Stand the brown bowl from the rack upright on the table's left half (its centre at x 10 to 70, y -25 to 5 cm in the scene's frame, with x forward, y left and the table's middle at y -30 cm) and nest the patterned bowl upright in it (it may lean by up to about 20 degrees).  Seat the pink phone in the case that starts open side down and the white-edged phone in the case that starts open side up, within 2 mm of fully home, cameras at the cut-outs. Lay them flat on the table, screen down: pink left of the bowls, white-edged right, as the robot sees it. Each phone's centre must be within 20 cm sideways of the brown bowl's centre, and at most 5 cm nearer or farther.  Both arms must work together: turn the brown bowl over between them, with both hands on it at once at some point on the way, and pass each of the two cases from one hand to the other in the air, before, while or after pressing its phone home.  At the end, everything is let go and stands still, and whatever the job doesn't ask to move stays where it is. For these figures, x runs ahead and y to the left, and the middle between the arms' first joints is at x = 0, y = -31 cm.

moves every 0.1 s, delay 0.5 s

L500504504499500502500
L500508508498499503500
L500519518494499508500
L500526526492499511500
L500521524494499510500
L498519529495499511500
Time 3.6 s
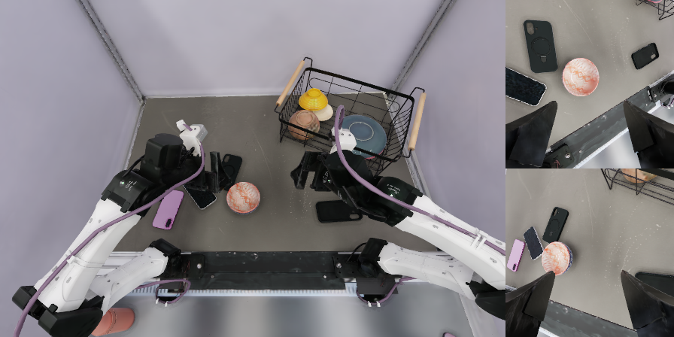C561 R534659333469554578592537511092 L472656330554563555584462462091

L497515531497499511500
L497513536497499511500
L497521538494499514500
L496526538493500515500
L496523536493500514500
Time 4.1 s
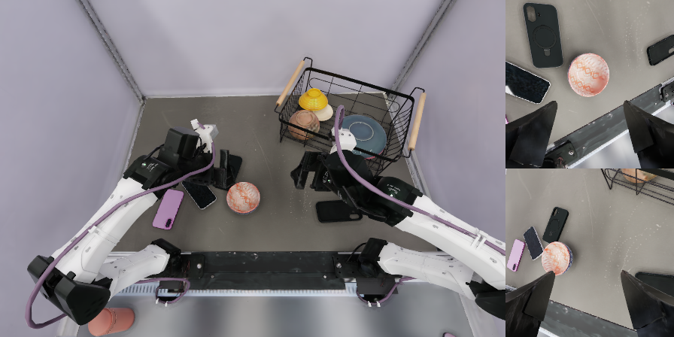C561 R534659333469554578592537511092 L473667335546576546588466467091

L495523536493500514500
L494524535492501515500
L494524533492501514500
L493527532491501515500
L492526528491501514500
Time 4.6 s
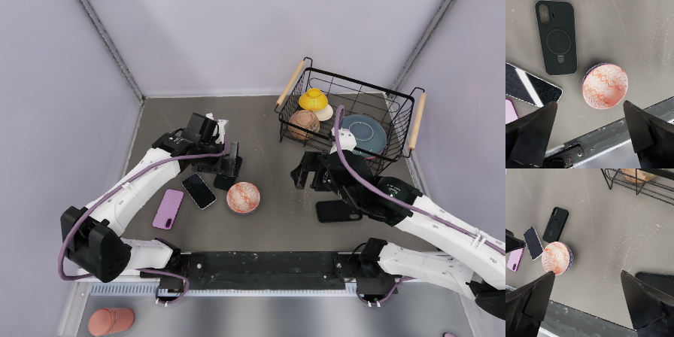C561 R534659333469554578592537511092 L474677347533587537593477470091

L492523525491502513500
L492516518493501510500
L491513512495501508500
L491510508496501506500
L492510508497501506500
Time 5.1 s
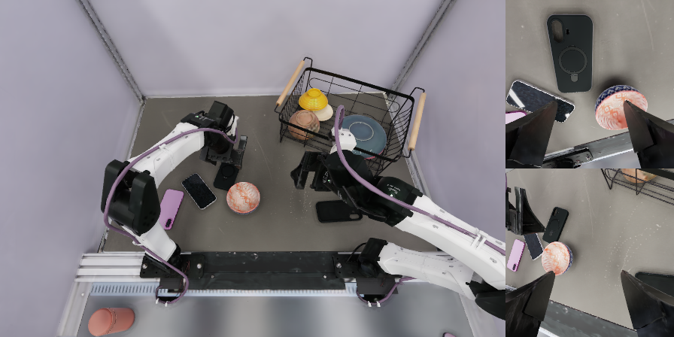C561 R534659333469554578592537511092 L475689359518595526595489471091

L493509509497501505500
L493509507497500505500
L493506506498500504500
L493505505499500503500
L494505504
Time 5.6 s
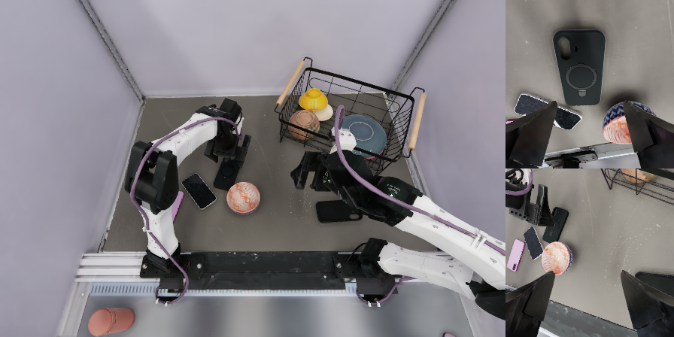C561 R534659333469554578592537511092 L475697366509598518595496470091

L494506505
L494505505
L495505505
L495504504
L495503504
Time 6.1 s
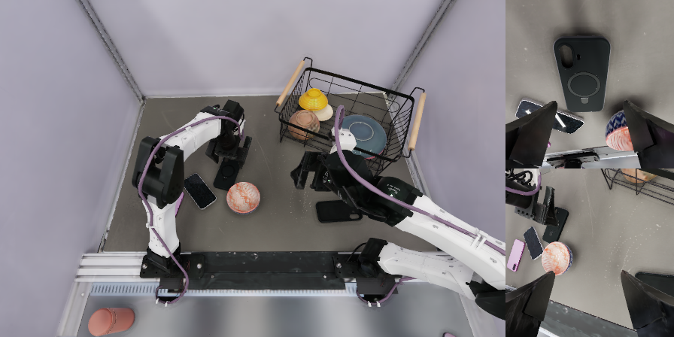C561 R534659333469554578592537511092 L474702367506599515595499470091

L495503503
L494503503
L495502503
L496501502
hold
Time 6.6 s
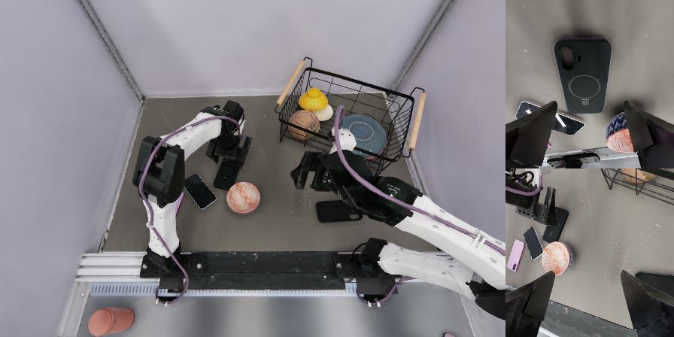C561 R534659333469554578592537511092 L474702367506599515595499470091

hold
hold
hold
hold
hold
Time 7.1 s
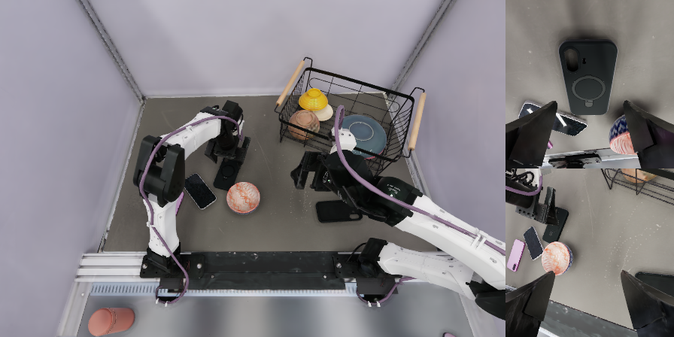C561 R534659333469554578592537511092 L473703368505599515595500470091

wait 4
L500502500
L500505500
L498512499
L497518499
L496519497
L496520496
L497519498
L497520497
L496520496
L496519496
L497518496
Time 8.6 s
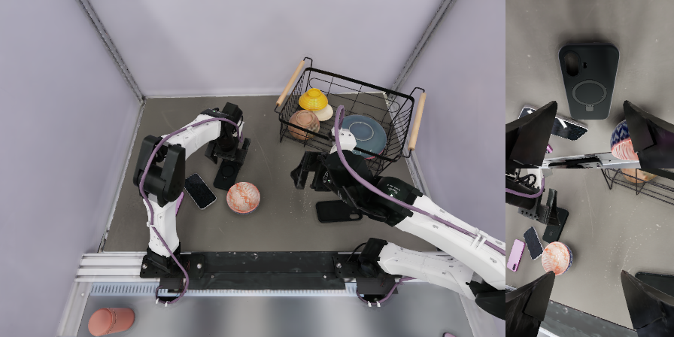C561 R534659332469554578592537511092 L473706368505599516595500470091

L498516496
L498515495
L498514495
L498512495
L498511494
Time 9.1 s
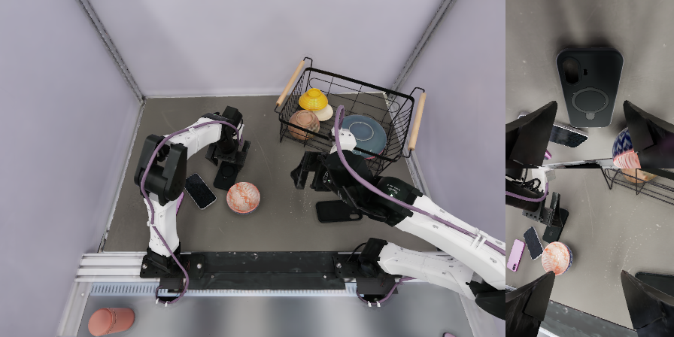C561 R534659332469554578592537511092 L472710369505598517595500470091

L498510494497500501500
L498509494497500501500
L498509493497500501500
L498508494
L498506494
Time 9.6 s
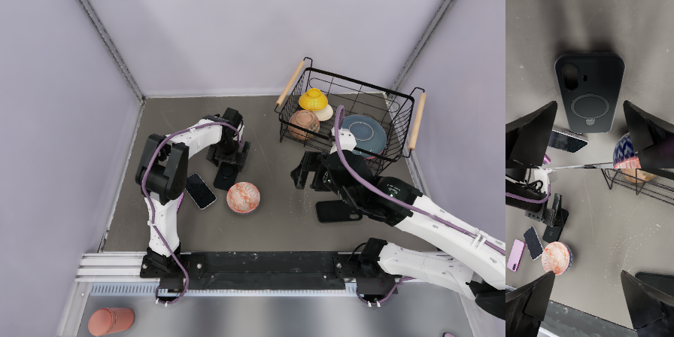C561 R534659332469554578592537511092 L473712369505598517595500470091

L498505495
L499503497
hold
hold
hold
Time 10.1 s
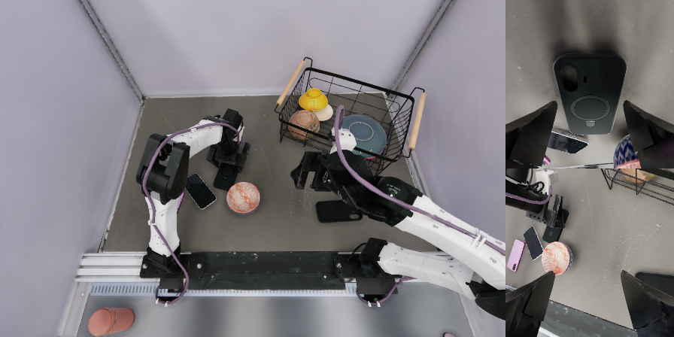C561 R534659332469554578592537511092 L472713369505599516595500470091

hold
L501500500500500500460
L501500500500500500460
L501500500500500500460
L500500500500500500460
L500500500500500500460
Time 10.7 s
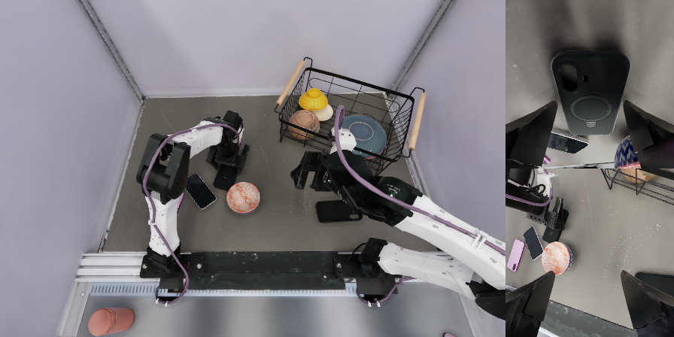C561 R534659332469554578592537511092 L472714368504599515595500470091

L500500500500500500460
L500498500
L500496500
L500489500
L500483500
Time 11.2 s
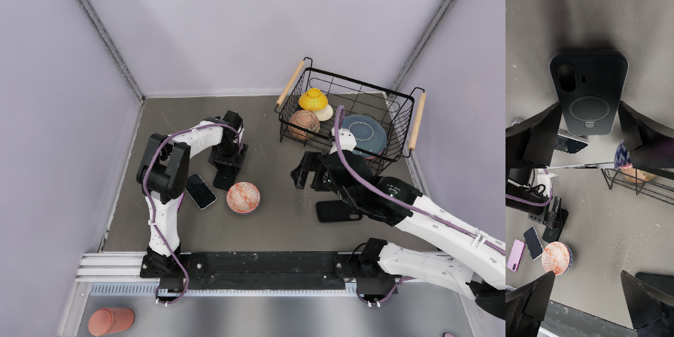C561 R534659332469554578592537511092 L472714367504599515595500470075

L500472500
L500461501
L501451503501501500490
L501445502
L501447500502507500490
L501450498501511500490
L502457498501518501490
L504463499500523501490
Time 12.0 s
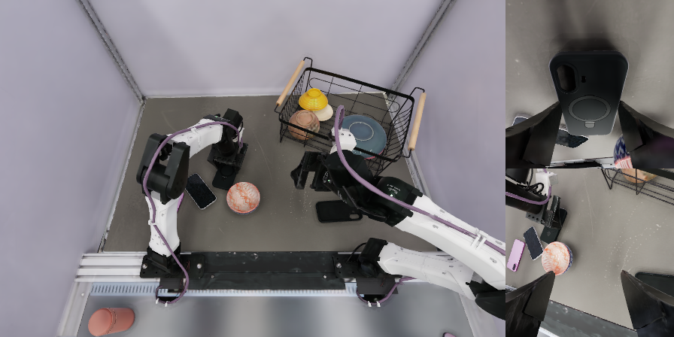C561 R534659332469554578592537511092 L472711367504599513595500470075

L507470499500527501490
L510477498499529501490
L512485498498530501490
L513491498496531501490
L515495499496531501490
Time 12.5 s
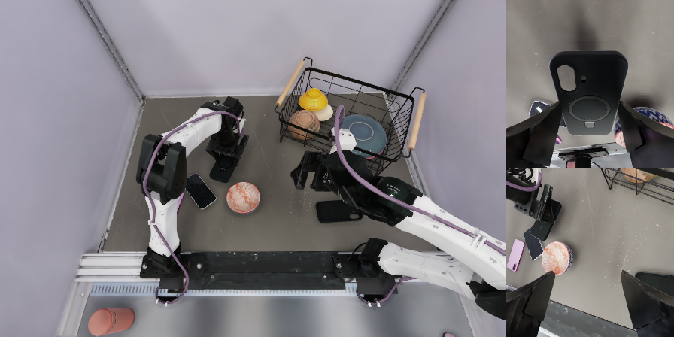C561 R534659332469554578592537511092 L472700370503599512592502462075

L516495500496531501490
L517495500497531500490
L518494501497531499490
L518496501497531499490
L518497502497531499490
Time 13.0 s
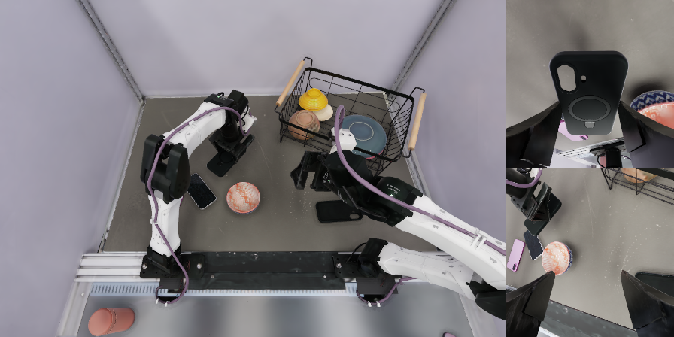C561 R534659332469554578592537511092 L475695371505599511576504435075

L519498501497532499490
L519499500497532499490
L519500500497532498490
L519500500497531498490
L518501501498531497490
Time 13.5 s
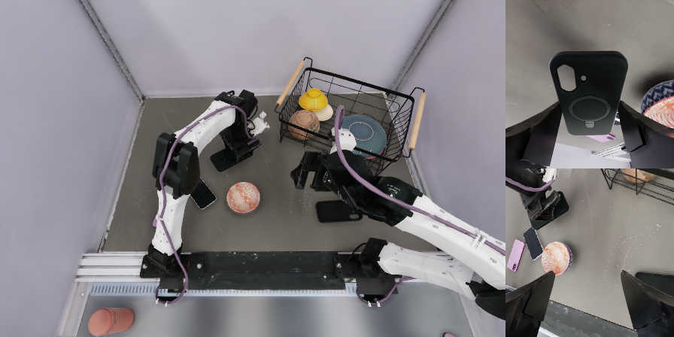C561 R534659332469554578592537511092 L480697373506600507549503413075

L518501500498531497490
L518502500497531497490
L518502501498531497490
L518503500498532496490
L515504497497532496490
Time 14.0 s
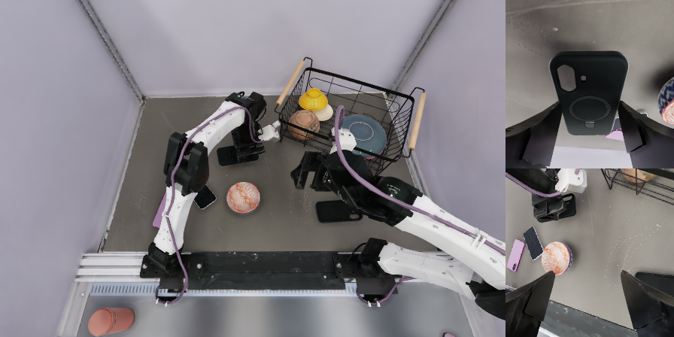C561 R534659332469554578592537511092 L486700376507600502517501401075

L514504497497531496490
L513506497497530496490
L512509496497526496490
L511510496498521496490
L510507495498515496490
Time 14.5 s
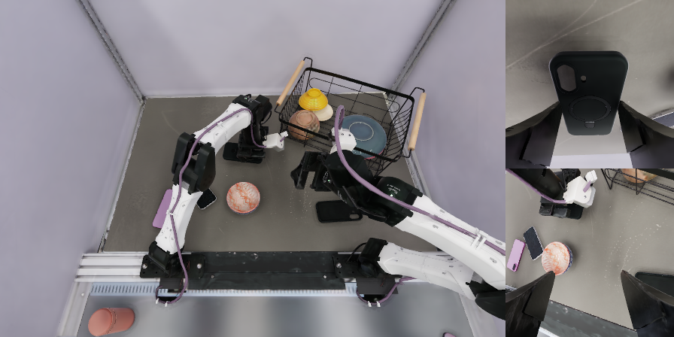C561 R534659332469554578592537511092 L490704378509600499483500402075

L508509493497510497490
L508509493497507497490
L507510493497505497490
L506510493497504498490
L506510493497503498490
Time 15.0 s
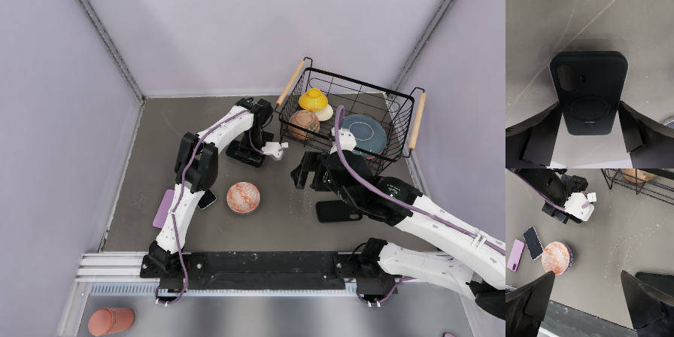C561 R534659332469554578592537511092 L492709379509599494455499411075

L507509494498502498490
L506507493498502498490
L506505493497502498490
L506504493497502498490
L506503493497502498490
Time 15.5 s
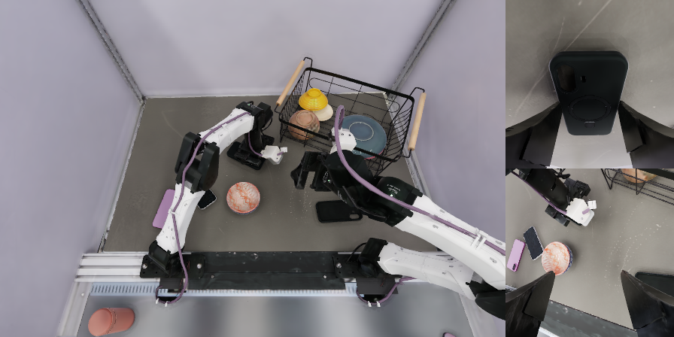C561 R534659332469554578592537511092 L492712379510599493450499413075

L506503493497502498490
L506503493497502498517
L506503493497502498517
L506503493497502498517
L504502493
L502500495
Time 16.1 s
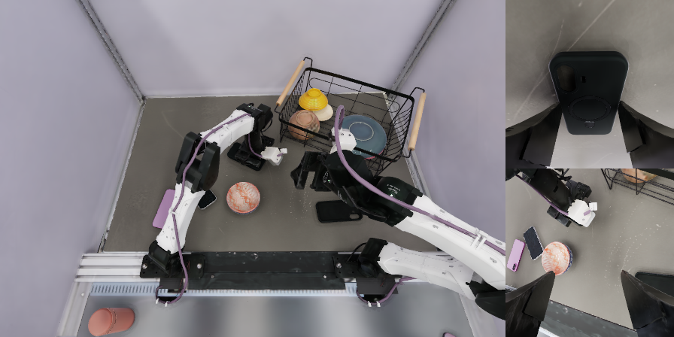C561 R534659332469554578592537511092 L492714379510599493450499414075

L499499498
L499499498
L499499498
L500499498
hold
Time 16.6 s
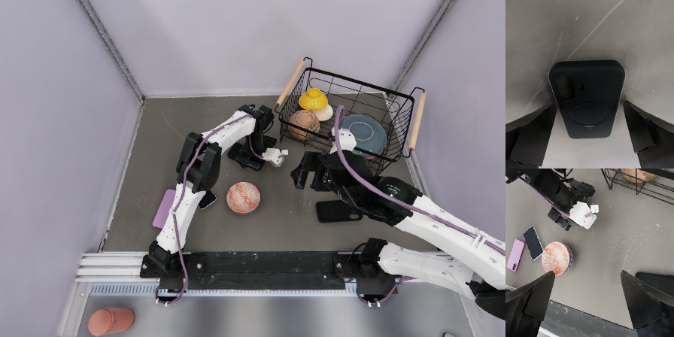C561 R534659332469554578592537511092 L494715377511599491448498415091

hold
L500497499
L500495499
L500489499
L500483499
L500473499500498500500
L499464499501497500500
R497502503500498499500 L497459501502492500500
R495505506500496498500 L494459500503487500500
R488512514500491496500 L488462497504480500500
R481517522501486494500 L484462497505475499500
R474522529503482493500 L480463496507472498500
R469523531504478493500 L480466498508472498500
R471516526505479496500 L482472503508475498500
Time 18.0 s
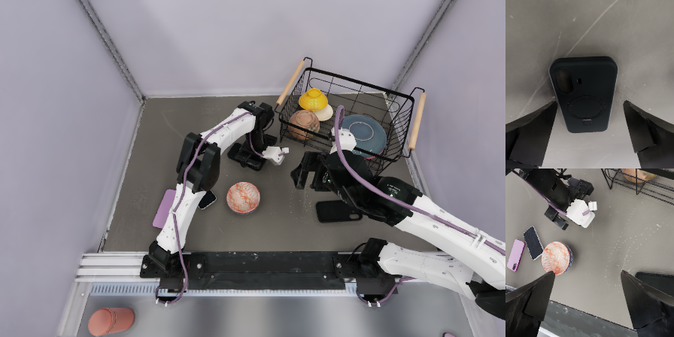C561 R534659332468554578592537512092 L494711376511599488449496414091

R470513527507478497500 L480476506509475498500
R469512528508477497500 L478479505509474498500
R472510526508479498500 L479480504508476498500
R471512528508478497500 L477477504509475498500
R470509530510477499500 L476476505511474498500
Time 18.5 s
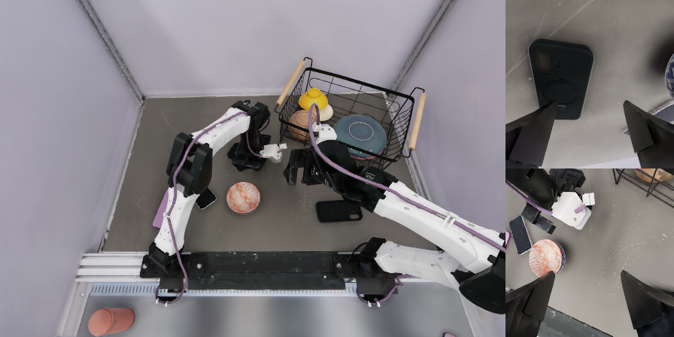C561 R528670342463561570593528525092 L488704369512599489472493404091

R471503529511480500500 L476479503510477498500
R469501533512479501500 L474479503510476499500
R465496536514478502500 L472480504510475499500
R467491536515480504500 L474482504510477499500
R467495537515479503500 L469483502510476500500
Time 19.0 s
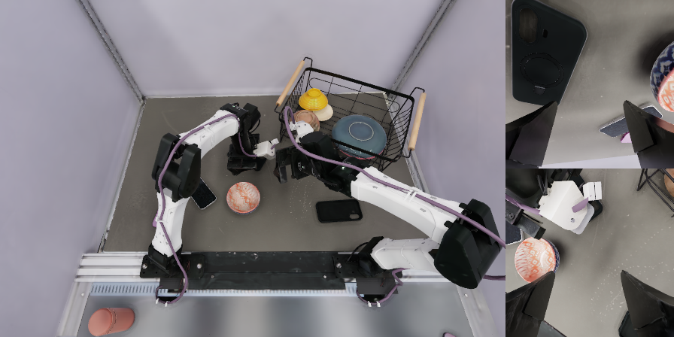C561 R521679349453563562587522543092 L482704365514599492492493401091

R467498536516478503500 L468482502510475500500
R469494534515480503500 L471483503510477500500
R468499534516480504500 L467483502510475500500
R468501534516479504500 L464484500511474500500
R472498531515482505500 L468486501510477501500
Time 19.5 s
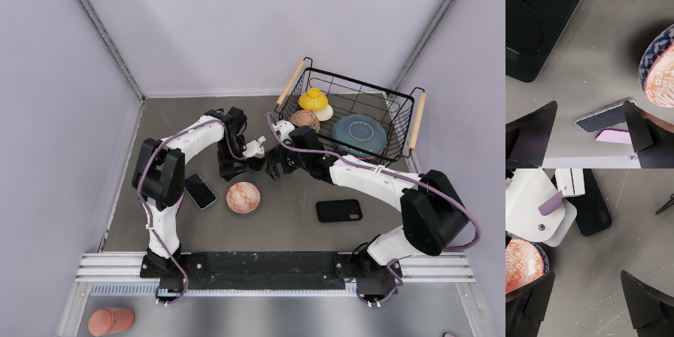C561 R514689358444563553577516562092 L473702360516599497515494401091

R476501528514485504500 L465486500510476501500
R479502523513487505500 L464486500510474501500
R481495520512489505500 L468489501509478501500
R484494517510492505500 L464488499509476501500
R488491515508494505500 L463487499510475501500
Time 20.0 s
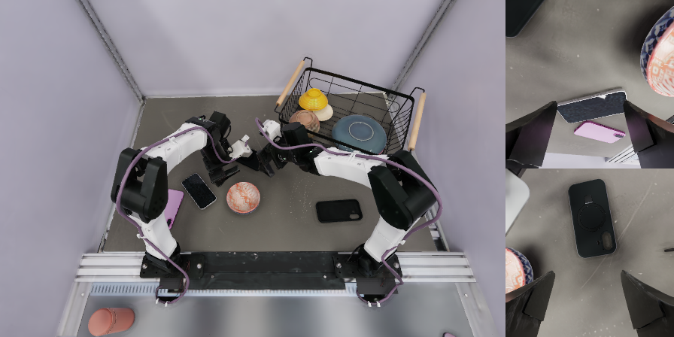C561 R506697367434560546562509578092 L462701354517599502538495408091

R489487514508496505500 L468489500509478502500
R490488513507497505500 L464489497509477502500
R491487511506497504500 L462489497509476502500
R492486511506497504500 L466492498508479502500
R492487510505497504500 L462490496508476502500
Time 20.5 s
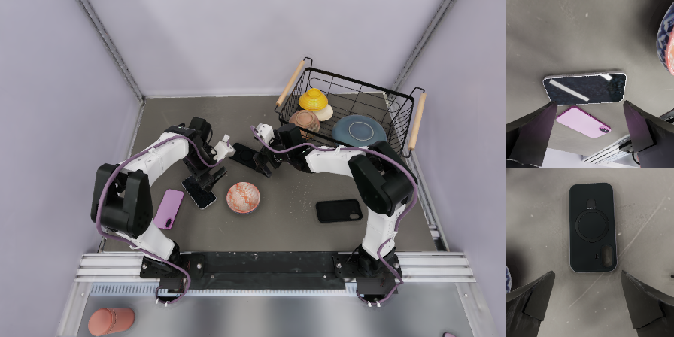C561 R502704370430558541553505585092 L451700348517598508558496419091

R492488509505498504500 L462490496508476502500
R493488509504498504500 L467491497507479502500
R495491506503499503500 L463490495507477502500
R497495504 L465490495507477502500
L470493495506480502500
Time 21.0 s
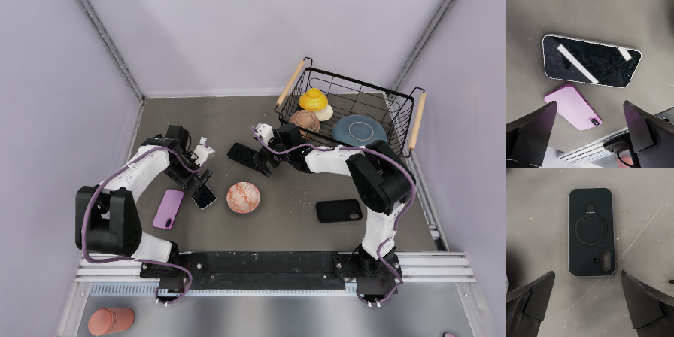C561 R502704372428556542552503585092 L440699342516598514576497435091

L470494495506480501500
R501502499 L474495497506482501500
R501501499 L474497496506482501500
L479495500506486502500
L483497504506489502500
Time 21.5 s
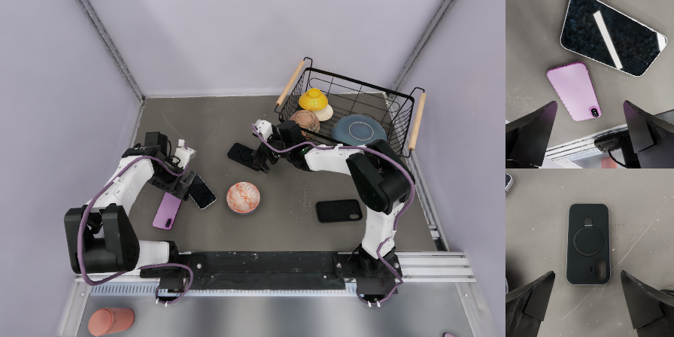C561 R500701374425551543550501586092 L428698337512597520589498454091

L485499507506491502500
L485501506506490502500
L485501506506491503500
L487499508506492503500
L488499510506493503500
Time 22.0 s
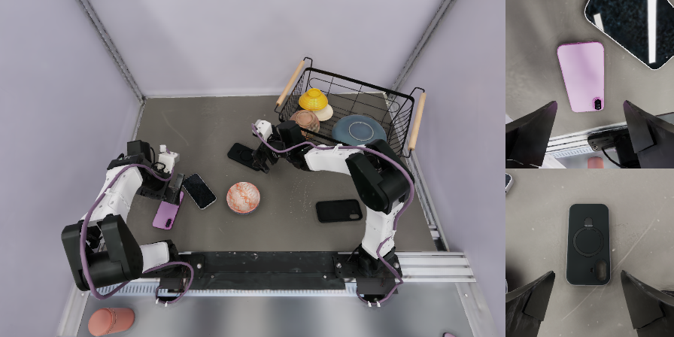C561 R499701374425551543550501586092 L421699332510597523595497470091

L489500511506494503500
L490501510506494503500
L490499510505494503500
L490497510505494504500
L490495511505495504500
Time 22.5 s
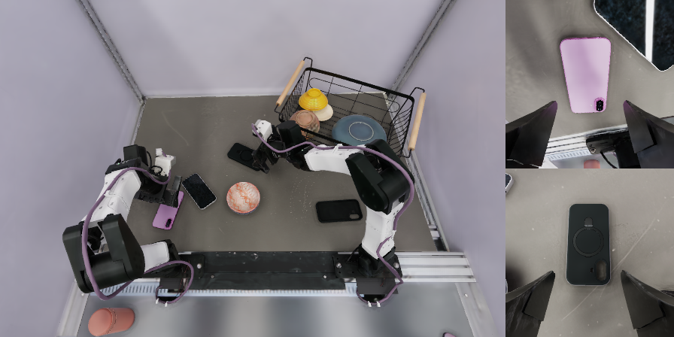C561 R499701374425551543550501586092 L419702331510597523597496475091

L490495510505495504500
L490495510504495503500
L490495509504495503500
L491495508504495503500
L493495507503496503500
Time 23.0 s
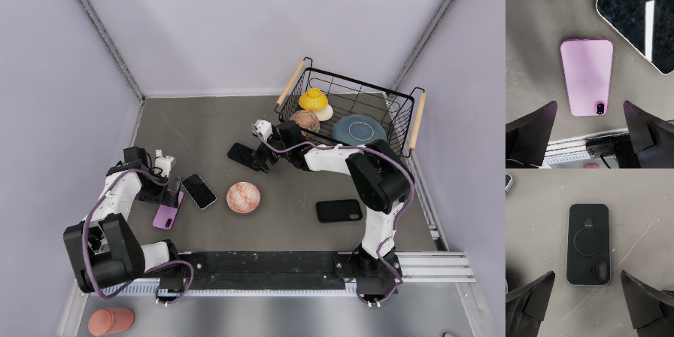C561 R499701374425551543550501586092 L419703331510596524597496475091

L494496505502498503500
L496496504502499503500
L497496503
L498496503
L499497502
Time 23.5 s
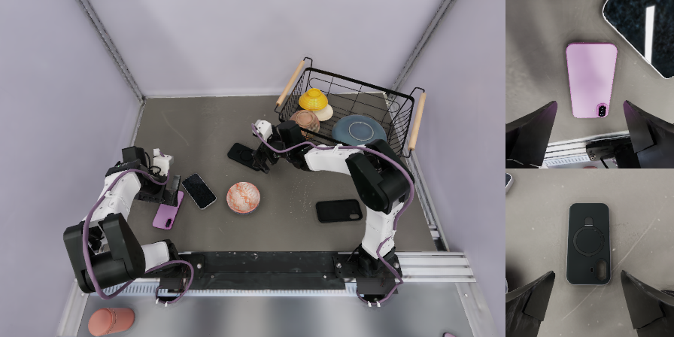C561 R500701374425551542550502586092 L418703332508596527598497478091

L500498502
L500498502
L500498502
L501499501
hold
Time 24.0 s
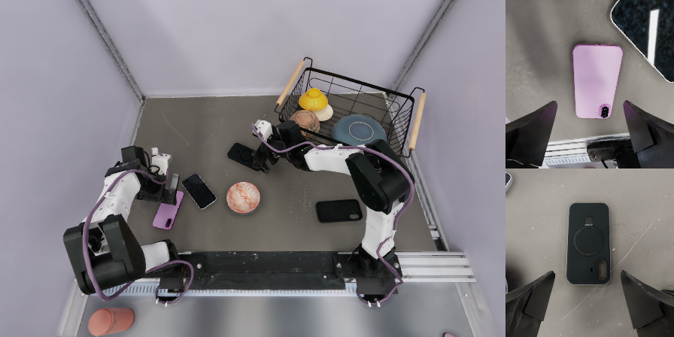C561 R500701374426552542550502586092 L416703333505596528598500480091

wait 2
R499504500 L502502498
R499508500 L503504498499501499500
R498516501 L506508497499502499500
R497524502 L508513495499503499500
R497531502 L510519494499503499500
R498533500 L510523492498503499500
R499525499 L508520492498502499500
R500517499 L505518495
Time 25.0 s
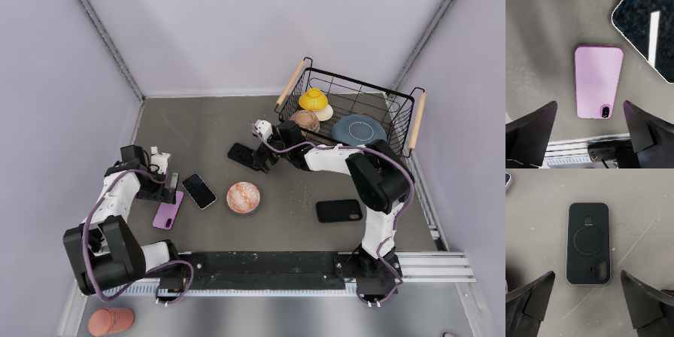C561 R500701374426552543550501586092 L416702334505595529598501480091

R500512500 L503518496
R500512500 L503519495
R500513498 L504518494497500499500
R501514497 L503519493497500499500
R501513497 L503519492496500499500
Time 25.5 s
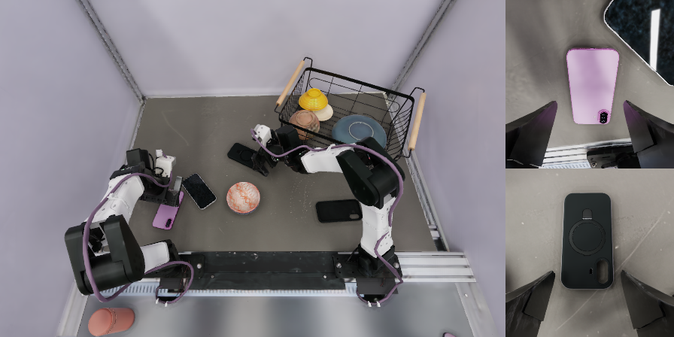C561 R499708375426552542551502586092 L418706333506595530597501477091

R501513497 L503520491496500498500
R501513497 L502518491496500498500
R501512497 L501517491496500499500
R501507498 L502514491496501499500
L503513491496501498500
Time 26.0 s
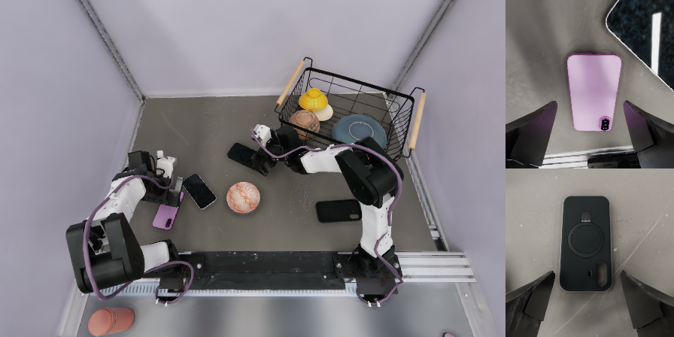C561 R499708376425551543551501586092 L418708334505595532597502477091

R499497501 L503513490496501498500
R499498501 L503513490496501498500
L503512490495501498500
L503510491496501498500
L502505495
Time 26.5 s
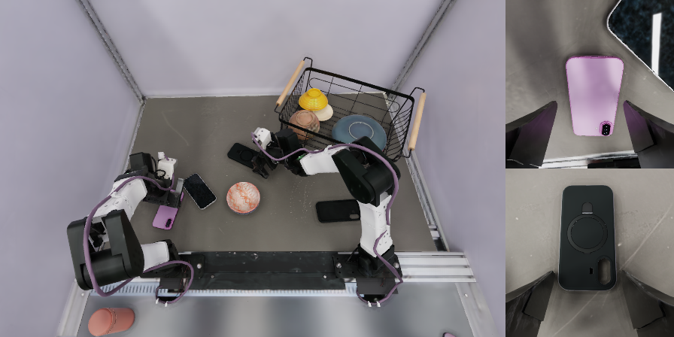C561 R499712375426552542551502586092 L418710334505595532597502477091

L501502497
hold
hold
hold
hold
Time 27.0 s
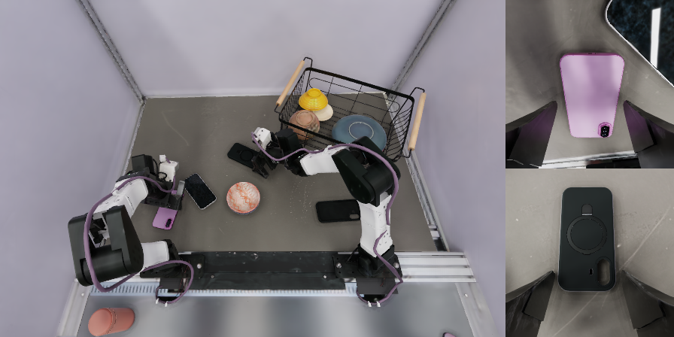C561 R499712375426552543551501586092 L418713332506596529597501477091

hold
hold
R500499500500499500460 L500499501500499501460
R500499500500499500460 L500499501500499501460
R500499500500499500460 L500499501500499501460
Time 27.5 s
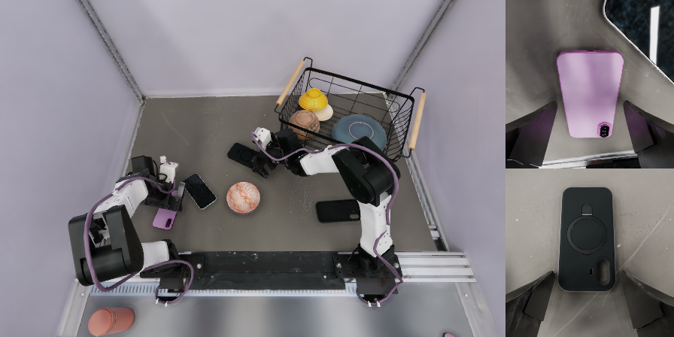C561 R499712375426552543551501586092 L419714332507596528597500476091

R499499499500500500460 L500499501500499501460
R499499499500499500460 L499499501500499501460
R500499500500500500460 L499499500500499501460
R500497500 L499497501
R500495500 L499495501
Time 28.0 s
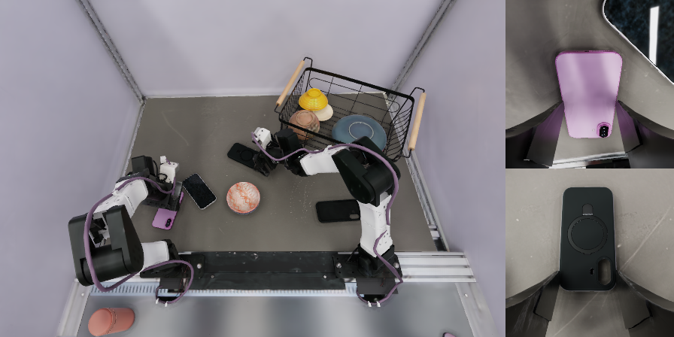C561 R499712375426552543551502586076 L419714332507596528597500476071

R499488499 L499489501
R500481499499501499490 L499482501
R498469493497504498490 L498473503500497500490
R497457488495508497490 L497465506500494500490
R494450480495512496490 L494466511500490500490
R489446474496515497490 L493471511499487500490
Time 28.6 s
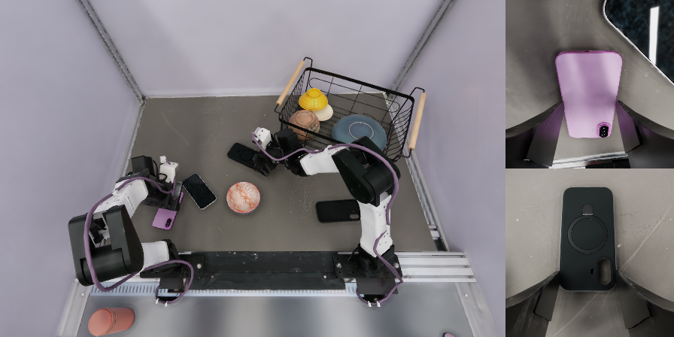C561 R499712375426552543551502586076 L419713332507596528597500477071

R489450474496516497490 L492478509497485500490
R492458471496518497490 L491486510496483499490
R494464471497519497490 L489492513496482499490
R495467468498520497490 L487496516496481499490
R497472477499516498490 L488497513498485500490
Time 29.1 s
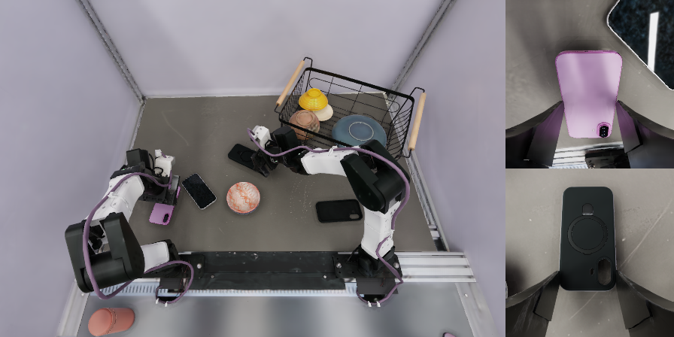C561 R498703368431558543556504583076 L417704335505595531598501482071

R497474476501517499490 L487499514499484500490
R498476475502518500490 L487503515500484500490
R495474469503520500490 L486506519500482501490
R495474474504516502490 L487504519502485501490
R497480474505517503490 L488505519503487502490
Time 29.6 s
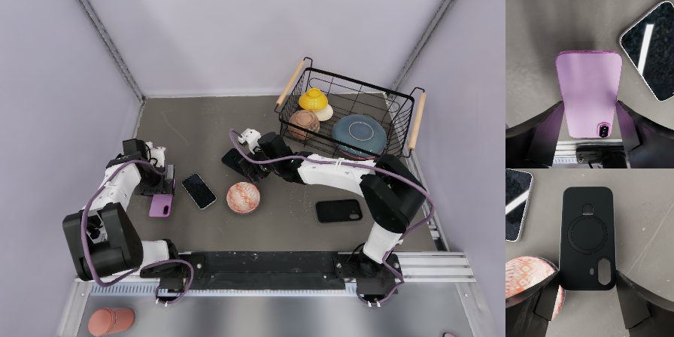C561 R493694355440564548566505575076 L416702339501596528600499498071

R499486475506520503490 L488507518504488502490
R499490471507522503490 L488511517503488502490
R498498465508523503490 L490516513502490502490
R501505466510524504490 L491519510502493502490
R507508480510523504490 L493518506501495501490
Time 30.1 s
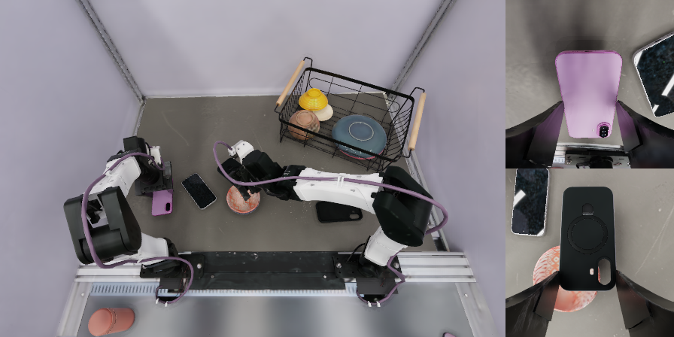C561 R488690341448566554574503567076 L413705342498597524599498515071

R510511492509521503490 L494517503501497501490
R510508504507516503490 L495512502
R509504509506513502490 L495508502
R508501509505509502490 L495505502
R506500508504507502490 L496504501
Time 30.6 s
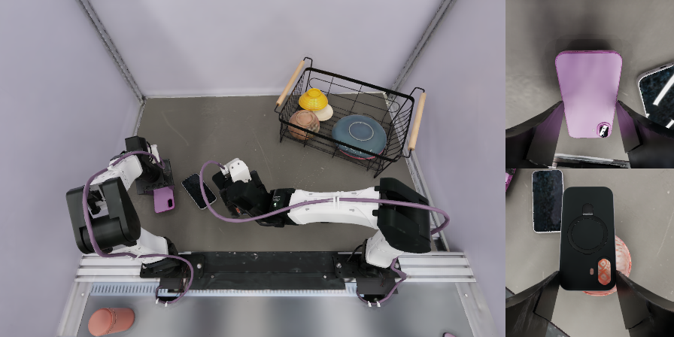C561 R483689327456561566584502555076 L412710346495596526597499524071

R506501507504506501490 L496504499499498501522
R506501506504506500490 L496504498498498500522
R506501505503505500490 L497504498498498500521
R504501504502504500490 L497503498
R502501502 L499502499
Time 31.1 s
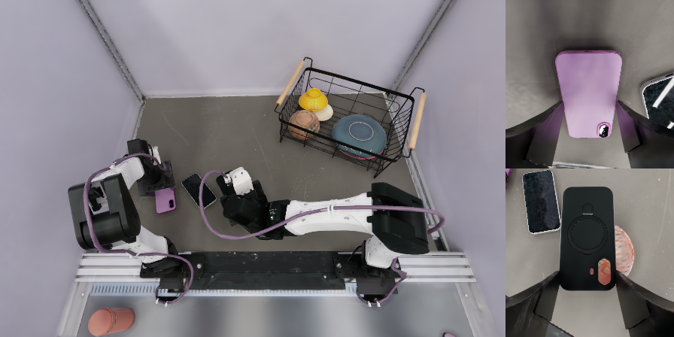C561 R484691325462557573589502545076 L411713347494596528597499525071

hold
hold
L500497501
L500495501
L500488501
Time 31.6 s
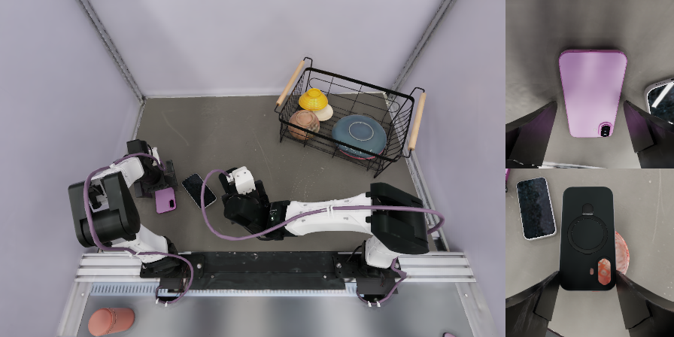C561 R486691326465555576591501541076 L410714346493596527596499527091

L500482501
L503470501
L507459501500499499500
L518454499499498498500
L528453497498498497500
L532462494496499496500
L539469490494498496500
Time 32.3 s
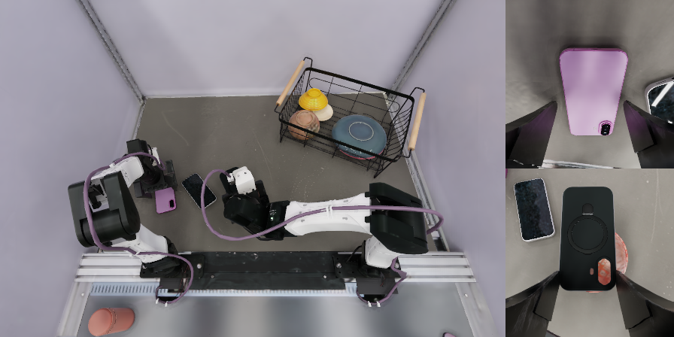C561 R486691326466554577592501540076 L410713346494597525596499527091

L541473489493497496500
L546472489494496496500
L535475491496496497500
L535476491497495498500
L536477491497495499500
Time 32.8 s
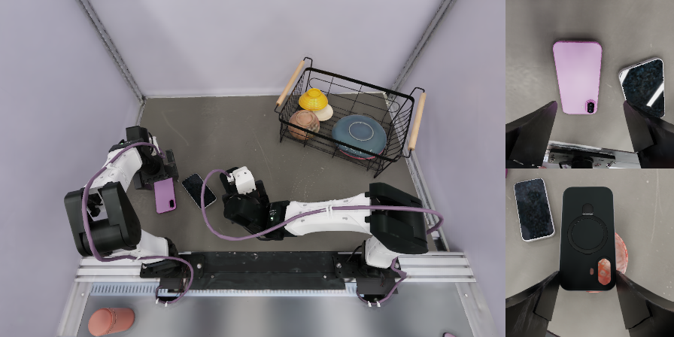C561 R486691326466554577592501540076 L416700348495597525596498529091

L542475491496496500500
L536477493498497500500
L535479492497495500500
L535482491496494500500
L541481491495495501500
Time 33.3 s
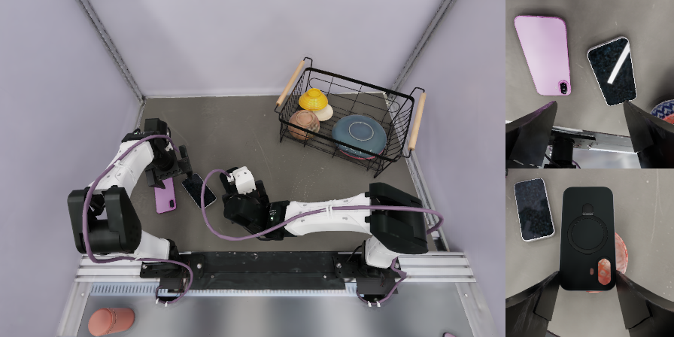C561 R486691326466554577592501540076 L430694346498598519595496531091

L534485492496497501500
L533486491495496501500
L533486489495495502500
L539482491495495502500
L533485491496497502500
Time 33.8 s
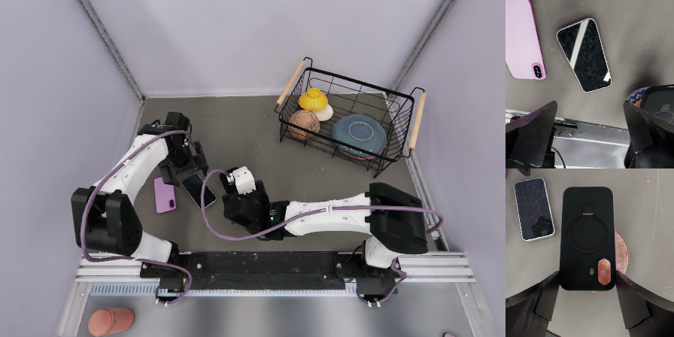C561 R486691326466555577592501540076 L445687346498598518594496533091

L531487490496496503500
L526489490496495503500
L527489491496496504500
L526490491497497503500
L515492491497497503500
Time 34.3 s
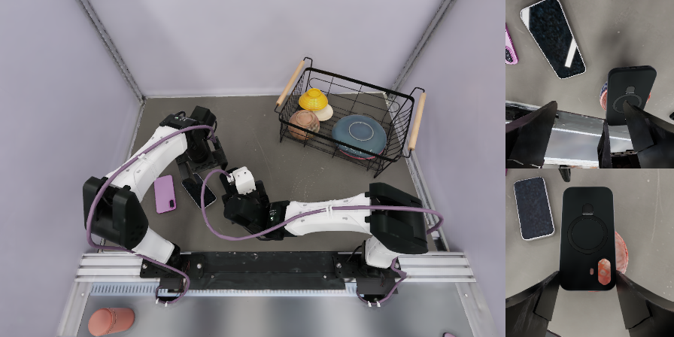C561 R486691326466555576592501540076 L461683345498599515594496535091

L510496491497498503500
L508498492497498503500
L509499493498499503500
L510500493498500503500
L509499493499500503500
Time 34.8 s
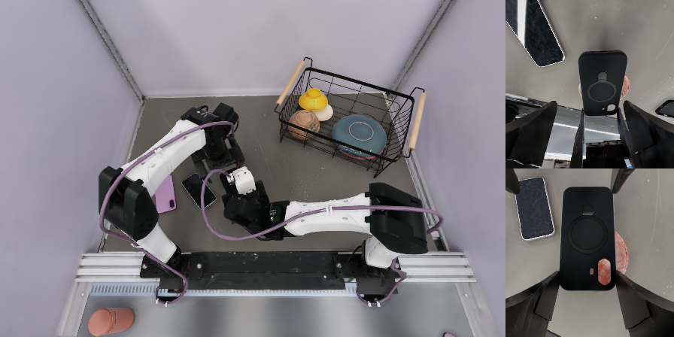C561 R486691326466555576592501540076 L473680344497599513592497538091

L505497494499500503500
L503499495
L501501496
L500503496
L500502495
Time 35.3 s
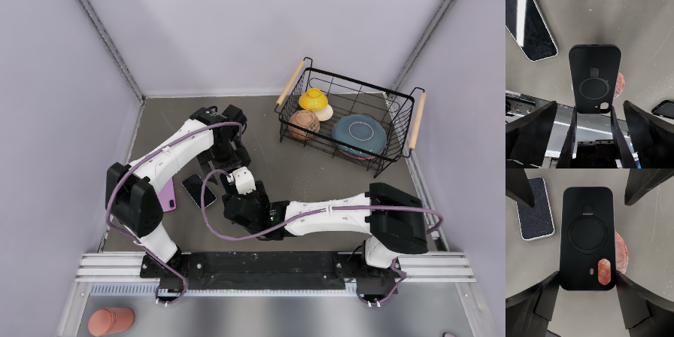C561 R486691326466555576592501540076 L477681343496599512591499540091

L500502495
L500501495
L500501495499502502500
L500501495499502502500
L500501495499502502500
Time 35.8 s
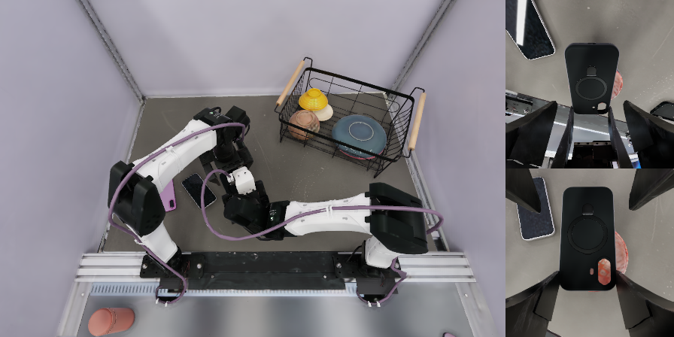C561 R486691326466555576592501540076 L478682343495599512591500542091

L500502495499502502500
L499501496
L498501497
L497501497
L497501497
L497501497
L498501497
L498501498
hold
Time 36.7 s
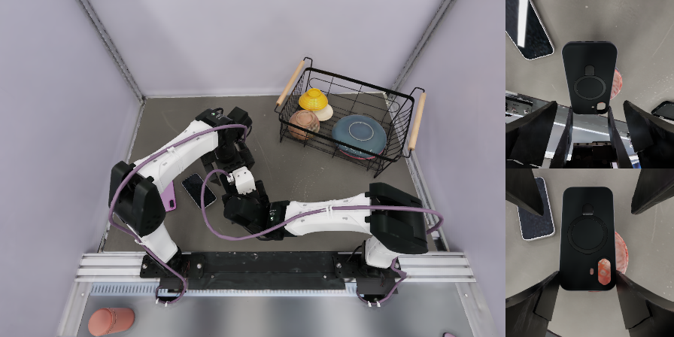C561 R486691326466555576592501540076 L479682342495599512592500540091

hold
hold
hold
L501502500
L502506500
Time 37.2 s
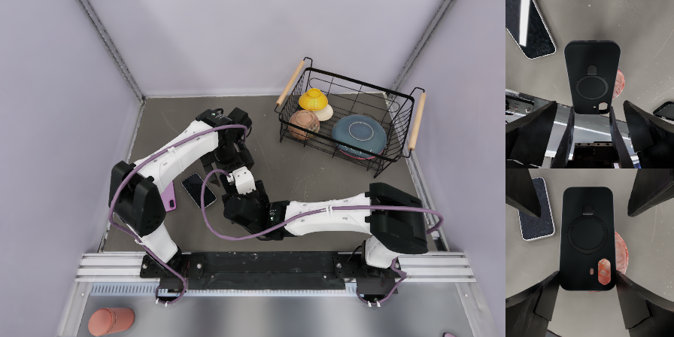C561 R486691326466555576592501540076 L478682342494599511592501540091

L503513500499500499500
L505518501
L507516503501500497500
L509515505501500496500
L510513507502500495500
L511513507502500495500
L510513505501500496500
L509511505501500496500
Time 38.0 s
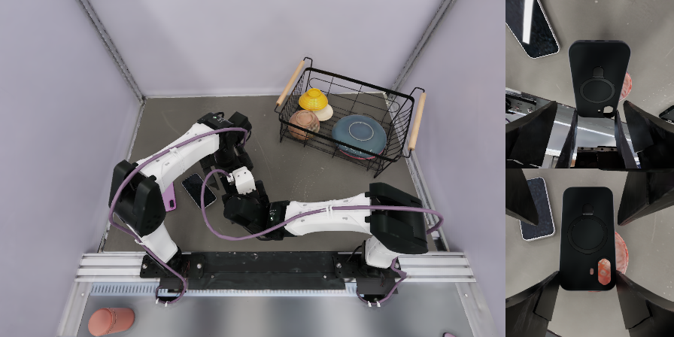C561 R486691326466555576592501540076 L477686340491599508591505540091

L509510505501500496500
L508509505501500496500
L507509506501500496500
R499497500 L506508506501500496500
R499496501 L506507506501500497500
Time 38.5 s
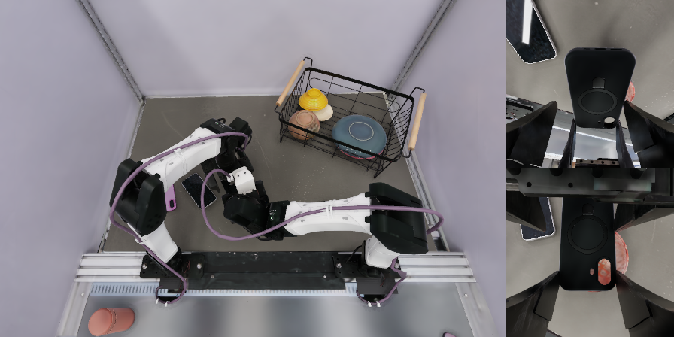C561 R486691326466555576592501540076 L477691340492599508591504540091

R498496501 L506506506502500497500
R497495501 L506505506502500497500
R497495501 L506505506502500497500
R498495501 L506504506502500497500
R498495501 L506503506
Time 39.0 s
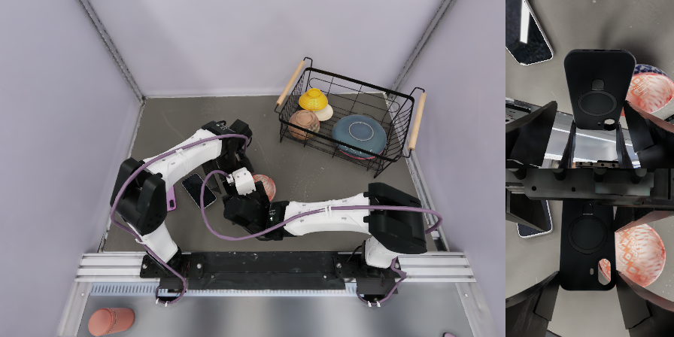C561 R486693326467556576591499541076 L478693340493599508592503540091

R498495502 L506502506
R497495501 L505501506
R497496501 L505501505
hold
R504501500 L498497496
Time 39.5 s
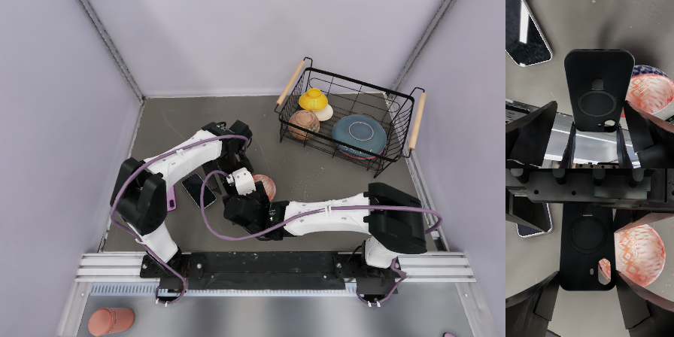C561 R486693326467556576591499541076 L478694340493599508592503540091

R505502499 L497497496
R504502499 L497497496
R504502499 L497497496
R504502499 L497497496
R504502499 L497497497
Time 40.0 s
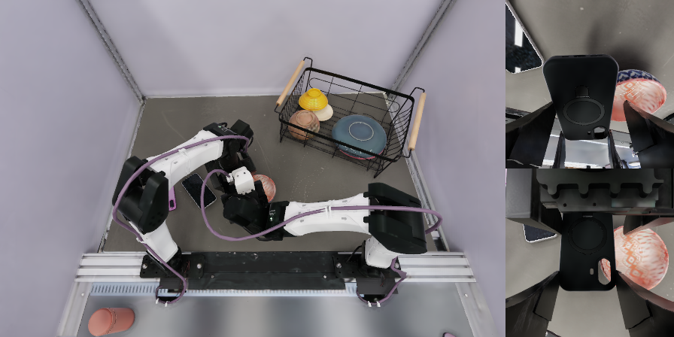C561 R485691326465554577591502540076 L480695342496599511592499540091

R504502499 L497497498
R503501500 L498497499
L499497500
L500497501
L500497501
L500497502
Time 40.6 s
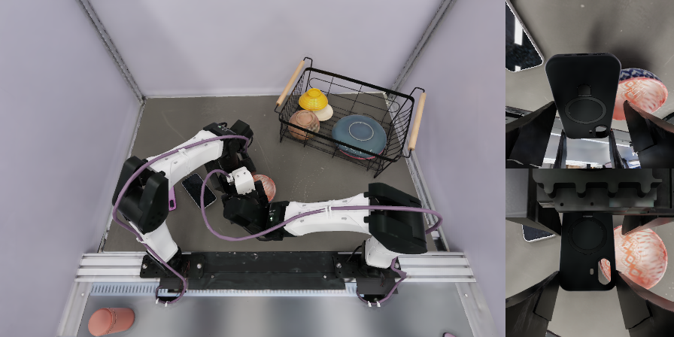C561 R485691326465554577592501540076 L480695342496599509592500540091

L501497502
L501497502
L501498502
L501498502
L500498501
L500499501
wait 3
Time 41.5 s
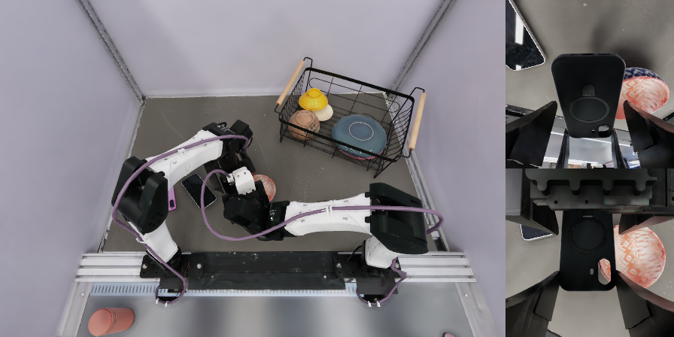C561 R486691326466555576592501540076 L480695341496600509592500540091

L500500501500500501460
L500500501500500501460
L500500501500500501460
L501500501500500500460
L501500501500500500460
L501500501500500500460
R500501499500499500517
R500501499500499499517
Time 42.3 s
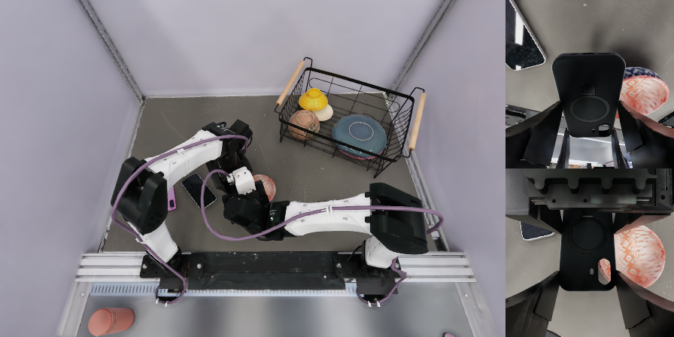C561 R486691326466555577592501540076 L479694341496599509592500540075

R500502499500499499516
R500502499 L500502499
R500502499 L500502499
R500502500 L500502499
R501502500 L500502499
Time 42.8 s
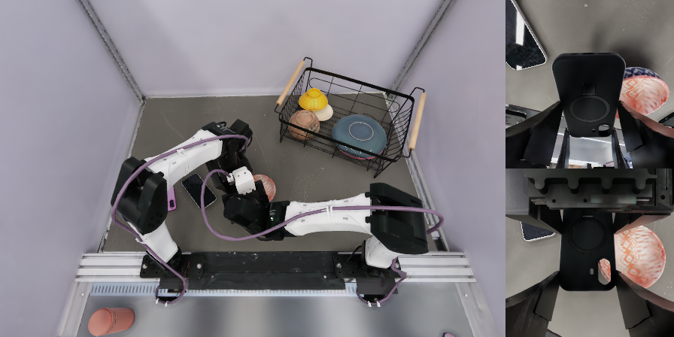C561 R486691326466554577592501540083 L479694341496599510592500540075

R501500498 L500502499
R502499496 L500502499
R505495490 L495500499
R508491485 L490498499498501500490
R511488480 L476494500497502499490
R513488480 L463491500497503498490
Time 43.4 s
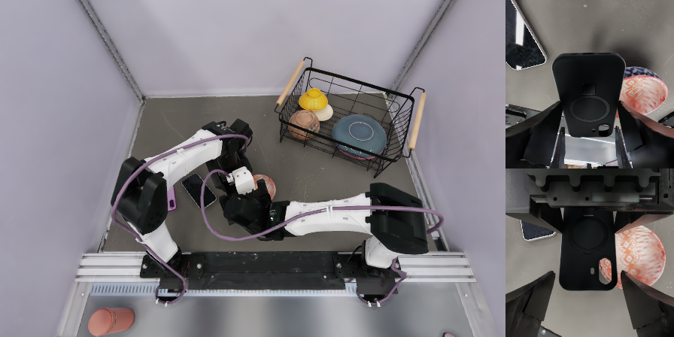C561 R485691326465554576591501541091 L479694342496599510592500540075

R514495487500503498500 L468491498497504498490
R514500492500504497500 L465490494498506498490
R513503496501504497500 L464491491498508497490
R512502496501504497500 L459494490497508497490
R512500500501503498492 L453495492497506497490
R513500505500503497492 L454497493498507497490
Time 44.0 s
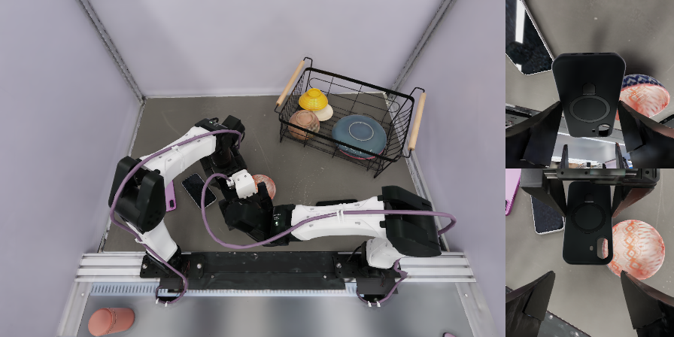C561 R486685320461554575590503544091 L471693345496600508591500542075

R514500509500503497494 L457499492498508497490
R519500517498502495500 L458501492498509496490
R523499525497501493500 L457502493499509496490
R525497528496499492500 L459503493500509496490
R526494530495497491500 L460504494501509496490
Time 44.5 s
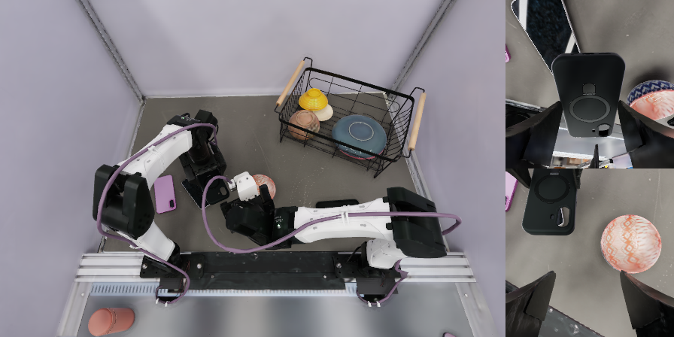C561 R487685319462555575590502544087 L457690345497600506591500541075

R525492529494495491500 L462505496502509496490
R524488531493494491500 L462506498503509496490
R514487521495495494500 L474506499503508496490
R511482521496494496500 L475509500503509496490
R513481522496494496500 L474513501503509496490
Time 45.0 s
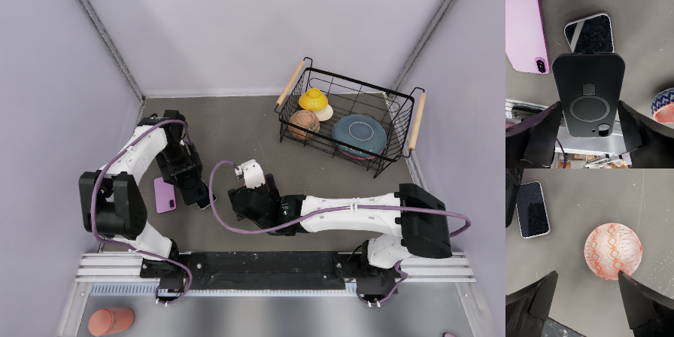C561 R494683329467558575592500540084 L437691345500600503592499539075

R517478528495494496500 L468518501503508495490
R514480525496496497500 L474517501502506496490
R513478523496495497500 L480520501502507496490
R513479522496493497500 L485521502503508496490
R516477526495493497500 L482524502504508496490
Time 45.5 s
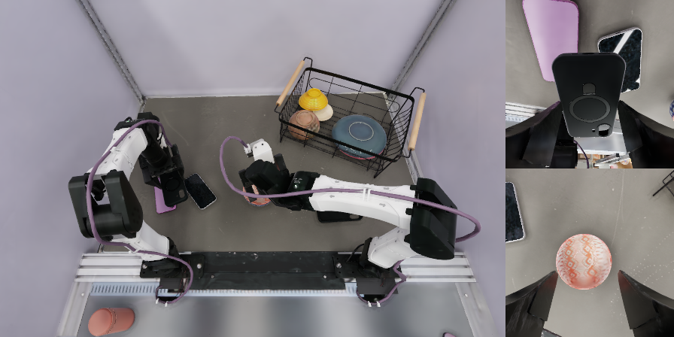C561 R502680339470564570590496543084 L425692345502600504593497535075

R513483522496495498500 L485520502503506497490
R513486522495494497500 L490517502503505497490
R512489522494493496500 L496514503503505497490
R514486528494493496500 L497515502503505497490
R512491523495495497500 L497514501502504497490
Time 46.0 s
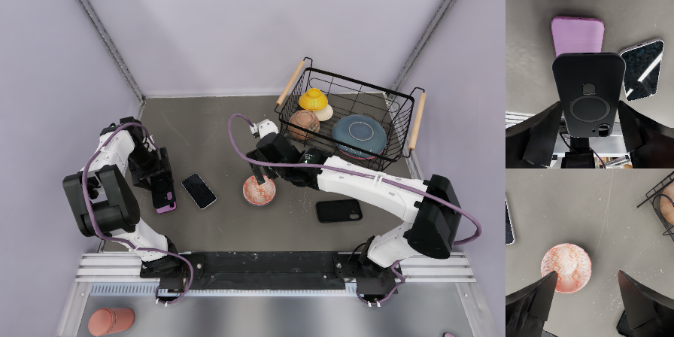C561 R508673350469568567589495545084 L414696345505600506594494532075

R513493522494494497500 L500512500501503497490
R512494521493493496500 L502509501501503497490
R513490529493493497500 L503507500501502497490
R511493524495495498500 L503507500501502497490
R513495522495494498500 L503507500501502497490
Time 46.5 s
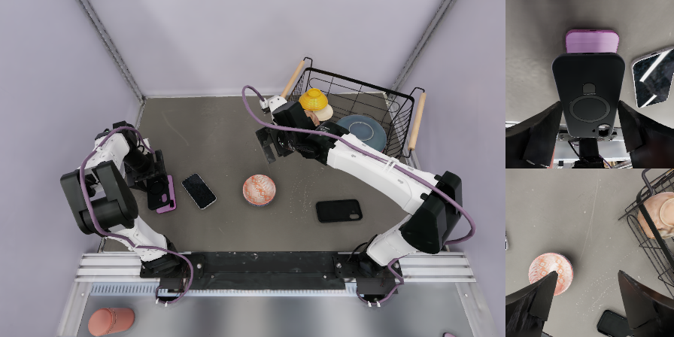C561 R516663361468569565588496548084 L409700346506600508595492530075

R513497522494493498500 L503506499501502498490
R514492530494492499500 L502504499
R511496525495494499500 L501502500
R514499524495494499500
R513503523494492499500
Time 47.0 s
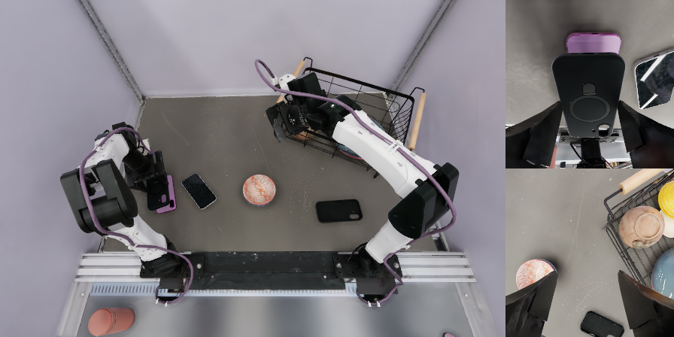C561 R523657372467571562587496550084 L409701346507599508596491528075

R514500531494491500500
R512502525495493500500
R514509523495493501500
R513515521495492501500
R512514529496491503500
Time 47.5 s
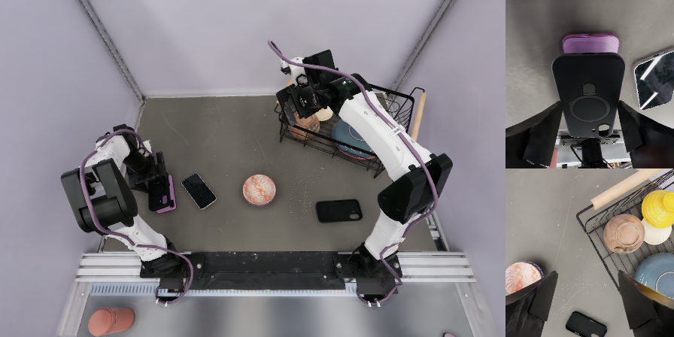C561 R530653383465573559584496554084 L410703346508599509596490527075

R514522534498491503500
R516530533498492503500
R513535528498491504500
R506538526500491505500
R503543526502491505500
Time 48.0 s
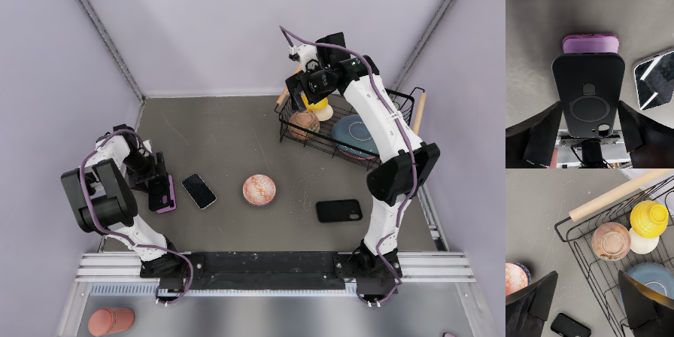C561 R537651394462573556581498559084 L410703346508599509596490527075

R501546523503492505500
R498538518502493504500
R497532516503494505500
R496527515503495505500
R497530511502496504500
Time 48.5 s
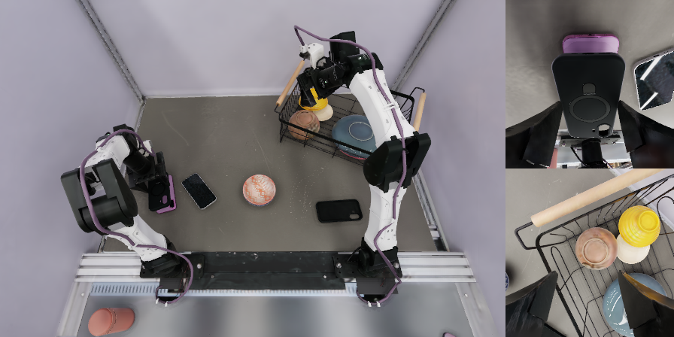C561 R545660405457573553578500563084 L410703346508599509596490527075

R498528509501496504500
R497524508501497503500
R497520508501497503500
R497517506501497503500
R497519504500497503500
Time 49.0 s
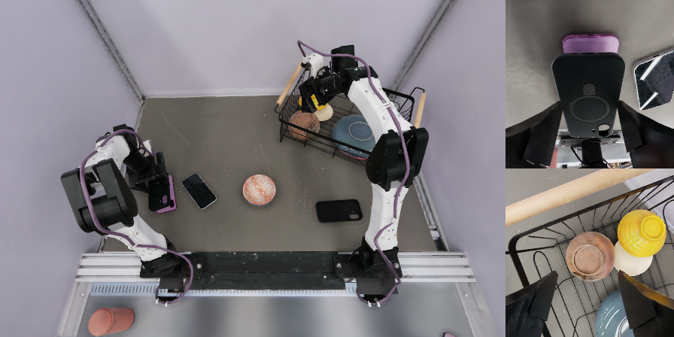C561 R547672410452570553575500567084 L410703346508599509596490527075

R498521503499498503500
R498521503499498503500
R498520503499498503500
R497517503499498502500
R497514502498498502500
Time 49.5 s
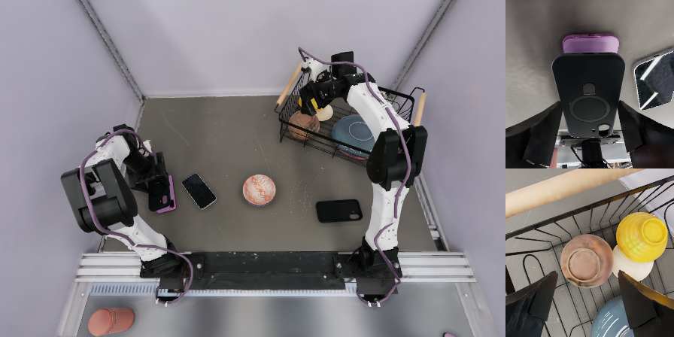C561 R547676412451568554573499568084 L410703346508599509596490527075

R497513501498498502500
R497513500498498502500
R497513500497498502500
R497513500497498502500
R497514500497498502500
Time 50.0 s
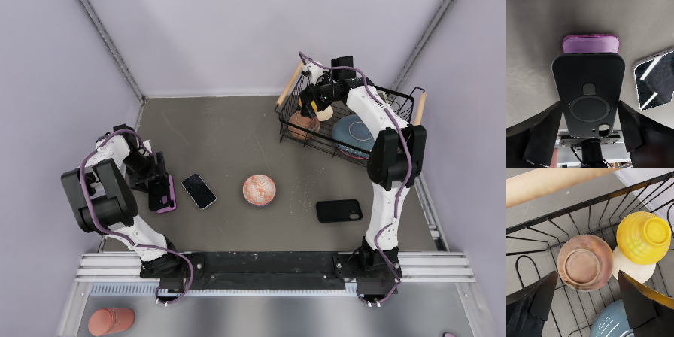C561 R548679412450567555573499568084 L410703346508599509596490527075

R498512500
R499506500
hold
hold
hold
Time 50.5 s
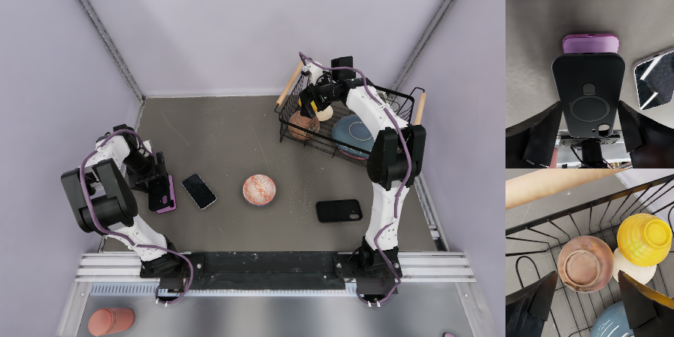C561 R547680413449567554572500569084 L410703346508599509596490527075

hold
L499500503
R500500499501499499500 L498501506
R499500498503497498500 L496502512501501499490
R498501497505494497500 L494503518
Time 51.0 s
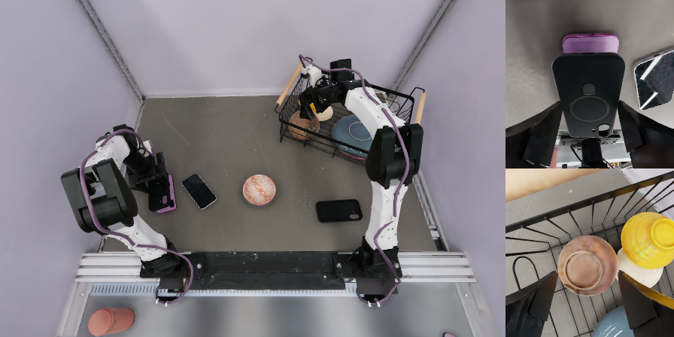C561 R547683413447567552572502570084 L410703346508599508596490527075

R496499496507492496500 L492504521502501499490
R494494497509490495500 L492502522503501499490
R493489498511489495500 L494500517503501499490
R493485498513489496500 L496499515504502499490
R492486498512489497500 L497500513503502499490
R491485497511490497500 L498502511503502499490
R491485500511493498500 L498505511503501499490
R491489501509495499500 L499507510503501499490
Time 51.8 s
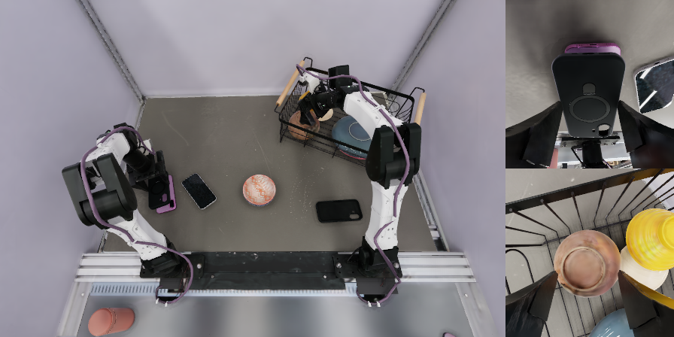C561 R547688411447569550567498574084 L408705348509599507596489527075

R492492500508496500500 L499510510503501499490
R494495501506498500500 L500512508503501499490
R496496501505498500500 L501514506502501499490
R498498501504499499500 L502514505
R499498500 L503511506
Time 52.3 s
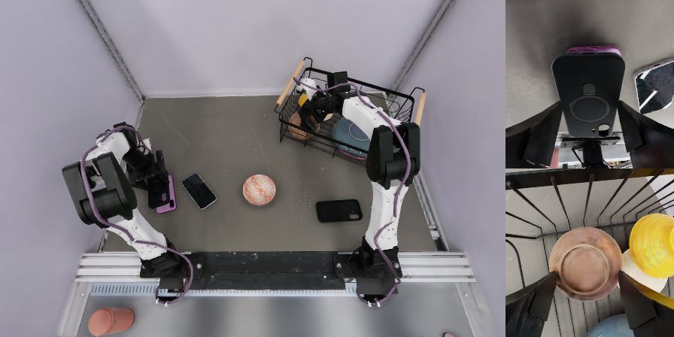C561 R547693410446568549559490580084 L408705349509599507596489527075

R500498499 L504510506502501499490
R501498498 L506508505502501498490
R502498498 L508507505
R502498498500501497500 L508505505502501499490
R502498498 L509504505503501499490
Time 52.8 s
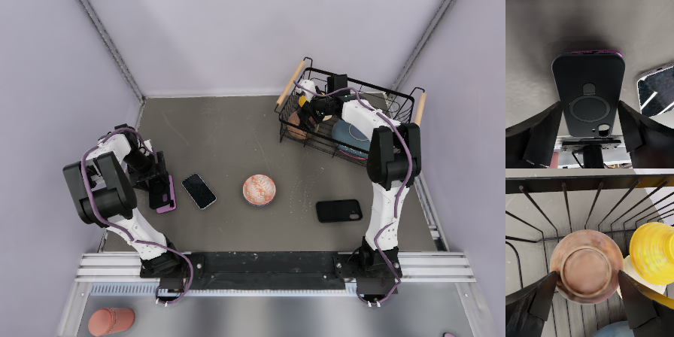C561 R545693411442564551557487581084 L408707349509599508596490527075

R501498498 L509503504503501499490
R502498498 L508501502503501499490
R502499498 L507499501503500499490
R502499498 L507497501504500499490
R501499499 L506497502504500499490
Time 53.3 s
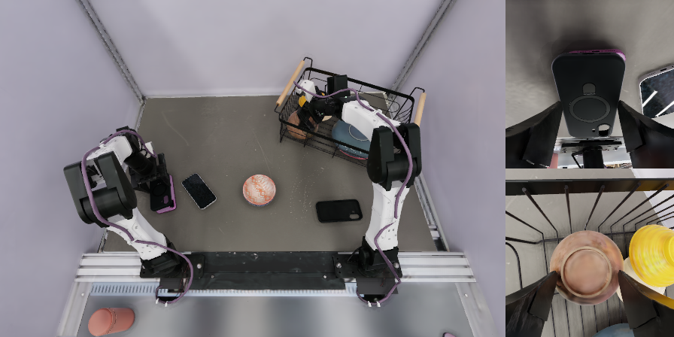C561 R545693411442563551556486582084 L409709348509599507596489527075

R501498499 L506497503503500499490
R500498500 L505497505503500499490
R500497500 L505498506503500499490
R500497501 L505498506503500499490
R499497501 L504498506503500499490
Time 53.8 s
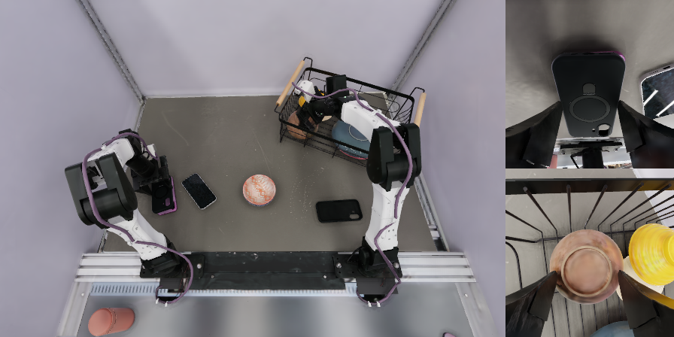C561 R545693411444565551556485581084 L410710346509599507596489526075

R499497501 L504498506503500499490
R499497501 L505498506503500499490
R500497501 L504498506503501499490
R499497501 L504498506503501499490
R499497501 L502498505
R499497501 L500498504
R499497501 L499499502
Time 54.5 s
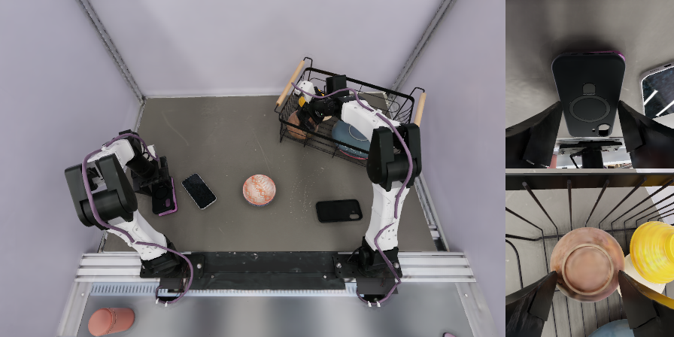C561 R546693410444566551556485581084 L410710346509599507596489527075

R499497501
R499497501
R499497501
R499498501
R499498501
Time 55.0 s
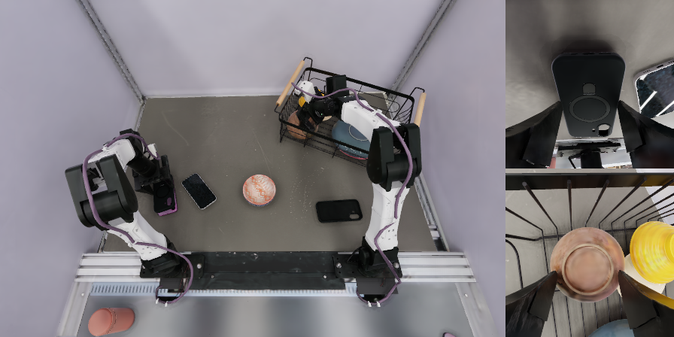C561 R546693410444566551556485581084 L411710347510599509596488526075

R499498501
R499497501
R499497501
R499498501
R500498501
R499498501
R499498501
R499498501
R500498501
R499498501
R498498501 L500500500
R497498502 L501501499
R497498502 L501503497
R496498502 L502504495
R495500501 L502505493500500501490
R495502500 L503505492
R495504500 L502505493499500502490
R496506499 L501504494498500503490
R496507498 L501505495498500504490
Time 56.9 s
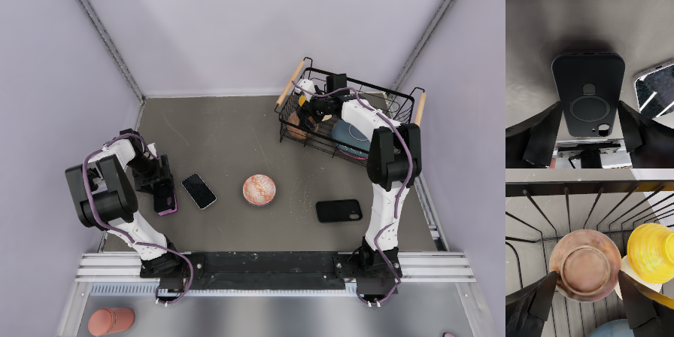C561 R545692411444565552557484581084 L411710347510599510596488525075

R496507498499500500460 L501505494497500505490
R496508498499500500460 L501505493497500505490
R497508498499500499460 L500504493497499505490
R500507499499500499460 L500504492497499505490
R501507500499500499460 L500504492496499505490
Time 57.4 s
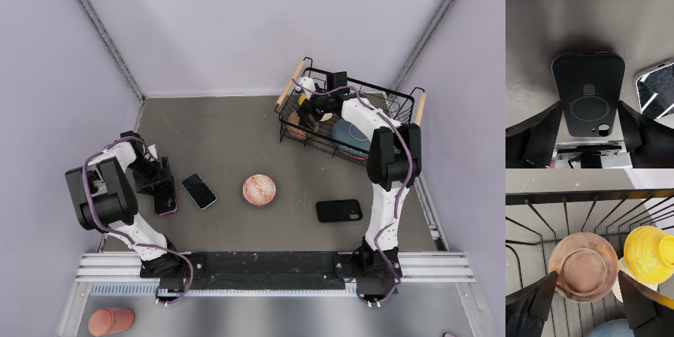C561 R545690412444564552557484581084 L412710346509599511596488525075

R502507500499501499475 L500504492496499506490
R502507500 L500504492496498506490
R502507500 L500505491496498506490
R501507500 L499505490496498505490
R501506499 L499504491496498505490
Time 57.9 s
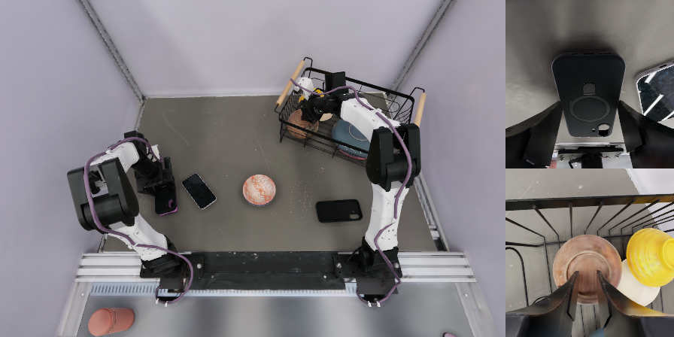C561 R544690411443564552556485581013 L413711346506599511597492523075

R500505499 L499504491496499504490
R500503499 L499504491496499504490
R500498499 L499504491496499503490
R500493499 L499504491496498503490
R500484499 L499504492496498502490
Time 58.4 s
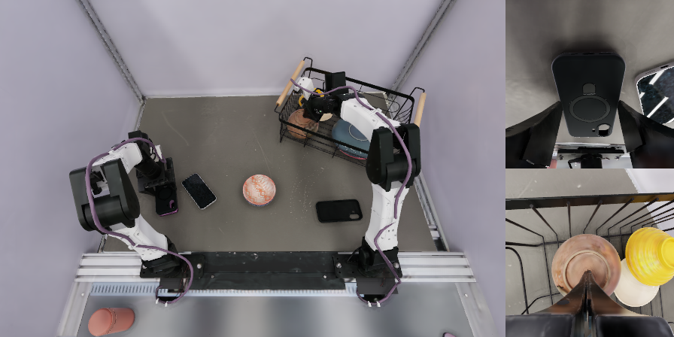C561 R544690412444564552557484581000 L413711346502599510597496523075

R500475499 L500505492497499501490
R500466500 L500507493
R500462500 L500509494
R500467499 L500512494
R500474497 L500515494497500500490
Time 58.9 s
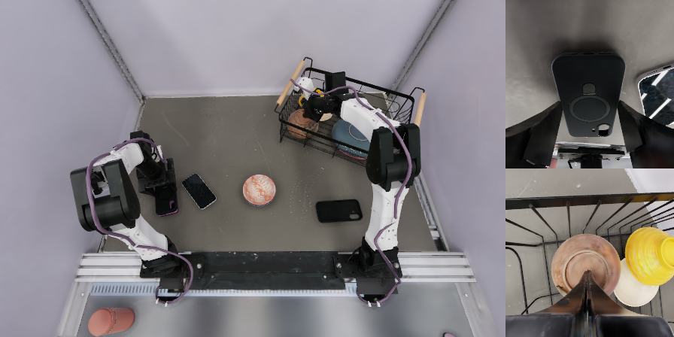C561 R544690411444564552557484581000 L413711345500600510597498523075

R500481496 L500516494497500500490
R500485496 L500517494497500500490
R500486497 L500516494496500500490
R500485499 L500516494496500500490
R500484500 L500516495496500499490
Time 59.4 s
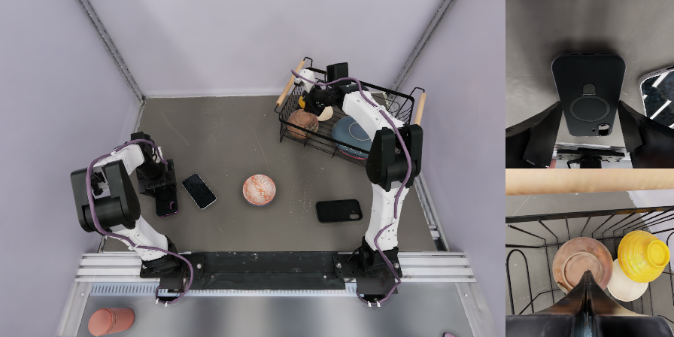C561 R544682412444564552557484581000 L413712345499599510597499524075

R499484500 L500516495496500499490
R499485501 L500513495496500499490
R499490500 L500511495496500499490
R500493499 L500504495496500499490
R500495499 L500499495496500499490
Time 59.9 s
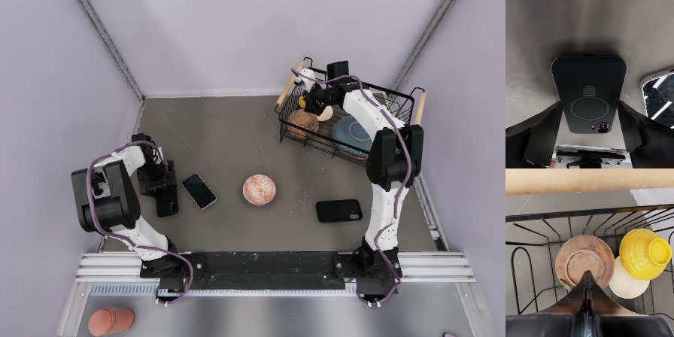C561 R544682411444566551557486581000 L413713344498599510597500524075

R500496499 L500497495496500499490
R500495500 L500494496496500499490
R500495500 L500491497497500499490
R499495500 L500488498
R499495500 L499486499
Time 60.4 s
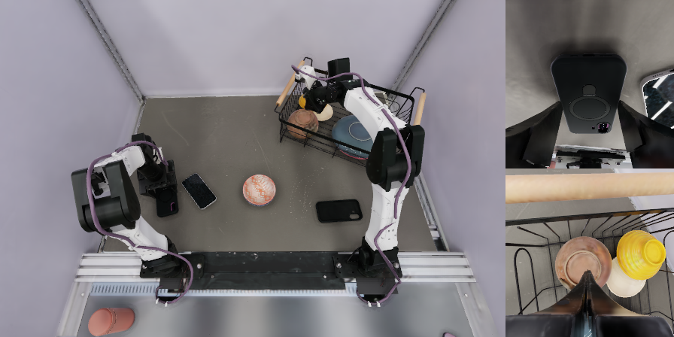C561 R544679412444566551557485581000 L413713344498599510597500524075

R500497500 L498486502
L497484505
L497483508
R500502501 L497484510503500501490
R500502501 L496486510503500501490
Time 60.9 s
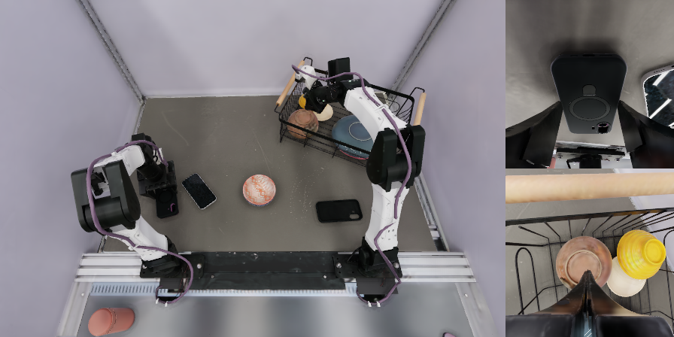C561 R544679411444565551557485581000 L414712343499600507597500524075

R500502501 L497489509503500500490
R500502501 L497491508
L497491508
L497492509
L498493508
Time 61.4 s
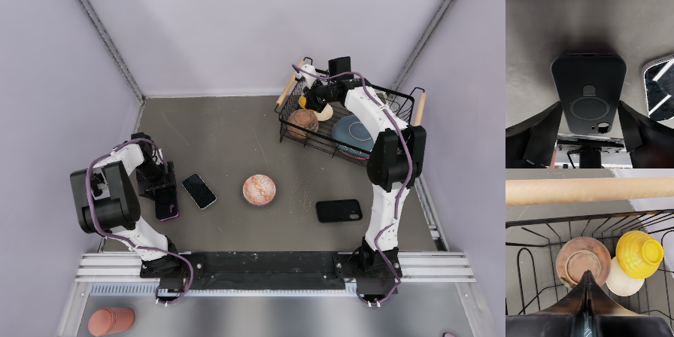C561 R544678411444565552557485581000 L414710341499600504597500524075

L499495506
L500498502
hold
hold
hold
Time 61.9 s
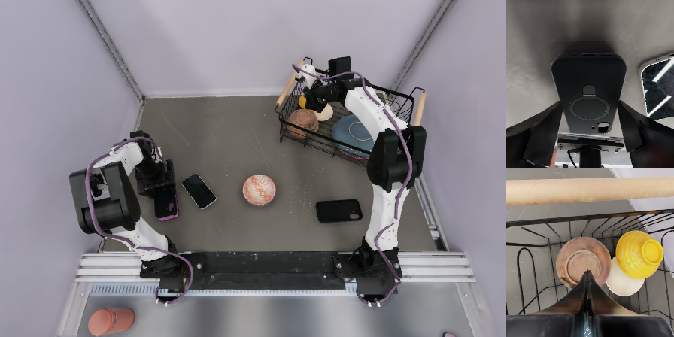C561 R544678411444565552557485581000 L413709342499600506597500524075

hold
hold
hold
hold
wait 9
R500503500500499500540 L500499499
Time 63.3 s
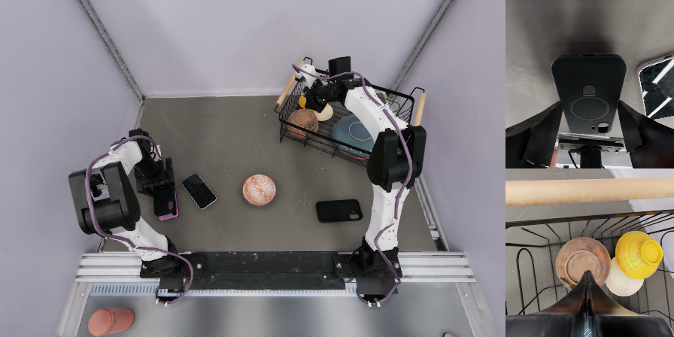C561 R544677411444565552557485581000 L413708343499600507597500524075

R499504500501499501540 L500497498499500499490
R499507500501499501540 L500494495498499496490
R499510500501499502540 L500491492497499494490
R500513497500499501540 L501492491497499494490
R501514495499499501526 L503493490496500494490
R501512495 L504493489496501494490
R501510496 L504492490496501494490
R501509495 L503493491496500495490
R501509494 L504494492496500495490
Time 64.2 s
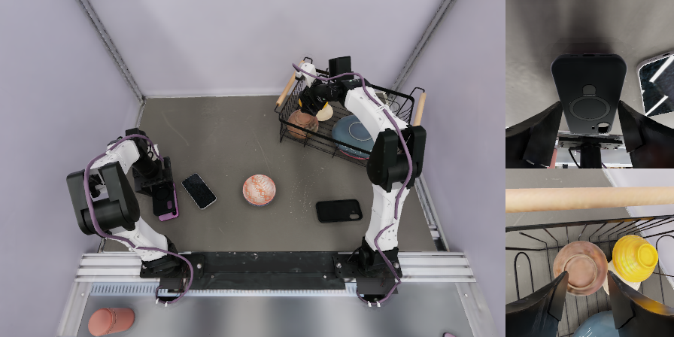C561 R544677413443562553557483581066 L412706343501600506597497525075

R502510493 L504495492496500495490
R502509494 L504497493497501496490
R502509494 L503499494497501497490
R501507494 L504501495498501498490
R501503496 L503501496
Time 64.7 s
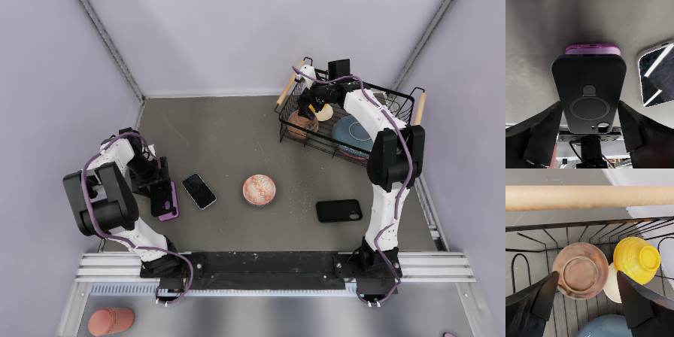C561 R543678413442561554556482581081 L412704341507600504596493526075

R501499498 L503501496
R501496499 L503501496
R500496499 L503501496
R501496499 L502501496
R501496500 L502501497
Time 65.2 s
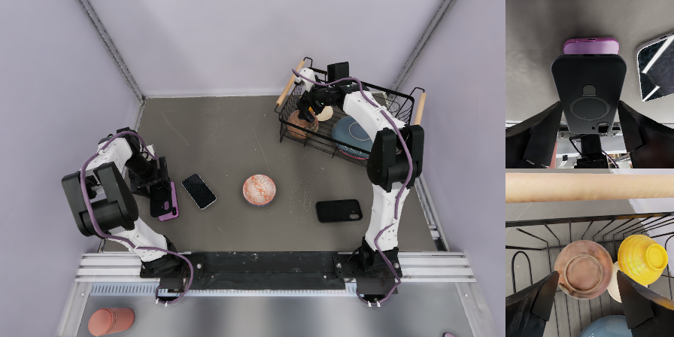C561 R543681412442563552556484581081 L412703340509600503596491526075

R501496500 L501501498
R500495500 L501501498
R500496500 L501501498
R501496500 L501502499
R500496500 L501501499
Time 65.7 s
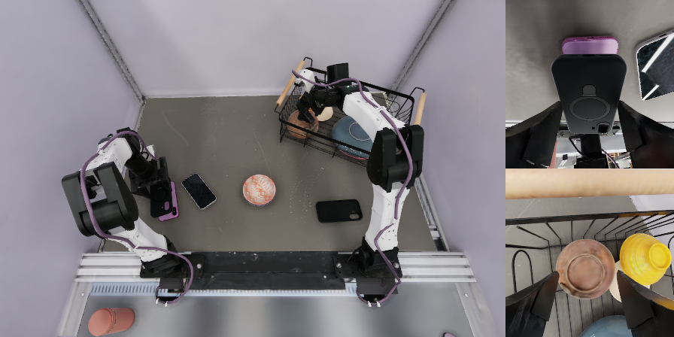C561 R543682412442563552556485582081 L413702340510599502596490526075

L501501499
L500501499
L501501499
L500501499
hold
hold
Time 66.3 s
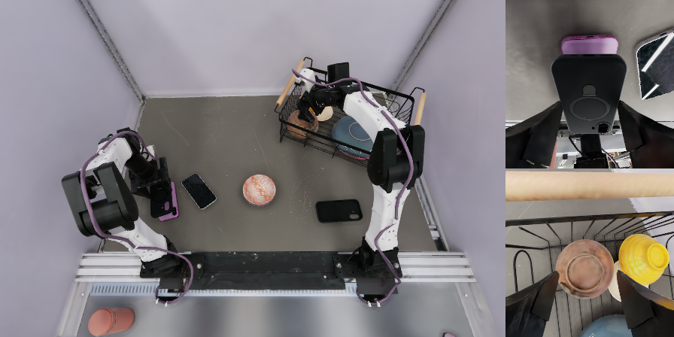C561 R543681411442562552556484581081 L413702340510599502596490526075

hold
R501504500 L499502502
R501508500 L498503505
R501516500 L496505510
R502524501 L494507514501500499490
R502528501 L494508517
R502527503 L493506519503500500490
R501523505 L493502518504500501490
R500521505 L493500517505499501490
R500517505 L493501515504499501490
R500517504 L494502514504499501490
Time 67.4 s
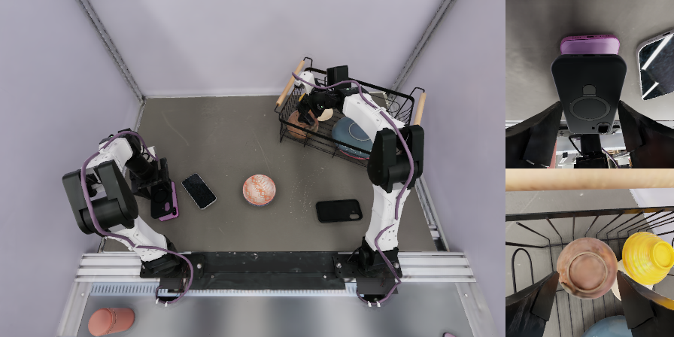C561 R543685410442563551556485582081 L413704339512599499596489526075

R500516503 L494505513504500501490
R500515502 L495508511503499501490
R500516501 L496510510
R501517501 L497513507
R500516500 L498514505
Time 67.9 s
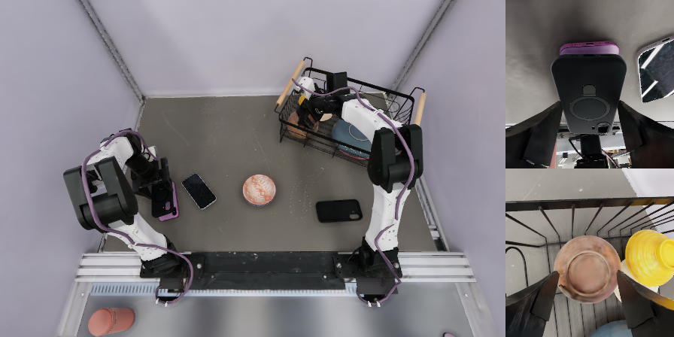C561 R544688411442562553556484581081 L413705341512599499596489526075

R500514501 L499514503
R500513500 L500512503
R500509500 L502510504
R500503500 L504508503
L505507503
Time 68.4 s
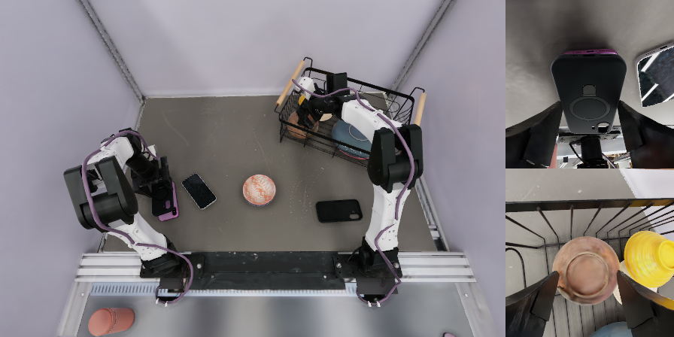C561 R544689411442561553556483581081 L412706342511599502596489525075

L505505503
L506504503
L505503502
L505502500
L504500499
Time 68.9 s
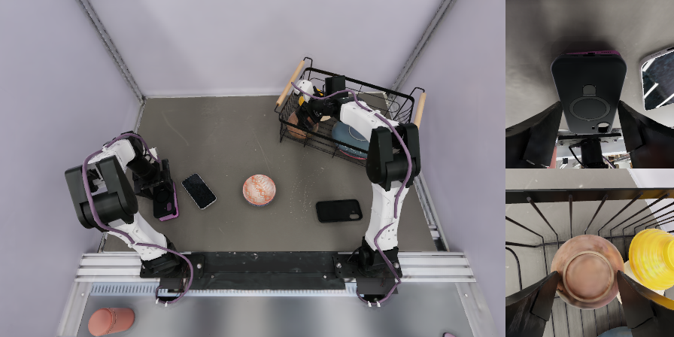C561 R544692411442562552556484581081 L413709341511599501596489525075

L503499499
L503499500
L503499502
L502498503
L502498503
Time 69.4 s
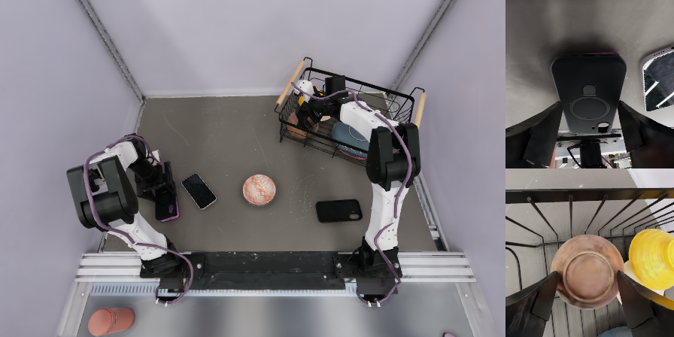C561 R544692411442562552556484581081 L414710340512599500596489525075

L502498503
L502498504
L501499504
L500499504
L499499503
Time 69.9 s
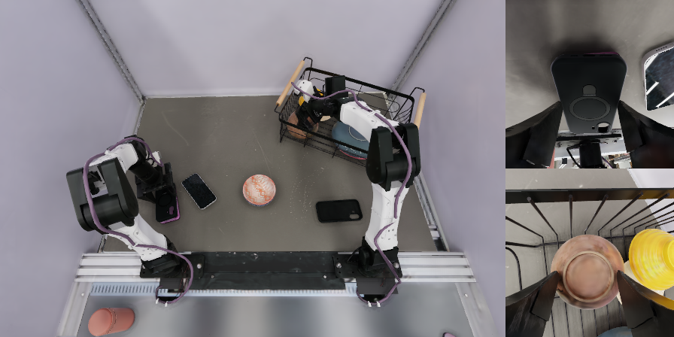C561 R544692411442562552556484581081 L415710339511599501596489525075

L499500503
L499500502
hold
hold
hold
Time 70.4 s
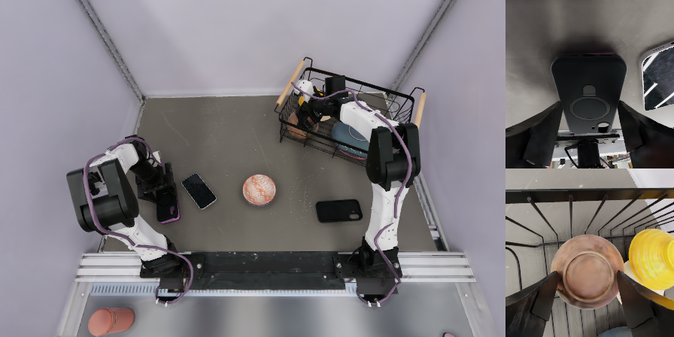C561 R544692411442562552556484581081 L415710339511599501596489526075

hold
hold
R500500500 L500501499
L501502498
L501503496
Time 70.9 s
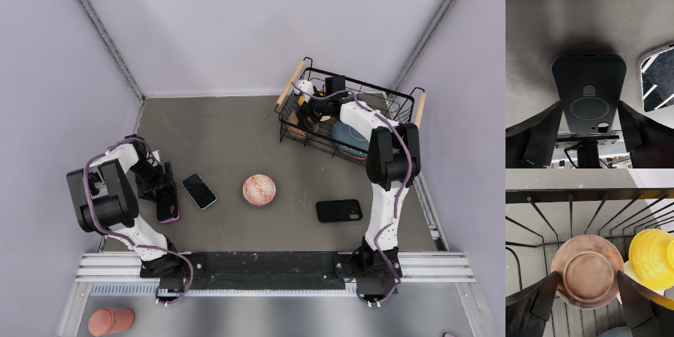C561 R544692411442562552556484581081 L415710339511599502596489527075

R500501500 L502504495
L502504495
R500501500500501500460 L502504495500501501490
R500501500500501500460 L502504495499501502490
R501502499500501499460 L502504494498501503490
R502506498499501498460 L502504494497501503490
R501506498499501498460 L501505494497500504490
R502506498499501499460 L500504494496500504490
R502506498 L500504493496500504490
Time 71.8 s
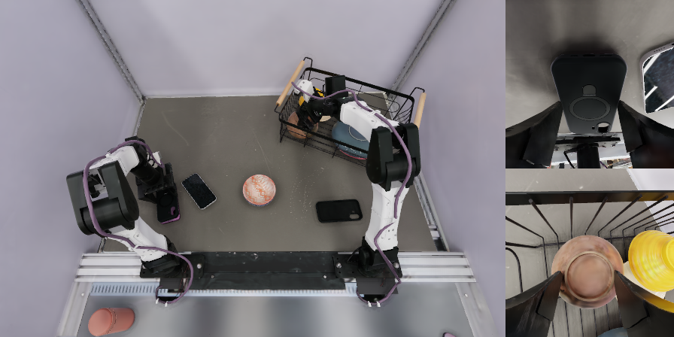C561 R543692412441562552556484581069 L415711339510599504596489526075

R502506498 L500504493496500504490
R501506498 L500505492496499505490
R501506498 L500505492496499505490
R502505498 L500505491496499505490
R502506498 L500505491495499504490
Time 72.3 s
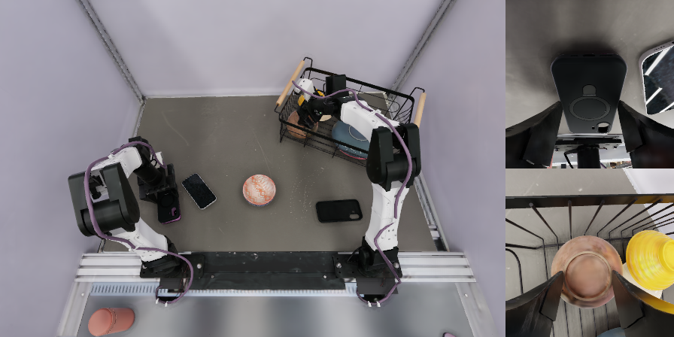C561 R543691412441561553556484581067 L416711338507600504597492524075

R502506498 L500506490495499504490
R502506498 L500507490495499504490
R502506498 L500509489495499503490
R502506498 L500510488495499502490
R502506498 L500513487495499501490
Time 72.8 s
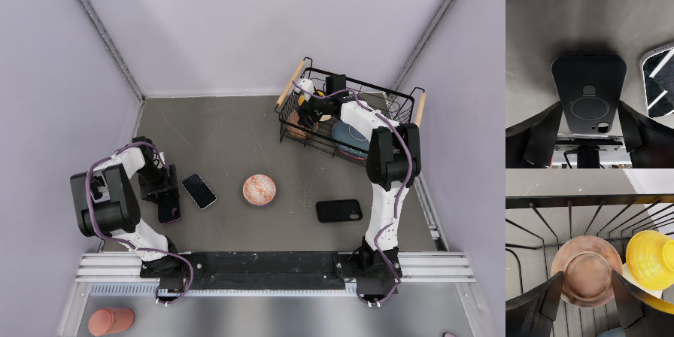C561 R543691412441561553556484581067 L417712338503600504597496524075

R502505498 L501515487495499501490
R501505498 L501514487494499501490
R501506498 L501515487494499501490
R501505498 L501517487494499500490
R502506498 L501518486494499500490
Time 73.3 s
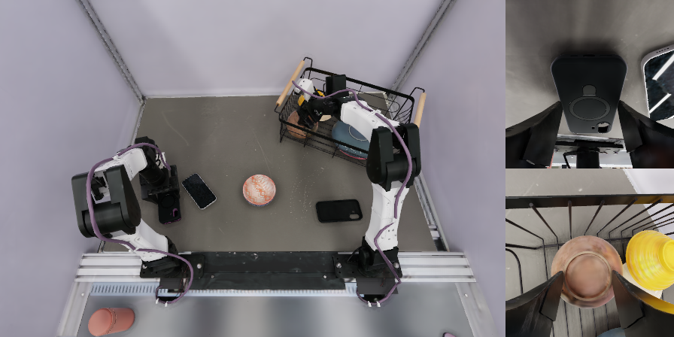C561 R543691412441561553556484581067 L417712338500600504597499524075

R502506498 L501518486493499500490
R502505498 L501518486493499500490
R502506498 L501517487493499500490
R502506498 L501516487493499500490
R502506498 L501516487493499500490
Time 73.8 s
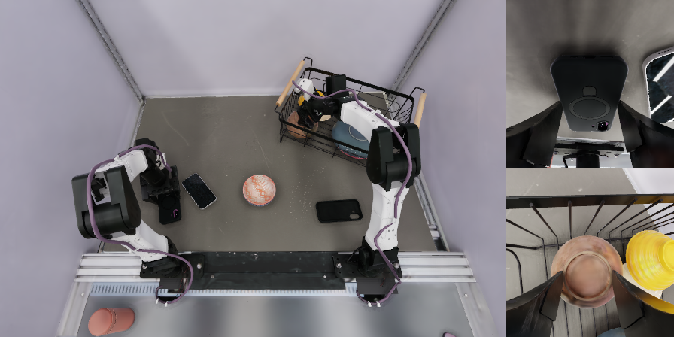C561 R543691412441561553556484581067 L417713338499600505597499524075

R501506498 L501516487493499500490
R501505498 L501516487493499500490
R502505498 L500516487493499500490
R502506498 L501516487493499500490
R502504498 L501517486492499500490
R502503498 L501518486492499500490
R502499498 L501520484491499500490
R502496498 L502523482489499500490
R502490498 L502526480488499500490
R501485498 L503530478486499500490
R502477498 L503532477485499499490
R501468498 L504534475484499499490
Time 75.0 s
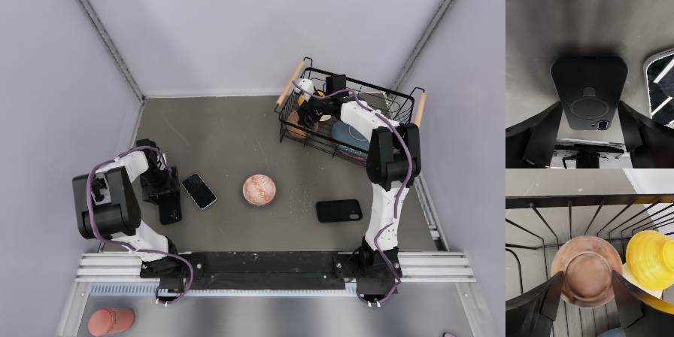C561 R543691412441561553556484581067 L417714338498600506597500524075

R501461500 L504533476485499499490
R498453502 L504534476486499500490
R497451505505499502490 L504533476487499500490
R495451508508498503490 L504532478487499500490
R494455509509498504490 L504530479488499500490
R494458510509498504490 L503529480489499500490
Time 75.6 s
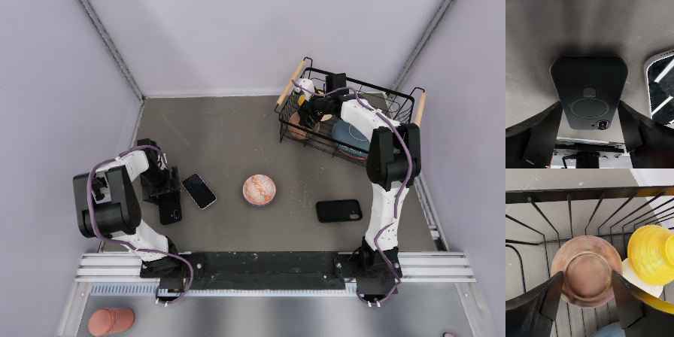C561 R545691410444566550557487581067 L417714338498600504597501524075

R493459510510498504490 L503523484492499500490
R493458512511498505490 L502518488494499500490
R493459513511498505490 L502511492497500500490
R493459513511498505490 L501507495498500500490
R493460512511498505490 L501508494
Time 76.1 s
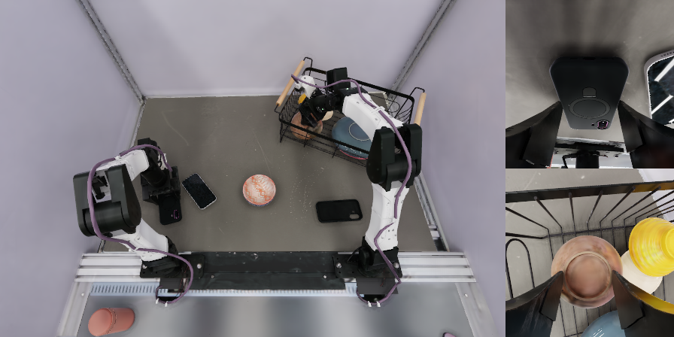C561 R546688409446569548558489581067 L417714338498600504597501524075

R493468508509498504490 L500502496499500501490
R495477503506498503490 L500497498
R496482501504498503490 L500493499500500501490
R498486502503499502490 L500493499
R499491502 L500490500
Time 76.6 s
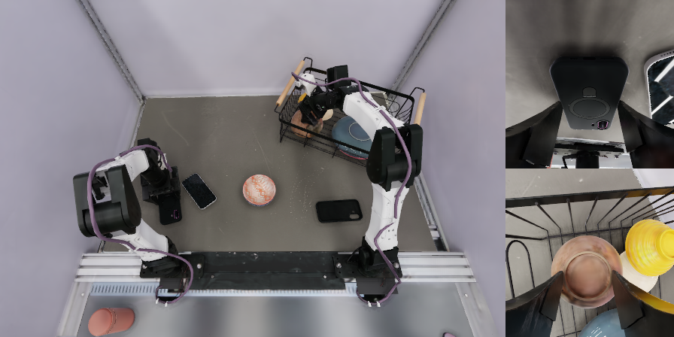C561 R546685410446568549558488581067 L417714338498600504597501524075

R500497501 L499488500
L499487500
R501503500 L499485501500500501490
R501503500 L498486503
R500503500 L498485505
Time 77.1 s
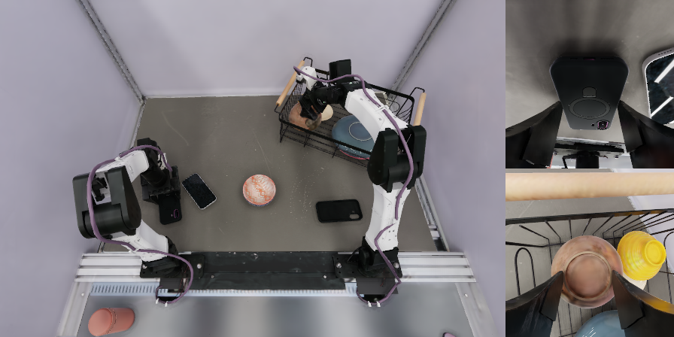C561 R544679411442563552556485581067 L417713338498600506597501524075

R500503500 L498486505
R500503500 L498487505
R501503500 L498489504
R501503500 L498491504
R501503500 L498492504
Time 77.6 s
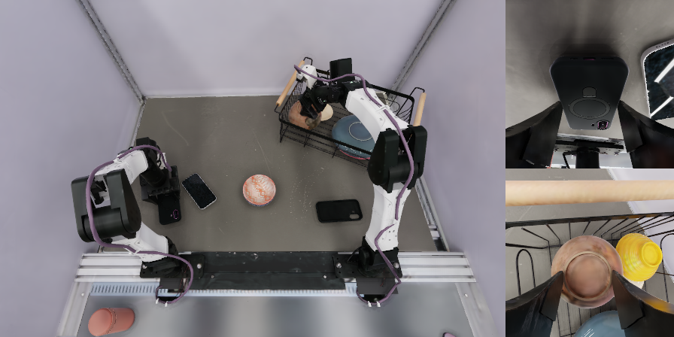C561 R544678412442562552556484581067 L417711337498600505597501524075

R501503500 L498492504
R501503500 L498492504
R501502500 L498493504
R500503500 L498495502
R500502500 L499498500
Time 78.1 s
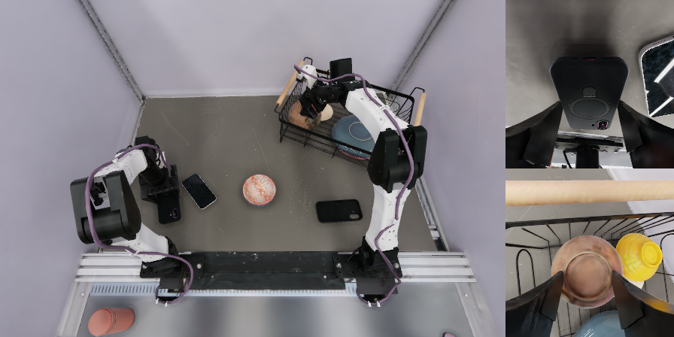C561 R544678412442562552556484581067 L417710337498600506597501524075

R500502500
R501502500
R501502500
R501502500
R500502500
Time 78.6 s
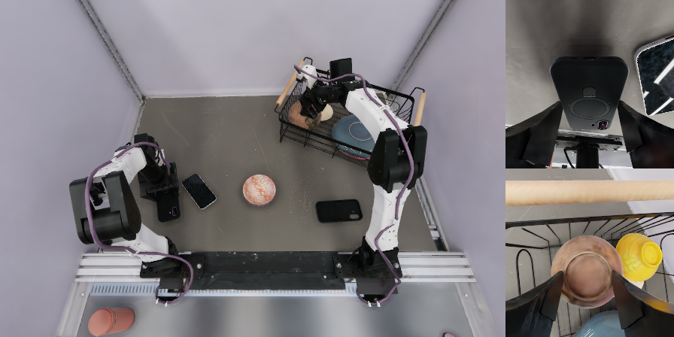C561 R544678412442562552556484581067 L417708338498600506597501524075

R500502500
R500502500
R501502500
R501502500
R501502500
hold
R500502500
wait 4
R501499499 L500497504500501500490
R502496498 L500493509499503500490
R503486495 L500487523499507500490
R504476493 L499481536499510500490
R504472492 L498487534499509500490
R504462490 L499492533497510499490
R504457485 L500495531495511499490
R504451481 L500495538495512499490
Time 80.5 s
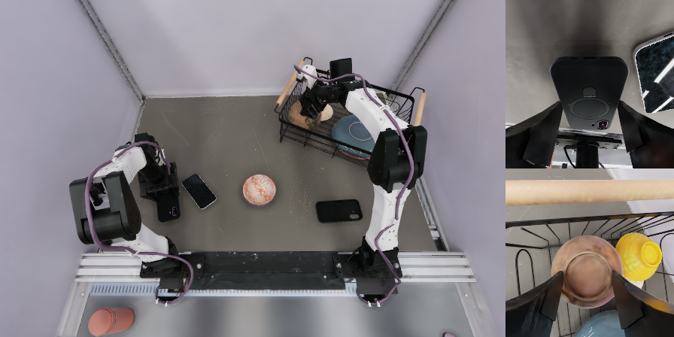C561 R544678412442563552556484581067 L417706339498600506597501523075

R503454482 L501498532496510499490
R502453477 L500501531496510499490
R500456471 L500503532495510499490
R498458464 L500504539495512499490
R499465470 L501506533497510499490
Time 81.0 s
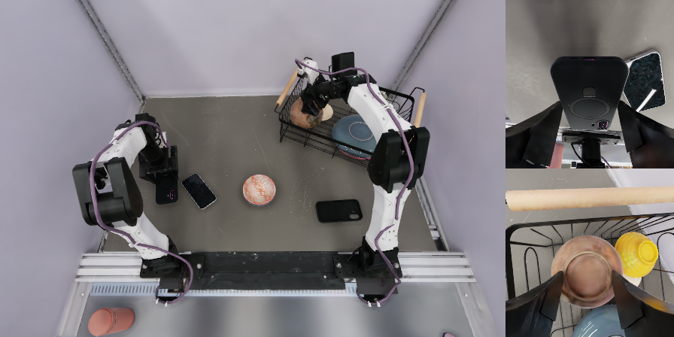C561 R544672410442564551556486581067 L417699353498600507599501514075

R495471464 L501512529496511499490
R492478457 L501516527496511498490
R491484449 L500520534496512498490
R493491458 L501519527497510498490
R494493459 L501522519496510499490
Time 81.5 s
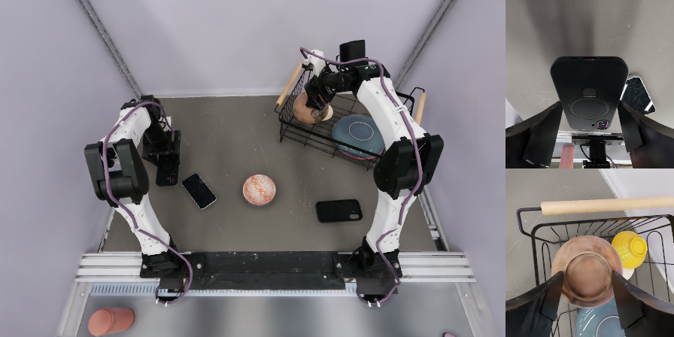C561 R546658404443563553557484581067 L418698369498600507600502505075

R495498459497502501490 L502524513497509499490
R494504453496503501490 L501527516497509499490
R492498454496505504490 L501531513498508498490
R490490459497508508490 L500533511498507498490
R491487473496512513490 L500528507499505498490
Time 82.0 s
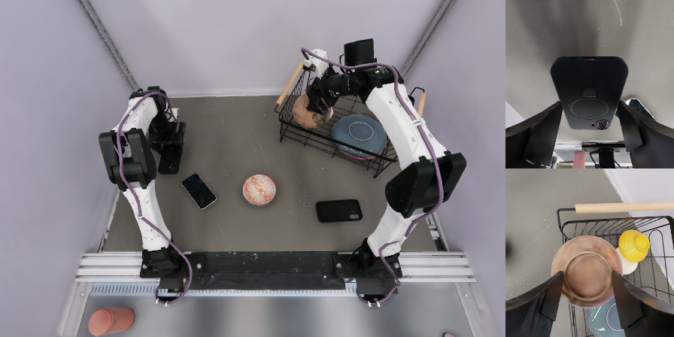C561 R543648391442561554556482581067 L418702381498600506600502495075

R491489484494516516490 L500524506500504499490
R490493492491518519490 L500521504500503499490
R488497496490519521490 L501520502500503499490
R485501495489518523490 L501519500499503498490
R484500494490518524490 L501518499498503498490
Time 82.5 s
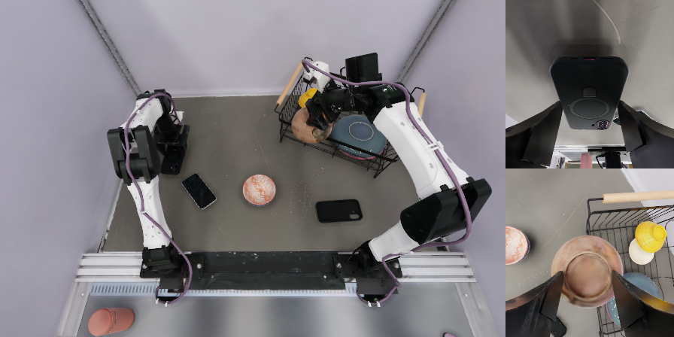C561 R540646374442562553559487580067 L418709384499600502599501489075

R482499493491517525490 L501515500498503498518
R482498494492517526490 L501515500498503499518
R481499494492516527490 L501515500498503499517
R480500495492516527490 L501515500498503499500
R479502495492515528490 L501514500498502499500
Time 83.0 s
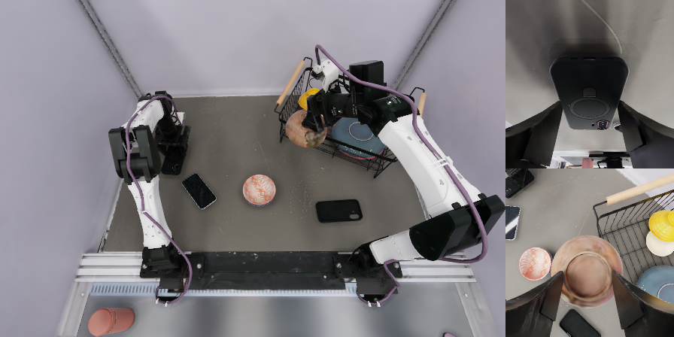C561 R537644370441554560576511565067 L418711385499600504599502488075

R479502495492515528490 L501513500
R479503495492514529490 L501506500
R479501495492513530490 L501498501
R479500496493513530490 L501489500
R479499496493512531490 L501482500
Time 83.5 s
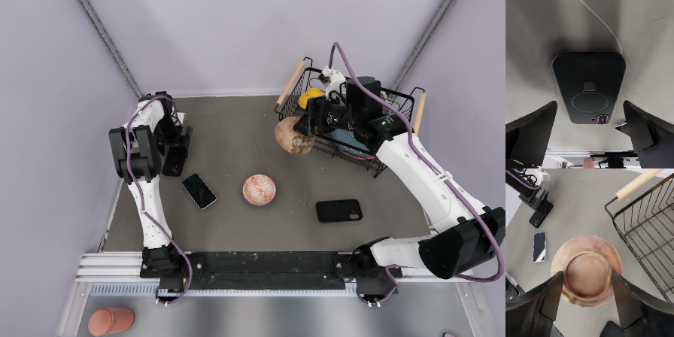C561 R532646366439546565579536549067 L418712385499600503599502487091

R479499495493511531490 L502472500502499498500
R480498495493511532490 L502463501503498498500
R481496495493510532490 L504457500506495495460
R481495495493510533490 L506453498510492493460
R482493496493509533490 L509451496514488490465
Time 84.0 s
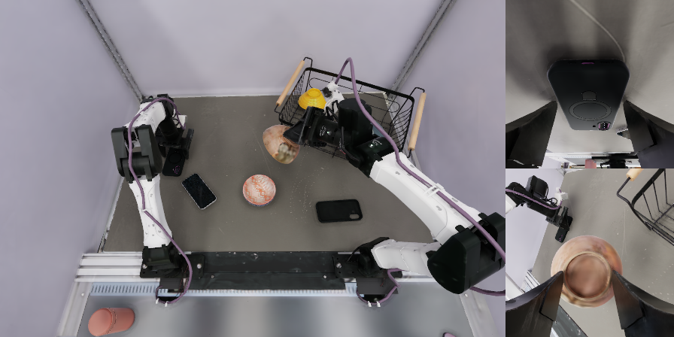C561 R525652362437537568571563531067 L418715385499600502599501486091

R483492496493509534490 L512450494518485487492
R483491496493508534490 L514453495520482484495
R484493496493507534490 L515458499521481482500
R485495497492506531490 L519459501521481480500
R488497498492505529490 L523459501520481479500
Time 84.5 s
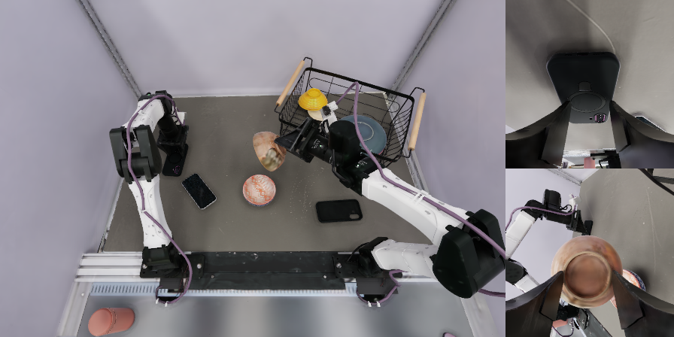C561 R518658357435527571551585514067 L420710385503600503599498486052

R492494500494505524490 L526457499520483477500
R495491501497504520490 L528454499520484476500
R498491502499504515490 L531451497519485474500
R500493501500503511490 L533449497518486473500
R501497501500502507490 L535449495517488473500
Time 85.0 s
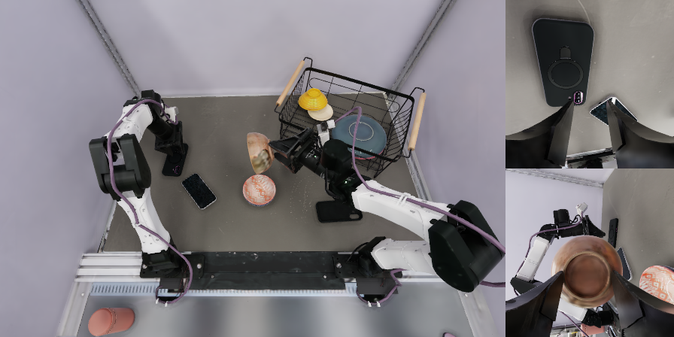C561 R511659354433514573522598501067 L425699379518596520598481501046

R501501500500502505490 L535449494516490472500
R500503500500502504490 L527457497513492478500
R500503500500502503490 L529457496511494478500
L531457494510496477500
R501497501 L529462493509497479500
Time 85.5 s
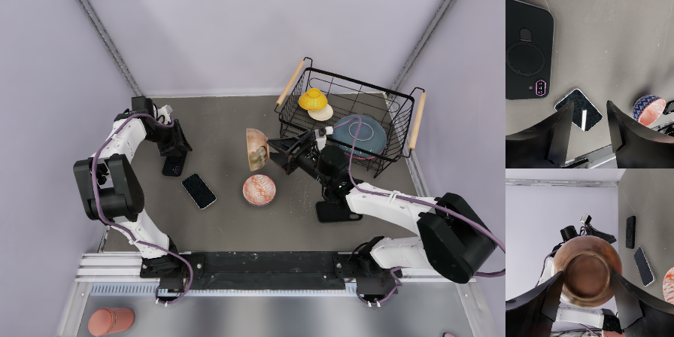C561 R509657354434506575506600497067 L436688374537584539589456511046

R501496501 L532458490509499478500
R500498500 L535454489510500477500
L532457489509501478500
R500502500 L534455487508502478500
R500503500 L535453487507503477500
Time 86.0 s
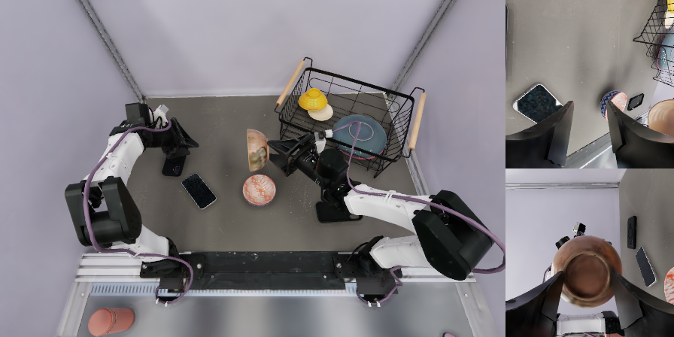C561 R509658354435505576503600496067 L445678370551570550575435514046

R500503500 L533457487506503479500
R500502500 L534455484506505478500
R500503500 L534453484505506478500
R500503500 L531455484505506479500
R500503500 L532454483504508479500
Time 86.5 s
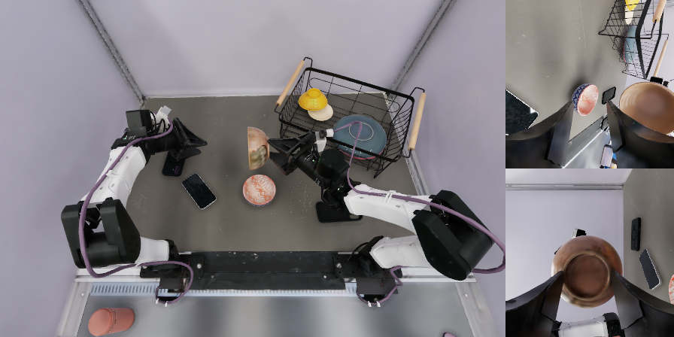C561 R509657354435502576501600498067 L457667365566553553557418510046

R500502500 L531456482504508480500
R500502500 L529457483504509481500
R500502500 L521464486504507485500
R500502499 L516466488504506487500
R500502500 L513469489503505489500
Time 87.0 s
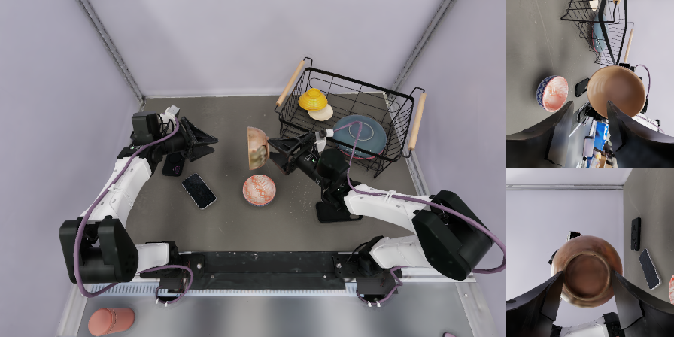C561 R509657354435502576501600498067 L468658359578538550540409507046

L513471488503506490500
L512474488503506491500
L510476489504505492500
L508478490504504493500
L507480490504504493500
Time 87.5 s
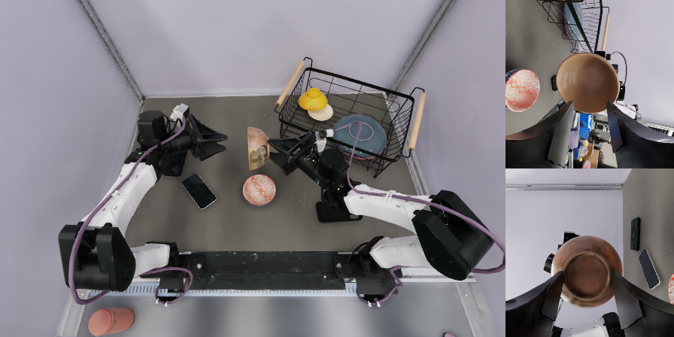C561 R509657354435503576501600498067 L477649355587524544524403505046

L507480490504504494500
L507480490503504494500
L505482491503503495500
L503484492504502496500
L501486494504501497500
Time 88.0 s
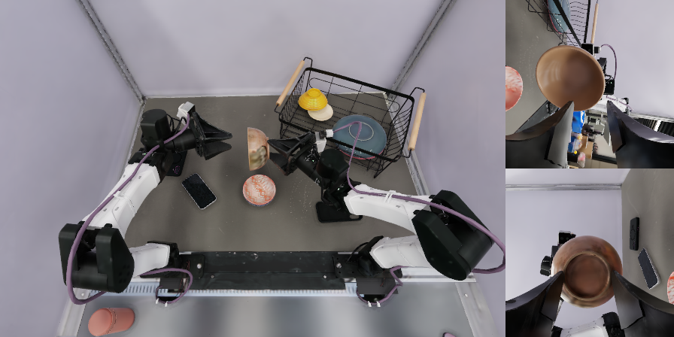C561 R509657354435503576502600497067 L481645353590518539517402505046

L500487494504501497500
L500488494504501497500
L500488494504501497500
L500489494503501498500
L500491496503501499500
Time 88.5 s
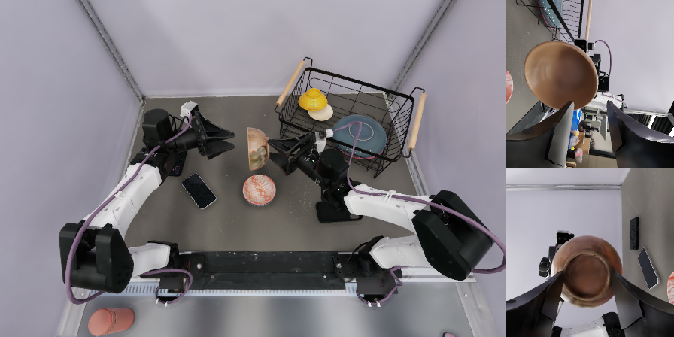C561 R509657354435503576502600497067 L483643352592515536514401505046

L500496498
hold
hold
hold
hold
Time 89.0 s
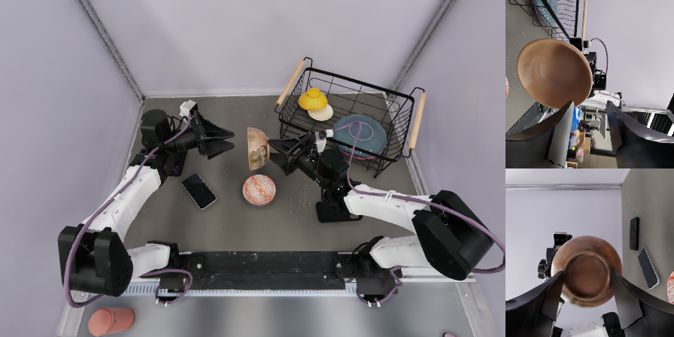C561 R509657354435503576502600497067 L483640351593512536512401502046

L502501503
L503502505
L508504510499498500500
L512506515499497500500
L517507519499496500500
L519506521500495500500
L513502519501494500500
L512498516502494500500
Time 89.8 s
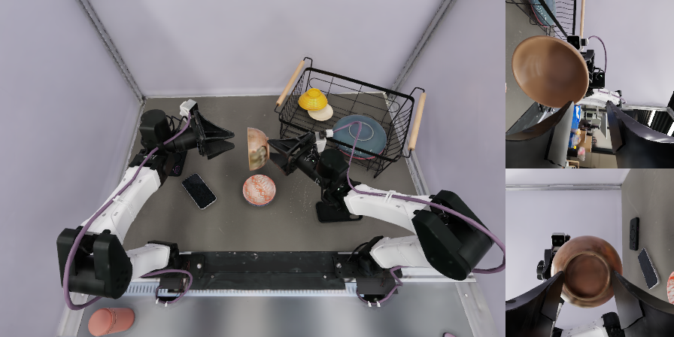C561 R509657354435503576502600497067 L484640350593511535511401501046

L511495514503494500500
L512495513503495500500
L509495512502496500500
L507495513502496500500
L507494512502496500500
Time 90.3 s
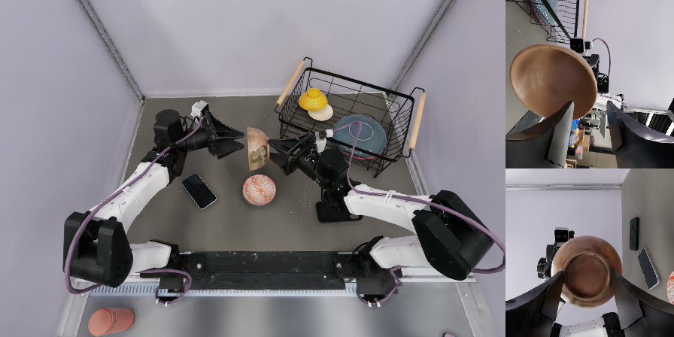C561 R509657354435503576502600497067 L490643353593512534512401504046

L509494510502496500500
L508494510502496499500
L507494510502496499500
L505495510502496499500
L504496510502497500500
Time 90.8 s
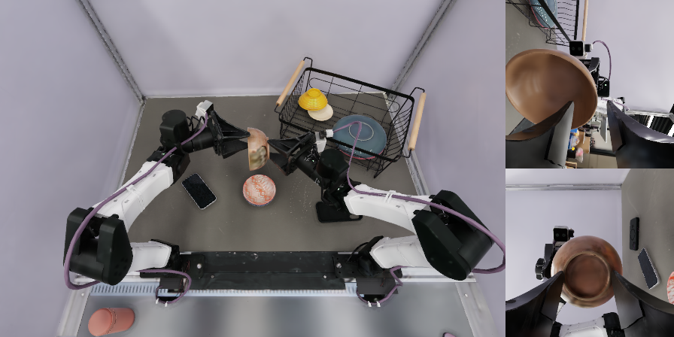C561 R509657354435503576502600497067 L494644353593512535512401503046

L502496510501497500500
L501496510501497500500
L501495510501497500500
L501495509502497500500
L500496508501497500500
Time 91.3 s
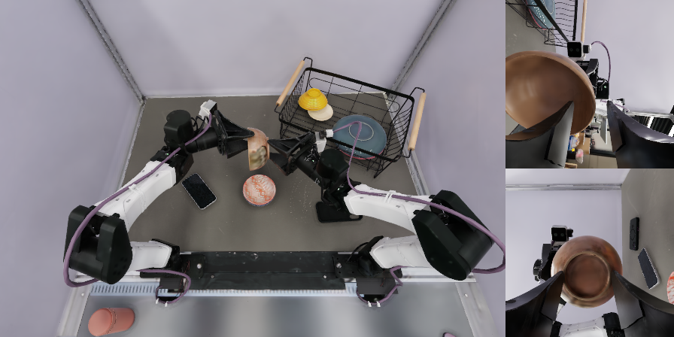C561 R509657354435503576502600497067 L497643353593512536511401503046

L500498505
L500499503
hold
hold
hold
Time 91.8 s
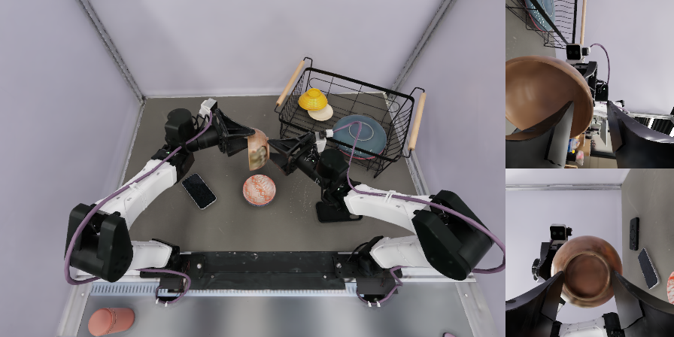C561 R509657354435503576502600497067 L497642354592511537511401502046

hold
hold
hold
hold
L500501499500500500460
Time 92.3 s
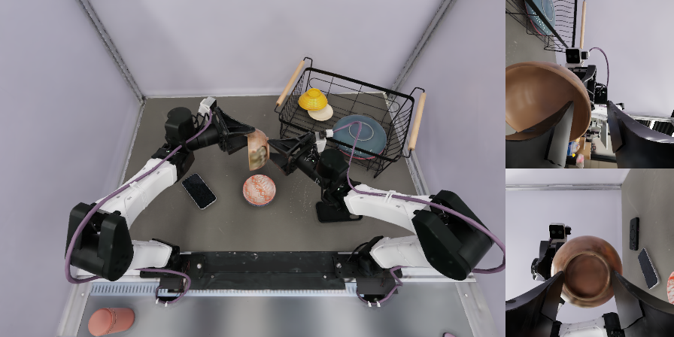C561 R509657354435503576502600497067 L497642356592511539511401502046

L500501499500500500460
L500501499500500500467
L500500499501500500495
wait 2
R500501499499499500526
R500501499499499500526
R500501499499499500525
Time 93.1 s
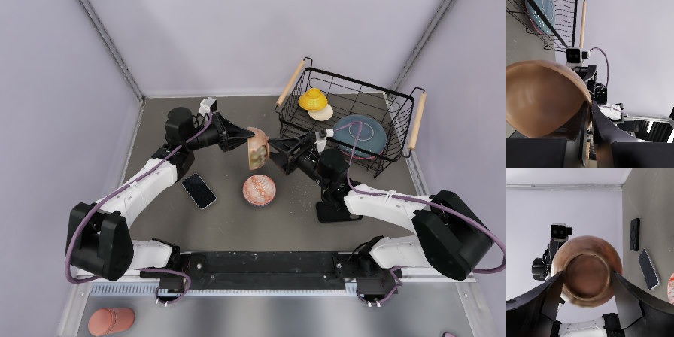C561 R510657354435503576502600498067 L497642356592511539511401503005

R499505499
R500506500498500498500
R500506500498500498500
R500506500498500498500
R503506497498500498500
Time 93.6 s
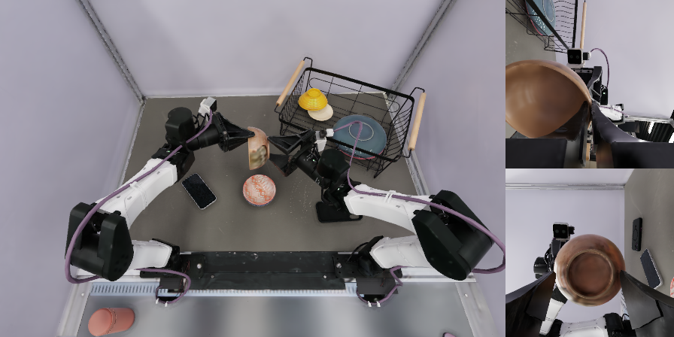C561 R509656354435501576500600499090 L497642356591512539512401503005

R505506494
R512505488499500496500 L498501501501500501496
R517506483500500494500 L497504502501499503496
R522513481500501488500 L492512506502496508496
R523519482501501482500 L488520509502493512496
R521528486502500475500 L483528514503491518496
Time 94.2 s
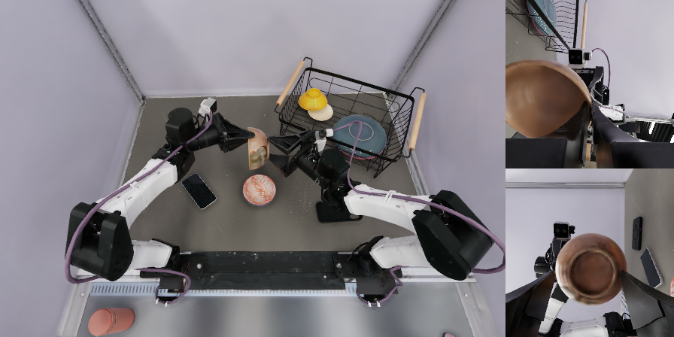C561 R509656354434501576501600499092 L497643356591512539512401503005

R519535489501500470500 L478531517504489522496
R518541491501499466500 L474532519505489525496
R517540491501498465500 L473529521506490527496
R518533492503497465500 L474524521506493527496
R518525493504496466500 L474523522506495528496
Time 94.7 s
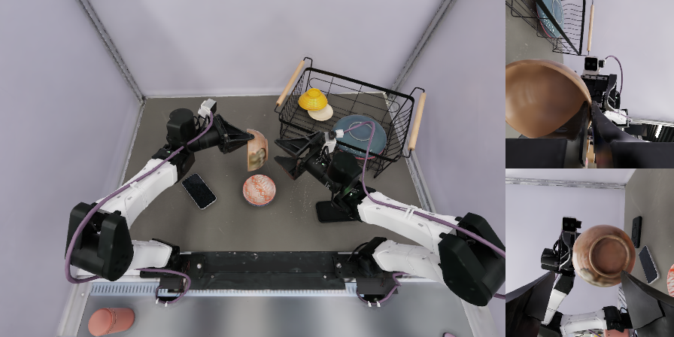C561 R515652348435501576505600503092 L497647356590517541518402502005

R519520493505494467500 L475526522505496529496
R520521493505493467500 L474529520503497530496
R521522493504493468500 L474529518502499530496
R520523491504491468500 L475527517502501530496
R520521491504490468500 L476525517501503529496
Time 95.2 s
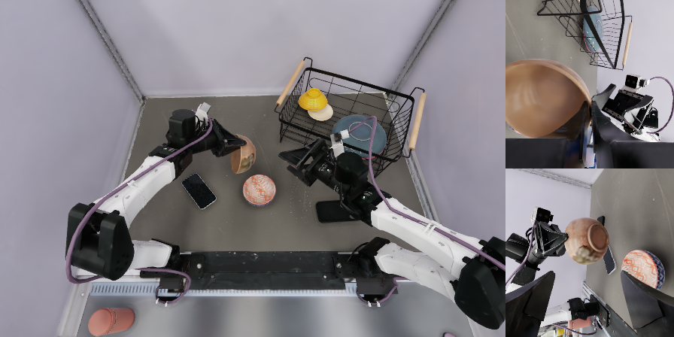C561 R521661344437521575538592505092 L489660362577539551545411501005

R521519491504489468500 L477525515501504529496
R522518491504488469500 L478524513500505529496
R522518491503488469500 L478524511500506530496
R523519490502487470500 L480523510499507530496
R523519490502486470500 L482522509498508529496
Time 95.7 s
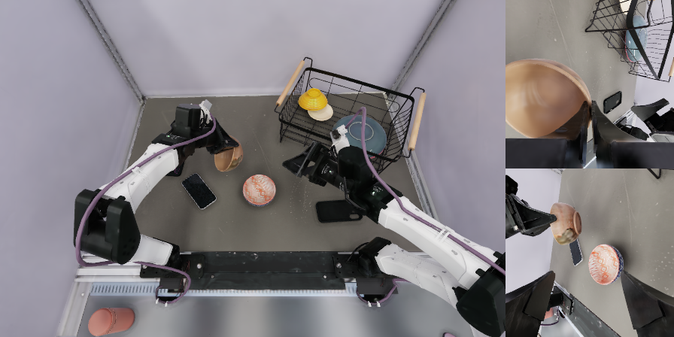C561 R527667342442540571568572515092 L481672369557563554574433499005

R523520491501485470500 L482522508497509529496
R524522491500484470500 L482522507496510529496
R524522492500483471500 L482522505495511529496
R525521491500482472500 L482522504495511530496
R524519490499481473500 L482522502494511529496
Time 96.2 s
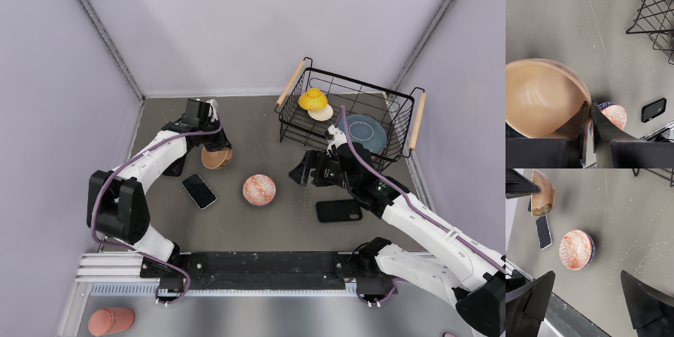C561 R533671338447553566583549527092 L476682373539577551590457495005

R523518490499480473500 L482522501494511529496
R523517490498479474500 L483523499494510525496
R524518490497479475500 L483523499494509522496
R525518489497478476500 L484521498496506517496
R524517489496477476500 L486518499497504513496
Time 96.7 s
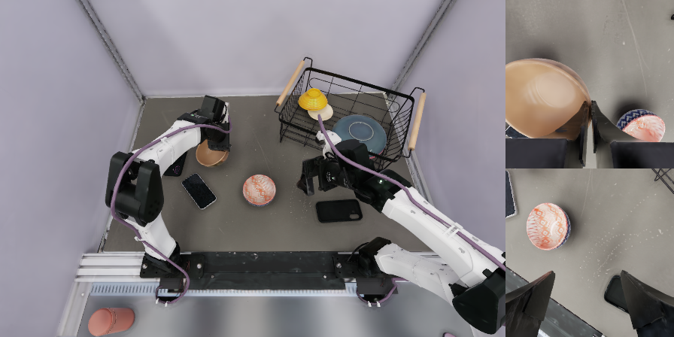C561 R540677335454568557587523543092 L473692376521587544598484484005

R523517488496476478500 L488512499499502510496
R523516488495475479500 L490514499498501508496
R524516488494474480500 L490513497498501507496
R523516487493473481500 L491514495497501507496
R522515487492472482500 L491513493496501506496
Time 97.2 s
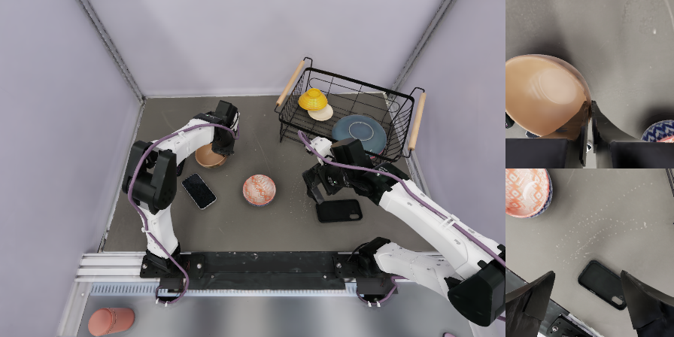C561 R547682332462580546578502562092 L471701377507592538596504474005

R521515486492472484500 L491512492495500506496
R521514486491471485500 L491512492495500506526
R521514485490471486500 L491512492495500506526
R521515484489470487500 L491511492495500505523
R521515484489470489500 L493508492496500504500
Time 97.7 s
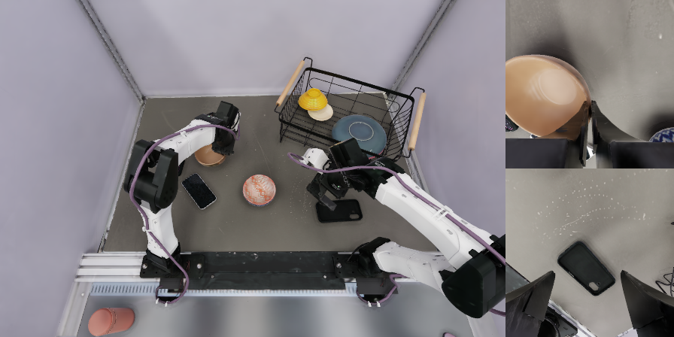C561 R555688329471590531555489583092 L471702379504591541596507473005

R521516483489471490500 L495504492497500502500
R520518482488471491500 L496502493497500502500
R517524482488475493500 L498499494
R514529481487479494500 L499495497
R511530480488485496500 L500488499
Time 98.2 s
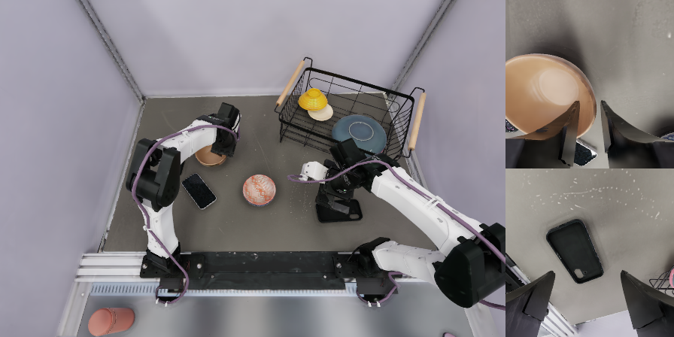C561 R561692327477596518529489595092 L470705379502592540596510473029

R508528481490490497500 L501481501
R505520484492494498500 L502470503
R503514487494496499500 L504458507503500498500
R503511487494497499500 L509449505504498497500
R504510486493498499500 L512445501503496497500
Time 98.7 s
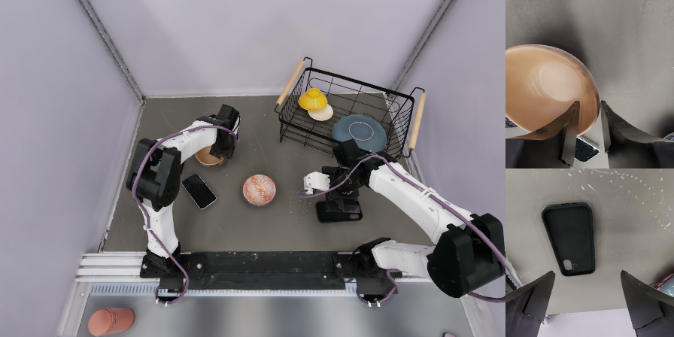C561 R566697326482598507503494600092 L468706376499593536595512472029

R504510485492498498500 L522449490501492497510
R504510484492498498500 L531453482500489497510
R504509486493498498500 L529463480500488497508
R503506489495499499500 L531474476500487498500
R502502492496499499500 L530482475500485498500
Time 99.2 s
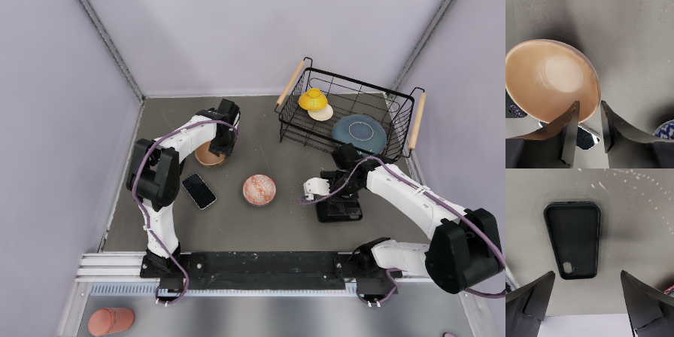C561 R567700325482598505497495600092 L468700376498594534595512472029

R501501495 L534484475500484498500
R501500497 L528486484501486498500
L529490485502486498500
L529496483501486499500
L533498479501485500500
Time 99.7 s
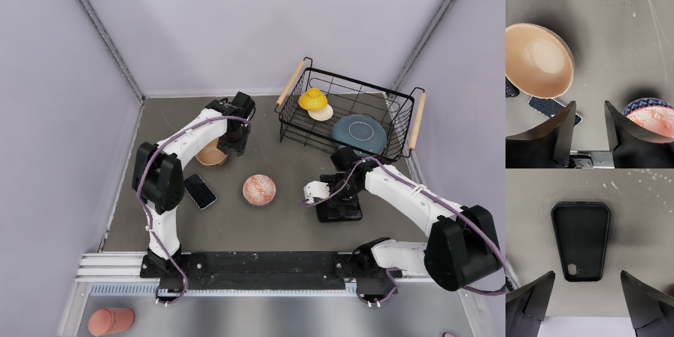C561 R567703323483599500495499600092 L479689369496595532597512477039

R499499502 L529496484502488499500
R499499502 L530497484503487499500
R500499502 L529499484503486499500
R499499502 L531500484504485499500
R499499502 L527500486503487499500
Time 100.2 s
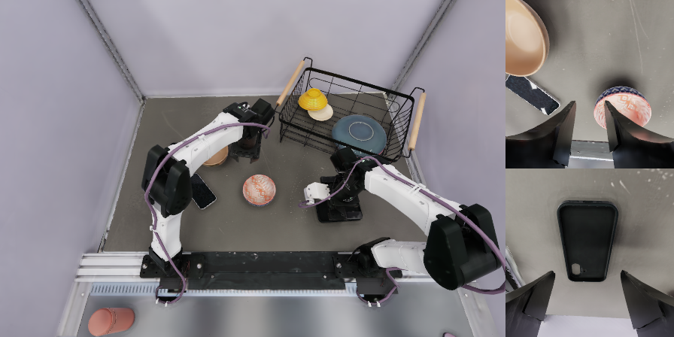C561 R568703321484599497495502600092 L490687361492595531598513488039

R499499502 L524501486503488499500
R500499502 L518500491504488499500
R500499502 L516500494505488499500
R500499502 L514500495504489500500
R499499502 L514499496504491500500
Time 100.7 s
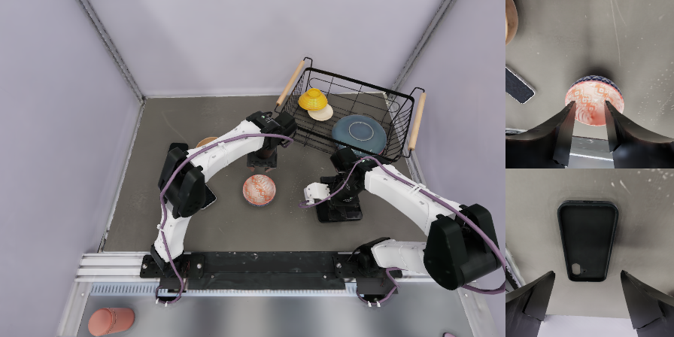C561 R568703321484599497495502600092 L504690351487594531599514497039

L512498497504492499500
R500499502 L507496499503493499500
R500499502 L506496500503494499500
R499499502 L507497500503494499500
L508499499504494500500
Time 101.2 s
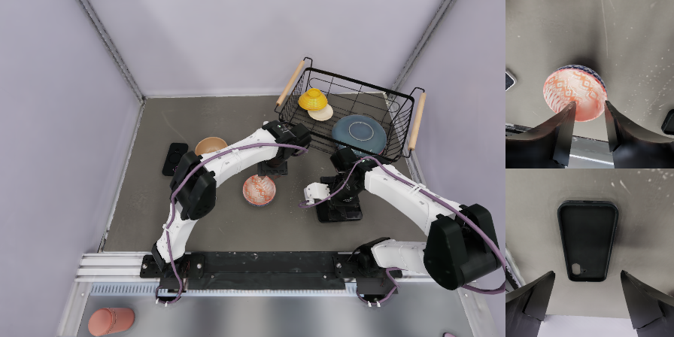C561 R568703321484599497495502600092 L509692347484594531599515505039

L508499498504494500500
L507497499503495499500
L504495502503495499500
L502494504503496499500
L502493504503496499500
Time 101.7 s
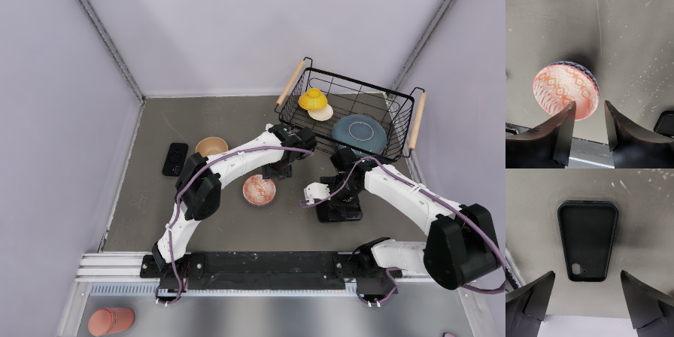C561 R568703321484599497495502600092 L512693346483593532598514510039

L502494504502497499500
L502494504502497499500
L502495503502497499500
L500497502
hold
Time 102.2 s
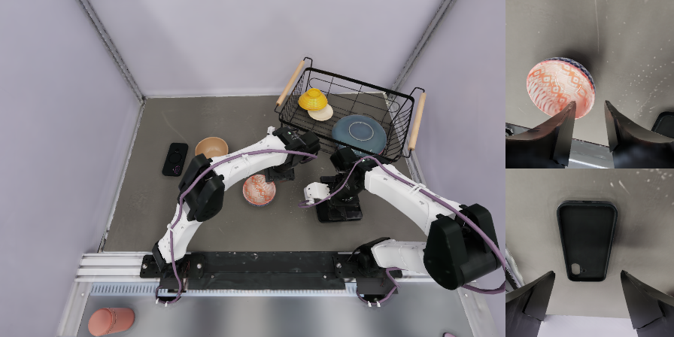C561 R568703321484599497495502600092 L513694345482593533598515512039

hold
hold
hold
hold
R500503499 L501501498500501500490
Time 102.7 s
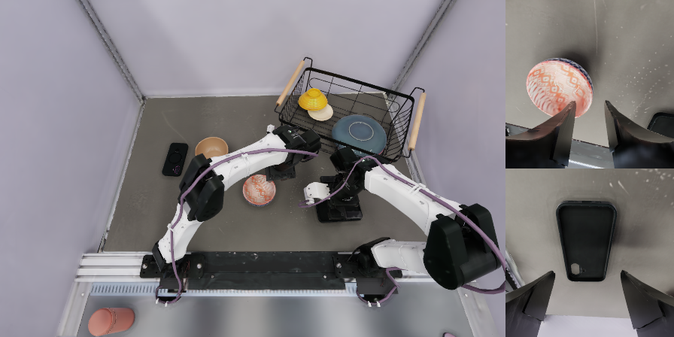C561 R568703321484599498495501600092 L514693346482592534598514515039

R498506498 L501503497500501500490
R496513497 L502507494500501500493
R495521494 L502511491
R495527491 L501517490
R497530488 L501519491
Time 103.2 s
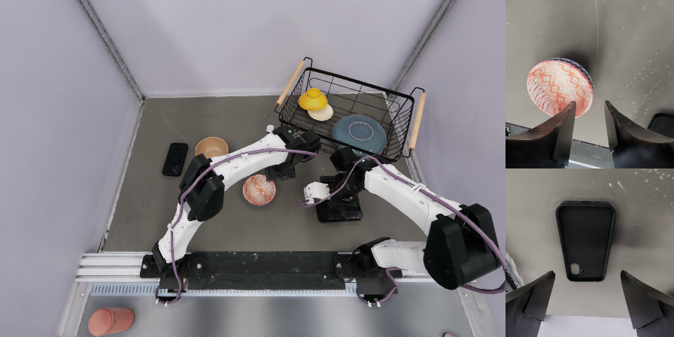C561 R567703322484599498495501600092 L514693346482592534598514516038

R499524490 L502514496
R501519493 L502512500
R503516494 L502512501
R504516492 L500514501
R504514491 L500511501
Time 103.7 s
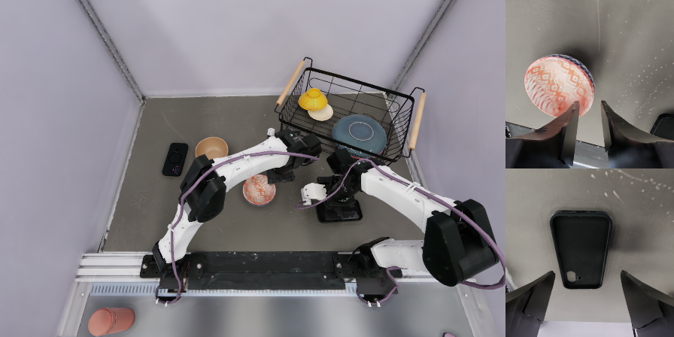C561 R565707322483599499494500600092 L514695343480592533598516515030

R505512490 L500510502
R505511490 L499510503
R506511489497501499500 L497512503
R506510489497501499500 L497511503
R505510489497501499500 L497509503
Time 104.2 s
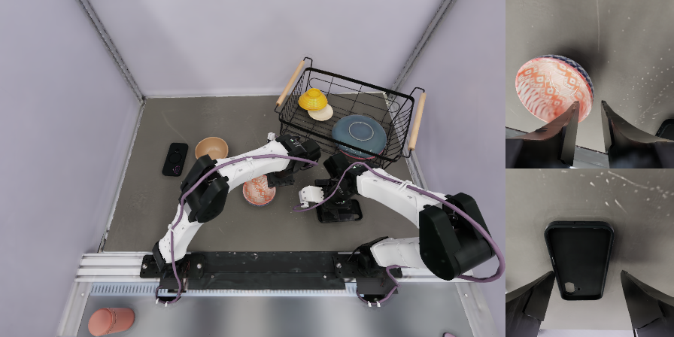C561 R564711323482598500495499600092 L514700343480592533598516515030

R505510489497501499500 L497507503
R505510489497501499500 L496507502
R505510489497501499500 L496506502
R505510489497501499500 L496506502
R505510489497501499500 L496506501
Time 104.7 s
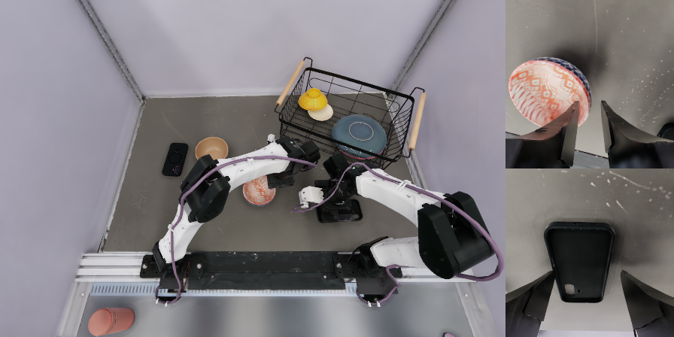C561 R565712323482598500495499600092 L514702343481592534598515515030

R505510489497501499500 L496505501
R505509489497501499500 L498502501
R505509489497501499500
R505509489497501499500 L501498501
R505509489
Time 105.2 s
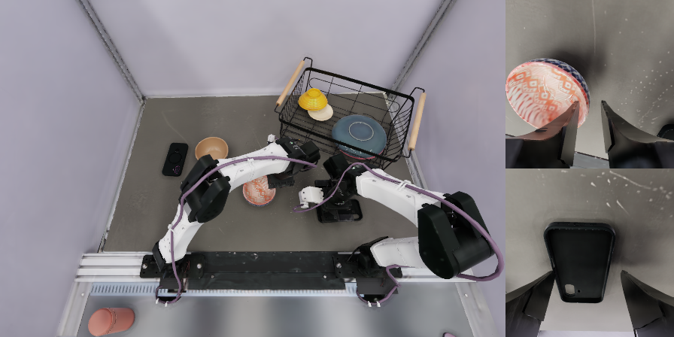C561 R565712323482598500495499600092 L514703343481592534598514515030

R505509489497501499500 L500498499
R505509489497501499500
R505509489497501499500
R505509489497501499500
R505509489
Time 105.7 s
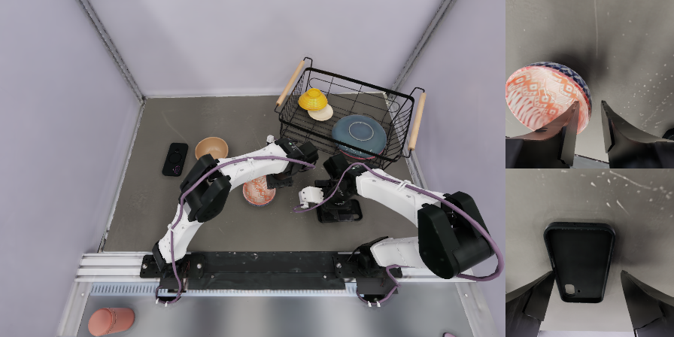C561 R565712323482598500495499600092 L514704344481592534598515515030

R505509489497501499500
R505509489
R505509489497501499500
R505509489497501499500
R505509489497501499500
R505509489497501499500
R505509489497501499500
R505509489497501499500
R505509489497501499500
R505509489497501499500
R505507489497501499500
R505505490497501499500
R505501490497501499500
R506496490497501499500
R505494491
R505492492
R505493492
R503494495
R502494497
R501494498
R502494498
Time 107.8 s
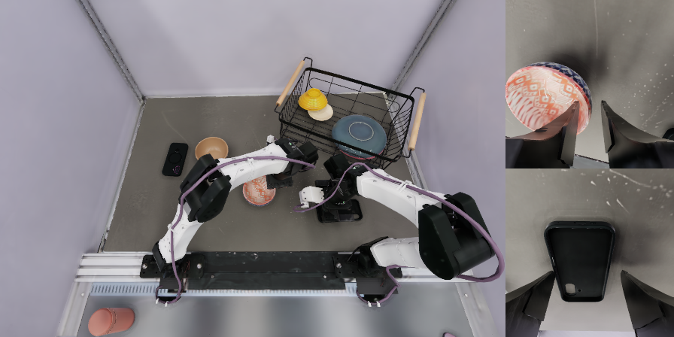C561 R565712322482598500495500600092 L514704344481592534598515514030

R501495499
R501496500
R500498501
hold
hold
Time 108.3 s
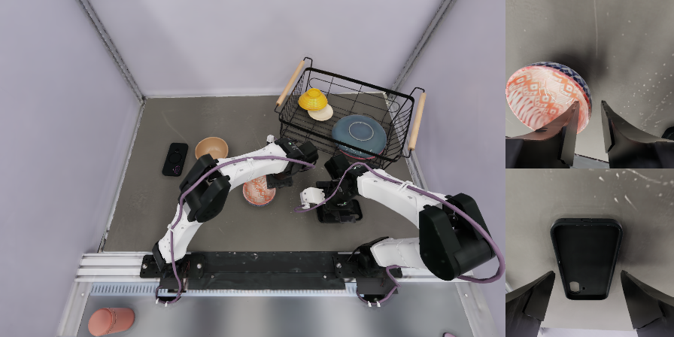C561 R566711321483599498496502600092 L514704344481592534598514514030

hold
R499501500
R500502500
R500505500
R500508500
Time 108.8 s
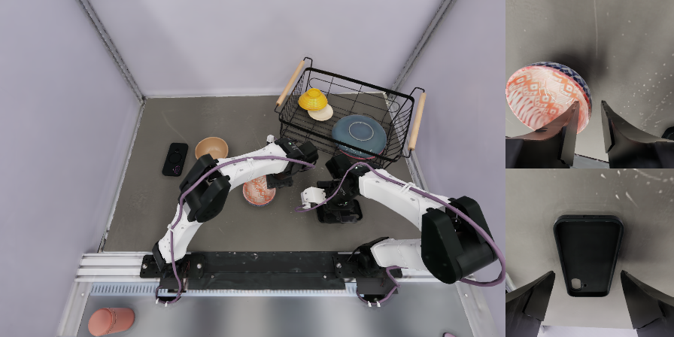C561 R566710321483599498496501600092 L514704344481592534598514514030

R500508500
R500511500
R500514498
R501514497
R502515495
R502516493
R503515492497500499500
R503514491497500499500
R503512492497500499500
R503512491497500499500
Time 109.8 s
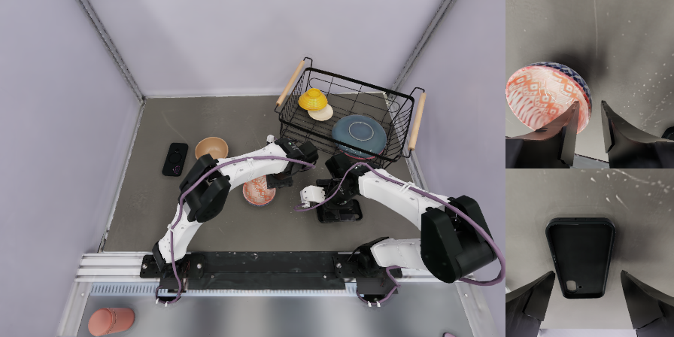C561 R565711323482598501496499600092 L514704344481592534598514514030

R503512492497500499500
R503512491497500499500
R502510493497500499500
R501506496
R500502499
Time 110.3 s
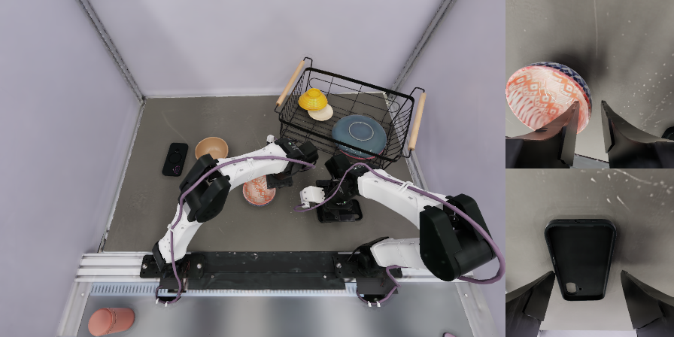C561 R565712322482598500496499600092 L514704344481592534598514514030

hold
hold
hold
hold
hold
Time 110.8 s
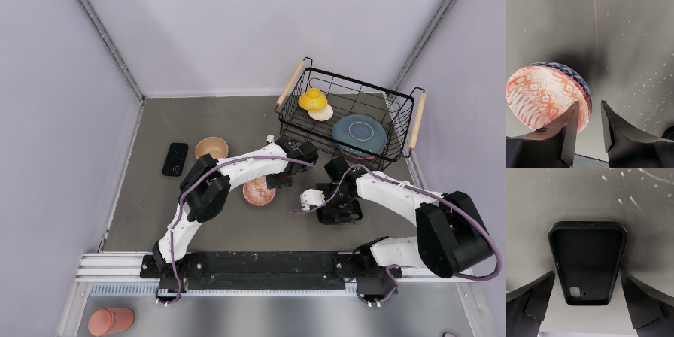C561 R566714321483599498496501600092 L514704344481592534598514514030

R500499499500500500460 L500500500500500500470
R500500499500500500460 L500500500500500500470
R500500499500499500460 L500500500500500500481
R500499500500499500460
R500499500500500500460
R500499500500500500460
L500498501
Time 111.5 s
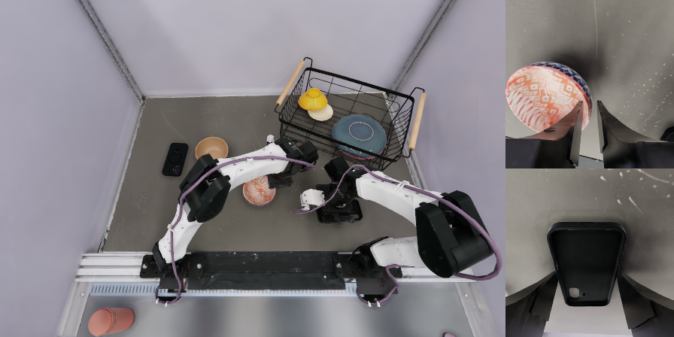C561 R566715321483599498496501600078 L514704344482592534598514515012

L500496501
R500497500 L500490501
R500496500 L499484501
R499490500 L498478502498504500497
R499484500 L497472503496508500497
R491474501501497500490 L494470505493514500497
R482466504502495500490 L488471507491518501497
R469464506502492500490 L484472507490520501497
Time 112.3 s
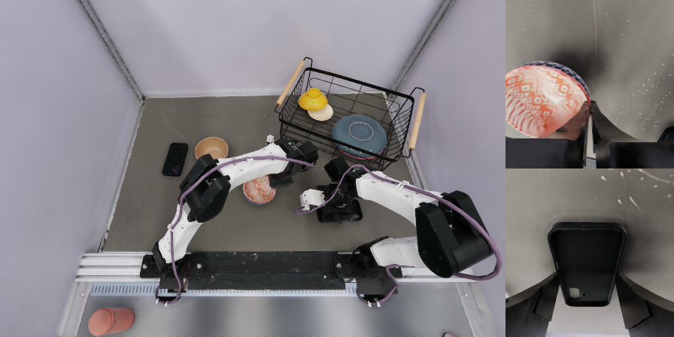C561 R566715321483599498496501600076 L514704344482592534598514515004

R461468504502492500490 L482473507490521501497
R465475501500494499490 L485474505491520500497
R464482500500495498490 L485474505492520498497
R462487501499496497490 L485474506493520498497
R458488503501496498490 L484474506494520497497
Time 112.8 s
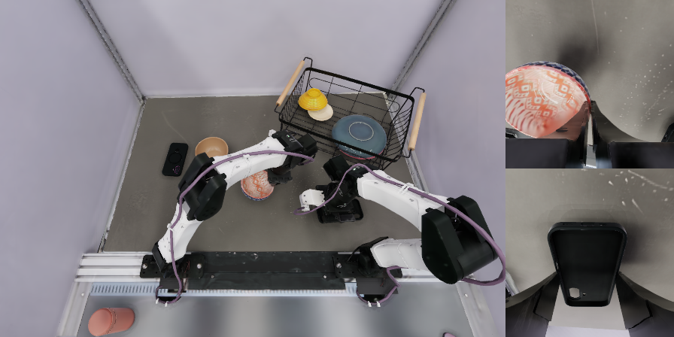C561 R564709320483599497492502600076 L512698345483594529599517503004

R455487505502496498490 L479473509494522497497
R455487506502497499490 L476472510493524496497
R466488506 L480477508494520496497
R474491506502500499490 L476478508494521496497
R482492505502500499490 L474478509495524495497
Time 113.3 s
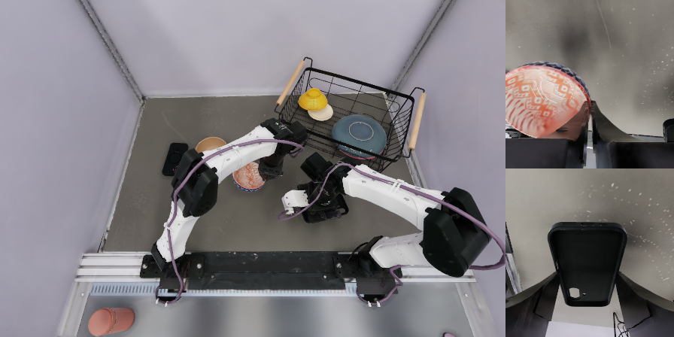C561 R548702319483598494478502597076 L505693347487597522596517480004

R487493506 L470478510495527494497
R490493506503501499490 L464478512495529494497
R494494507503502499490 L463480512496530494497
R495494506503502499490 L464483511497531493497
R494494507503501500490 L466487510498532493497
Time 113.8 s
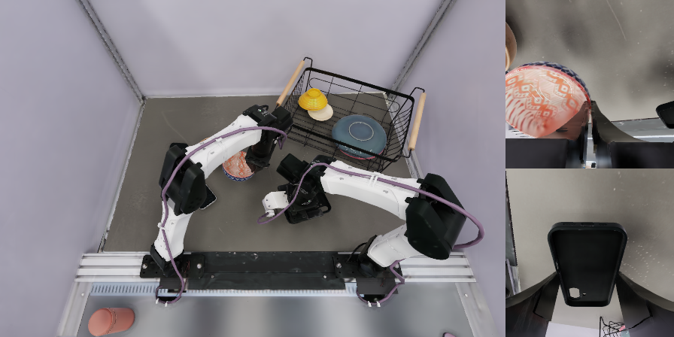C561 R535700319484598492471503596076 L497687351494598516590512459004

R494494507503501500490 L468488511499533492497
R494495506 L470490513501533491497
R497498504 L472493513502532490497
L474497513504532490497
L478499514506532489497
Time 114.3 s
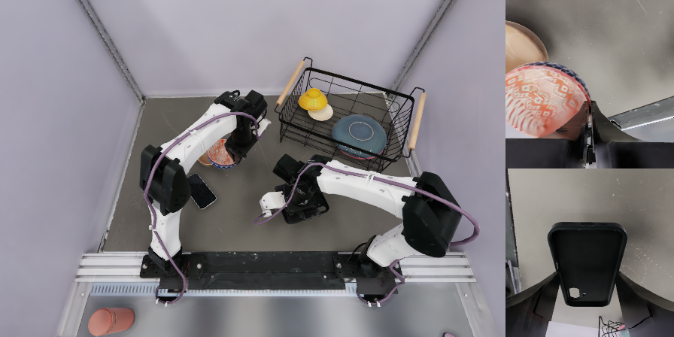C561 R534700319485599492471503596076 L483680356503599511575505434004

L483502516509532488497
L486504518511532487497
L491507518512530487497
L496507519513527487497
L501507518513523488497
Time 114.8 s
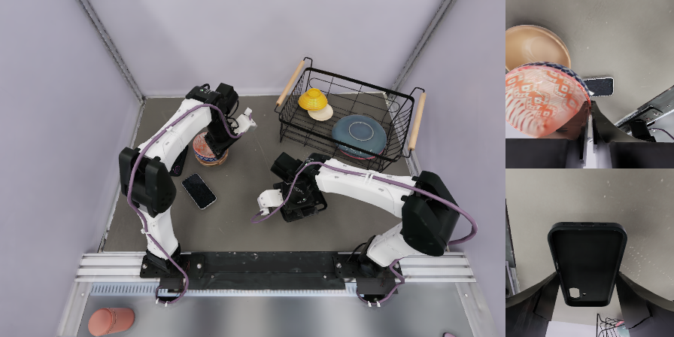C561 R532698320485599495472501596076 L468679360513599505550498413004

L505505518512520489497
L506503517512516490497
L507502517511514490497
L506502516511512490497
L507499515510510491497
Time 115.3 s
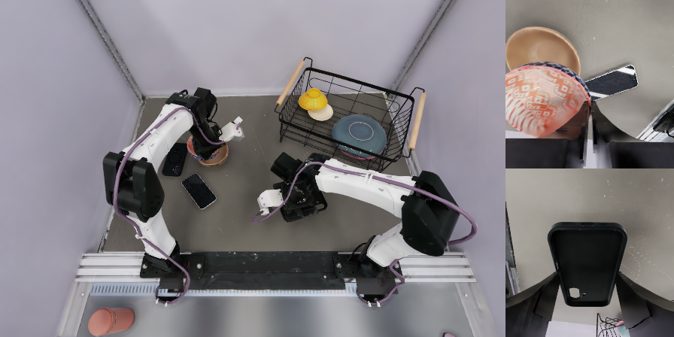C561 R532698320485599495472501596076 L459683361523597503521498402004

L508498515509509491497
L508498514509508492497
L509497514508506492497
L508496512507504493497
L509494512507503493497
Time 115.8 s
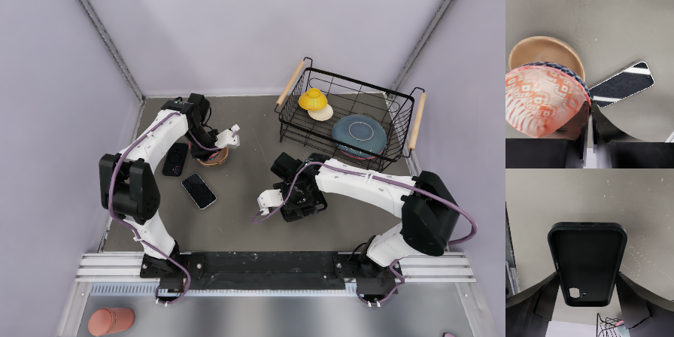C561 R532698320485599495472501596076 L457687362528596504505503400004

L509493512506502493497
L509493511506502493497
L509494511506502493497
L508494511505501494497
L506495508504501495497
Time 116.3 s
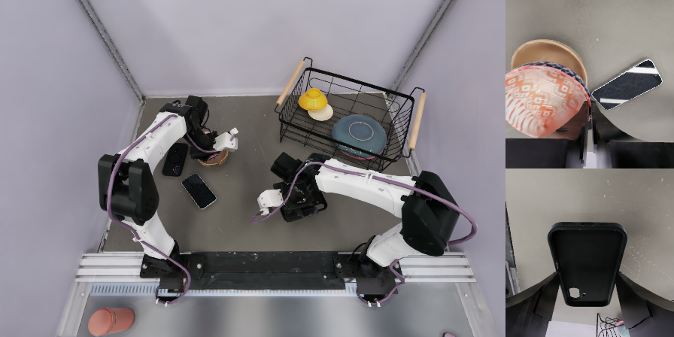C561 R532698320485599495472501596076 L456689363530595505499506400004

L504498504502501497497
L502499502
hold
hold
hold
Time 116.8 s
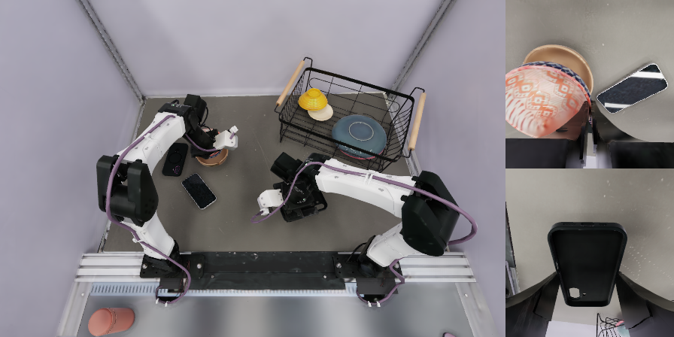C561 R532698320485599495472501596076 L458687365535593508498510400004

hold
R493500499500499500490 L499501500498499501497
R487501499500498500490 L499503501496499501497
R473502499500495500490 L499506502493500501497
R460502500500493501490 L498510504489500500497
R460501500501494501490 L499513504488500500497
R458501500501494501490 L499519501487500500497
R457500499501494501490 L499520497487500501497
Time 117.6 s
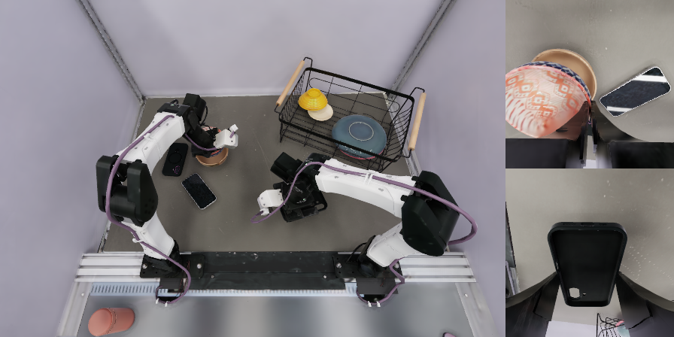C561 R532699320486599495472501596076 L459687366537592509497511401004

R453500500501494501490 L500518496488500501497
R463500499501495500490 L500515498490500500497
R466504498500495500490 L500516498492500500497
R466506497500494499490 L500517497493500500497
R459509498500492499490 L500518497494500500497
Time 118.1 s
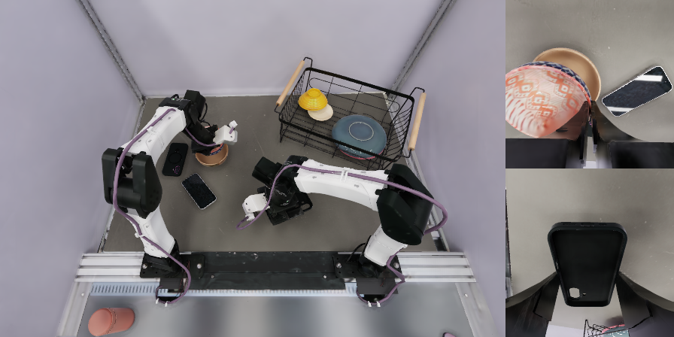C561 R519701320487599493463502593076 L458689369537593504498505400004

R469506497500493499490 L501517496494500500497
R474512496500492498490 L500521496494500501497
R477518497500491498490 L500525496494500501497
R479522498501492499490 L500527495494500501497
R485525498501493499490 L500526495493500501497
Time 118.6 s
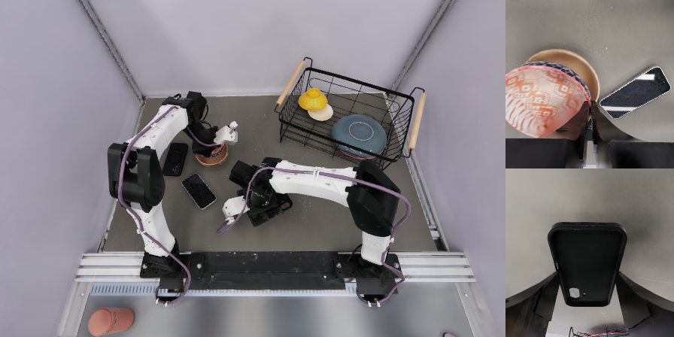C561 R503703321486599492455501589076 L458691369537593499498500400004

R492519498501495500490 L500522496494500501497
R495513500501497501490 L500518496494500501497
R497510500 L500517495494500501514
R500510499 L500516494494500501513
R502509498 L500516494494500501511
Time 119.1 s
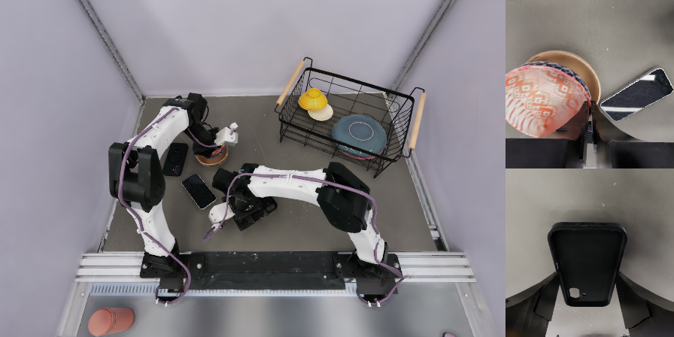C561 R493710320489599490448503585076 L458693369537593500498500400004

R504509497 L499516493494500501500
R504508497500498498517 L499514493494500501500
R505508497500498498517 L499509493495500501500
R505508497500498498517 L500503495
R505508497 L500499496
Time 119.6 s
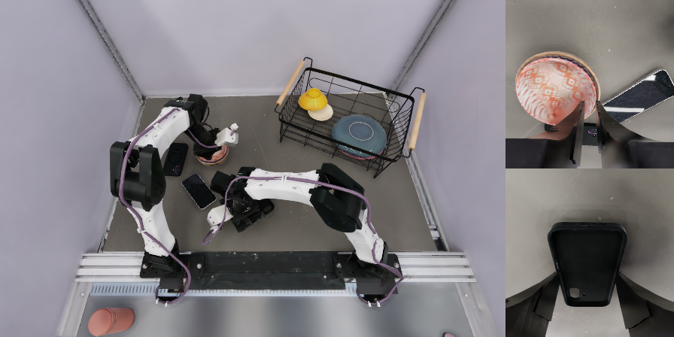C561 R490713320487599491446501584076 L459695370538593500498501400016

R505507497 L500498497
R503504498 L500498497
R501502499 L500498498
R500499499 L500496499
R500496500 L500494499
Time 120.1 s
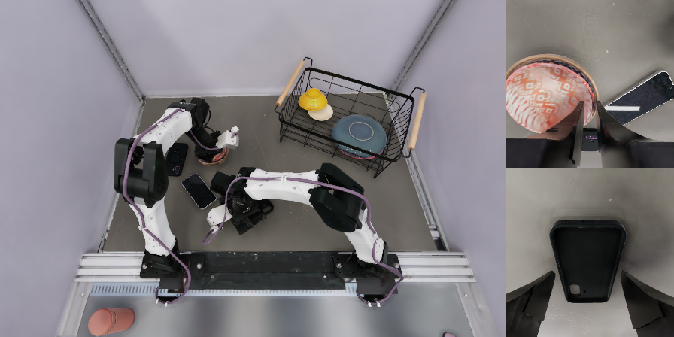C561 R490714320487599491446501584091 L458699369537593496498496400016

R501489500 L500488500
R501482501 L501481501
R501472502501502500500 L501471503502501500500
R501461502501504501500 L501462505503502500500
R505453504501509503500 L500461501505506501540
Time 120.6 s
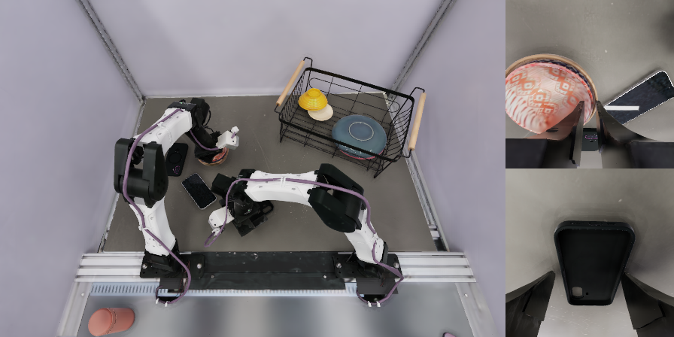C561 R491715319488599490445502583091 L458699368536593495498495400016

R510447504502515505500 L498463496505510503540
R522447506503522507500 L494473487506515506540
R531450507503527508500 L491476484509520509538
R543461508502530507500 L489483481511523511533
R546471510502531507500 L486492476511525512518
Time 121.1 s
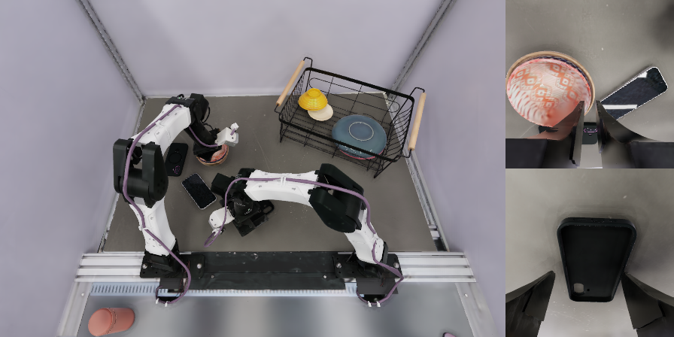C561 R492713319491599489445504583091 L458693368536593494497494400021

R534479509502525506500 L486497481509520511500
R532480509502524507500 L485503483509520511500
R531479510503525509500 L485504486510520510500
R530482509503522508500 L487504488510518509500
R531480510503523509500 L486505487511521510500
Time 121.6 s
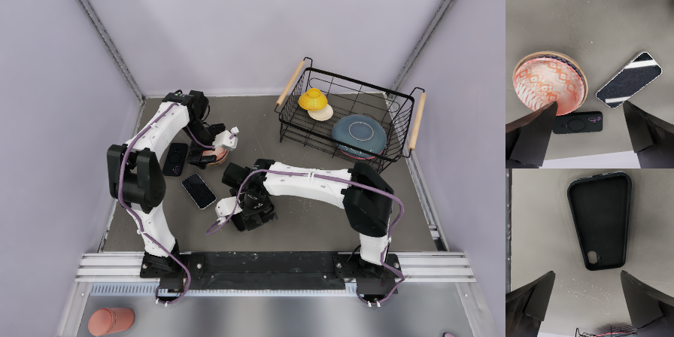C561 R502700319484599493464500593091 L457688363531595492480498402091

R528479510503522509500 L486507486512523510500
R520484508503518507500 L488505491510519509500
R515486506502514506500 L488506492510518509500
R507488505502510505500 L489505497510517508500
R507490504502509504500 L489509493509516508500
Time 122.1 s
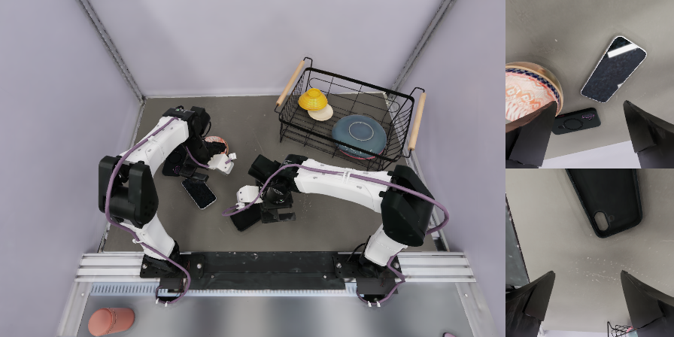C561 R518696320479598500491499600091 L452692352519597488457498410091

R504490504502507504500 L491507496508514507500
R502489504502506505500 L493506502508511506500
R501490504502505504500 L494505505508509505500
R501490504502505504500 L495505505507507505500
R500490504502505504500 L495503505507506504500
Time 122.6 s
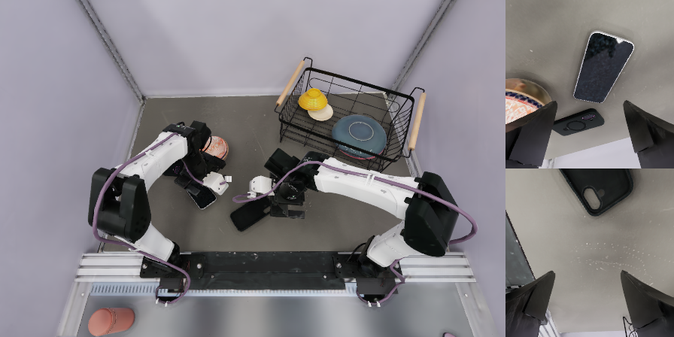C561 R524694321476597503504498600091 L449697345511599490440498420091

R500490504502505504500 L496501507507505504500
R500492504502504504500 L496502507507504504500
R499495503501502502500 L497502507507503503500
R499499501 L497501507506502503500
L497498508506502503500
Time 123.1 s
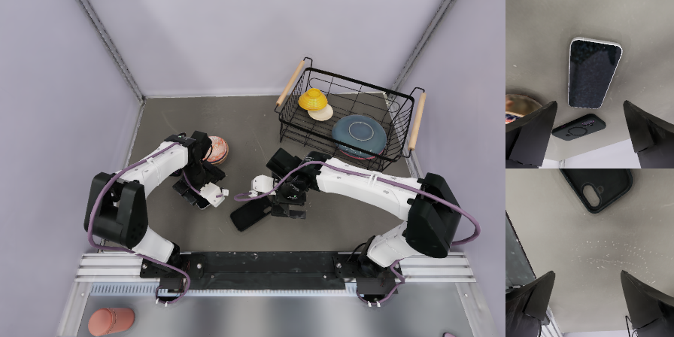C561 R525694321476597504506498600091 L447701342507599490432497427091

L497496508506502503500
L497495507505501503500
L497495506505501503500
L496496506505501503500
L497496505504501503500
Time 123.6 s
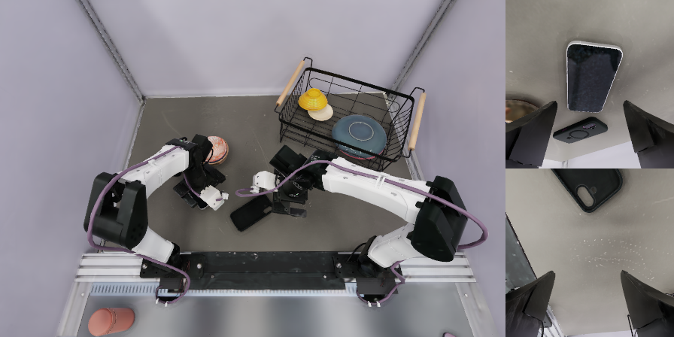C561 R525691322473596507510496599091 L447704342506599491430498428091

L498496504503501502500
L499498502
hold
hold
hold
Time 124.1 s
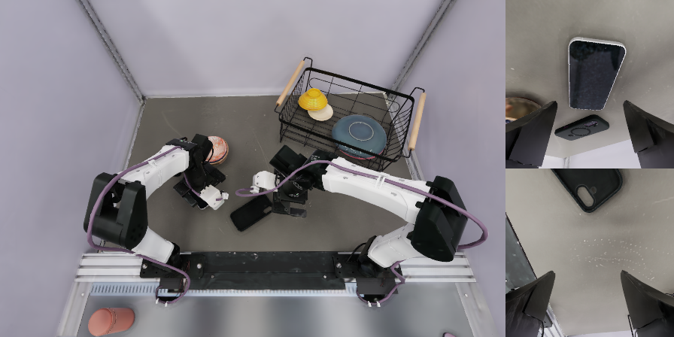C561 R525691322473596507511496599091 L447703343505600494430499429091

hold
hold
hold
hold
hold
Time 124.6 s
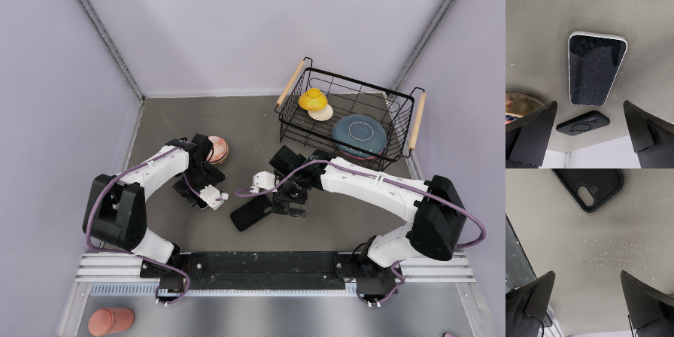C561 R525692322473596506511496599091 L446703343503600496429499429091

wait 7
R503497501500502501500 L501503499
R507497501500504501500 L501506499
R517494501500510502500 L502513498
R524491502501514503500 L502518496
R525491500501514503500 L502519495
R526494496500513503500 L501519496
R524499493498511501500 L501518497
R524502493497511500500 L500519496
R521502493497510500500 L500518496
R518502492498508500500 L500517496
R517503492498507500500 L500517496
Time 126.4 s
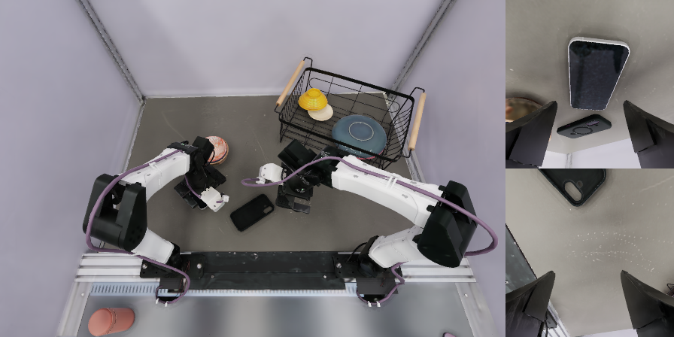C561 R529688325470595512521494598091 L447705343503600497429500430091

R517504492498507500500 L499518495
R516504493498507500500 L498517494
R513505492498505500500 L498516495
R509505492498504499500 L497514495
R508506491497502499500 L497512495
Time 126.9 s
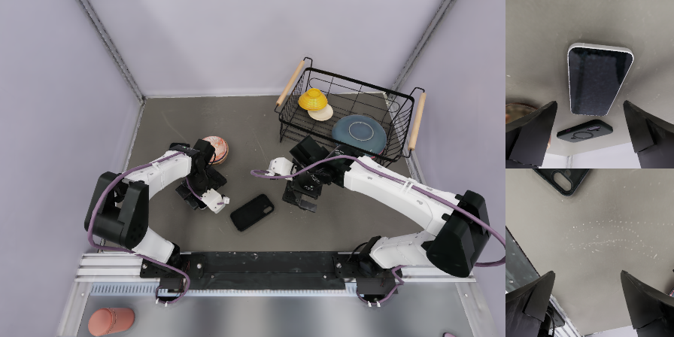C561 R534686326469594515531495595091 L447709343503600498428501430091

R507507492497502499500 L497511494497499501500
R507507492498502499500 L497510494497499501500
R507506493 L497510494497499501500
R506505494 L497509495497499501500
R503502497 L498505497
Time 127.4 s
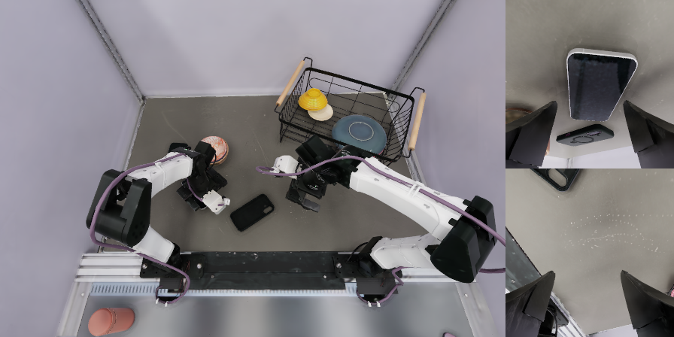C561 R537685326469594517536495593091 L447711343504600498428501430091

hold
hold
hold
hold
hold
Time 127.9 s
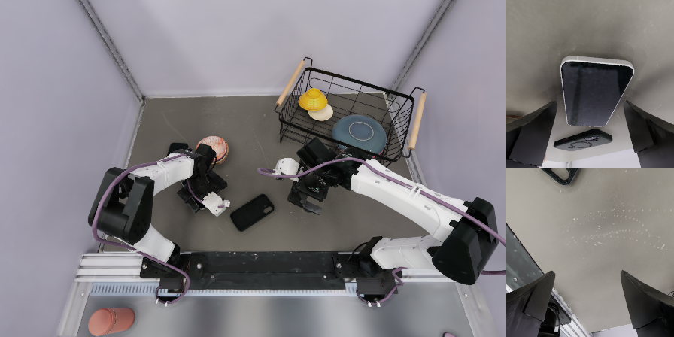C561 R538686324470594515537496593091 L447714342503600496428499430091

L500499499500500500460
L500499499500500500460
L500499500500500500460
L500499500500500500460
L500499500500500500460
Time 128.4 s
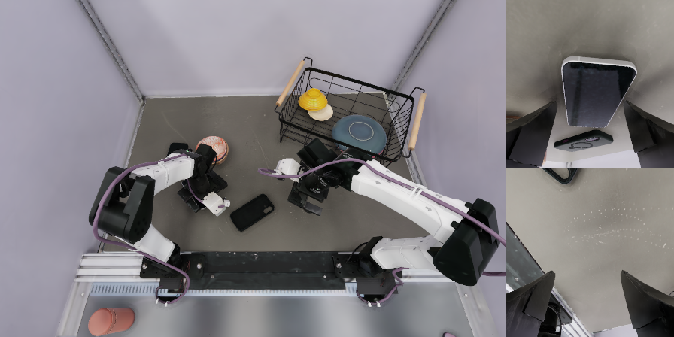C561 R539686323470594515537497593091 L447714343503600496428500430091

L501499500500500500460
R503500501500502500500 L501497500
R505499501500504500500 L500495500
R513498501500509501500 L500489500500499500490
R518496501501513501500 L500483500500498500490
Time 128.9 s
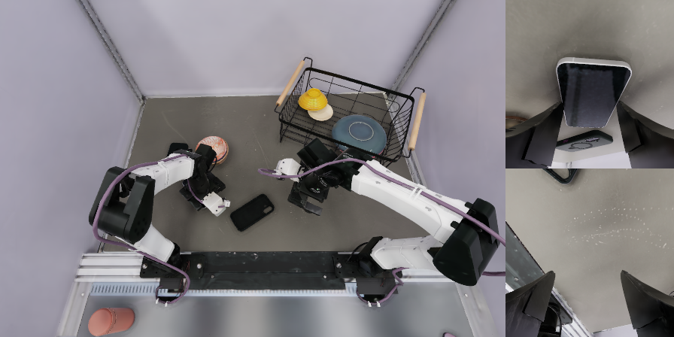C561 R539686323470594515537497593091 L447714342503600496428499430072

R526494500501518501500 L503477499500494501490
R529493500500522501500 L505471500500489501490
R533494499499524501500 L511469502502483502490
R535496497498525501500 L515470501503478503490
R535497496498525500500 L519474496503474505490
R534496495498525500500 L521476493502471506490
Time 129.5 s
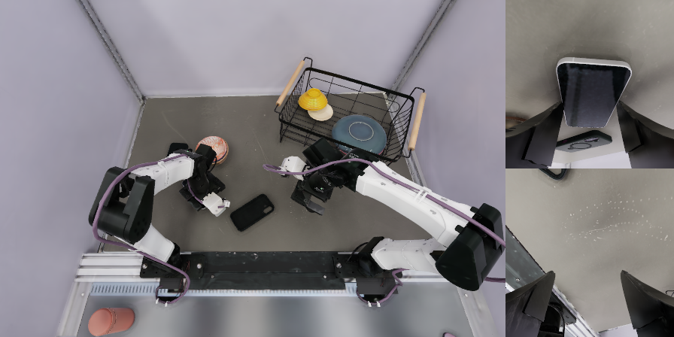C561 R542686324470594518545497589091 L447714341502600495429498430072

R534496496498525500500 L523478492503468507490
R534497496498525501500 L525481492503467508490
R535497495498525501500 L526485490503466508490
R534497495498524501500 L527487489503466509490
R533497495498523501500 L529487489504465508490
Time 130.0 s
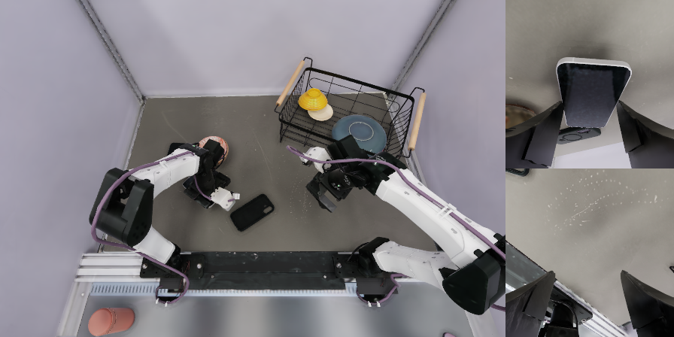C561 R554683325474592529570497571092 L453707340502600494443496418072

R533497495498523501500 L531487489505465508490
R530498495498521501500 L532489489506465508490
R527498495498520501500 L532490489506466508490
R518499495498514501500 L531492489507466507490
R513500496498510500500 L530493490508466507490
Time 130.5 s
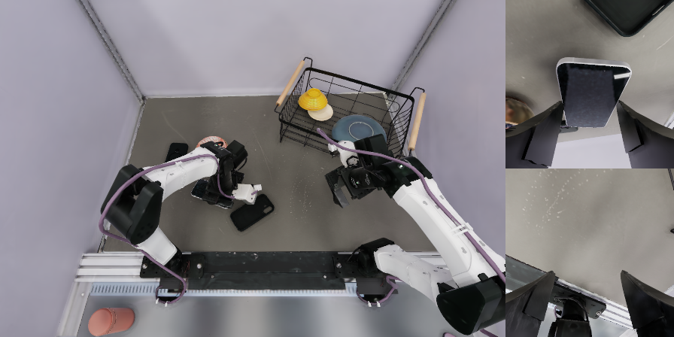C561 R567680325482591538590499545092 L465702335497600495472495404072

R506501497498505500500 L527495491509467507490
R503501497498503500500 L524496493509469506490
R502501498 L517496497508475505490
R501501498 L513496499508477505490
R501501498 L511496500508479504490
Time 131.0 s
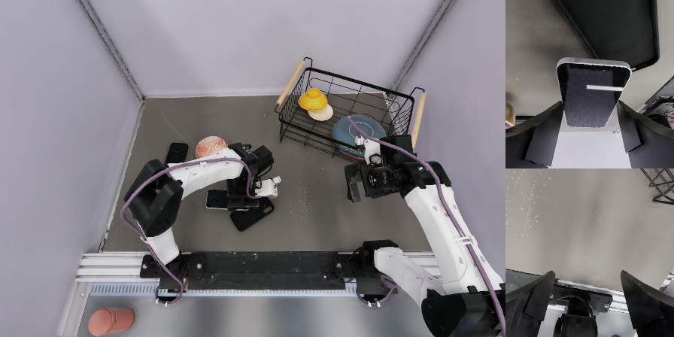C561 R578679324491590542598500520092 L479701329492600497508497400072

R501501498 L511497501508481504490
R501501498 L510497501507485504490
L509497503507486503490
L508498503507486503490
L508498503508485503490
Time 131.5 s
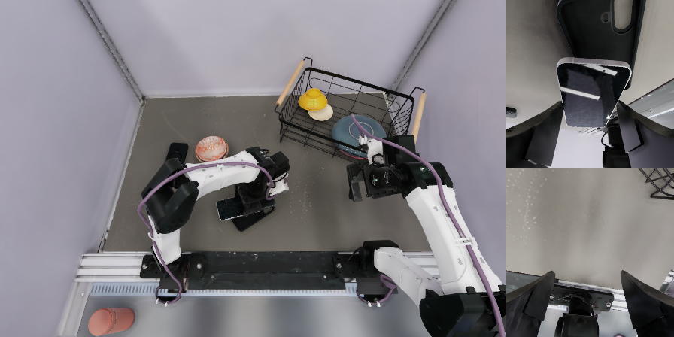C561 R579679324492590542599501516092 L487702325488599499537504407072

L507498504508487503490
L507498505507489502490
L505497506506492502490
L504496507506495502490
L504495508505497501490
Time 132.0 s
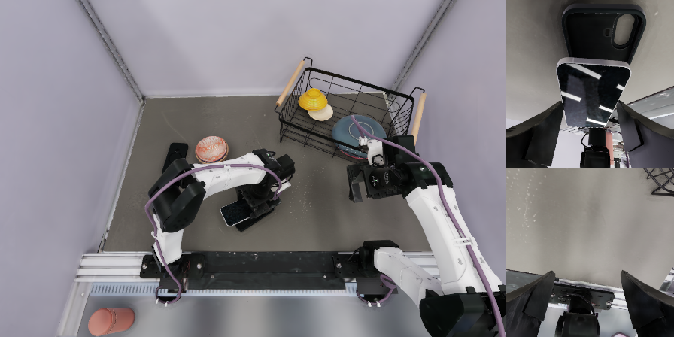C561 R579679323493591541599501516092 L490703323486599501553508416072

L503495508505499501490
L503495508505500501490
L503495508505500501490
L503495507504500501490
L501497504
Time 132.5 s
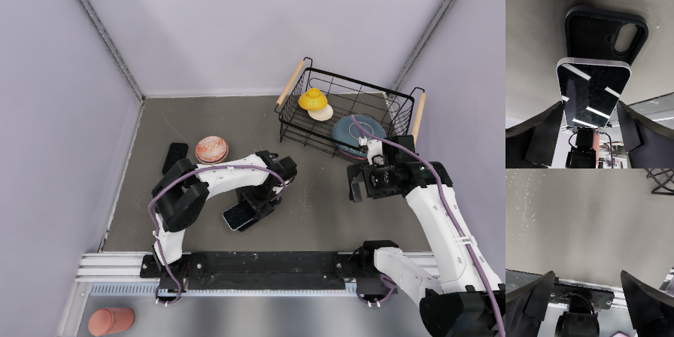C561 R580679323493591540599501516092 L491704322484599502562511422072

L499499501
L497500499
L497500498
hold
hold
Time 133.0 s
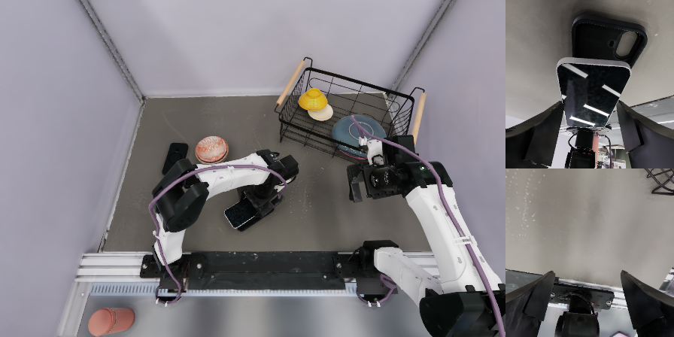C561 R580679323493591540599501516092 L493703324485599505562514423072

hold
hold
L501502500
L502504500499501500490
L503508501499502500490
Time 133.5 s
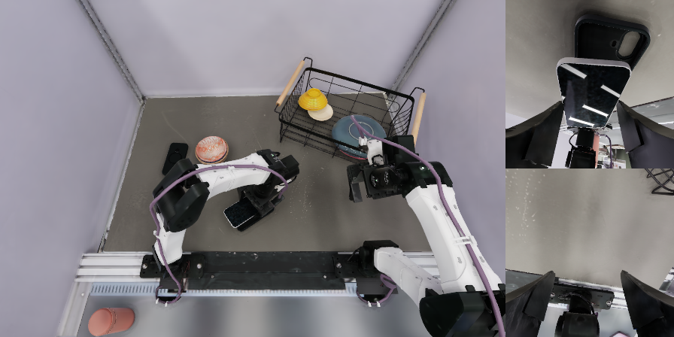C561 R580679323493591540599501516092 L492703324483598506562515423072

L505512501499503500490
L505511502499504499490
L506510503500504498490
L507510503500504498490
L506511503500504498490
L505513502500503499490
L504513502500503498490
L503511502500503498490
L502510501500503498490
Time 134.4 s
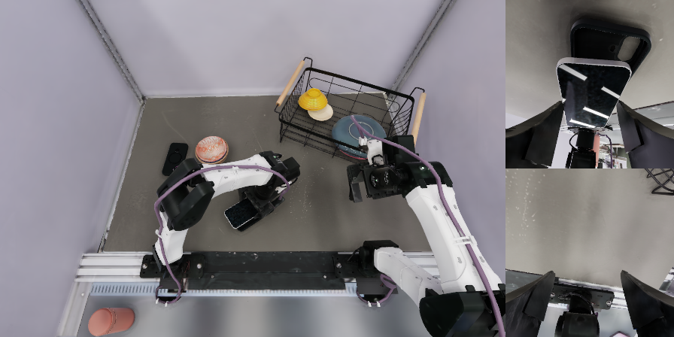C561 R580679323493591540599501516092 L493705324482598505561516423072

L500508500
L500507500
L499507500
L500506500
L500505500
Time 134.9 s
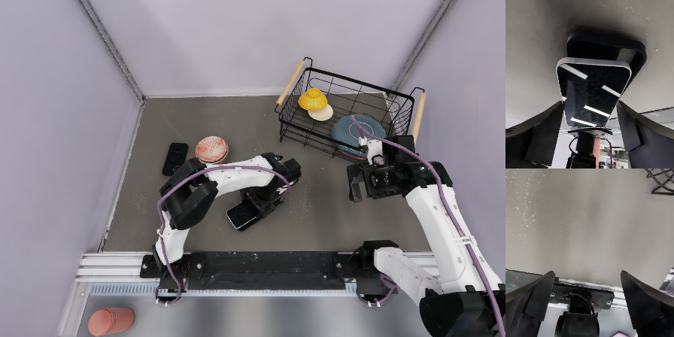C561 R580679323493591540599501516092 L494708324482598506561515422072

L500503500
L501502500
hold
hold
hold
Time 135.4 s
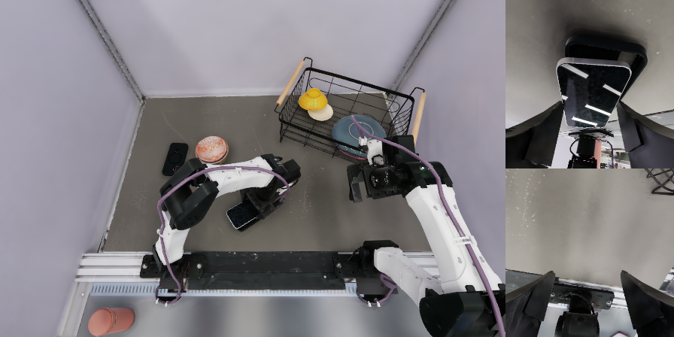C561 R580679323493591540599501516092 L494709324483598506559515421072

hold
L500500498
L502500497
L503500496
L505500495
L506500495
L507499497
L508498499
L510497502
L512496503
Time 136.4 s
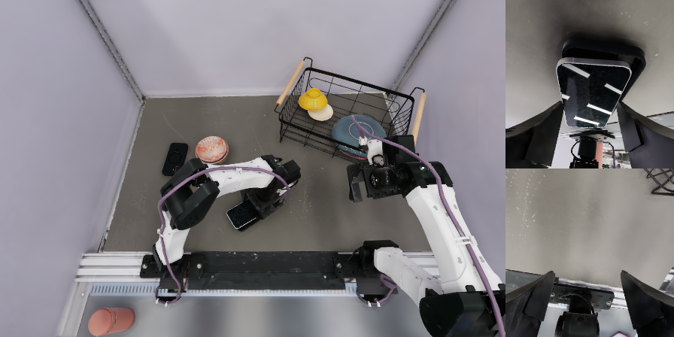C561 R580679323493591540599501516092 L494710324484598506558515420072

L513497504
L515497505501497498490
L514497505500497498490
L515497506500497497490
L513497505499497496490
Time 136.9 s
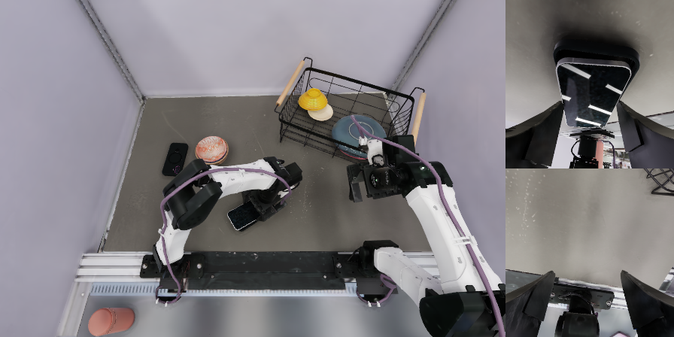C561 R580679323493591540599501516092 L495711323482598505557515419072

L513498505498497494490
L513498506496497492490
L513499505494497491490
L513500506494497490490
L513500506495497490490
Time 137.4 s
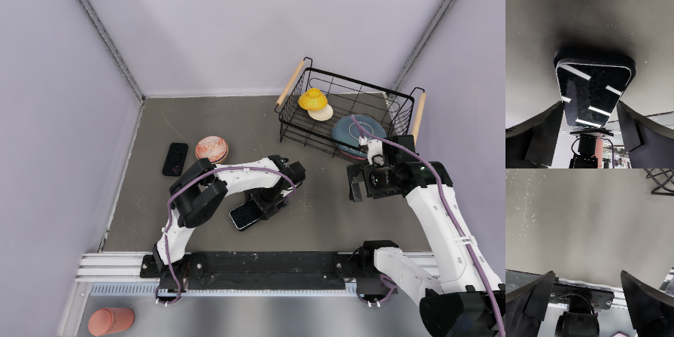C561 R580679323493591540599501516092 L497711324480598504557514419072

L512501506498498490490
L512501505500499489490
L510502504502499489490
L509502504503499489490
L509501504504499490490
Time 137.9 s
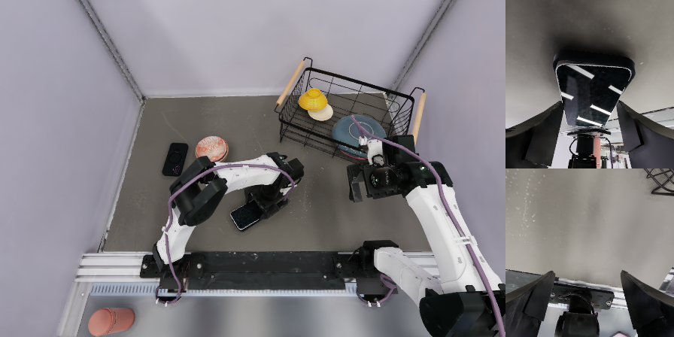C561 R580679323493591540599501516092 L497711324484599498559507420072

L509501504503499491490
L509501504502499492490
L509501504502499493490
L509501504502499494514
L509500504502499494510
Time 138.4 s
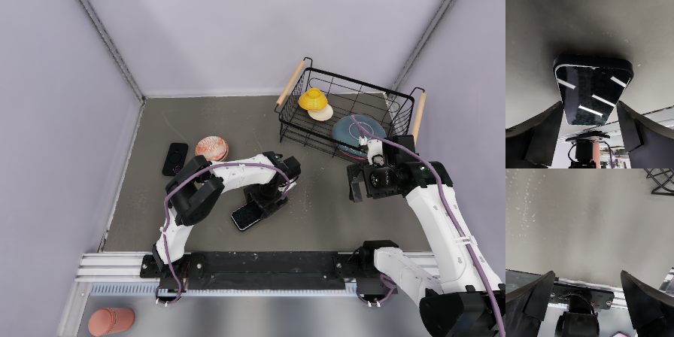C561 R580679323493591540599501516092 L498712324490599497560503420072

L509500504502499494510
L509500504501499494500
L507497504501499496500
L504496502
L502493502
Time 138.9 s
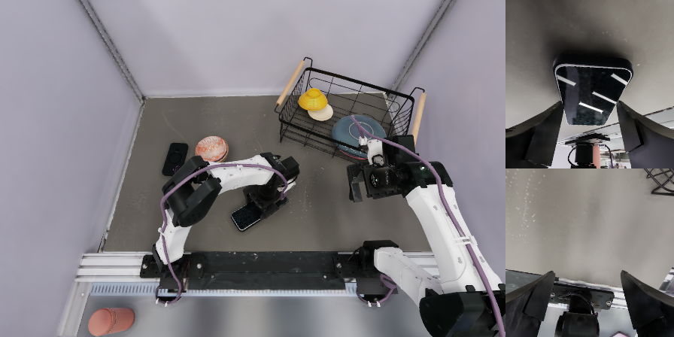C561 R580679323493591540599501516092 L498712324492600498560503420077

L500491501
L500488501
L500485501
L500483501
L501482502
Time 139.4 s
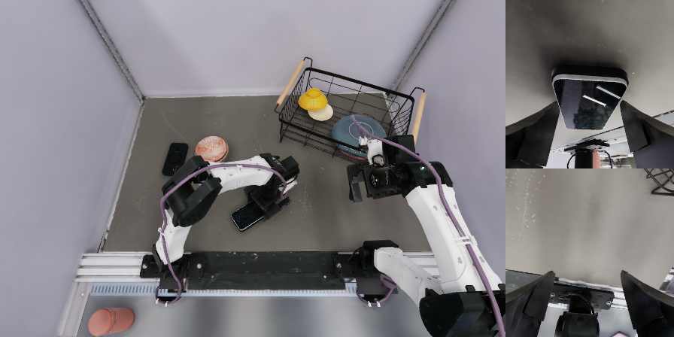C561 R580679323493591540599501516092 L500714325497600498560500420082

L502483502
L502485502
L501487502
L500488501
L501488502
L501489502
L500493501
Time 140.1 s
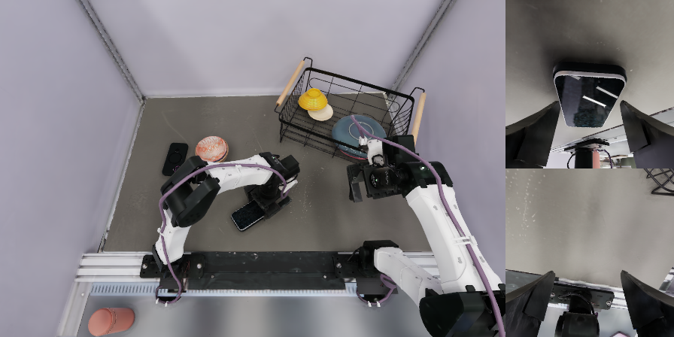C561 R580679323493591540599501516092 L500712325498600499560500420082

L499497500
L498501499
L499502500
L499502500
L500502501
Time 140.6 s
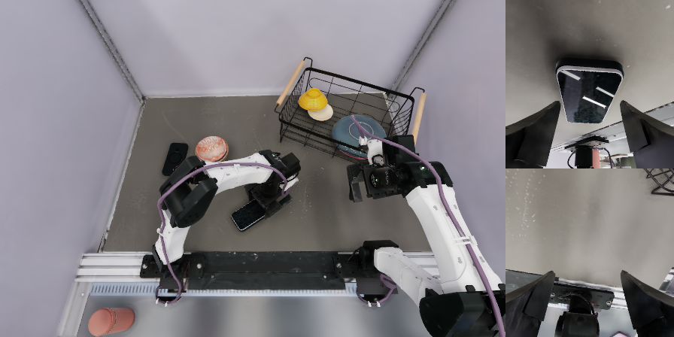C561 R580679323493591540599501516092 L501709325498600499560500420082

L500502501
L500502501
L500502500
L500502500
L500502500
hold
L500502500
L499502500
hold
L499502499
L499502499
L499502499
L499502499
L498501499501501499468
L497501499501501498468
L494501498504504495477
L493498498506506492500
L495494500509507488500
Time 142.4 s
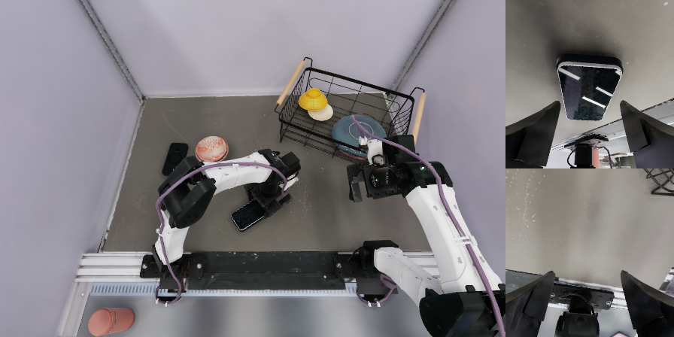C561 R580679323493591540599501516092 L501708325498600499560500420082

L499492503510509486500
L503497506509508488500
L505502507508507490500
L506508507505505494500
L505511505503504496500
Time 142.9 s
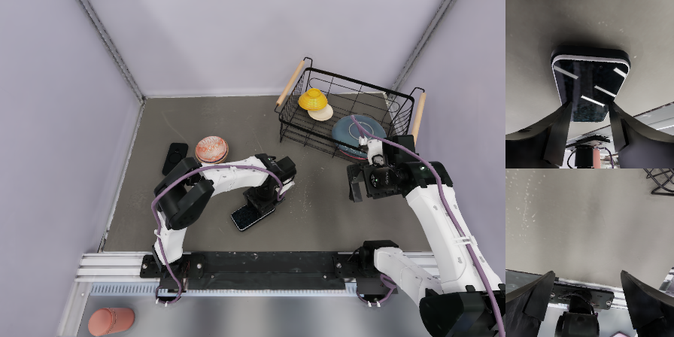C561 R580679323493591540599501516092 L497711323498600499559500419050

L504513504502503498500
L502519503501503500500
L500524502500503501500
L499529501498503503500
L498531500497503504500
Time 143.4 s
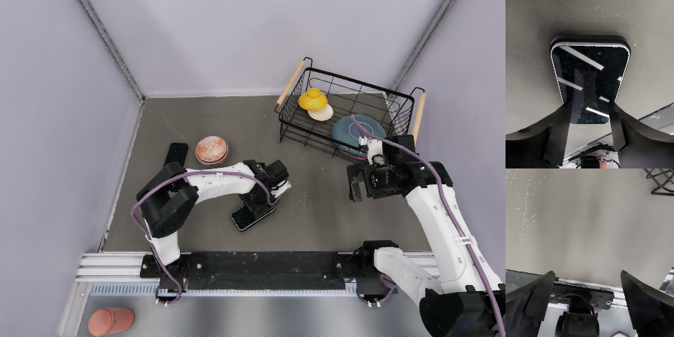C561 R580679323493591540599501516092 L495711322507600505555500417050

L496533499497503505500
L496534499497503505500
L495535498497503505500
L495535498497503504500
L495535498497502504500
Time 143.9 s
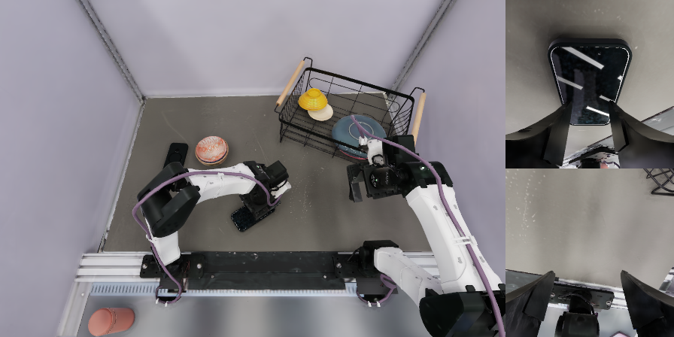C561 R580679323493591540599501516092 L495712322507600504555500416050

L496532499498502503500
L497530500499503503500
L498523501500502501500
L500516502501502499500
L502508503502503497500
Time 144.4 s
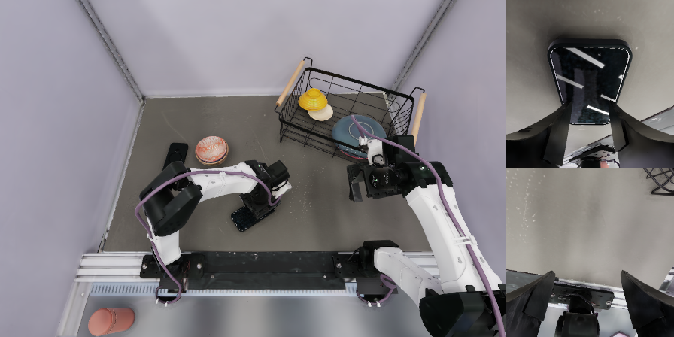C561 R580679323493591540599501516092 L495712322506600504555500416050

L503499503504503495500
L501494503505502494500
L500489502505502494500
L499489501504502495500
L500488502504502495500
L501491502503502496540
L500495502503502497540
L501496502502502497530
L501497502502502497500
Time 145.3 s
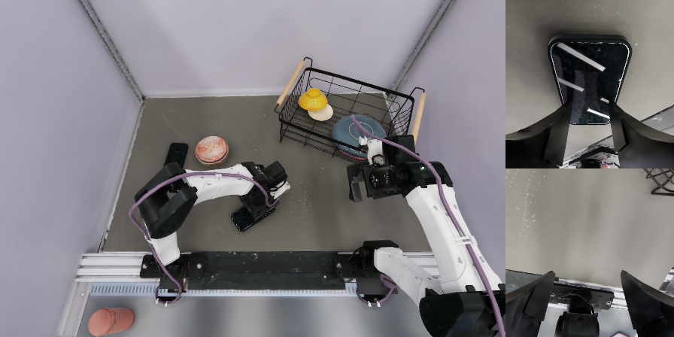C561 R580679323493591540599501516092 L495712322509599505555500416050

L502496503503503497500
L502496504503502497500
L503496504503502497500
L503498503502501498500
L501502502
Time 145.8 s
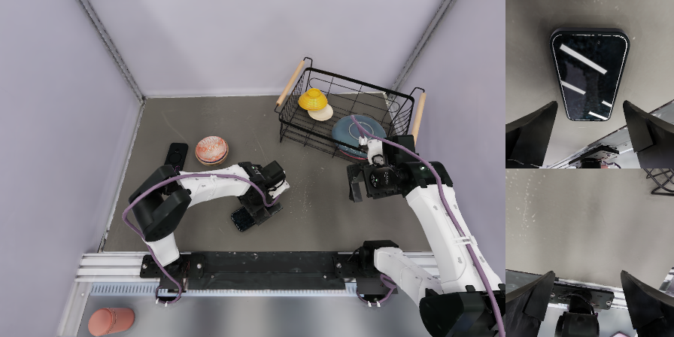C561 R580679323493591541599501516092 L494710321510599506555500416090

L499507500
L497509499
L498508499
L498509500
L499509500
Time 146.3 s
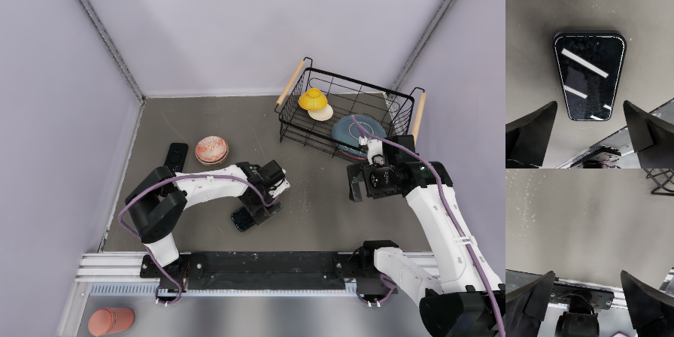C561 R580679323493591541599501516092 L495709322513599508553500415091

L498510500
L498509500
L499508500
L499507500
L499506500
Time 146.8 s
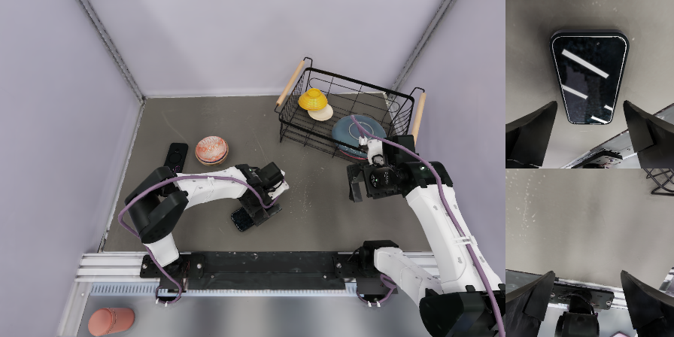C561 R580679323493591541599501516092 L494711322513599509553500415091

L498506499
L498505499
L498505499
L498505499
L498505499
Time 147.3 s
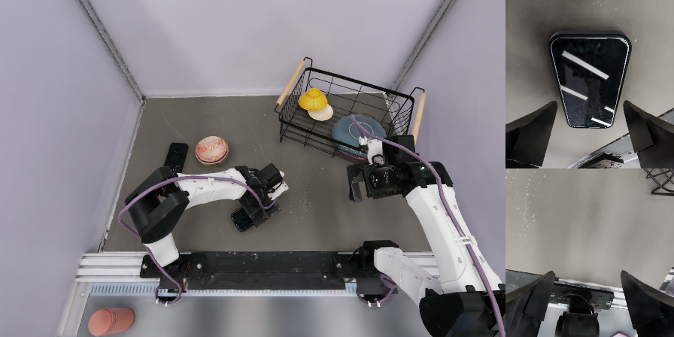C561 R580679323493591541599501516092 L494712322514599509553500415091

L498504499
L499504499
L499503499
hold
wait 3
L500499500500500500460
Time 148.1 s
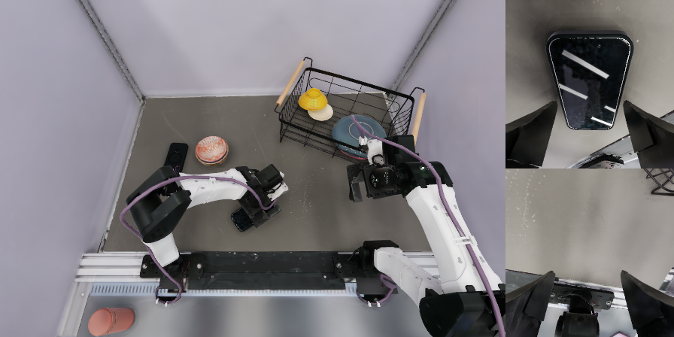C561 R580679323493591541599501516092 L494713322513599509553500415091

L500499500500500500460
L500499500500500500460
L500499501500500500460
L500499500500500500460
L500499500500500500460
R497500501501501501500 L500497500
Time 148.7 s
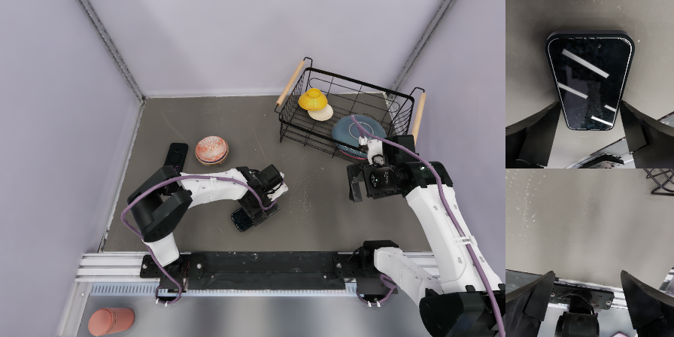C561 R580679323493591541599501516092 L494714321513599508553500415078

R494499502502502503500 L500495500
R487499505505504508500 L500490501
R480498507507507512500 L500483501500499499490
R471498509510509517500 L500477501499496496490
R465500509510510521500 L501470502499493493490
R461503509509510524500 L504465503499488487490
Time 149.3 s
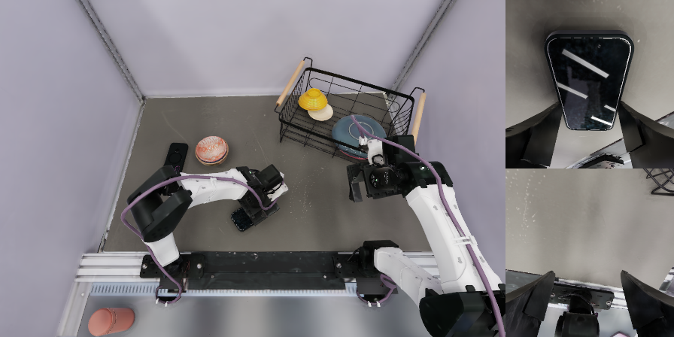C561 R580679324493591541599501516092 L494714321513599508553500415075

R460502510509510526500 L508462504499485481490
R459501512509510528500 L510464503498483477490
R459500513509509529500 L509470500496482476490
R458498514508508530500 L510474500494482475490
R458497515507506531500 L514475501494482474490
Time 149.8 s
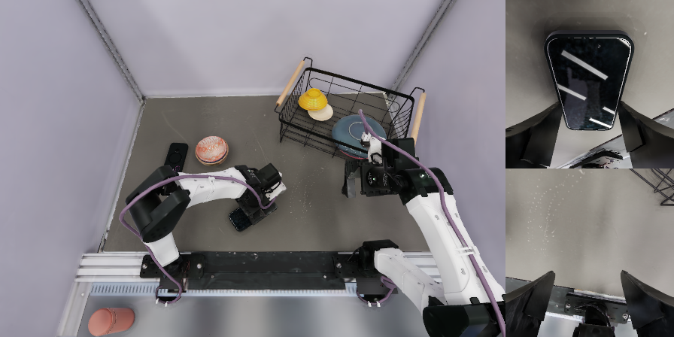C561 R573677327485584552599513508092 L492712322512599507556500417075

R457495515506505531500 L517473503495482472490
R457494516506503532500 L518471504496483471490
R456493515505502532500 L519469505496483470490
R457491515505500533500 L520468507496484469490
R457490514503499533500 L521467509495485468490
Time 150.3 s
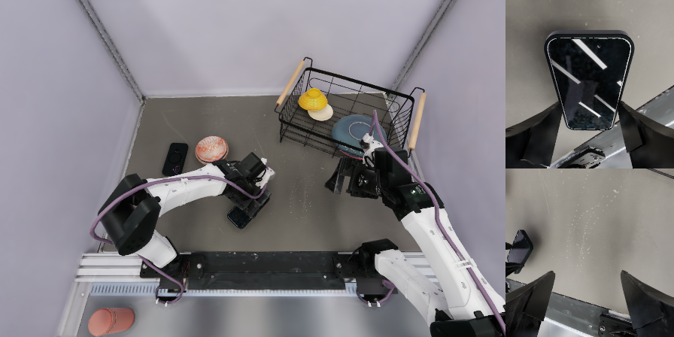C561 R560677331468571563591541500092 L490704323528596509571486431075

R457490514503497533500 L521467509495486467490
R456489514502495532500 L521466510495488466490
R456487512502494532500 L521464510496489466490
R456484512501492532500 L521461511497490465490
R457482510502491533500 L522459512498491464490
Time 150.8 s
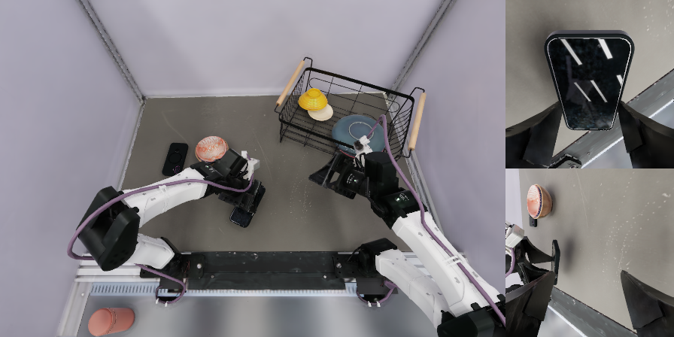C561 R546677336450554568572569499092 L490699324547588512580464452075

R458481509501490532500 L521457512498493463490
R459480507501489532500 L520456513498494463490
R458476505501487530500 L519453514498496462490
R458475503501487529500 L519451514499498462490
R459473501503488525500 L518449514500500461490
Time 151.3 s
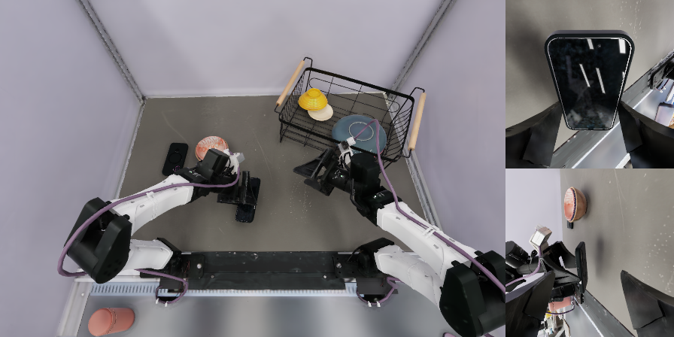C561 R532678342432536564545589498092 L491696327565574516575439475075

R462468501505490522500 L516450513500502463490
R472465501507493517500 L514457508502504470490
R480469500507496512500 L512455507503507471490
R486477498506498508500 L510453506504508472490
R488485498504498505500 L508457506504508474490
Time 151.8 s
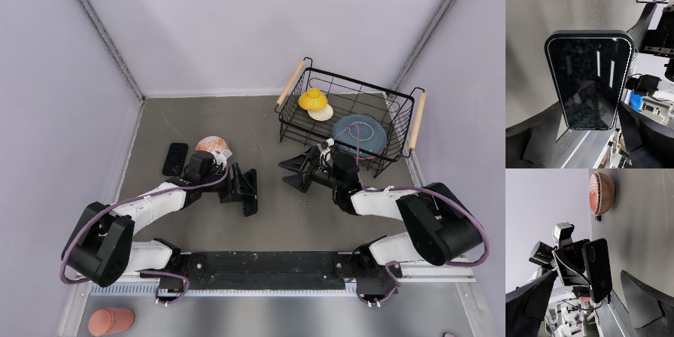C561 R518680346418519554517598492092 L493691331582552522555417493075

R491491498503499503500 L506460503504508477490
R495493500502500503500 L505461500506509480490
R497493500503501502500 L504462498507509482490
R497493500503500502500 L503465498507509484490
R497494500502500502500 L502469497507508487490
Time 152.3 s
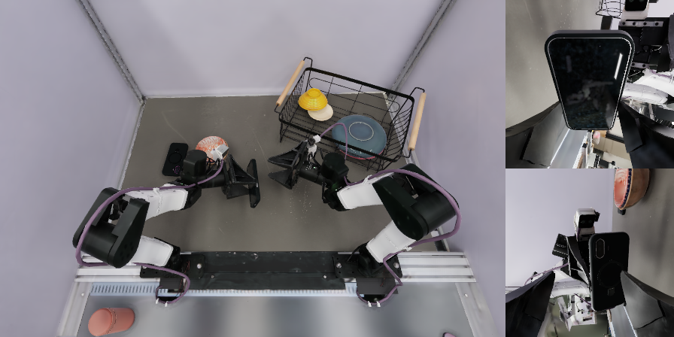C561 R508674347413505549503600496092 L496684337593529523529404503075

R497493500502500502500 L502471497507508488490
R497494500 L501471498508507489490
R498496500 L501474498508507490490
R499497501 L501476498509506492490
L501478498510505494490
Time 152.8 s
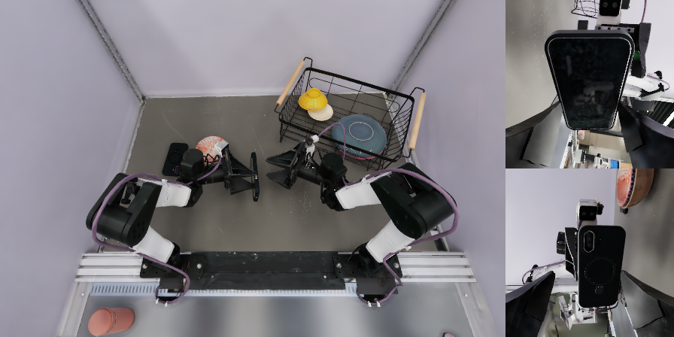C561 R507674347412504548502600496092 L497679339597514519513401508075

L501479498510504495490
L501480499510504496490
L501480499510504496490
L501482499509503496490
L500484500508502496490
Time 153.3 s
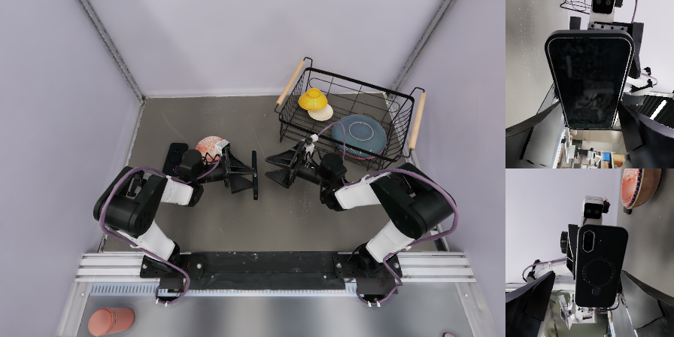C561 R507672347412502548501600498092 L497676339598508516506401510075

L500489500506501498490
L500493500504500499490
L500496501
hold
hold
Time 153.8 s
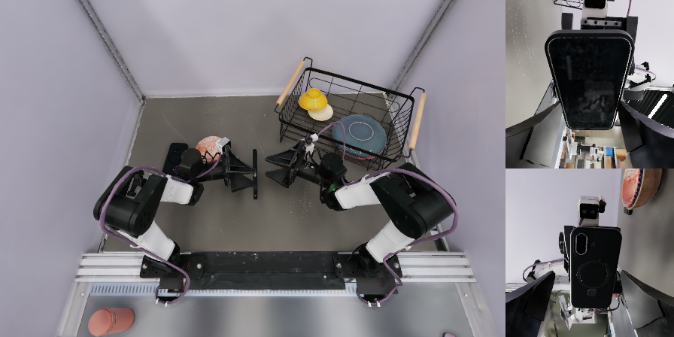C561 R506672347412501548501600498092 L498673339599504514503400506075

hold
L500502501
L500502501
L500502501
L500502501
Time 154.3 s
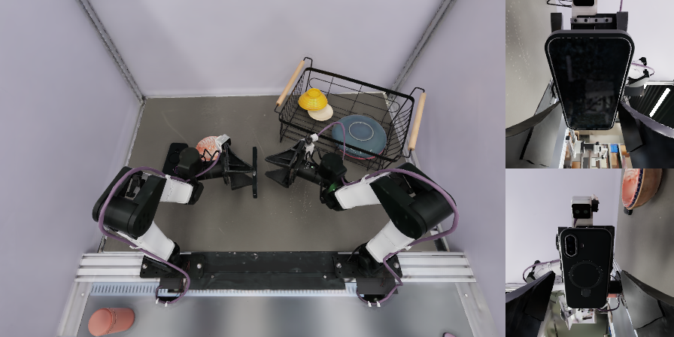C561 R506672347412501548501600498092 L497671339599502512501400501075

L500502500
L500502500
L500502500
hold
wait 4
R499500499
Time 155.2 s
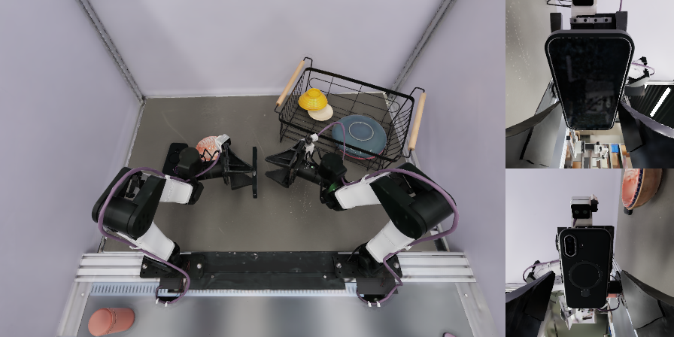C561 R506672347412501548501600498092 L497671339599502512502400501075

R498500500
R494499499501501500500
R490499499
R487498499
R487498501501502500500
R491497502501503500500
R494498502501503500500
R497500502
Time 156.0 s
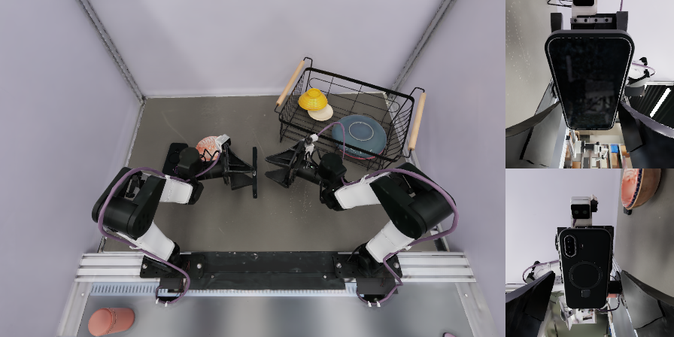C561 R506672347412502548501600498092 L497671339599502513502400501075

R498499502
R498499502
R498499501
R497499500
R497499500
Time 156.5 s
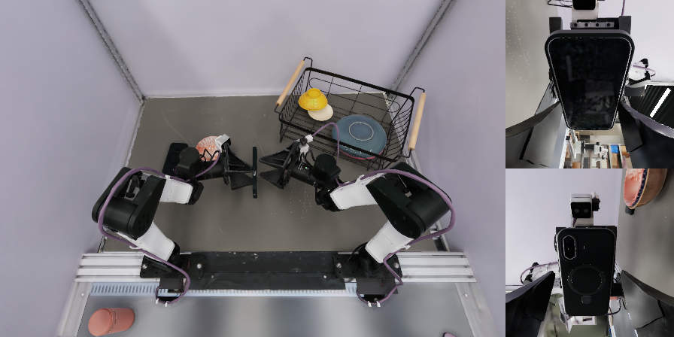C561 R502672346413502549501600498092 L497671339599502513502400501075

R494499500
R493499500
R491500501
R491500500
R493500501
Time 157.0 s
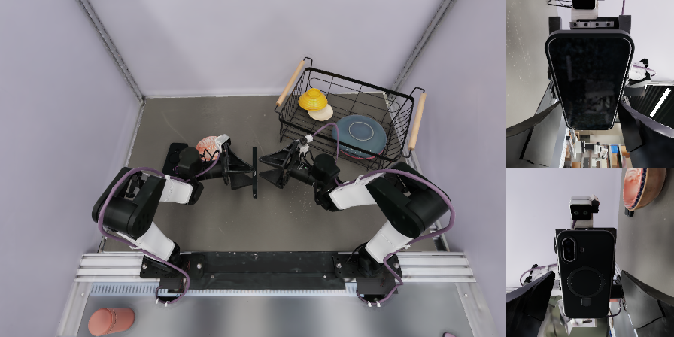C561 R502672347413502550501600498092 L497671339599502513502400501075

R496500501
R498500501
hold
hold
hold
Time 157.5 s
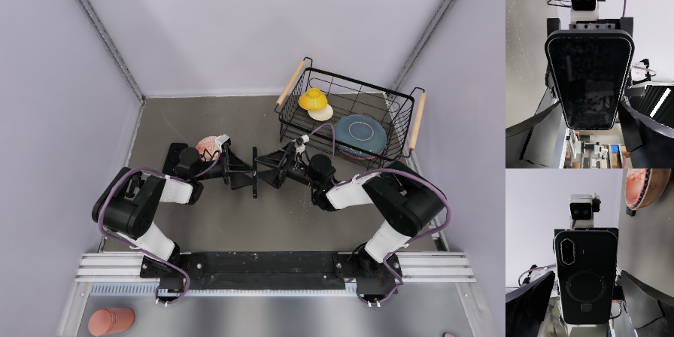C561 R498671347413501550500600498092 L497671339599502513502400501075

hold
R500500500501500499460
R500500500501500499460
R500500500501500499460
R500501500500500499460
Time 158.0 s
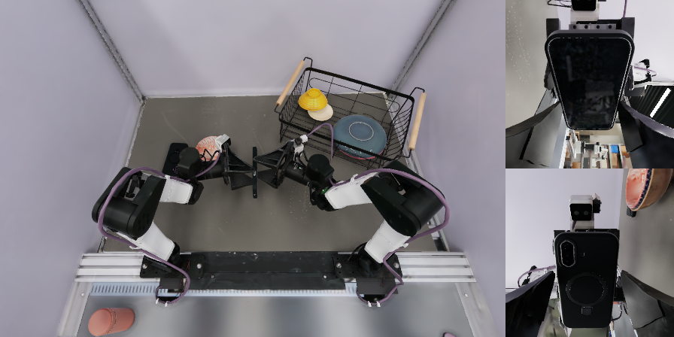C561 R498671347414501550501600498092 L497671339599502513502400501075

R500501500500500499460
R500501500500500499460
L500500500500500500518
L500500500500500500518
L500500500500500500517
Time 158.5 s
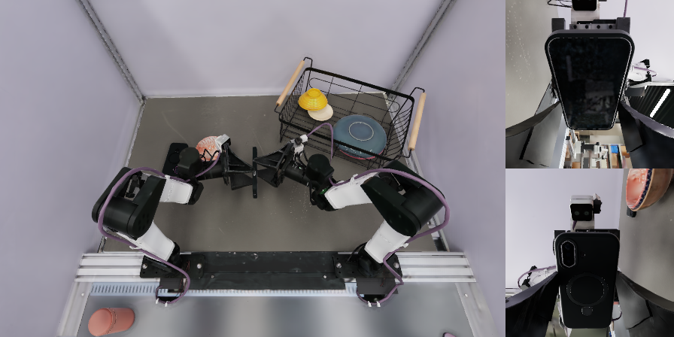C561 R498671347414501550500600498076 L497671339599502513502400502075

R501494500
R501493499
R501493499
R501493499
R501494499 L496501499
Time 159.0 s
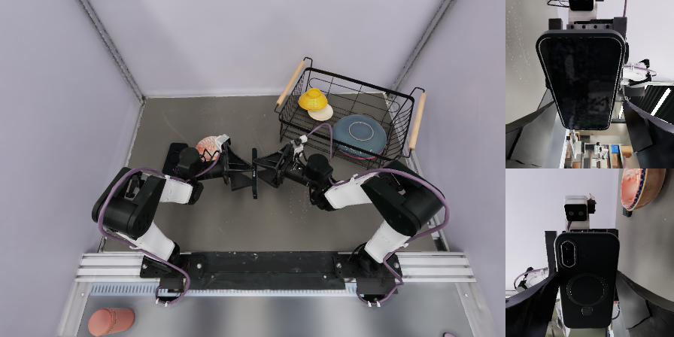C561 R498673347414504550503600497076 L497671339599502513502400501090

R500494499 L492501498
R500495501502500501490 L481500497
R499497503503500499490 L472499495500499501500
R498499508505501493490 L465497492503496503500
R496502512507501488490 L463497489504493505500
R495502519509501483490 L465498488505489509500
R494501523511501480490 L468501489505486512500
R495504525511501477490 L470505491503485515500
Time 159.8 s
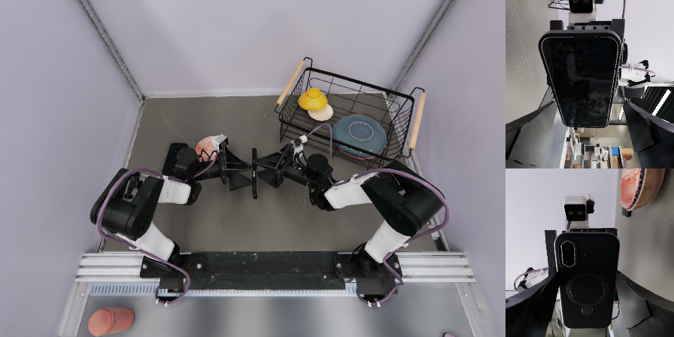C561 R498673347414504550504600497076 L494671340599502515502400501092

R495508525511500474490 L471510493500483517500
R496509524510499473490 L470516497496482519500
R497509524510498472490 L470517499495481521500
R498509523510497472490 L469512499496483523500
R498512523509496472490 L469510498496484524500
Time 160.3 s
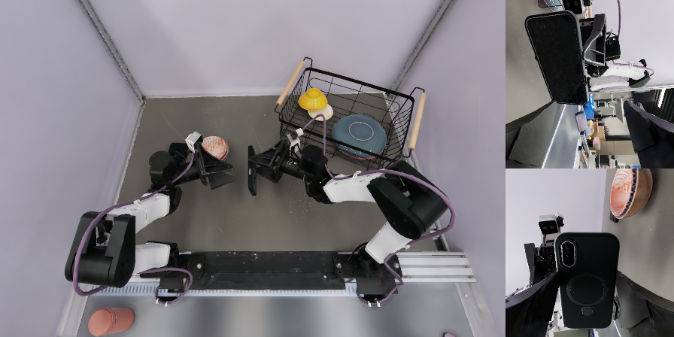C561 R495674351415514551519598505076 L480662337595502530507402484092

R498518522507494471490 L468510495495486525500
R497524521505493470490 L469511494494487526500
R497528519504492470490 L469511492493488527500
R498529517504491470490 L469509491493490528500
R498528515504490470490 L468508490493492529500
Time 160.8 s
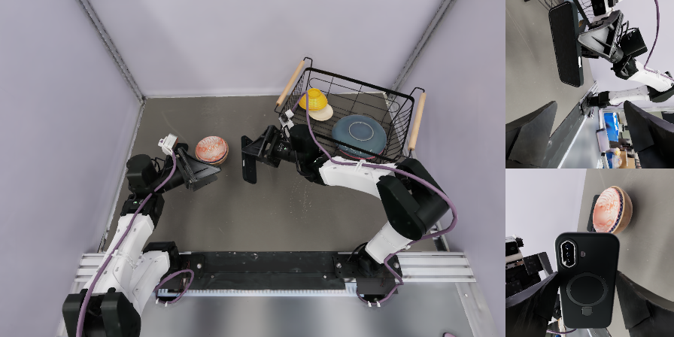C561 R493673361421530553546587519076 L469658336583516553532408478092

R498528514504488471490 L468507490493493530500
R498529512504487471490 L468506489492495530500
R500531511503486472490 L468506489491496530500
R501534510502486472490 L468506489489497530500
R501536509502485472490 L468507490488497530500
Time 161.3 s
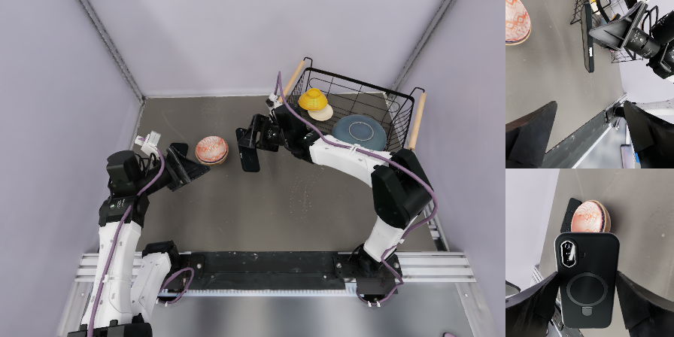C561 R491674371429549552568566531076 L458656335564536568561423483092

R502540507501484472490 L468506489486499530500
R502542506501483473490 L469504488486501530500
R503546504500483473490 L469503488485503530500
R505548502500482473490 L470503487484504530500
R506552501499482474490 L472503487484504527500
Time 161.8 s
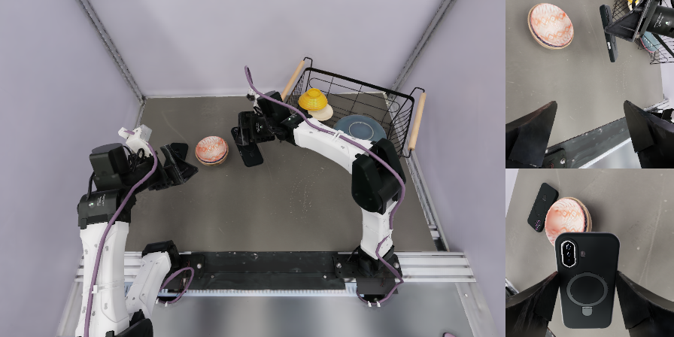C561 R488679378440565547579542545076 L447652334542554573585449488092

R507554499499482475490 L474503487484504525500
R507554498498484478490 L479504488486503520500
R507553496498486480490 L484504489488503515500
R507546495498490485490 L490505491491503510500
R507539495498493490490 L494505493492502506500
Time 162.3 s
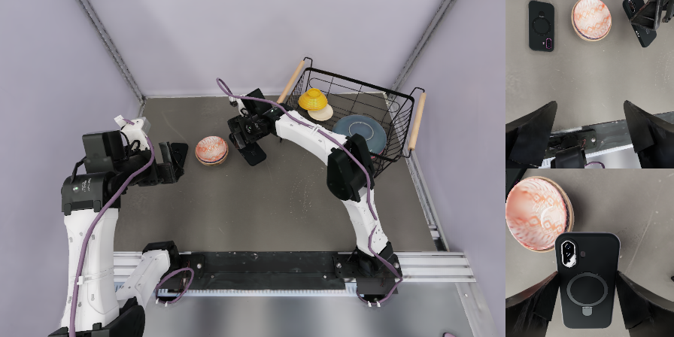C561 R486691383451578539577517561076 L437649332520571567598480492092

R506529495498495493490 L498502495494502503500
R505526496498497495490 L500501496495502502500
R505526495497498496490 L500501497495502501500
R506527494497499496490 L501502497495502501500
R506527493496499495490 L501502497496502500500
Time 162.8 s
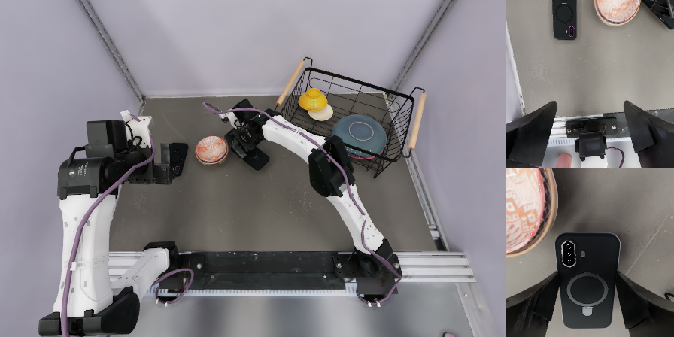C561 R487706383462587532568502573076 L431650331507580560600498491092

R507526493496499495490 L501502498497501500500
R506523494496499495517 L500502499
R506522494496499496517 L500500499
R506521494496500496516
R505518494496500496500
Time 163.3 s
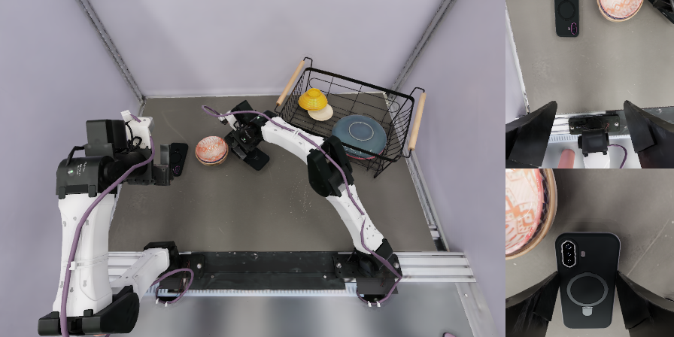C561 R487708384462586533566500575076 L430649330506581558600500490092

R505515494496500497500
R505511495497500497500
R504505496
R503498497
R502495497
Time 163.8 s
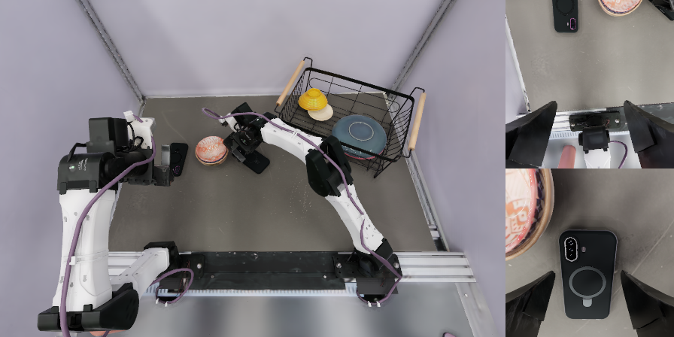C561 R487710384463587532566500575091 L430650330506583555599500489092

R502488498
R501481499
R502467497500501500500
R502455496501502501500
R507447490502505502500
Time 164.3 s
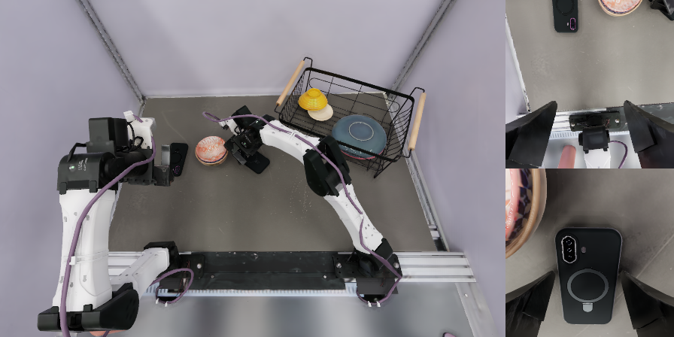C561 R488714383465589530566500575091 L430650330506583555599500489092

R511440483503507503500
R512436480504508504500
R515436475505509505500
R517443473505510505500
R521453469503511504500
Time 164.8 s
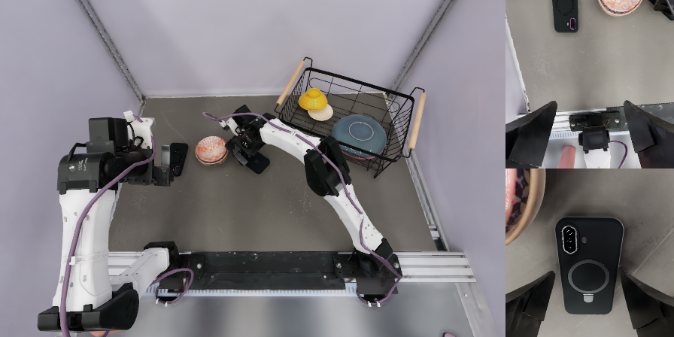C561 R490713381469591527566501575091 L430650330506583555599500489092

R514461478504509504500
R513462480505509505500
R515463477505509506500
R520463471504510505500
R515462478505508506500
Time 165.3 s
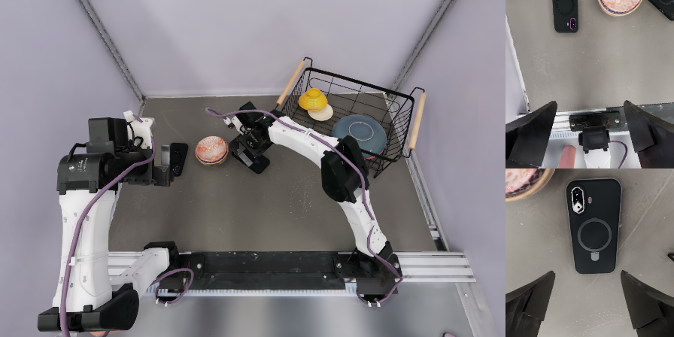C561 R497699370472592529571499571091 L430650329506583555599500489092

R513461479506508507500
R516465475505508506500
R522468469504509505500
R517470475504508505500
R518468475505509505500
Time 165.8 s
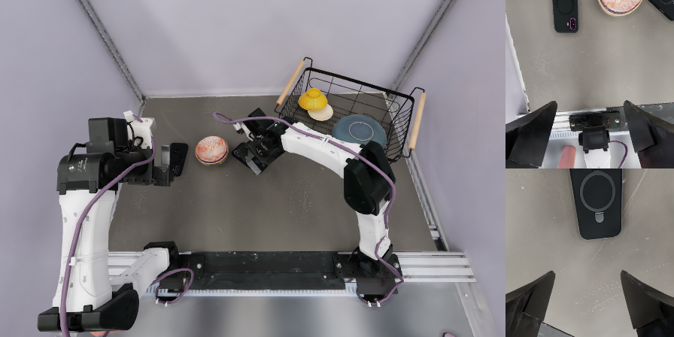C561 R505693359475592530576499565091 L430650329506583555599500489092

R520470473504509504500
R525473467503509503500
R522475472502508503500
R520476476502508503500
R517480480502508502500
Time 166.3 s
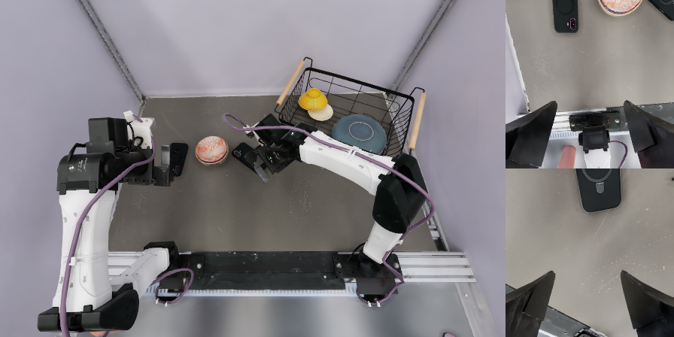C561 R511684349474590535579499561091 L430650329506583555599500489092

R517484480501507501500
R516485481501507501500
R514485485501506502500
R513486488502506502500
R510489492501505502500
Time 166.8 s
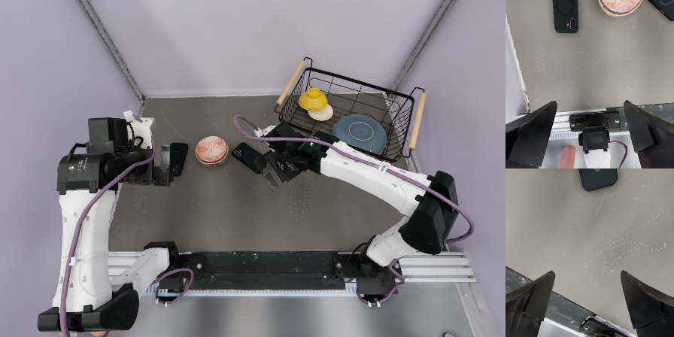C561 R518677339474588539583499556091 L430650330506583555599500489092

R509490492501504502500
R508490492501504502500
R509489491502504502500
R509488491502504502500
R508489493502504502500
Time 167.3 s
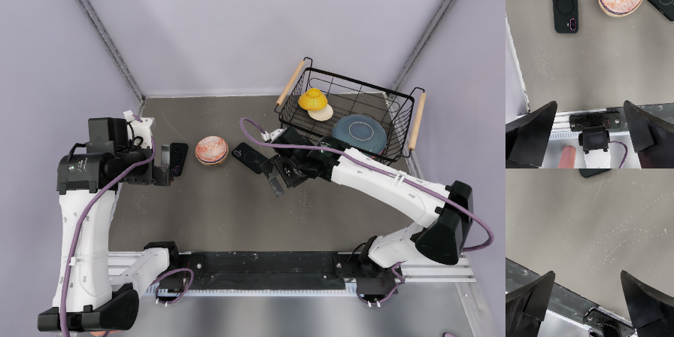C561 R521675333476588540585499553091 L430650330506583555599500489092

R507490495502504502500
R505492497501504501500
R505493497501503501500
R504493498501503502500
R503492499502503502500
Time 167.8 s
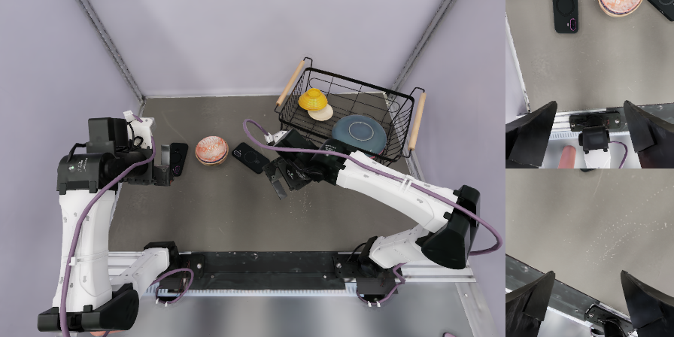C561 R523673331476588540586499552091 L430650330506583555599500489092

R503493499502503502500
R502494499
R501498499
hold
hold
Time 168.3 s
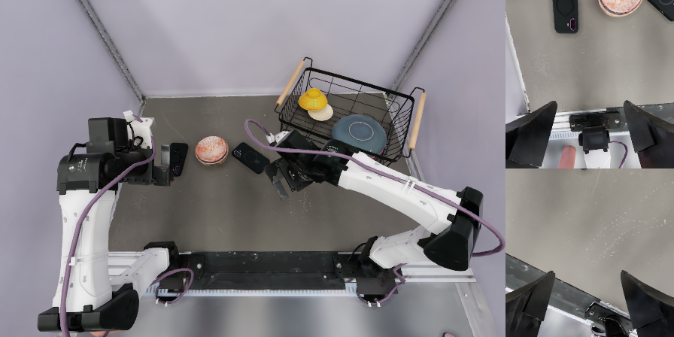C561 R524673330477588541586499550091 L430650330506583555599500489092

hold
hold
hold
hold
hold
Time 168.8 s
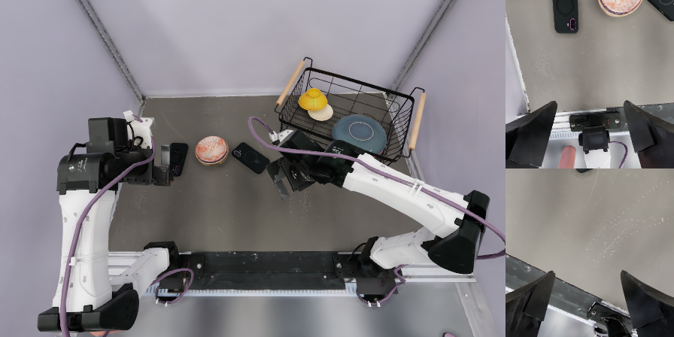C561 R525671329477587543588500548091 L430650330506583555599500489092

hold
hold
hold
hold
hold
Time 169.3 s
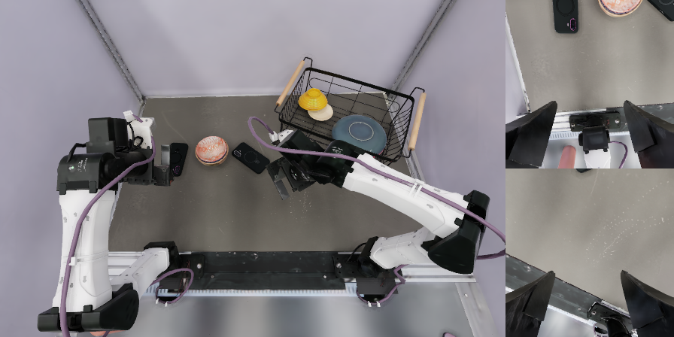C561 R525671329477587543588500548091 L430650330506583555599500489092

hold
hold
hold
hold
hold
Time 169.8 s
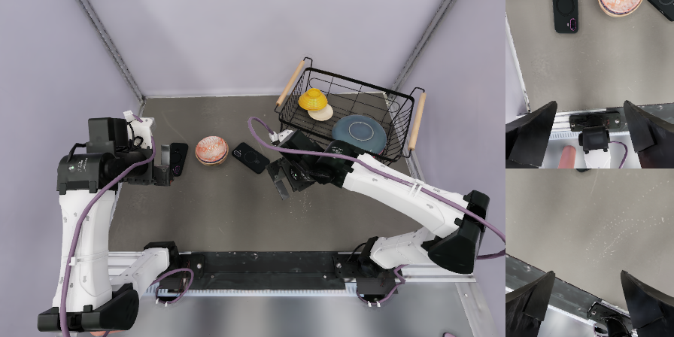C561 R525671329477587543588500548091 L430650330506583555599500489092

done
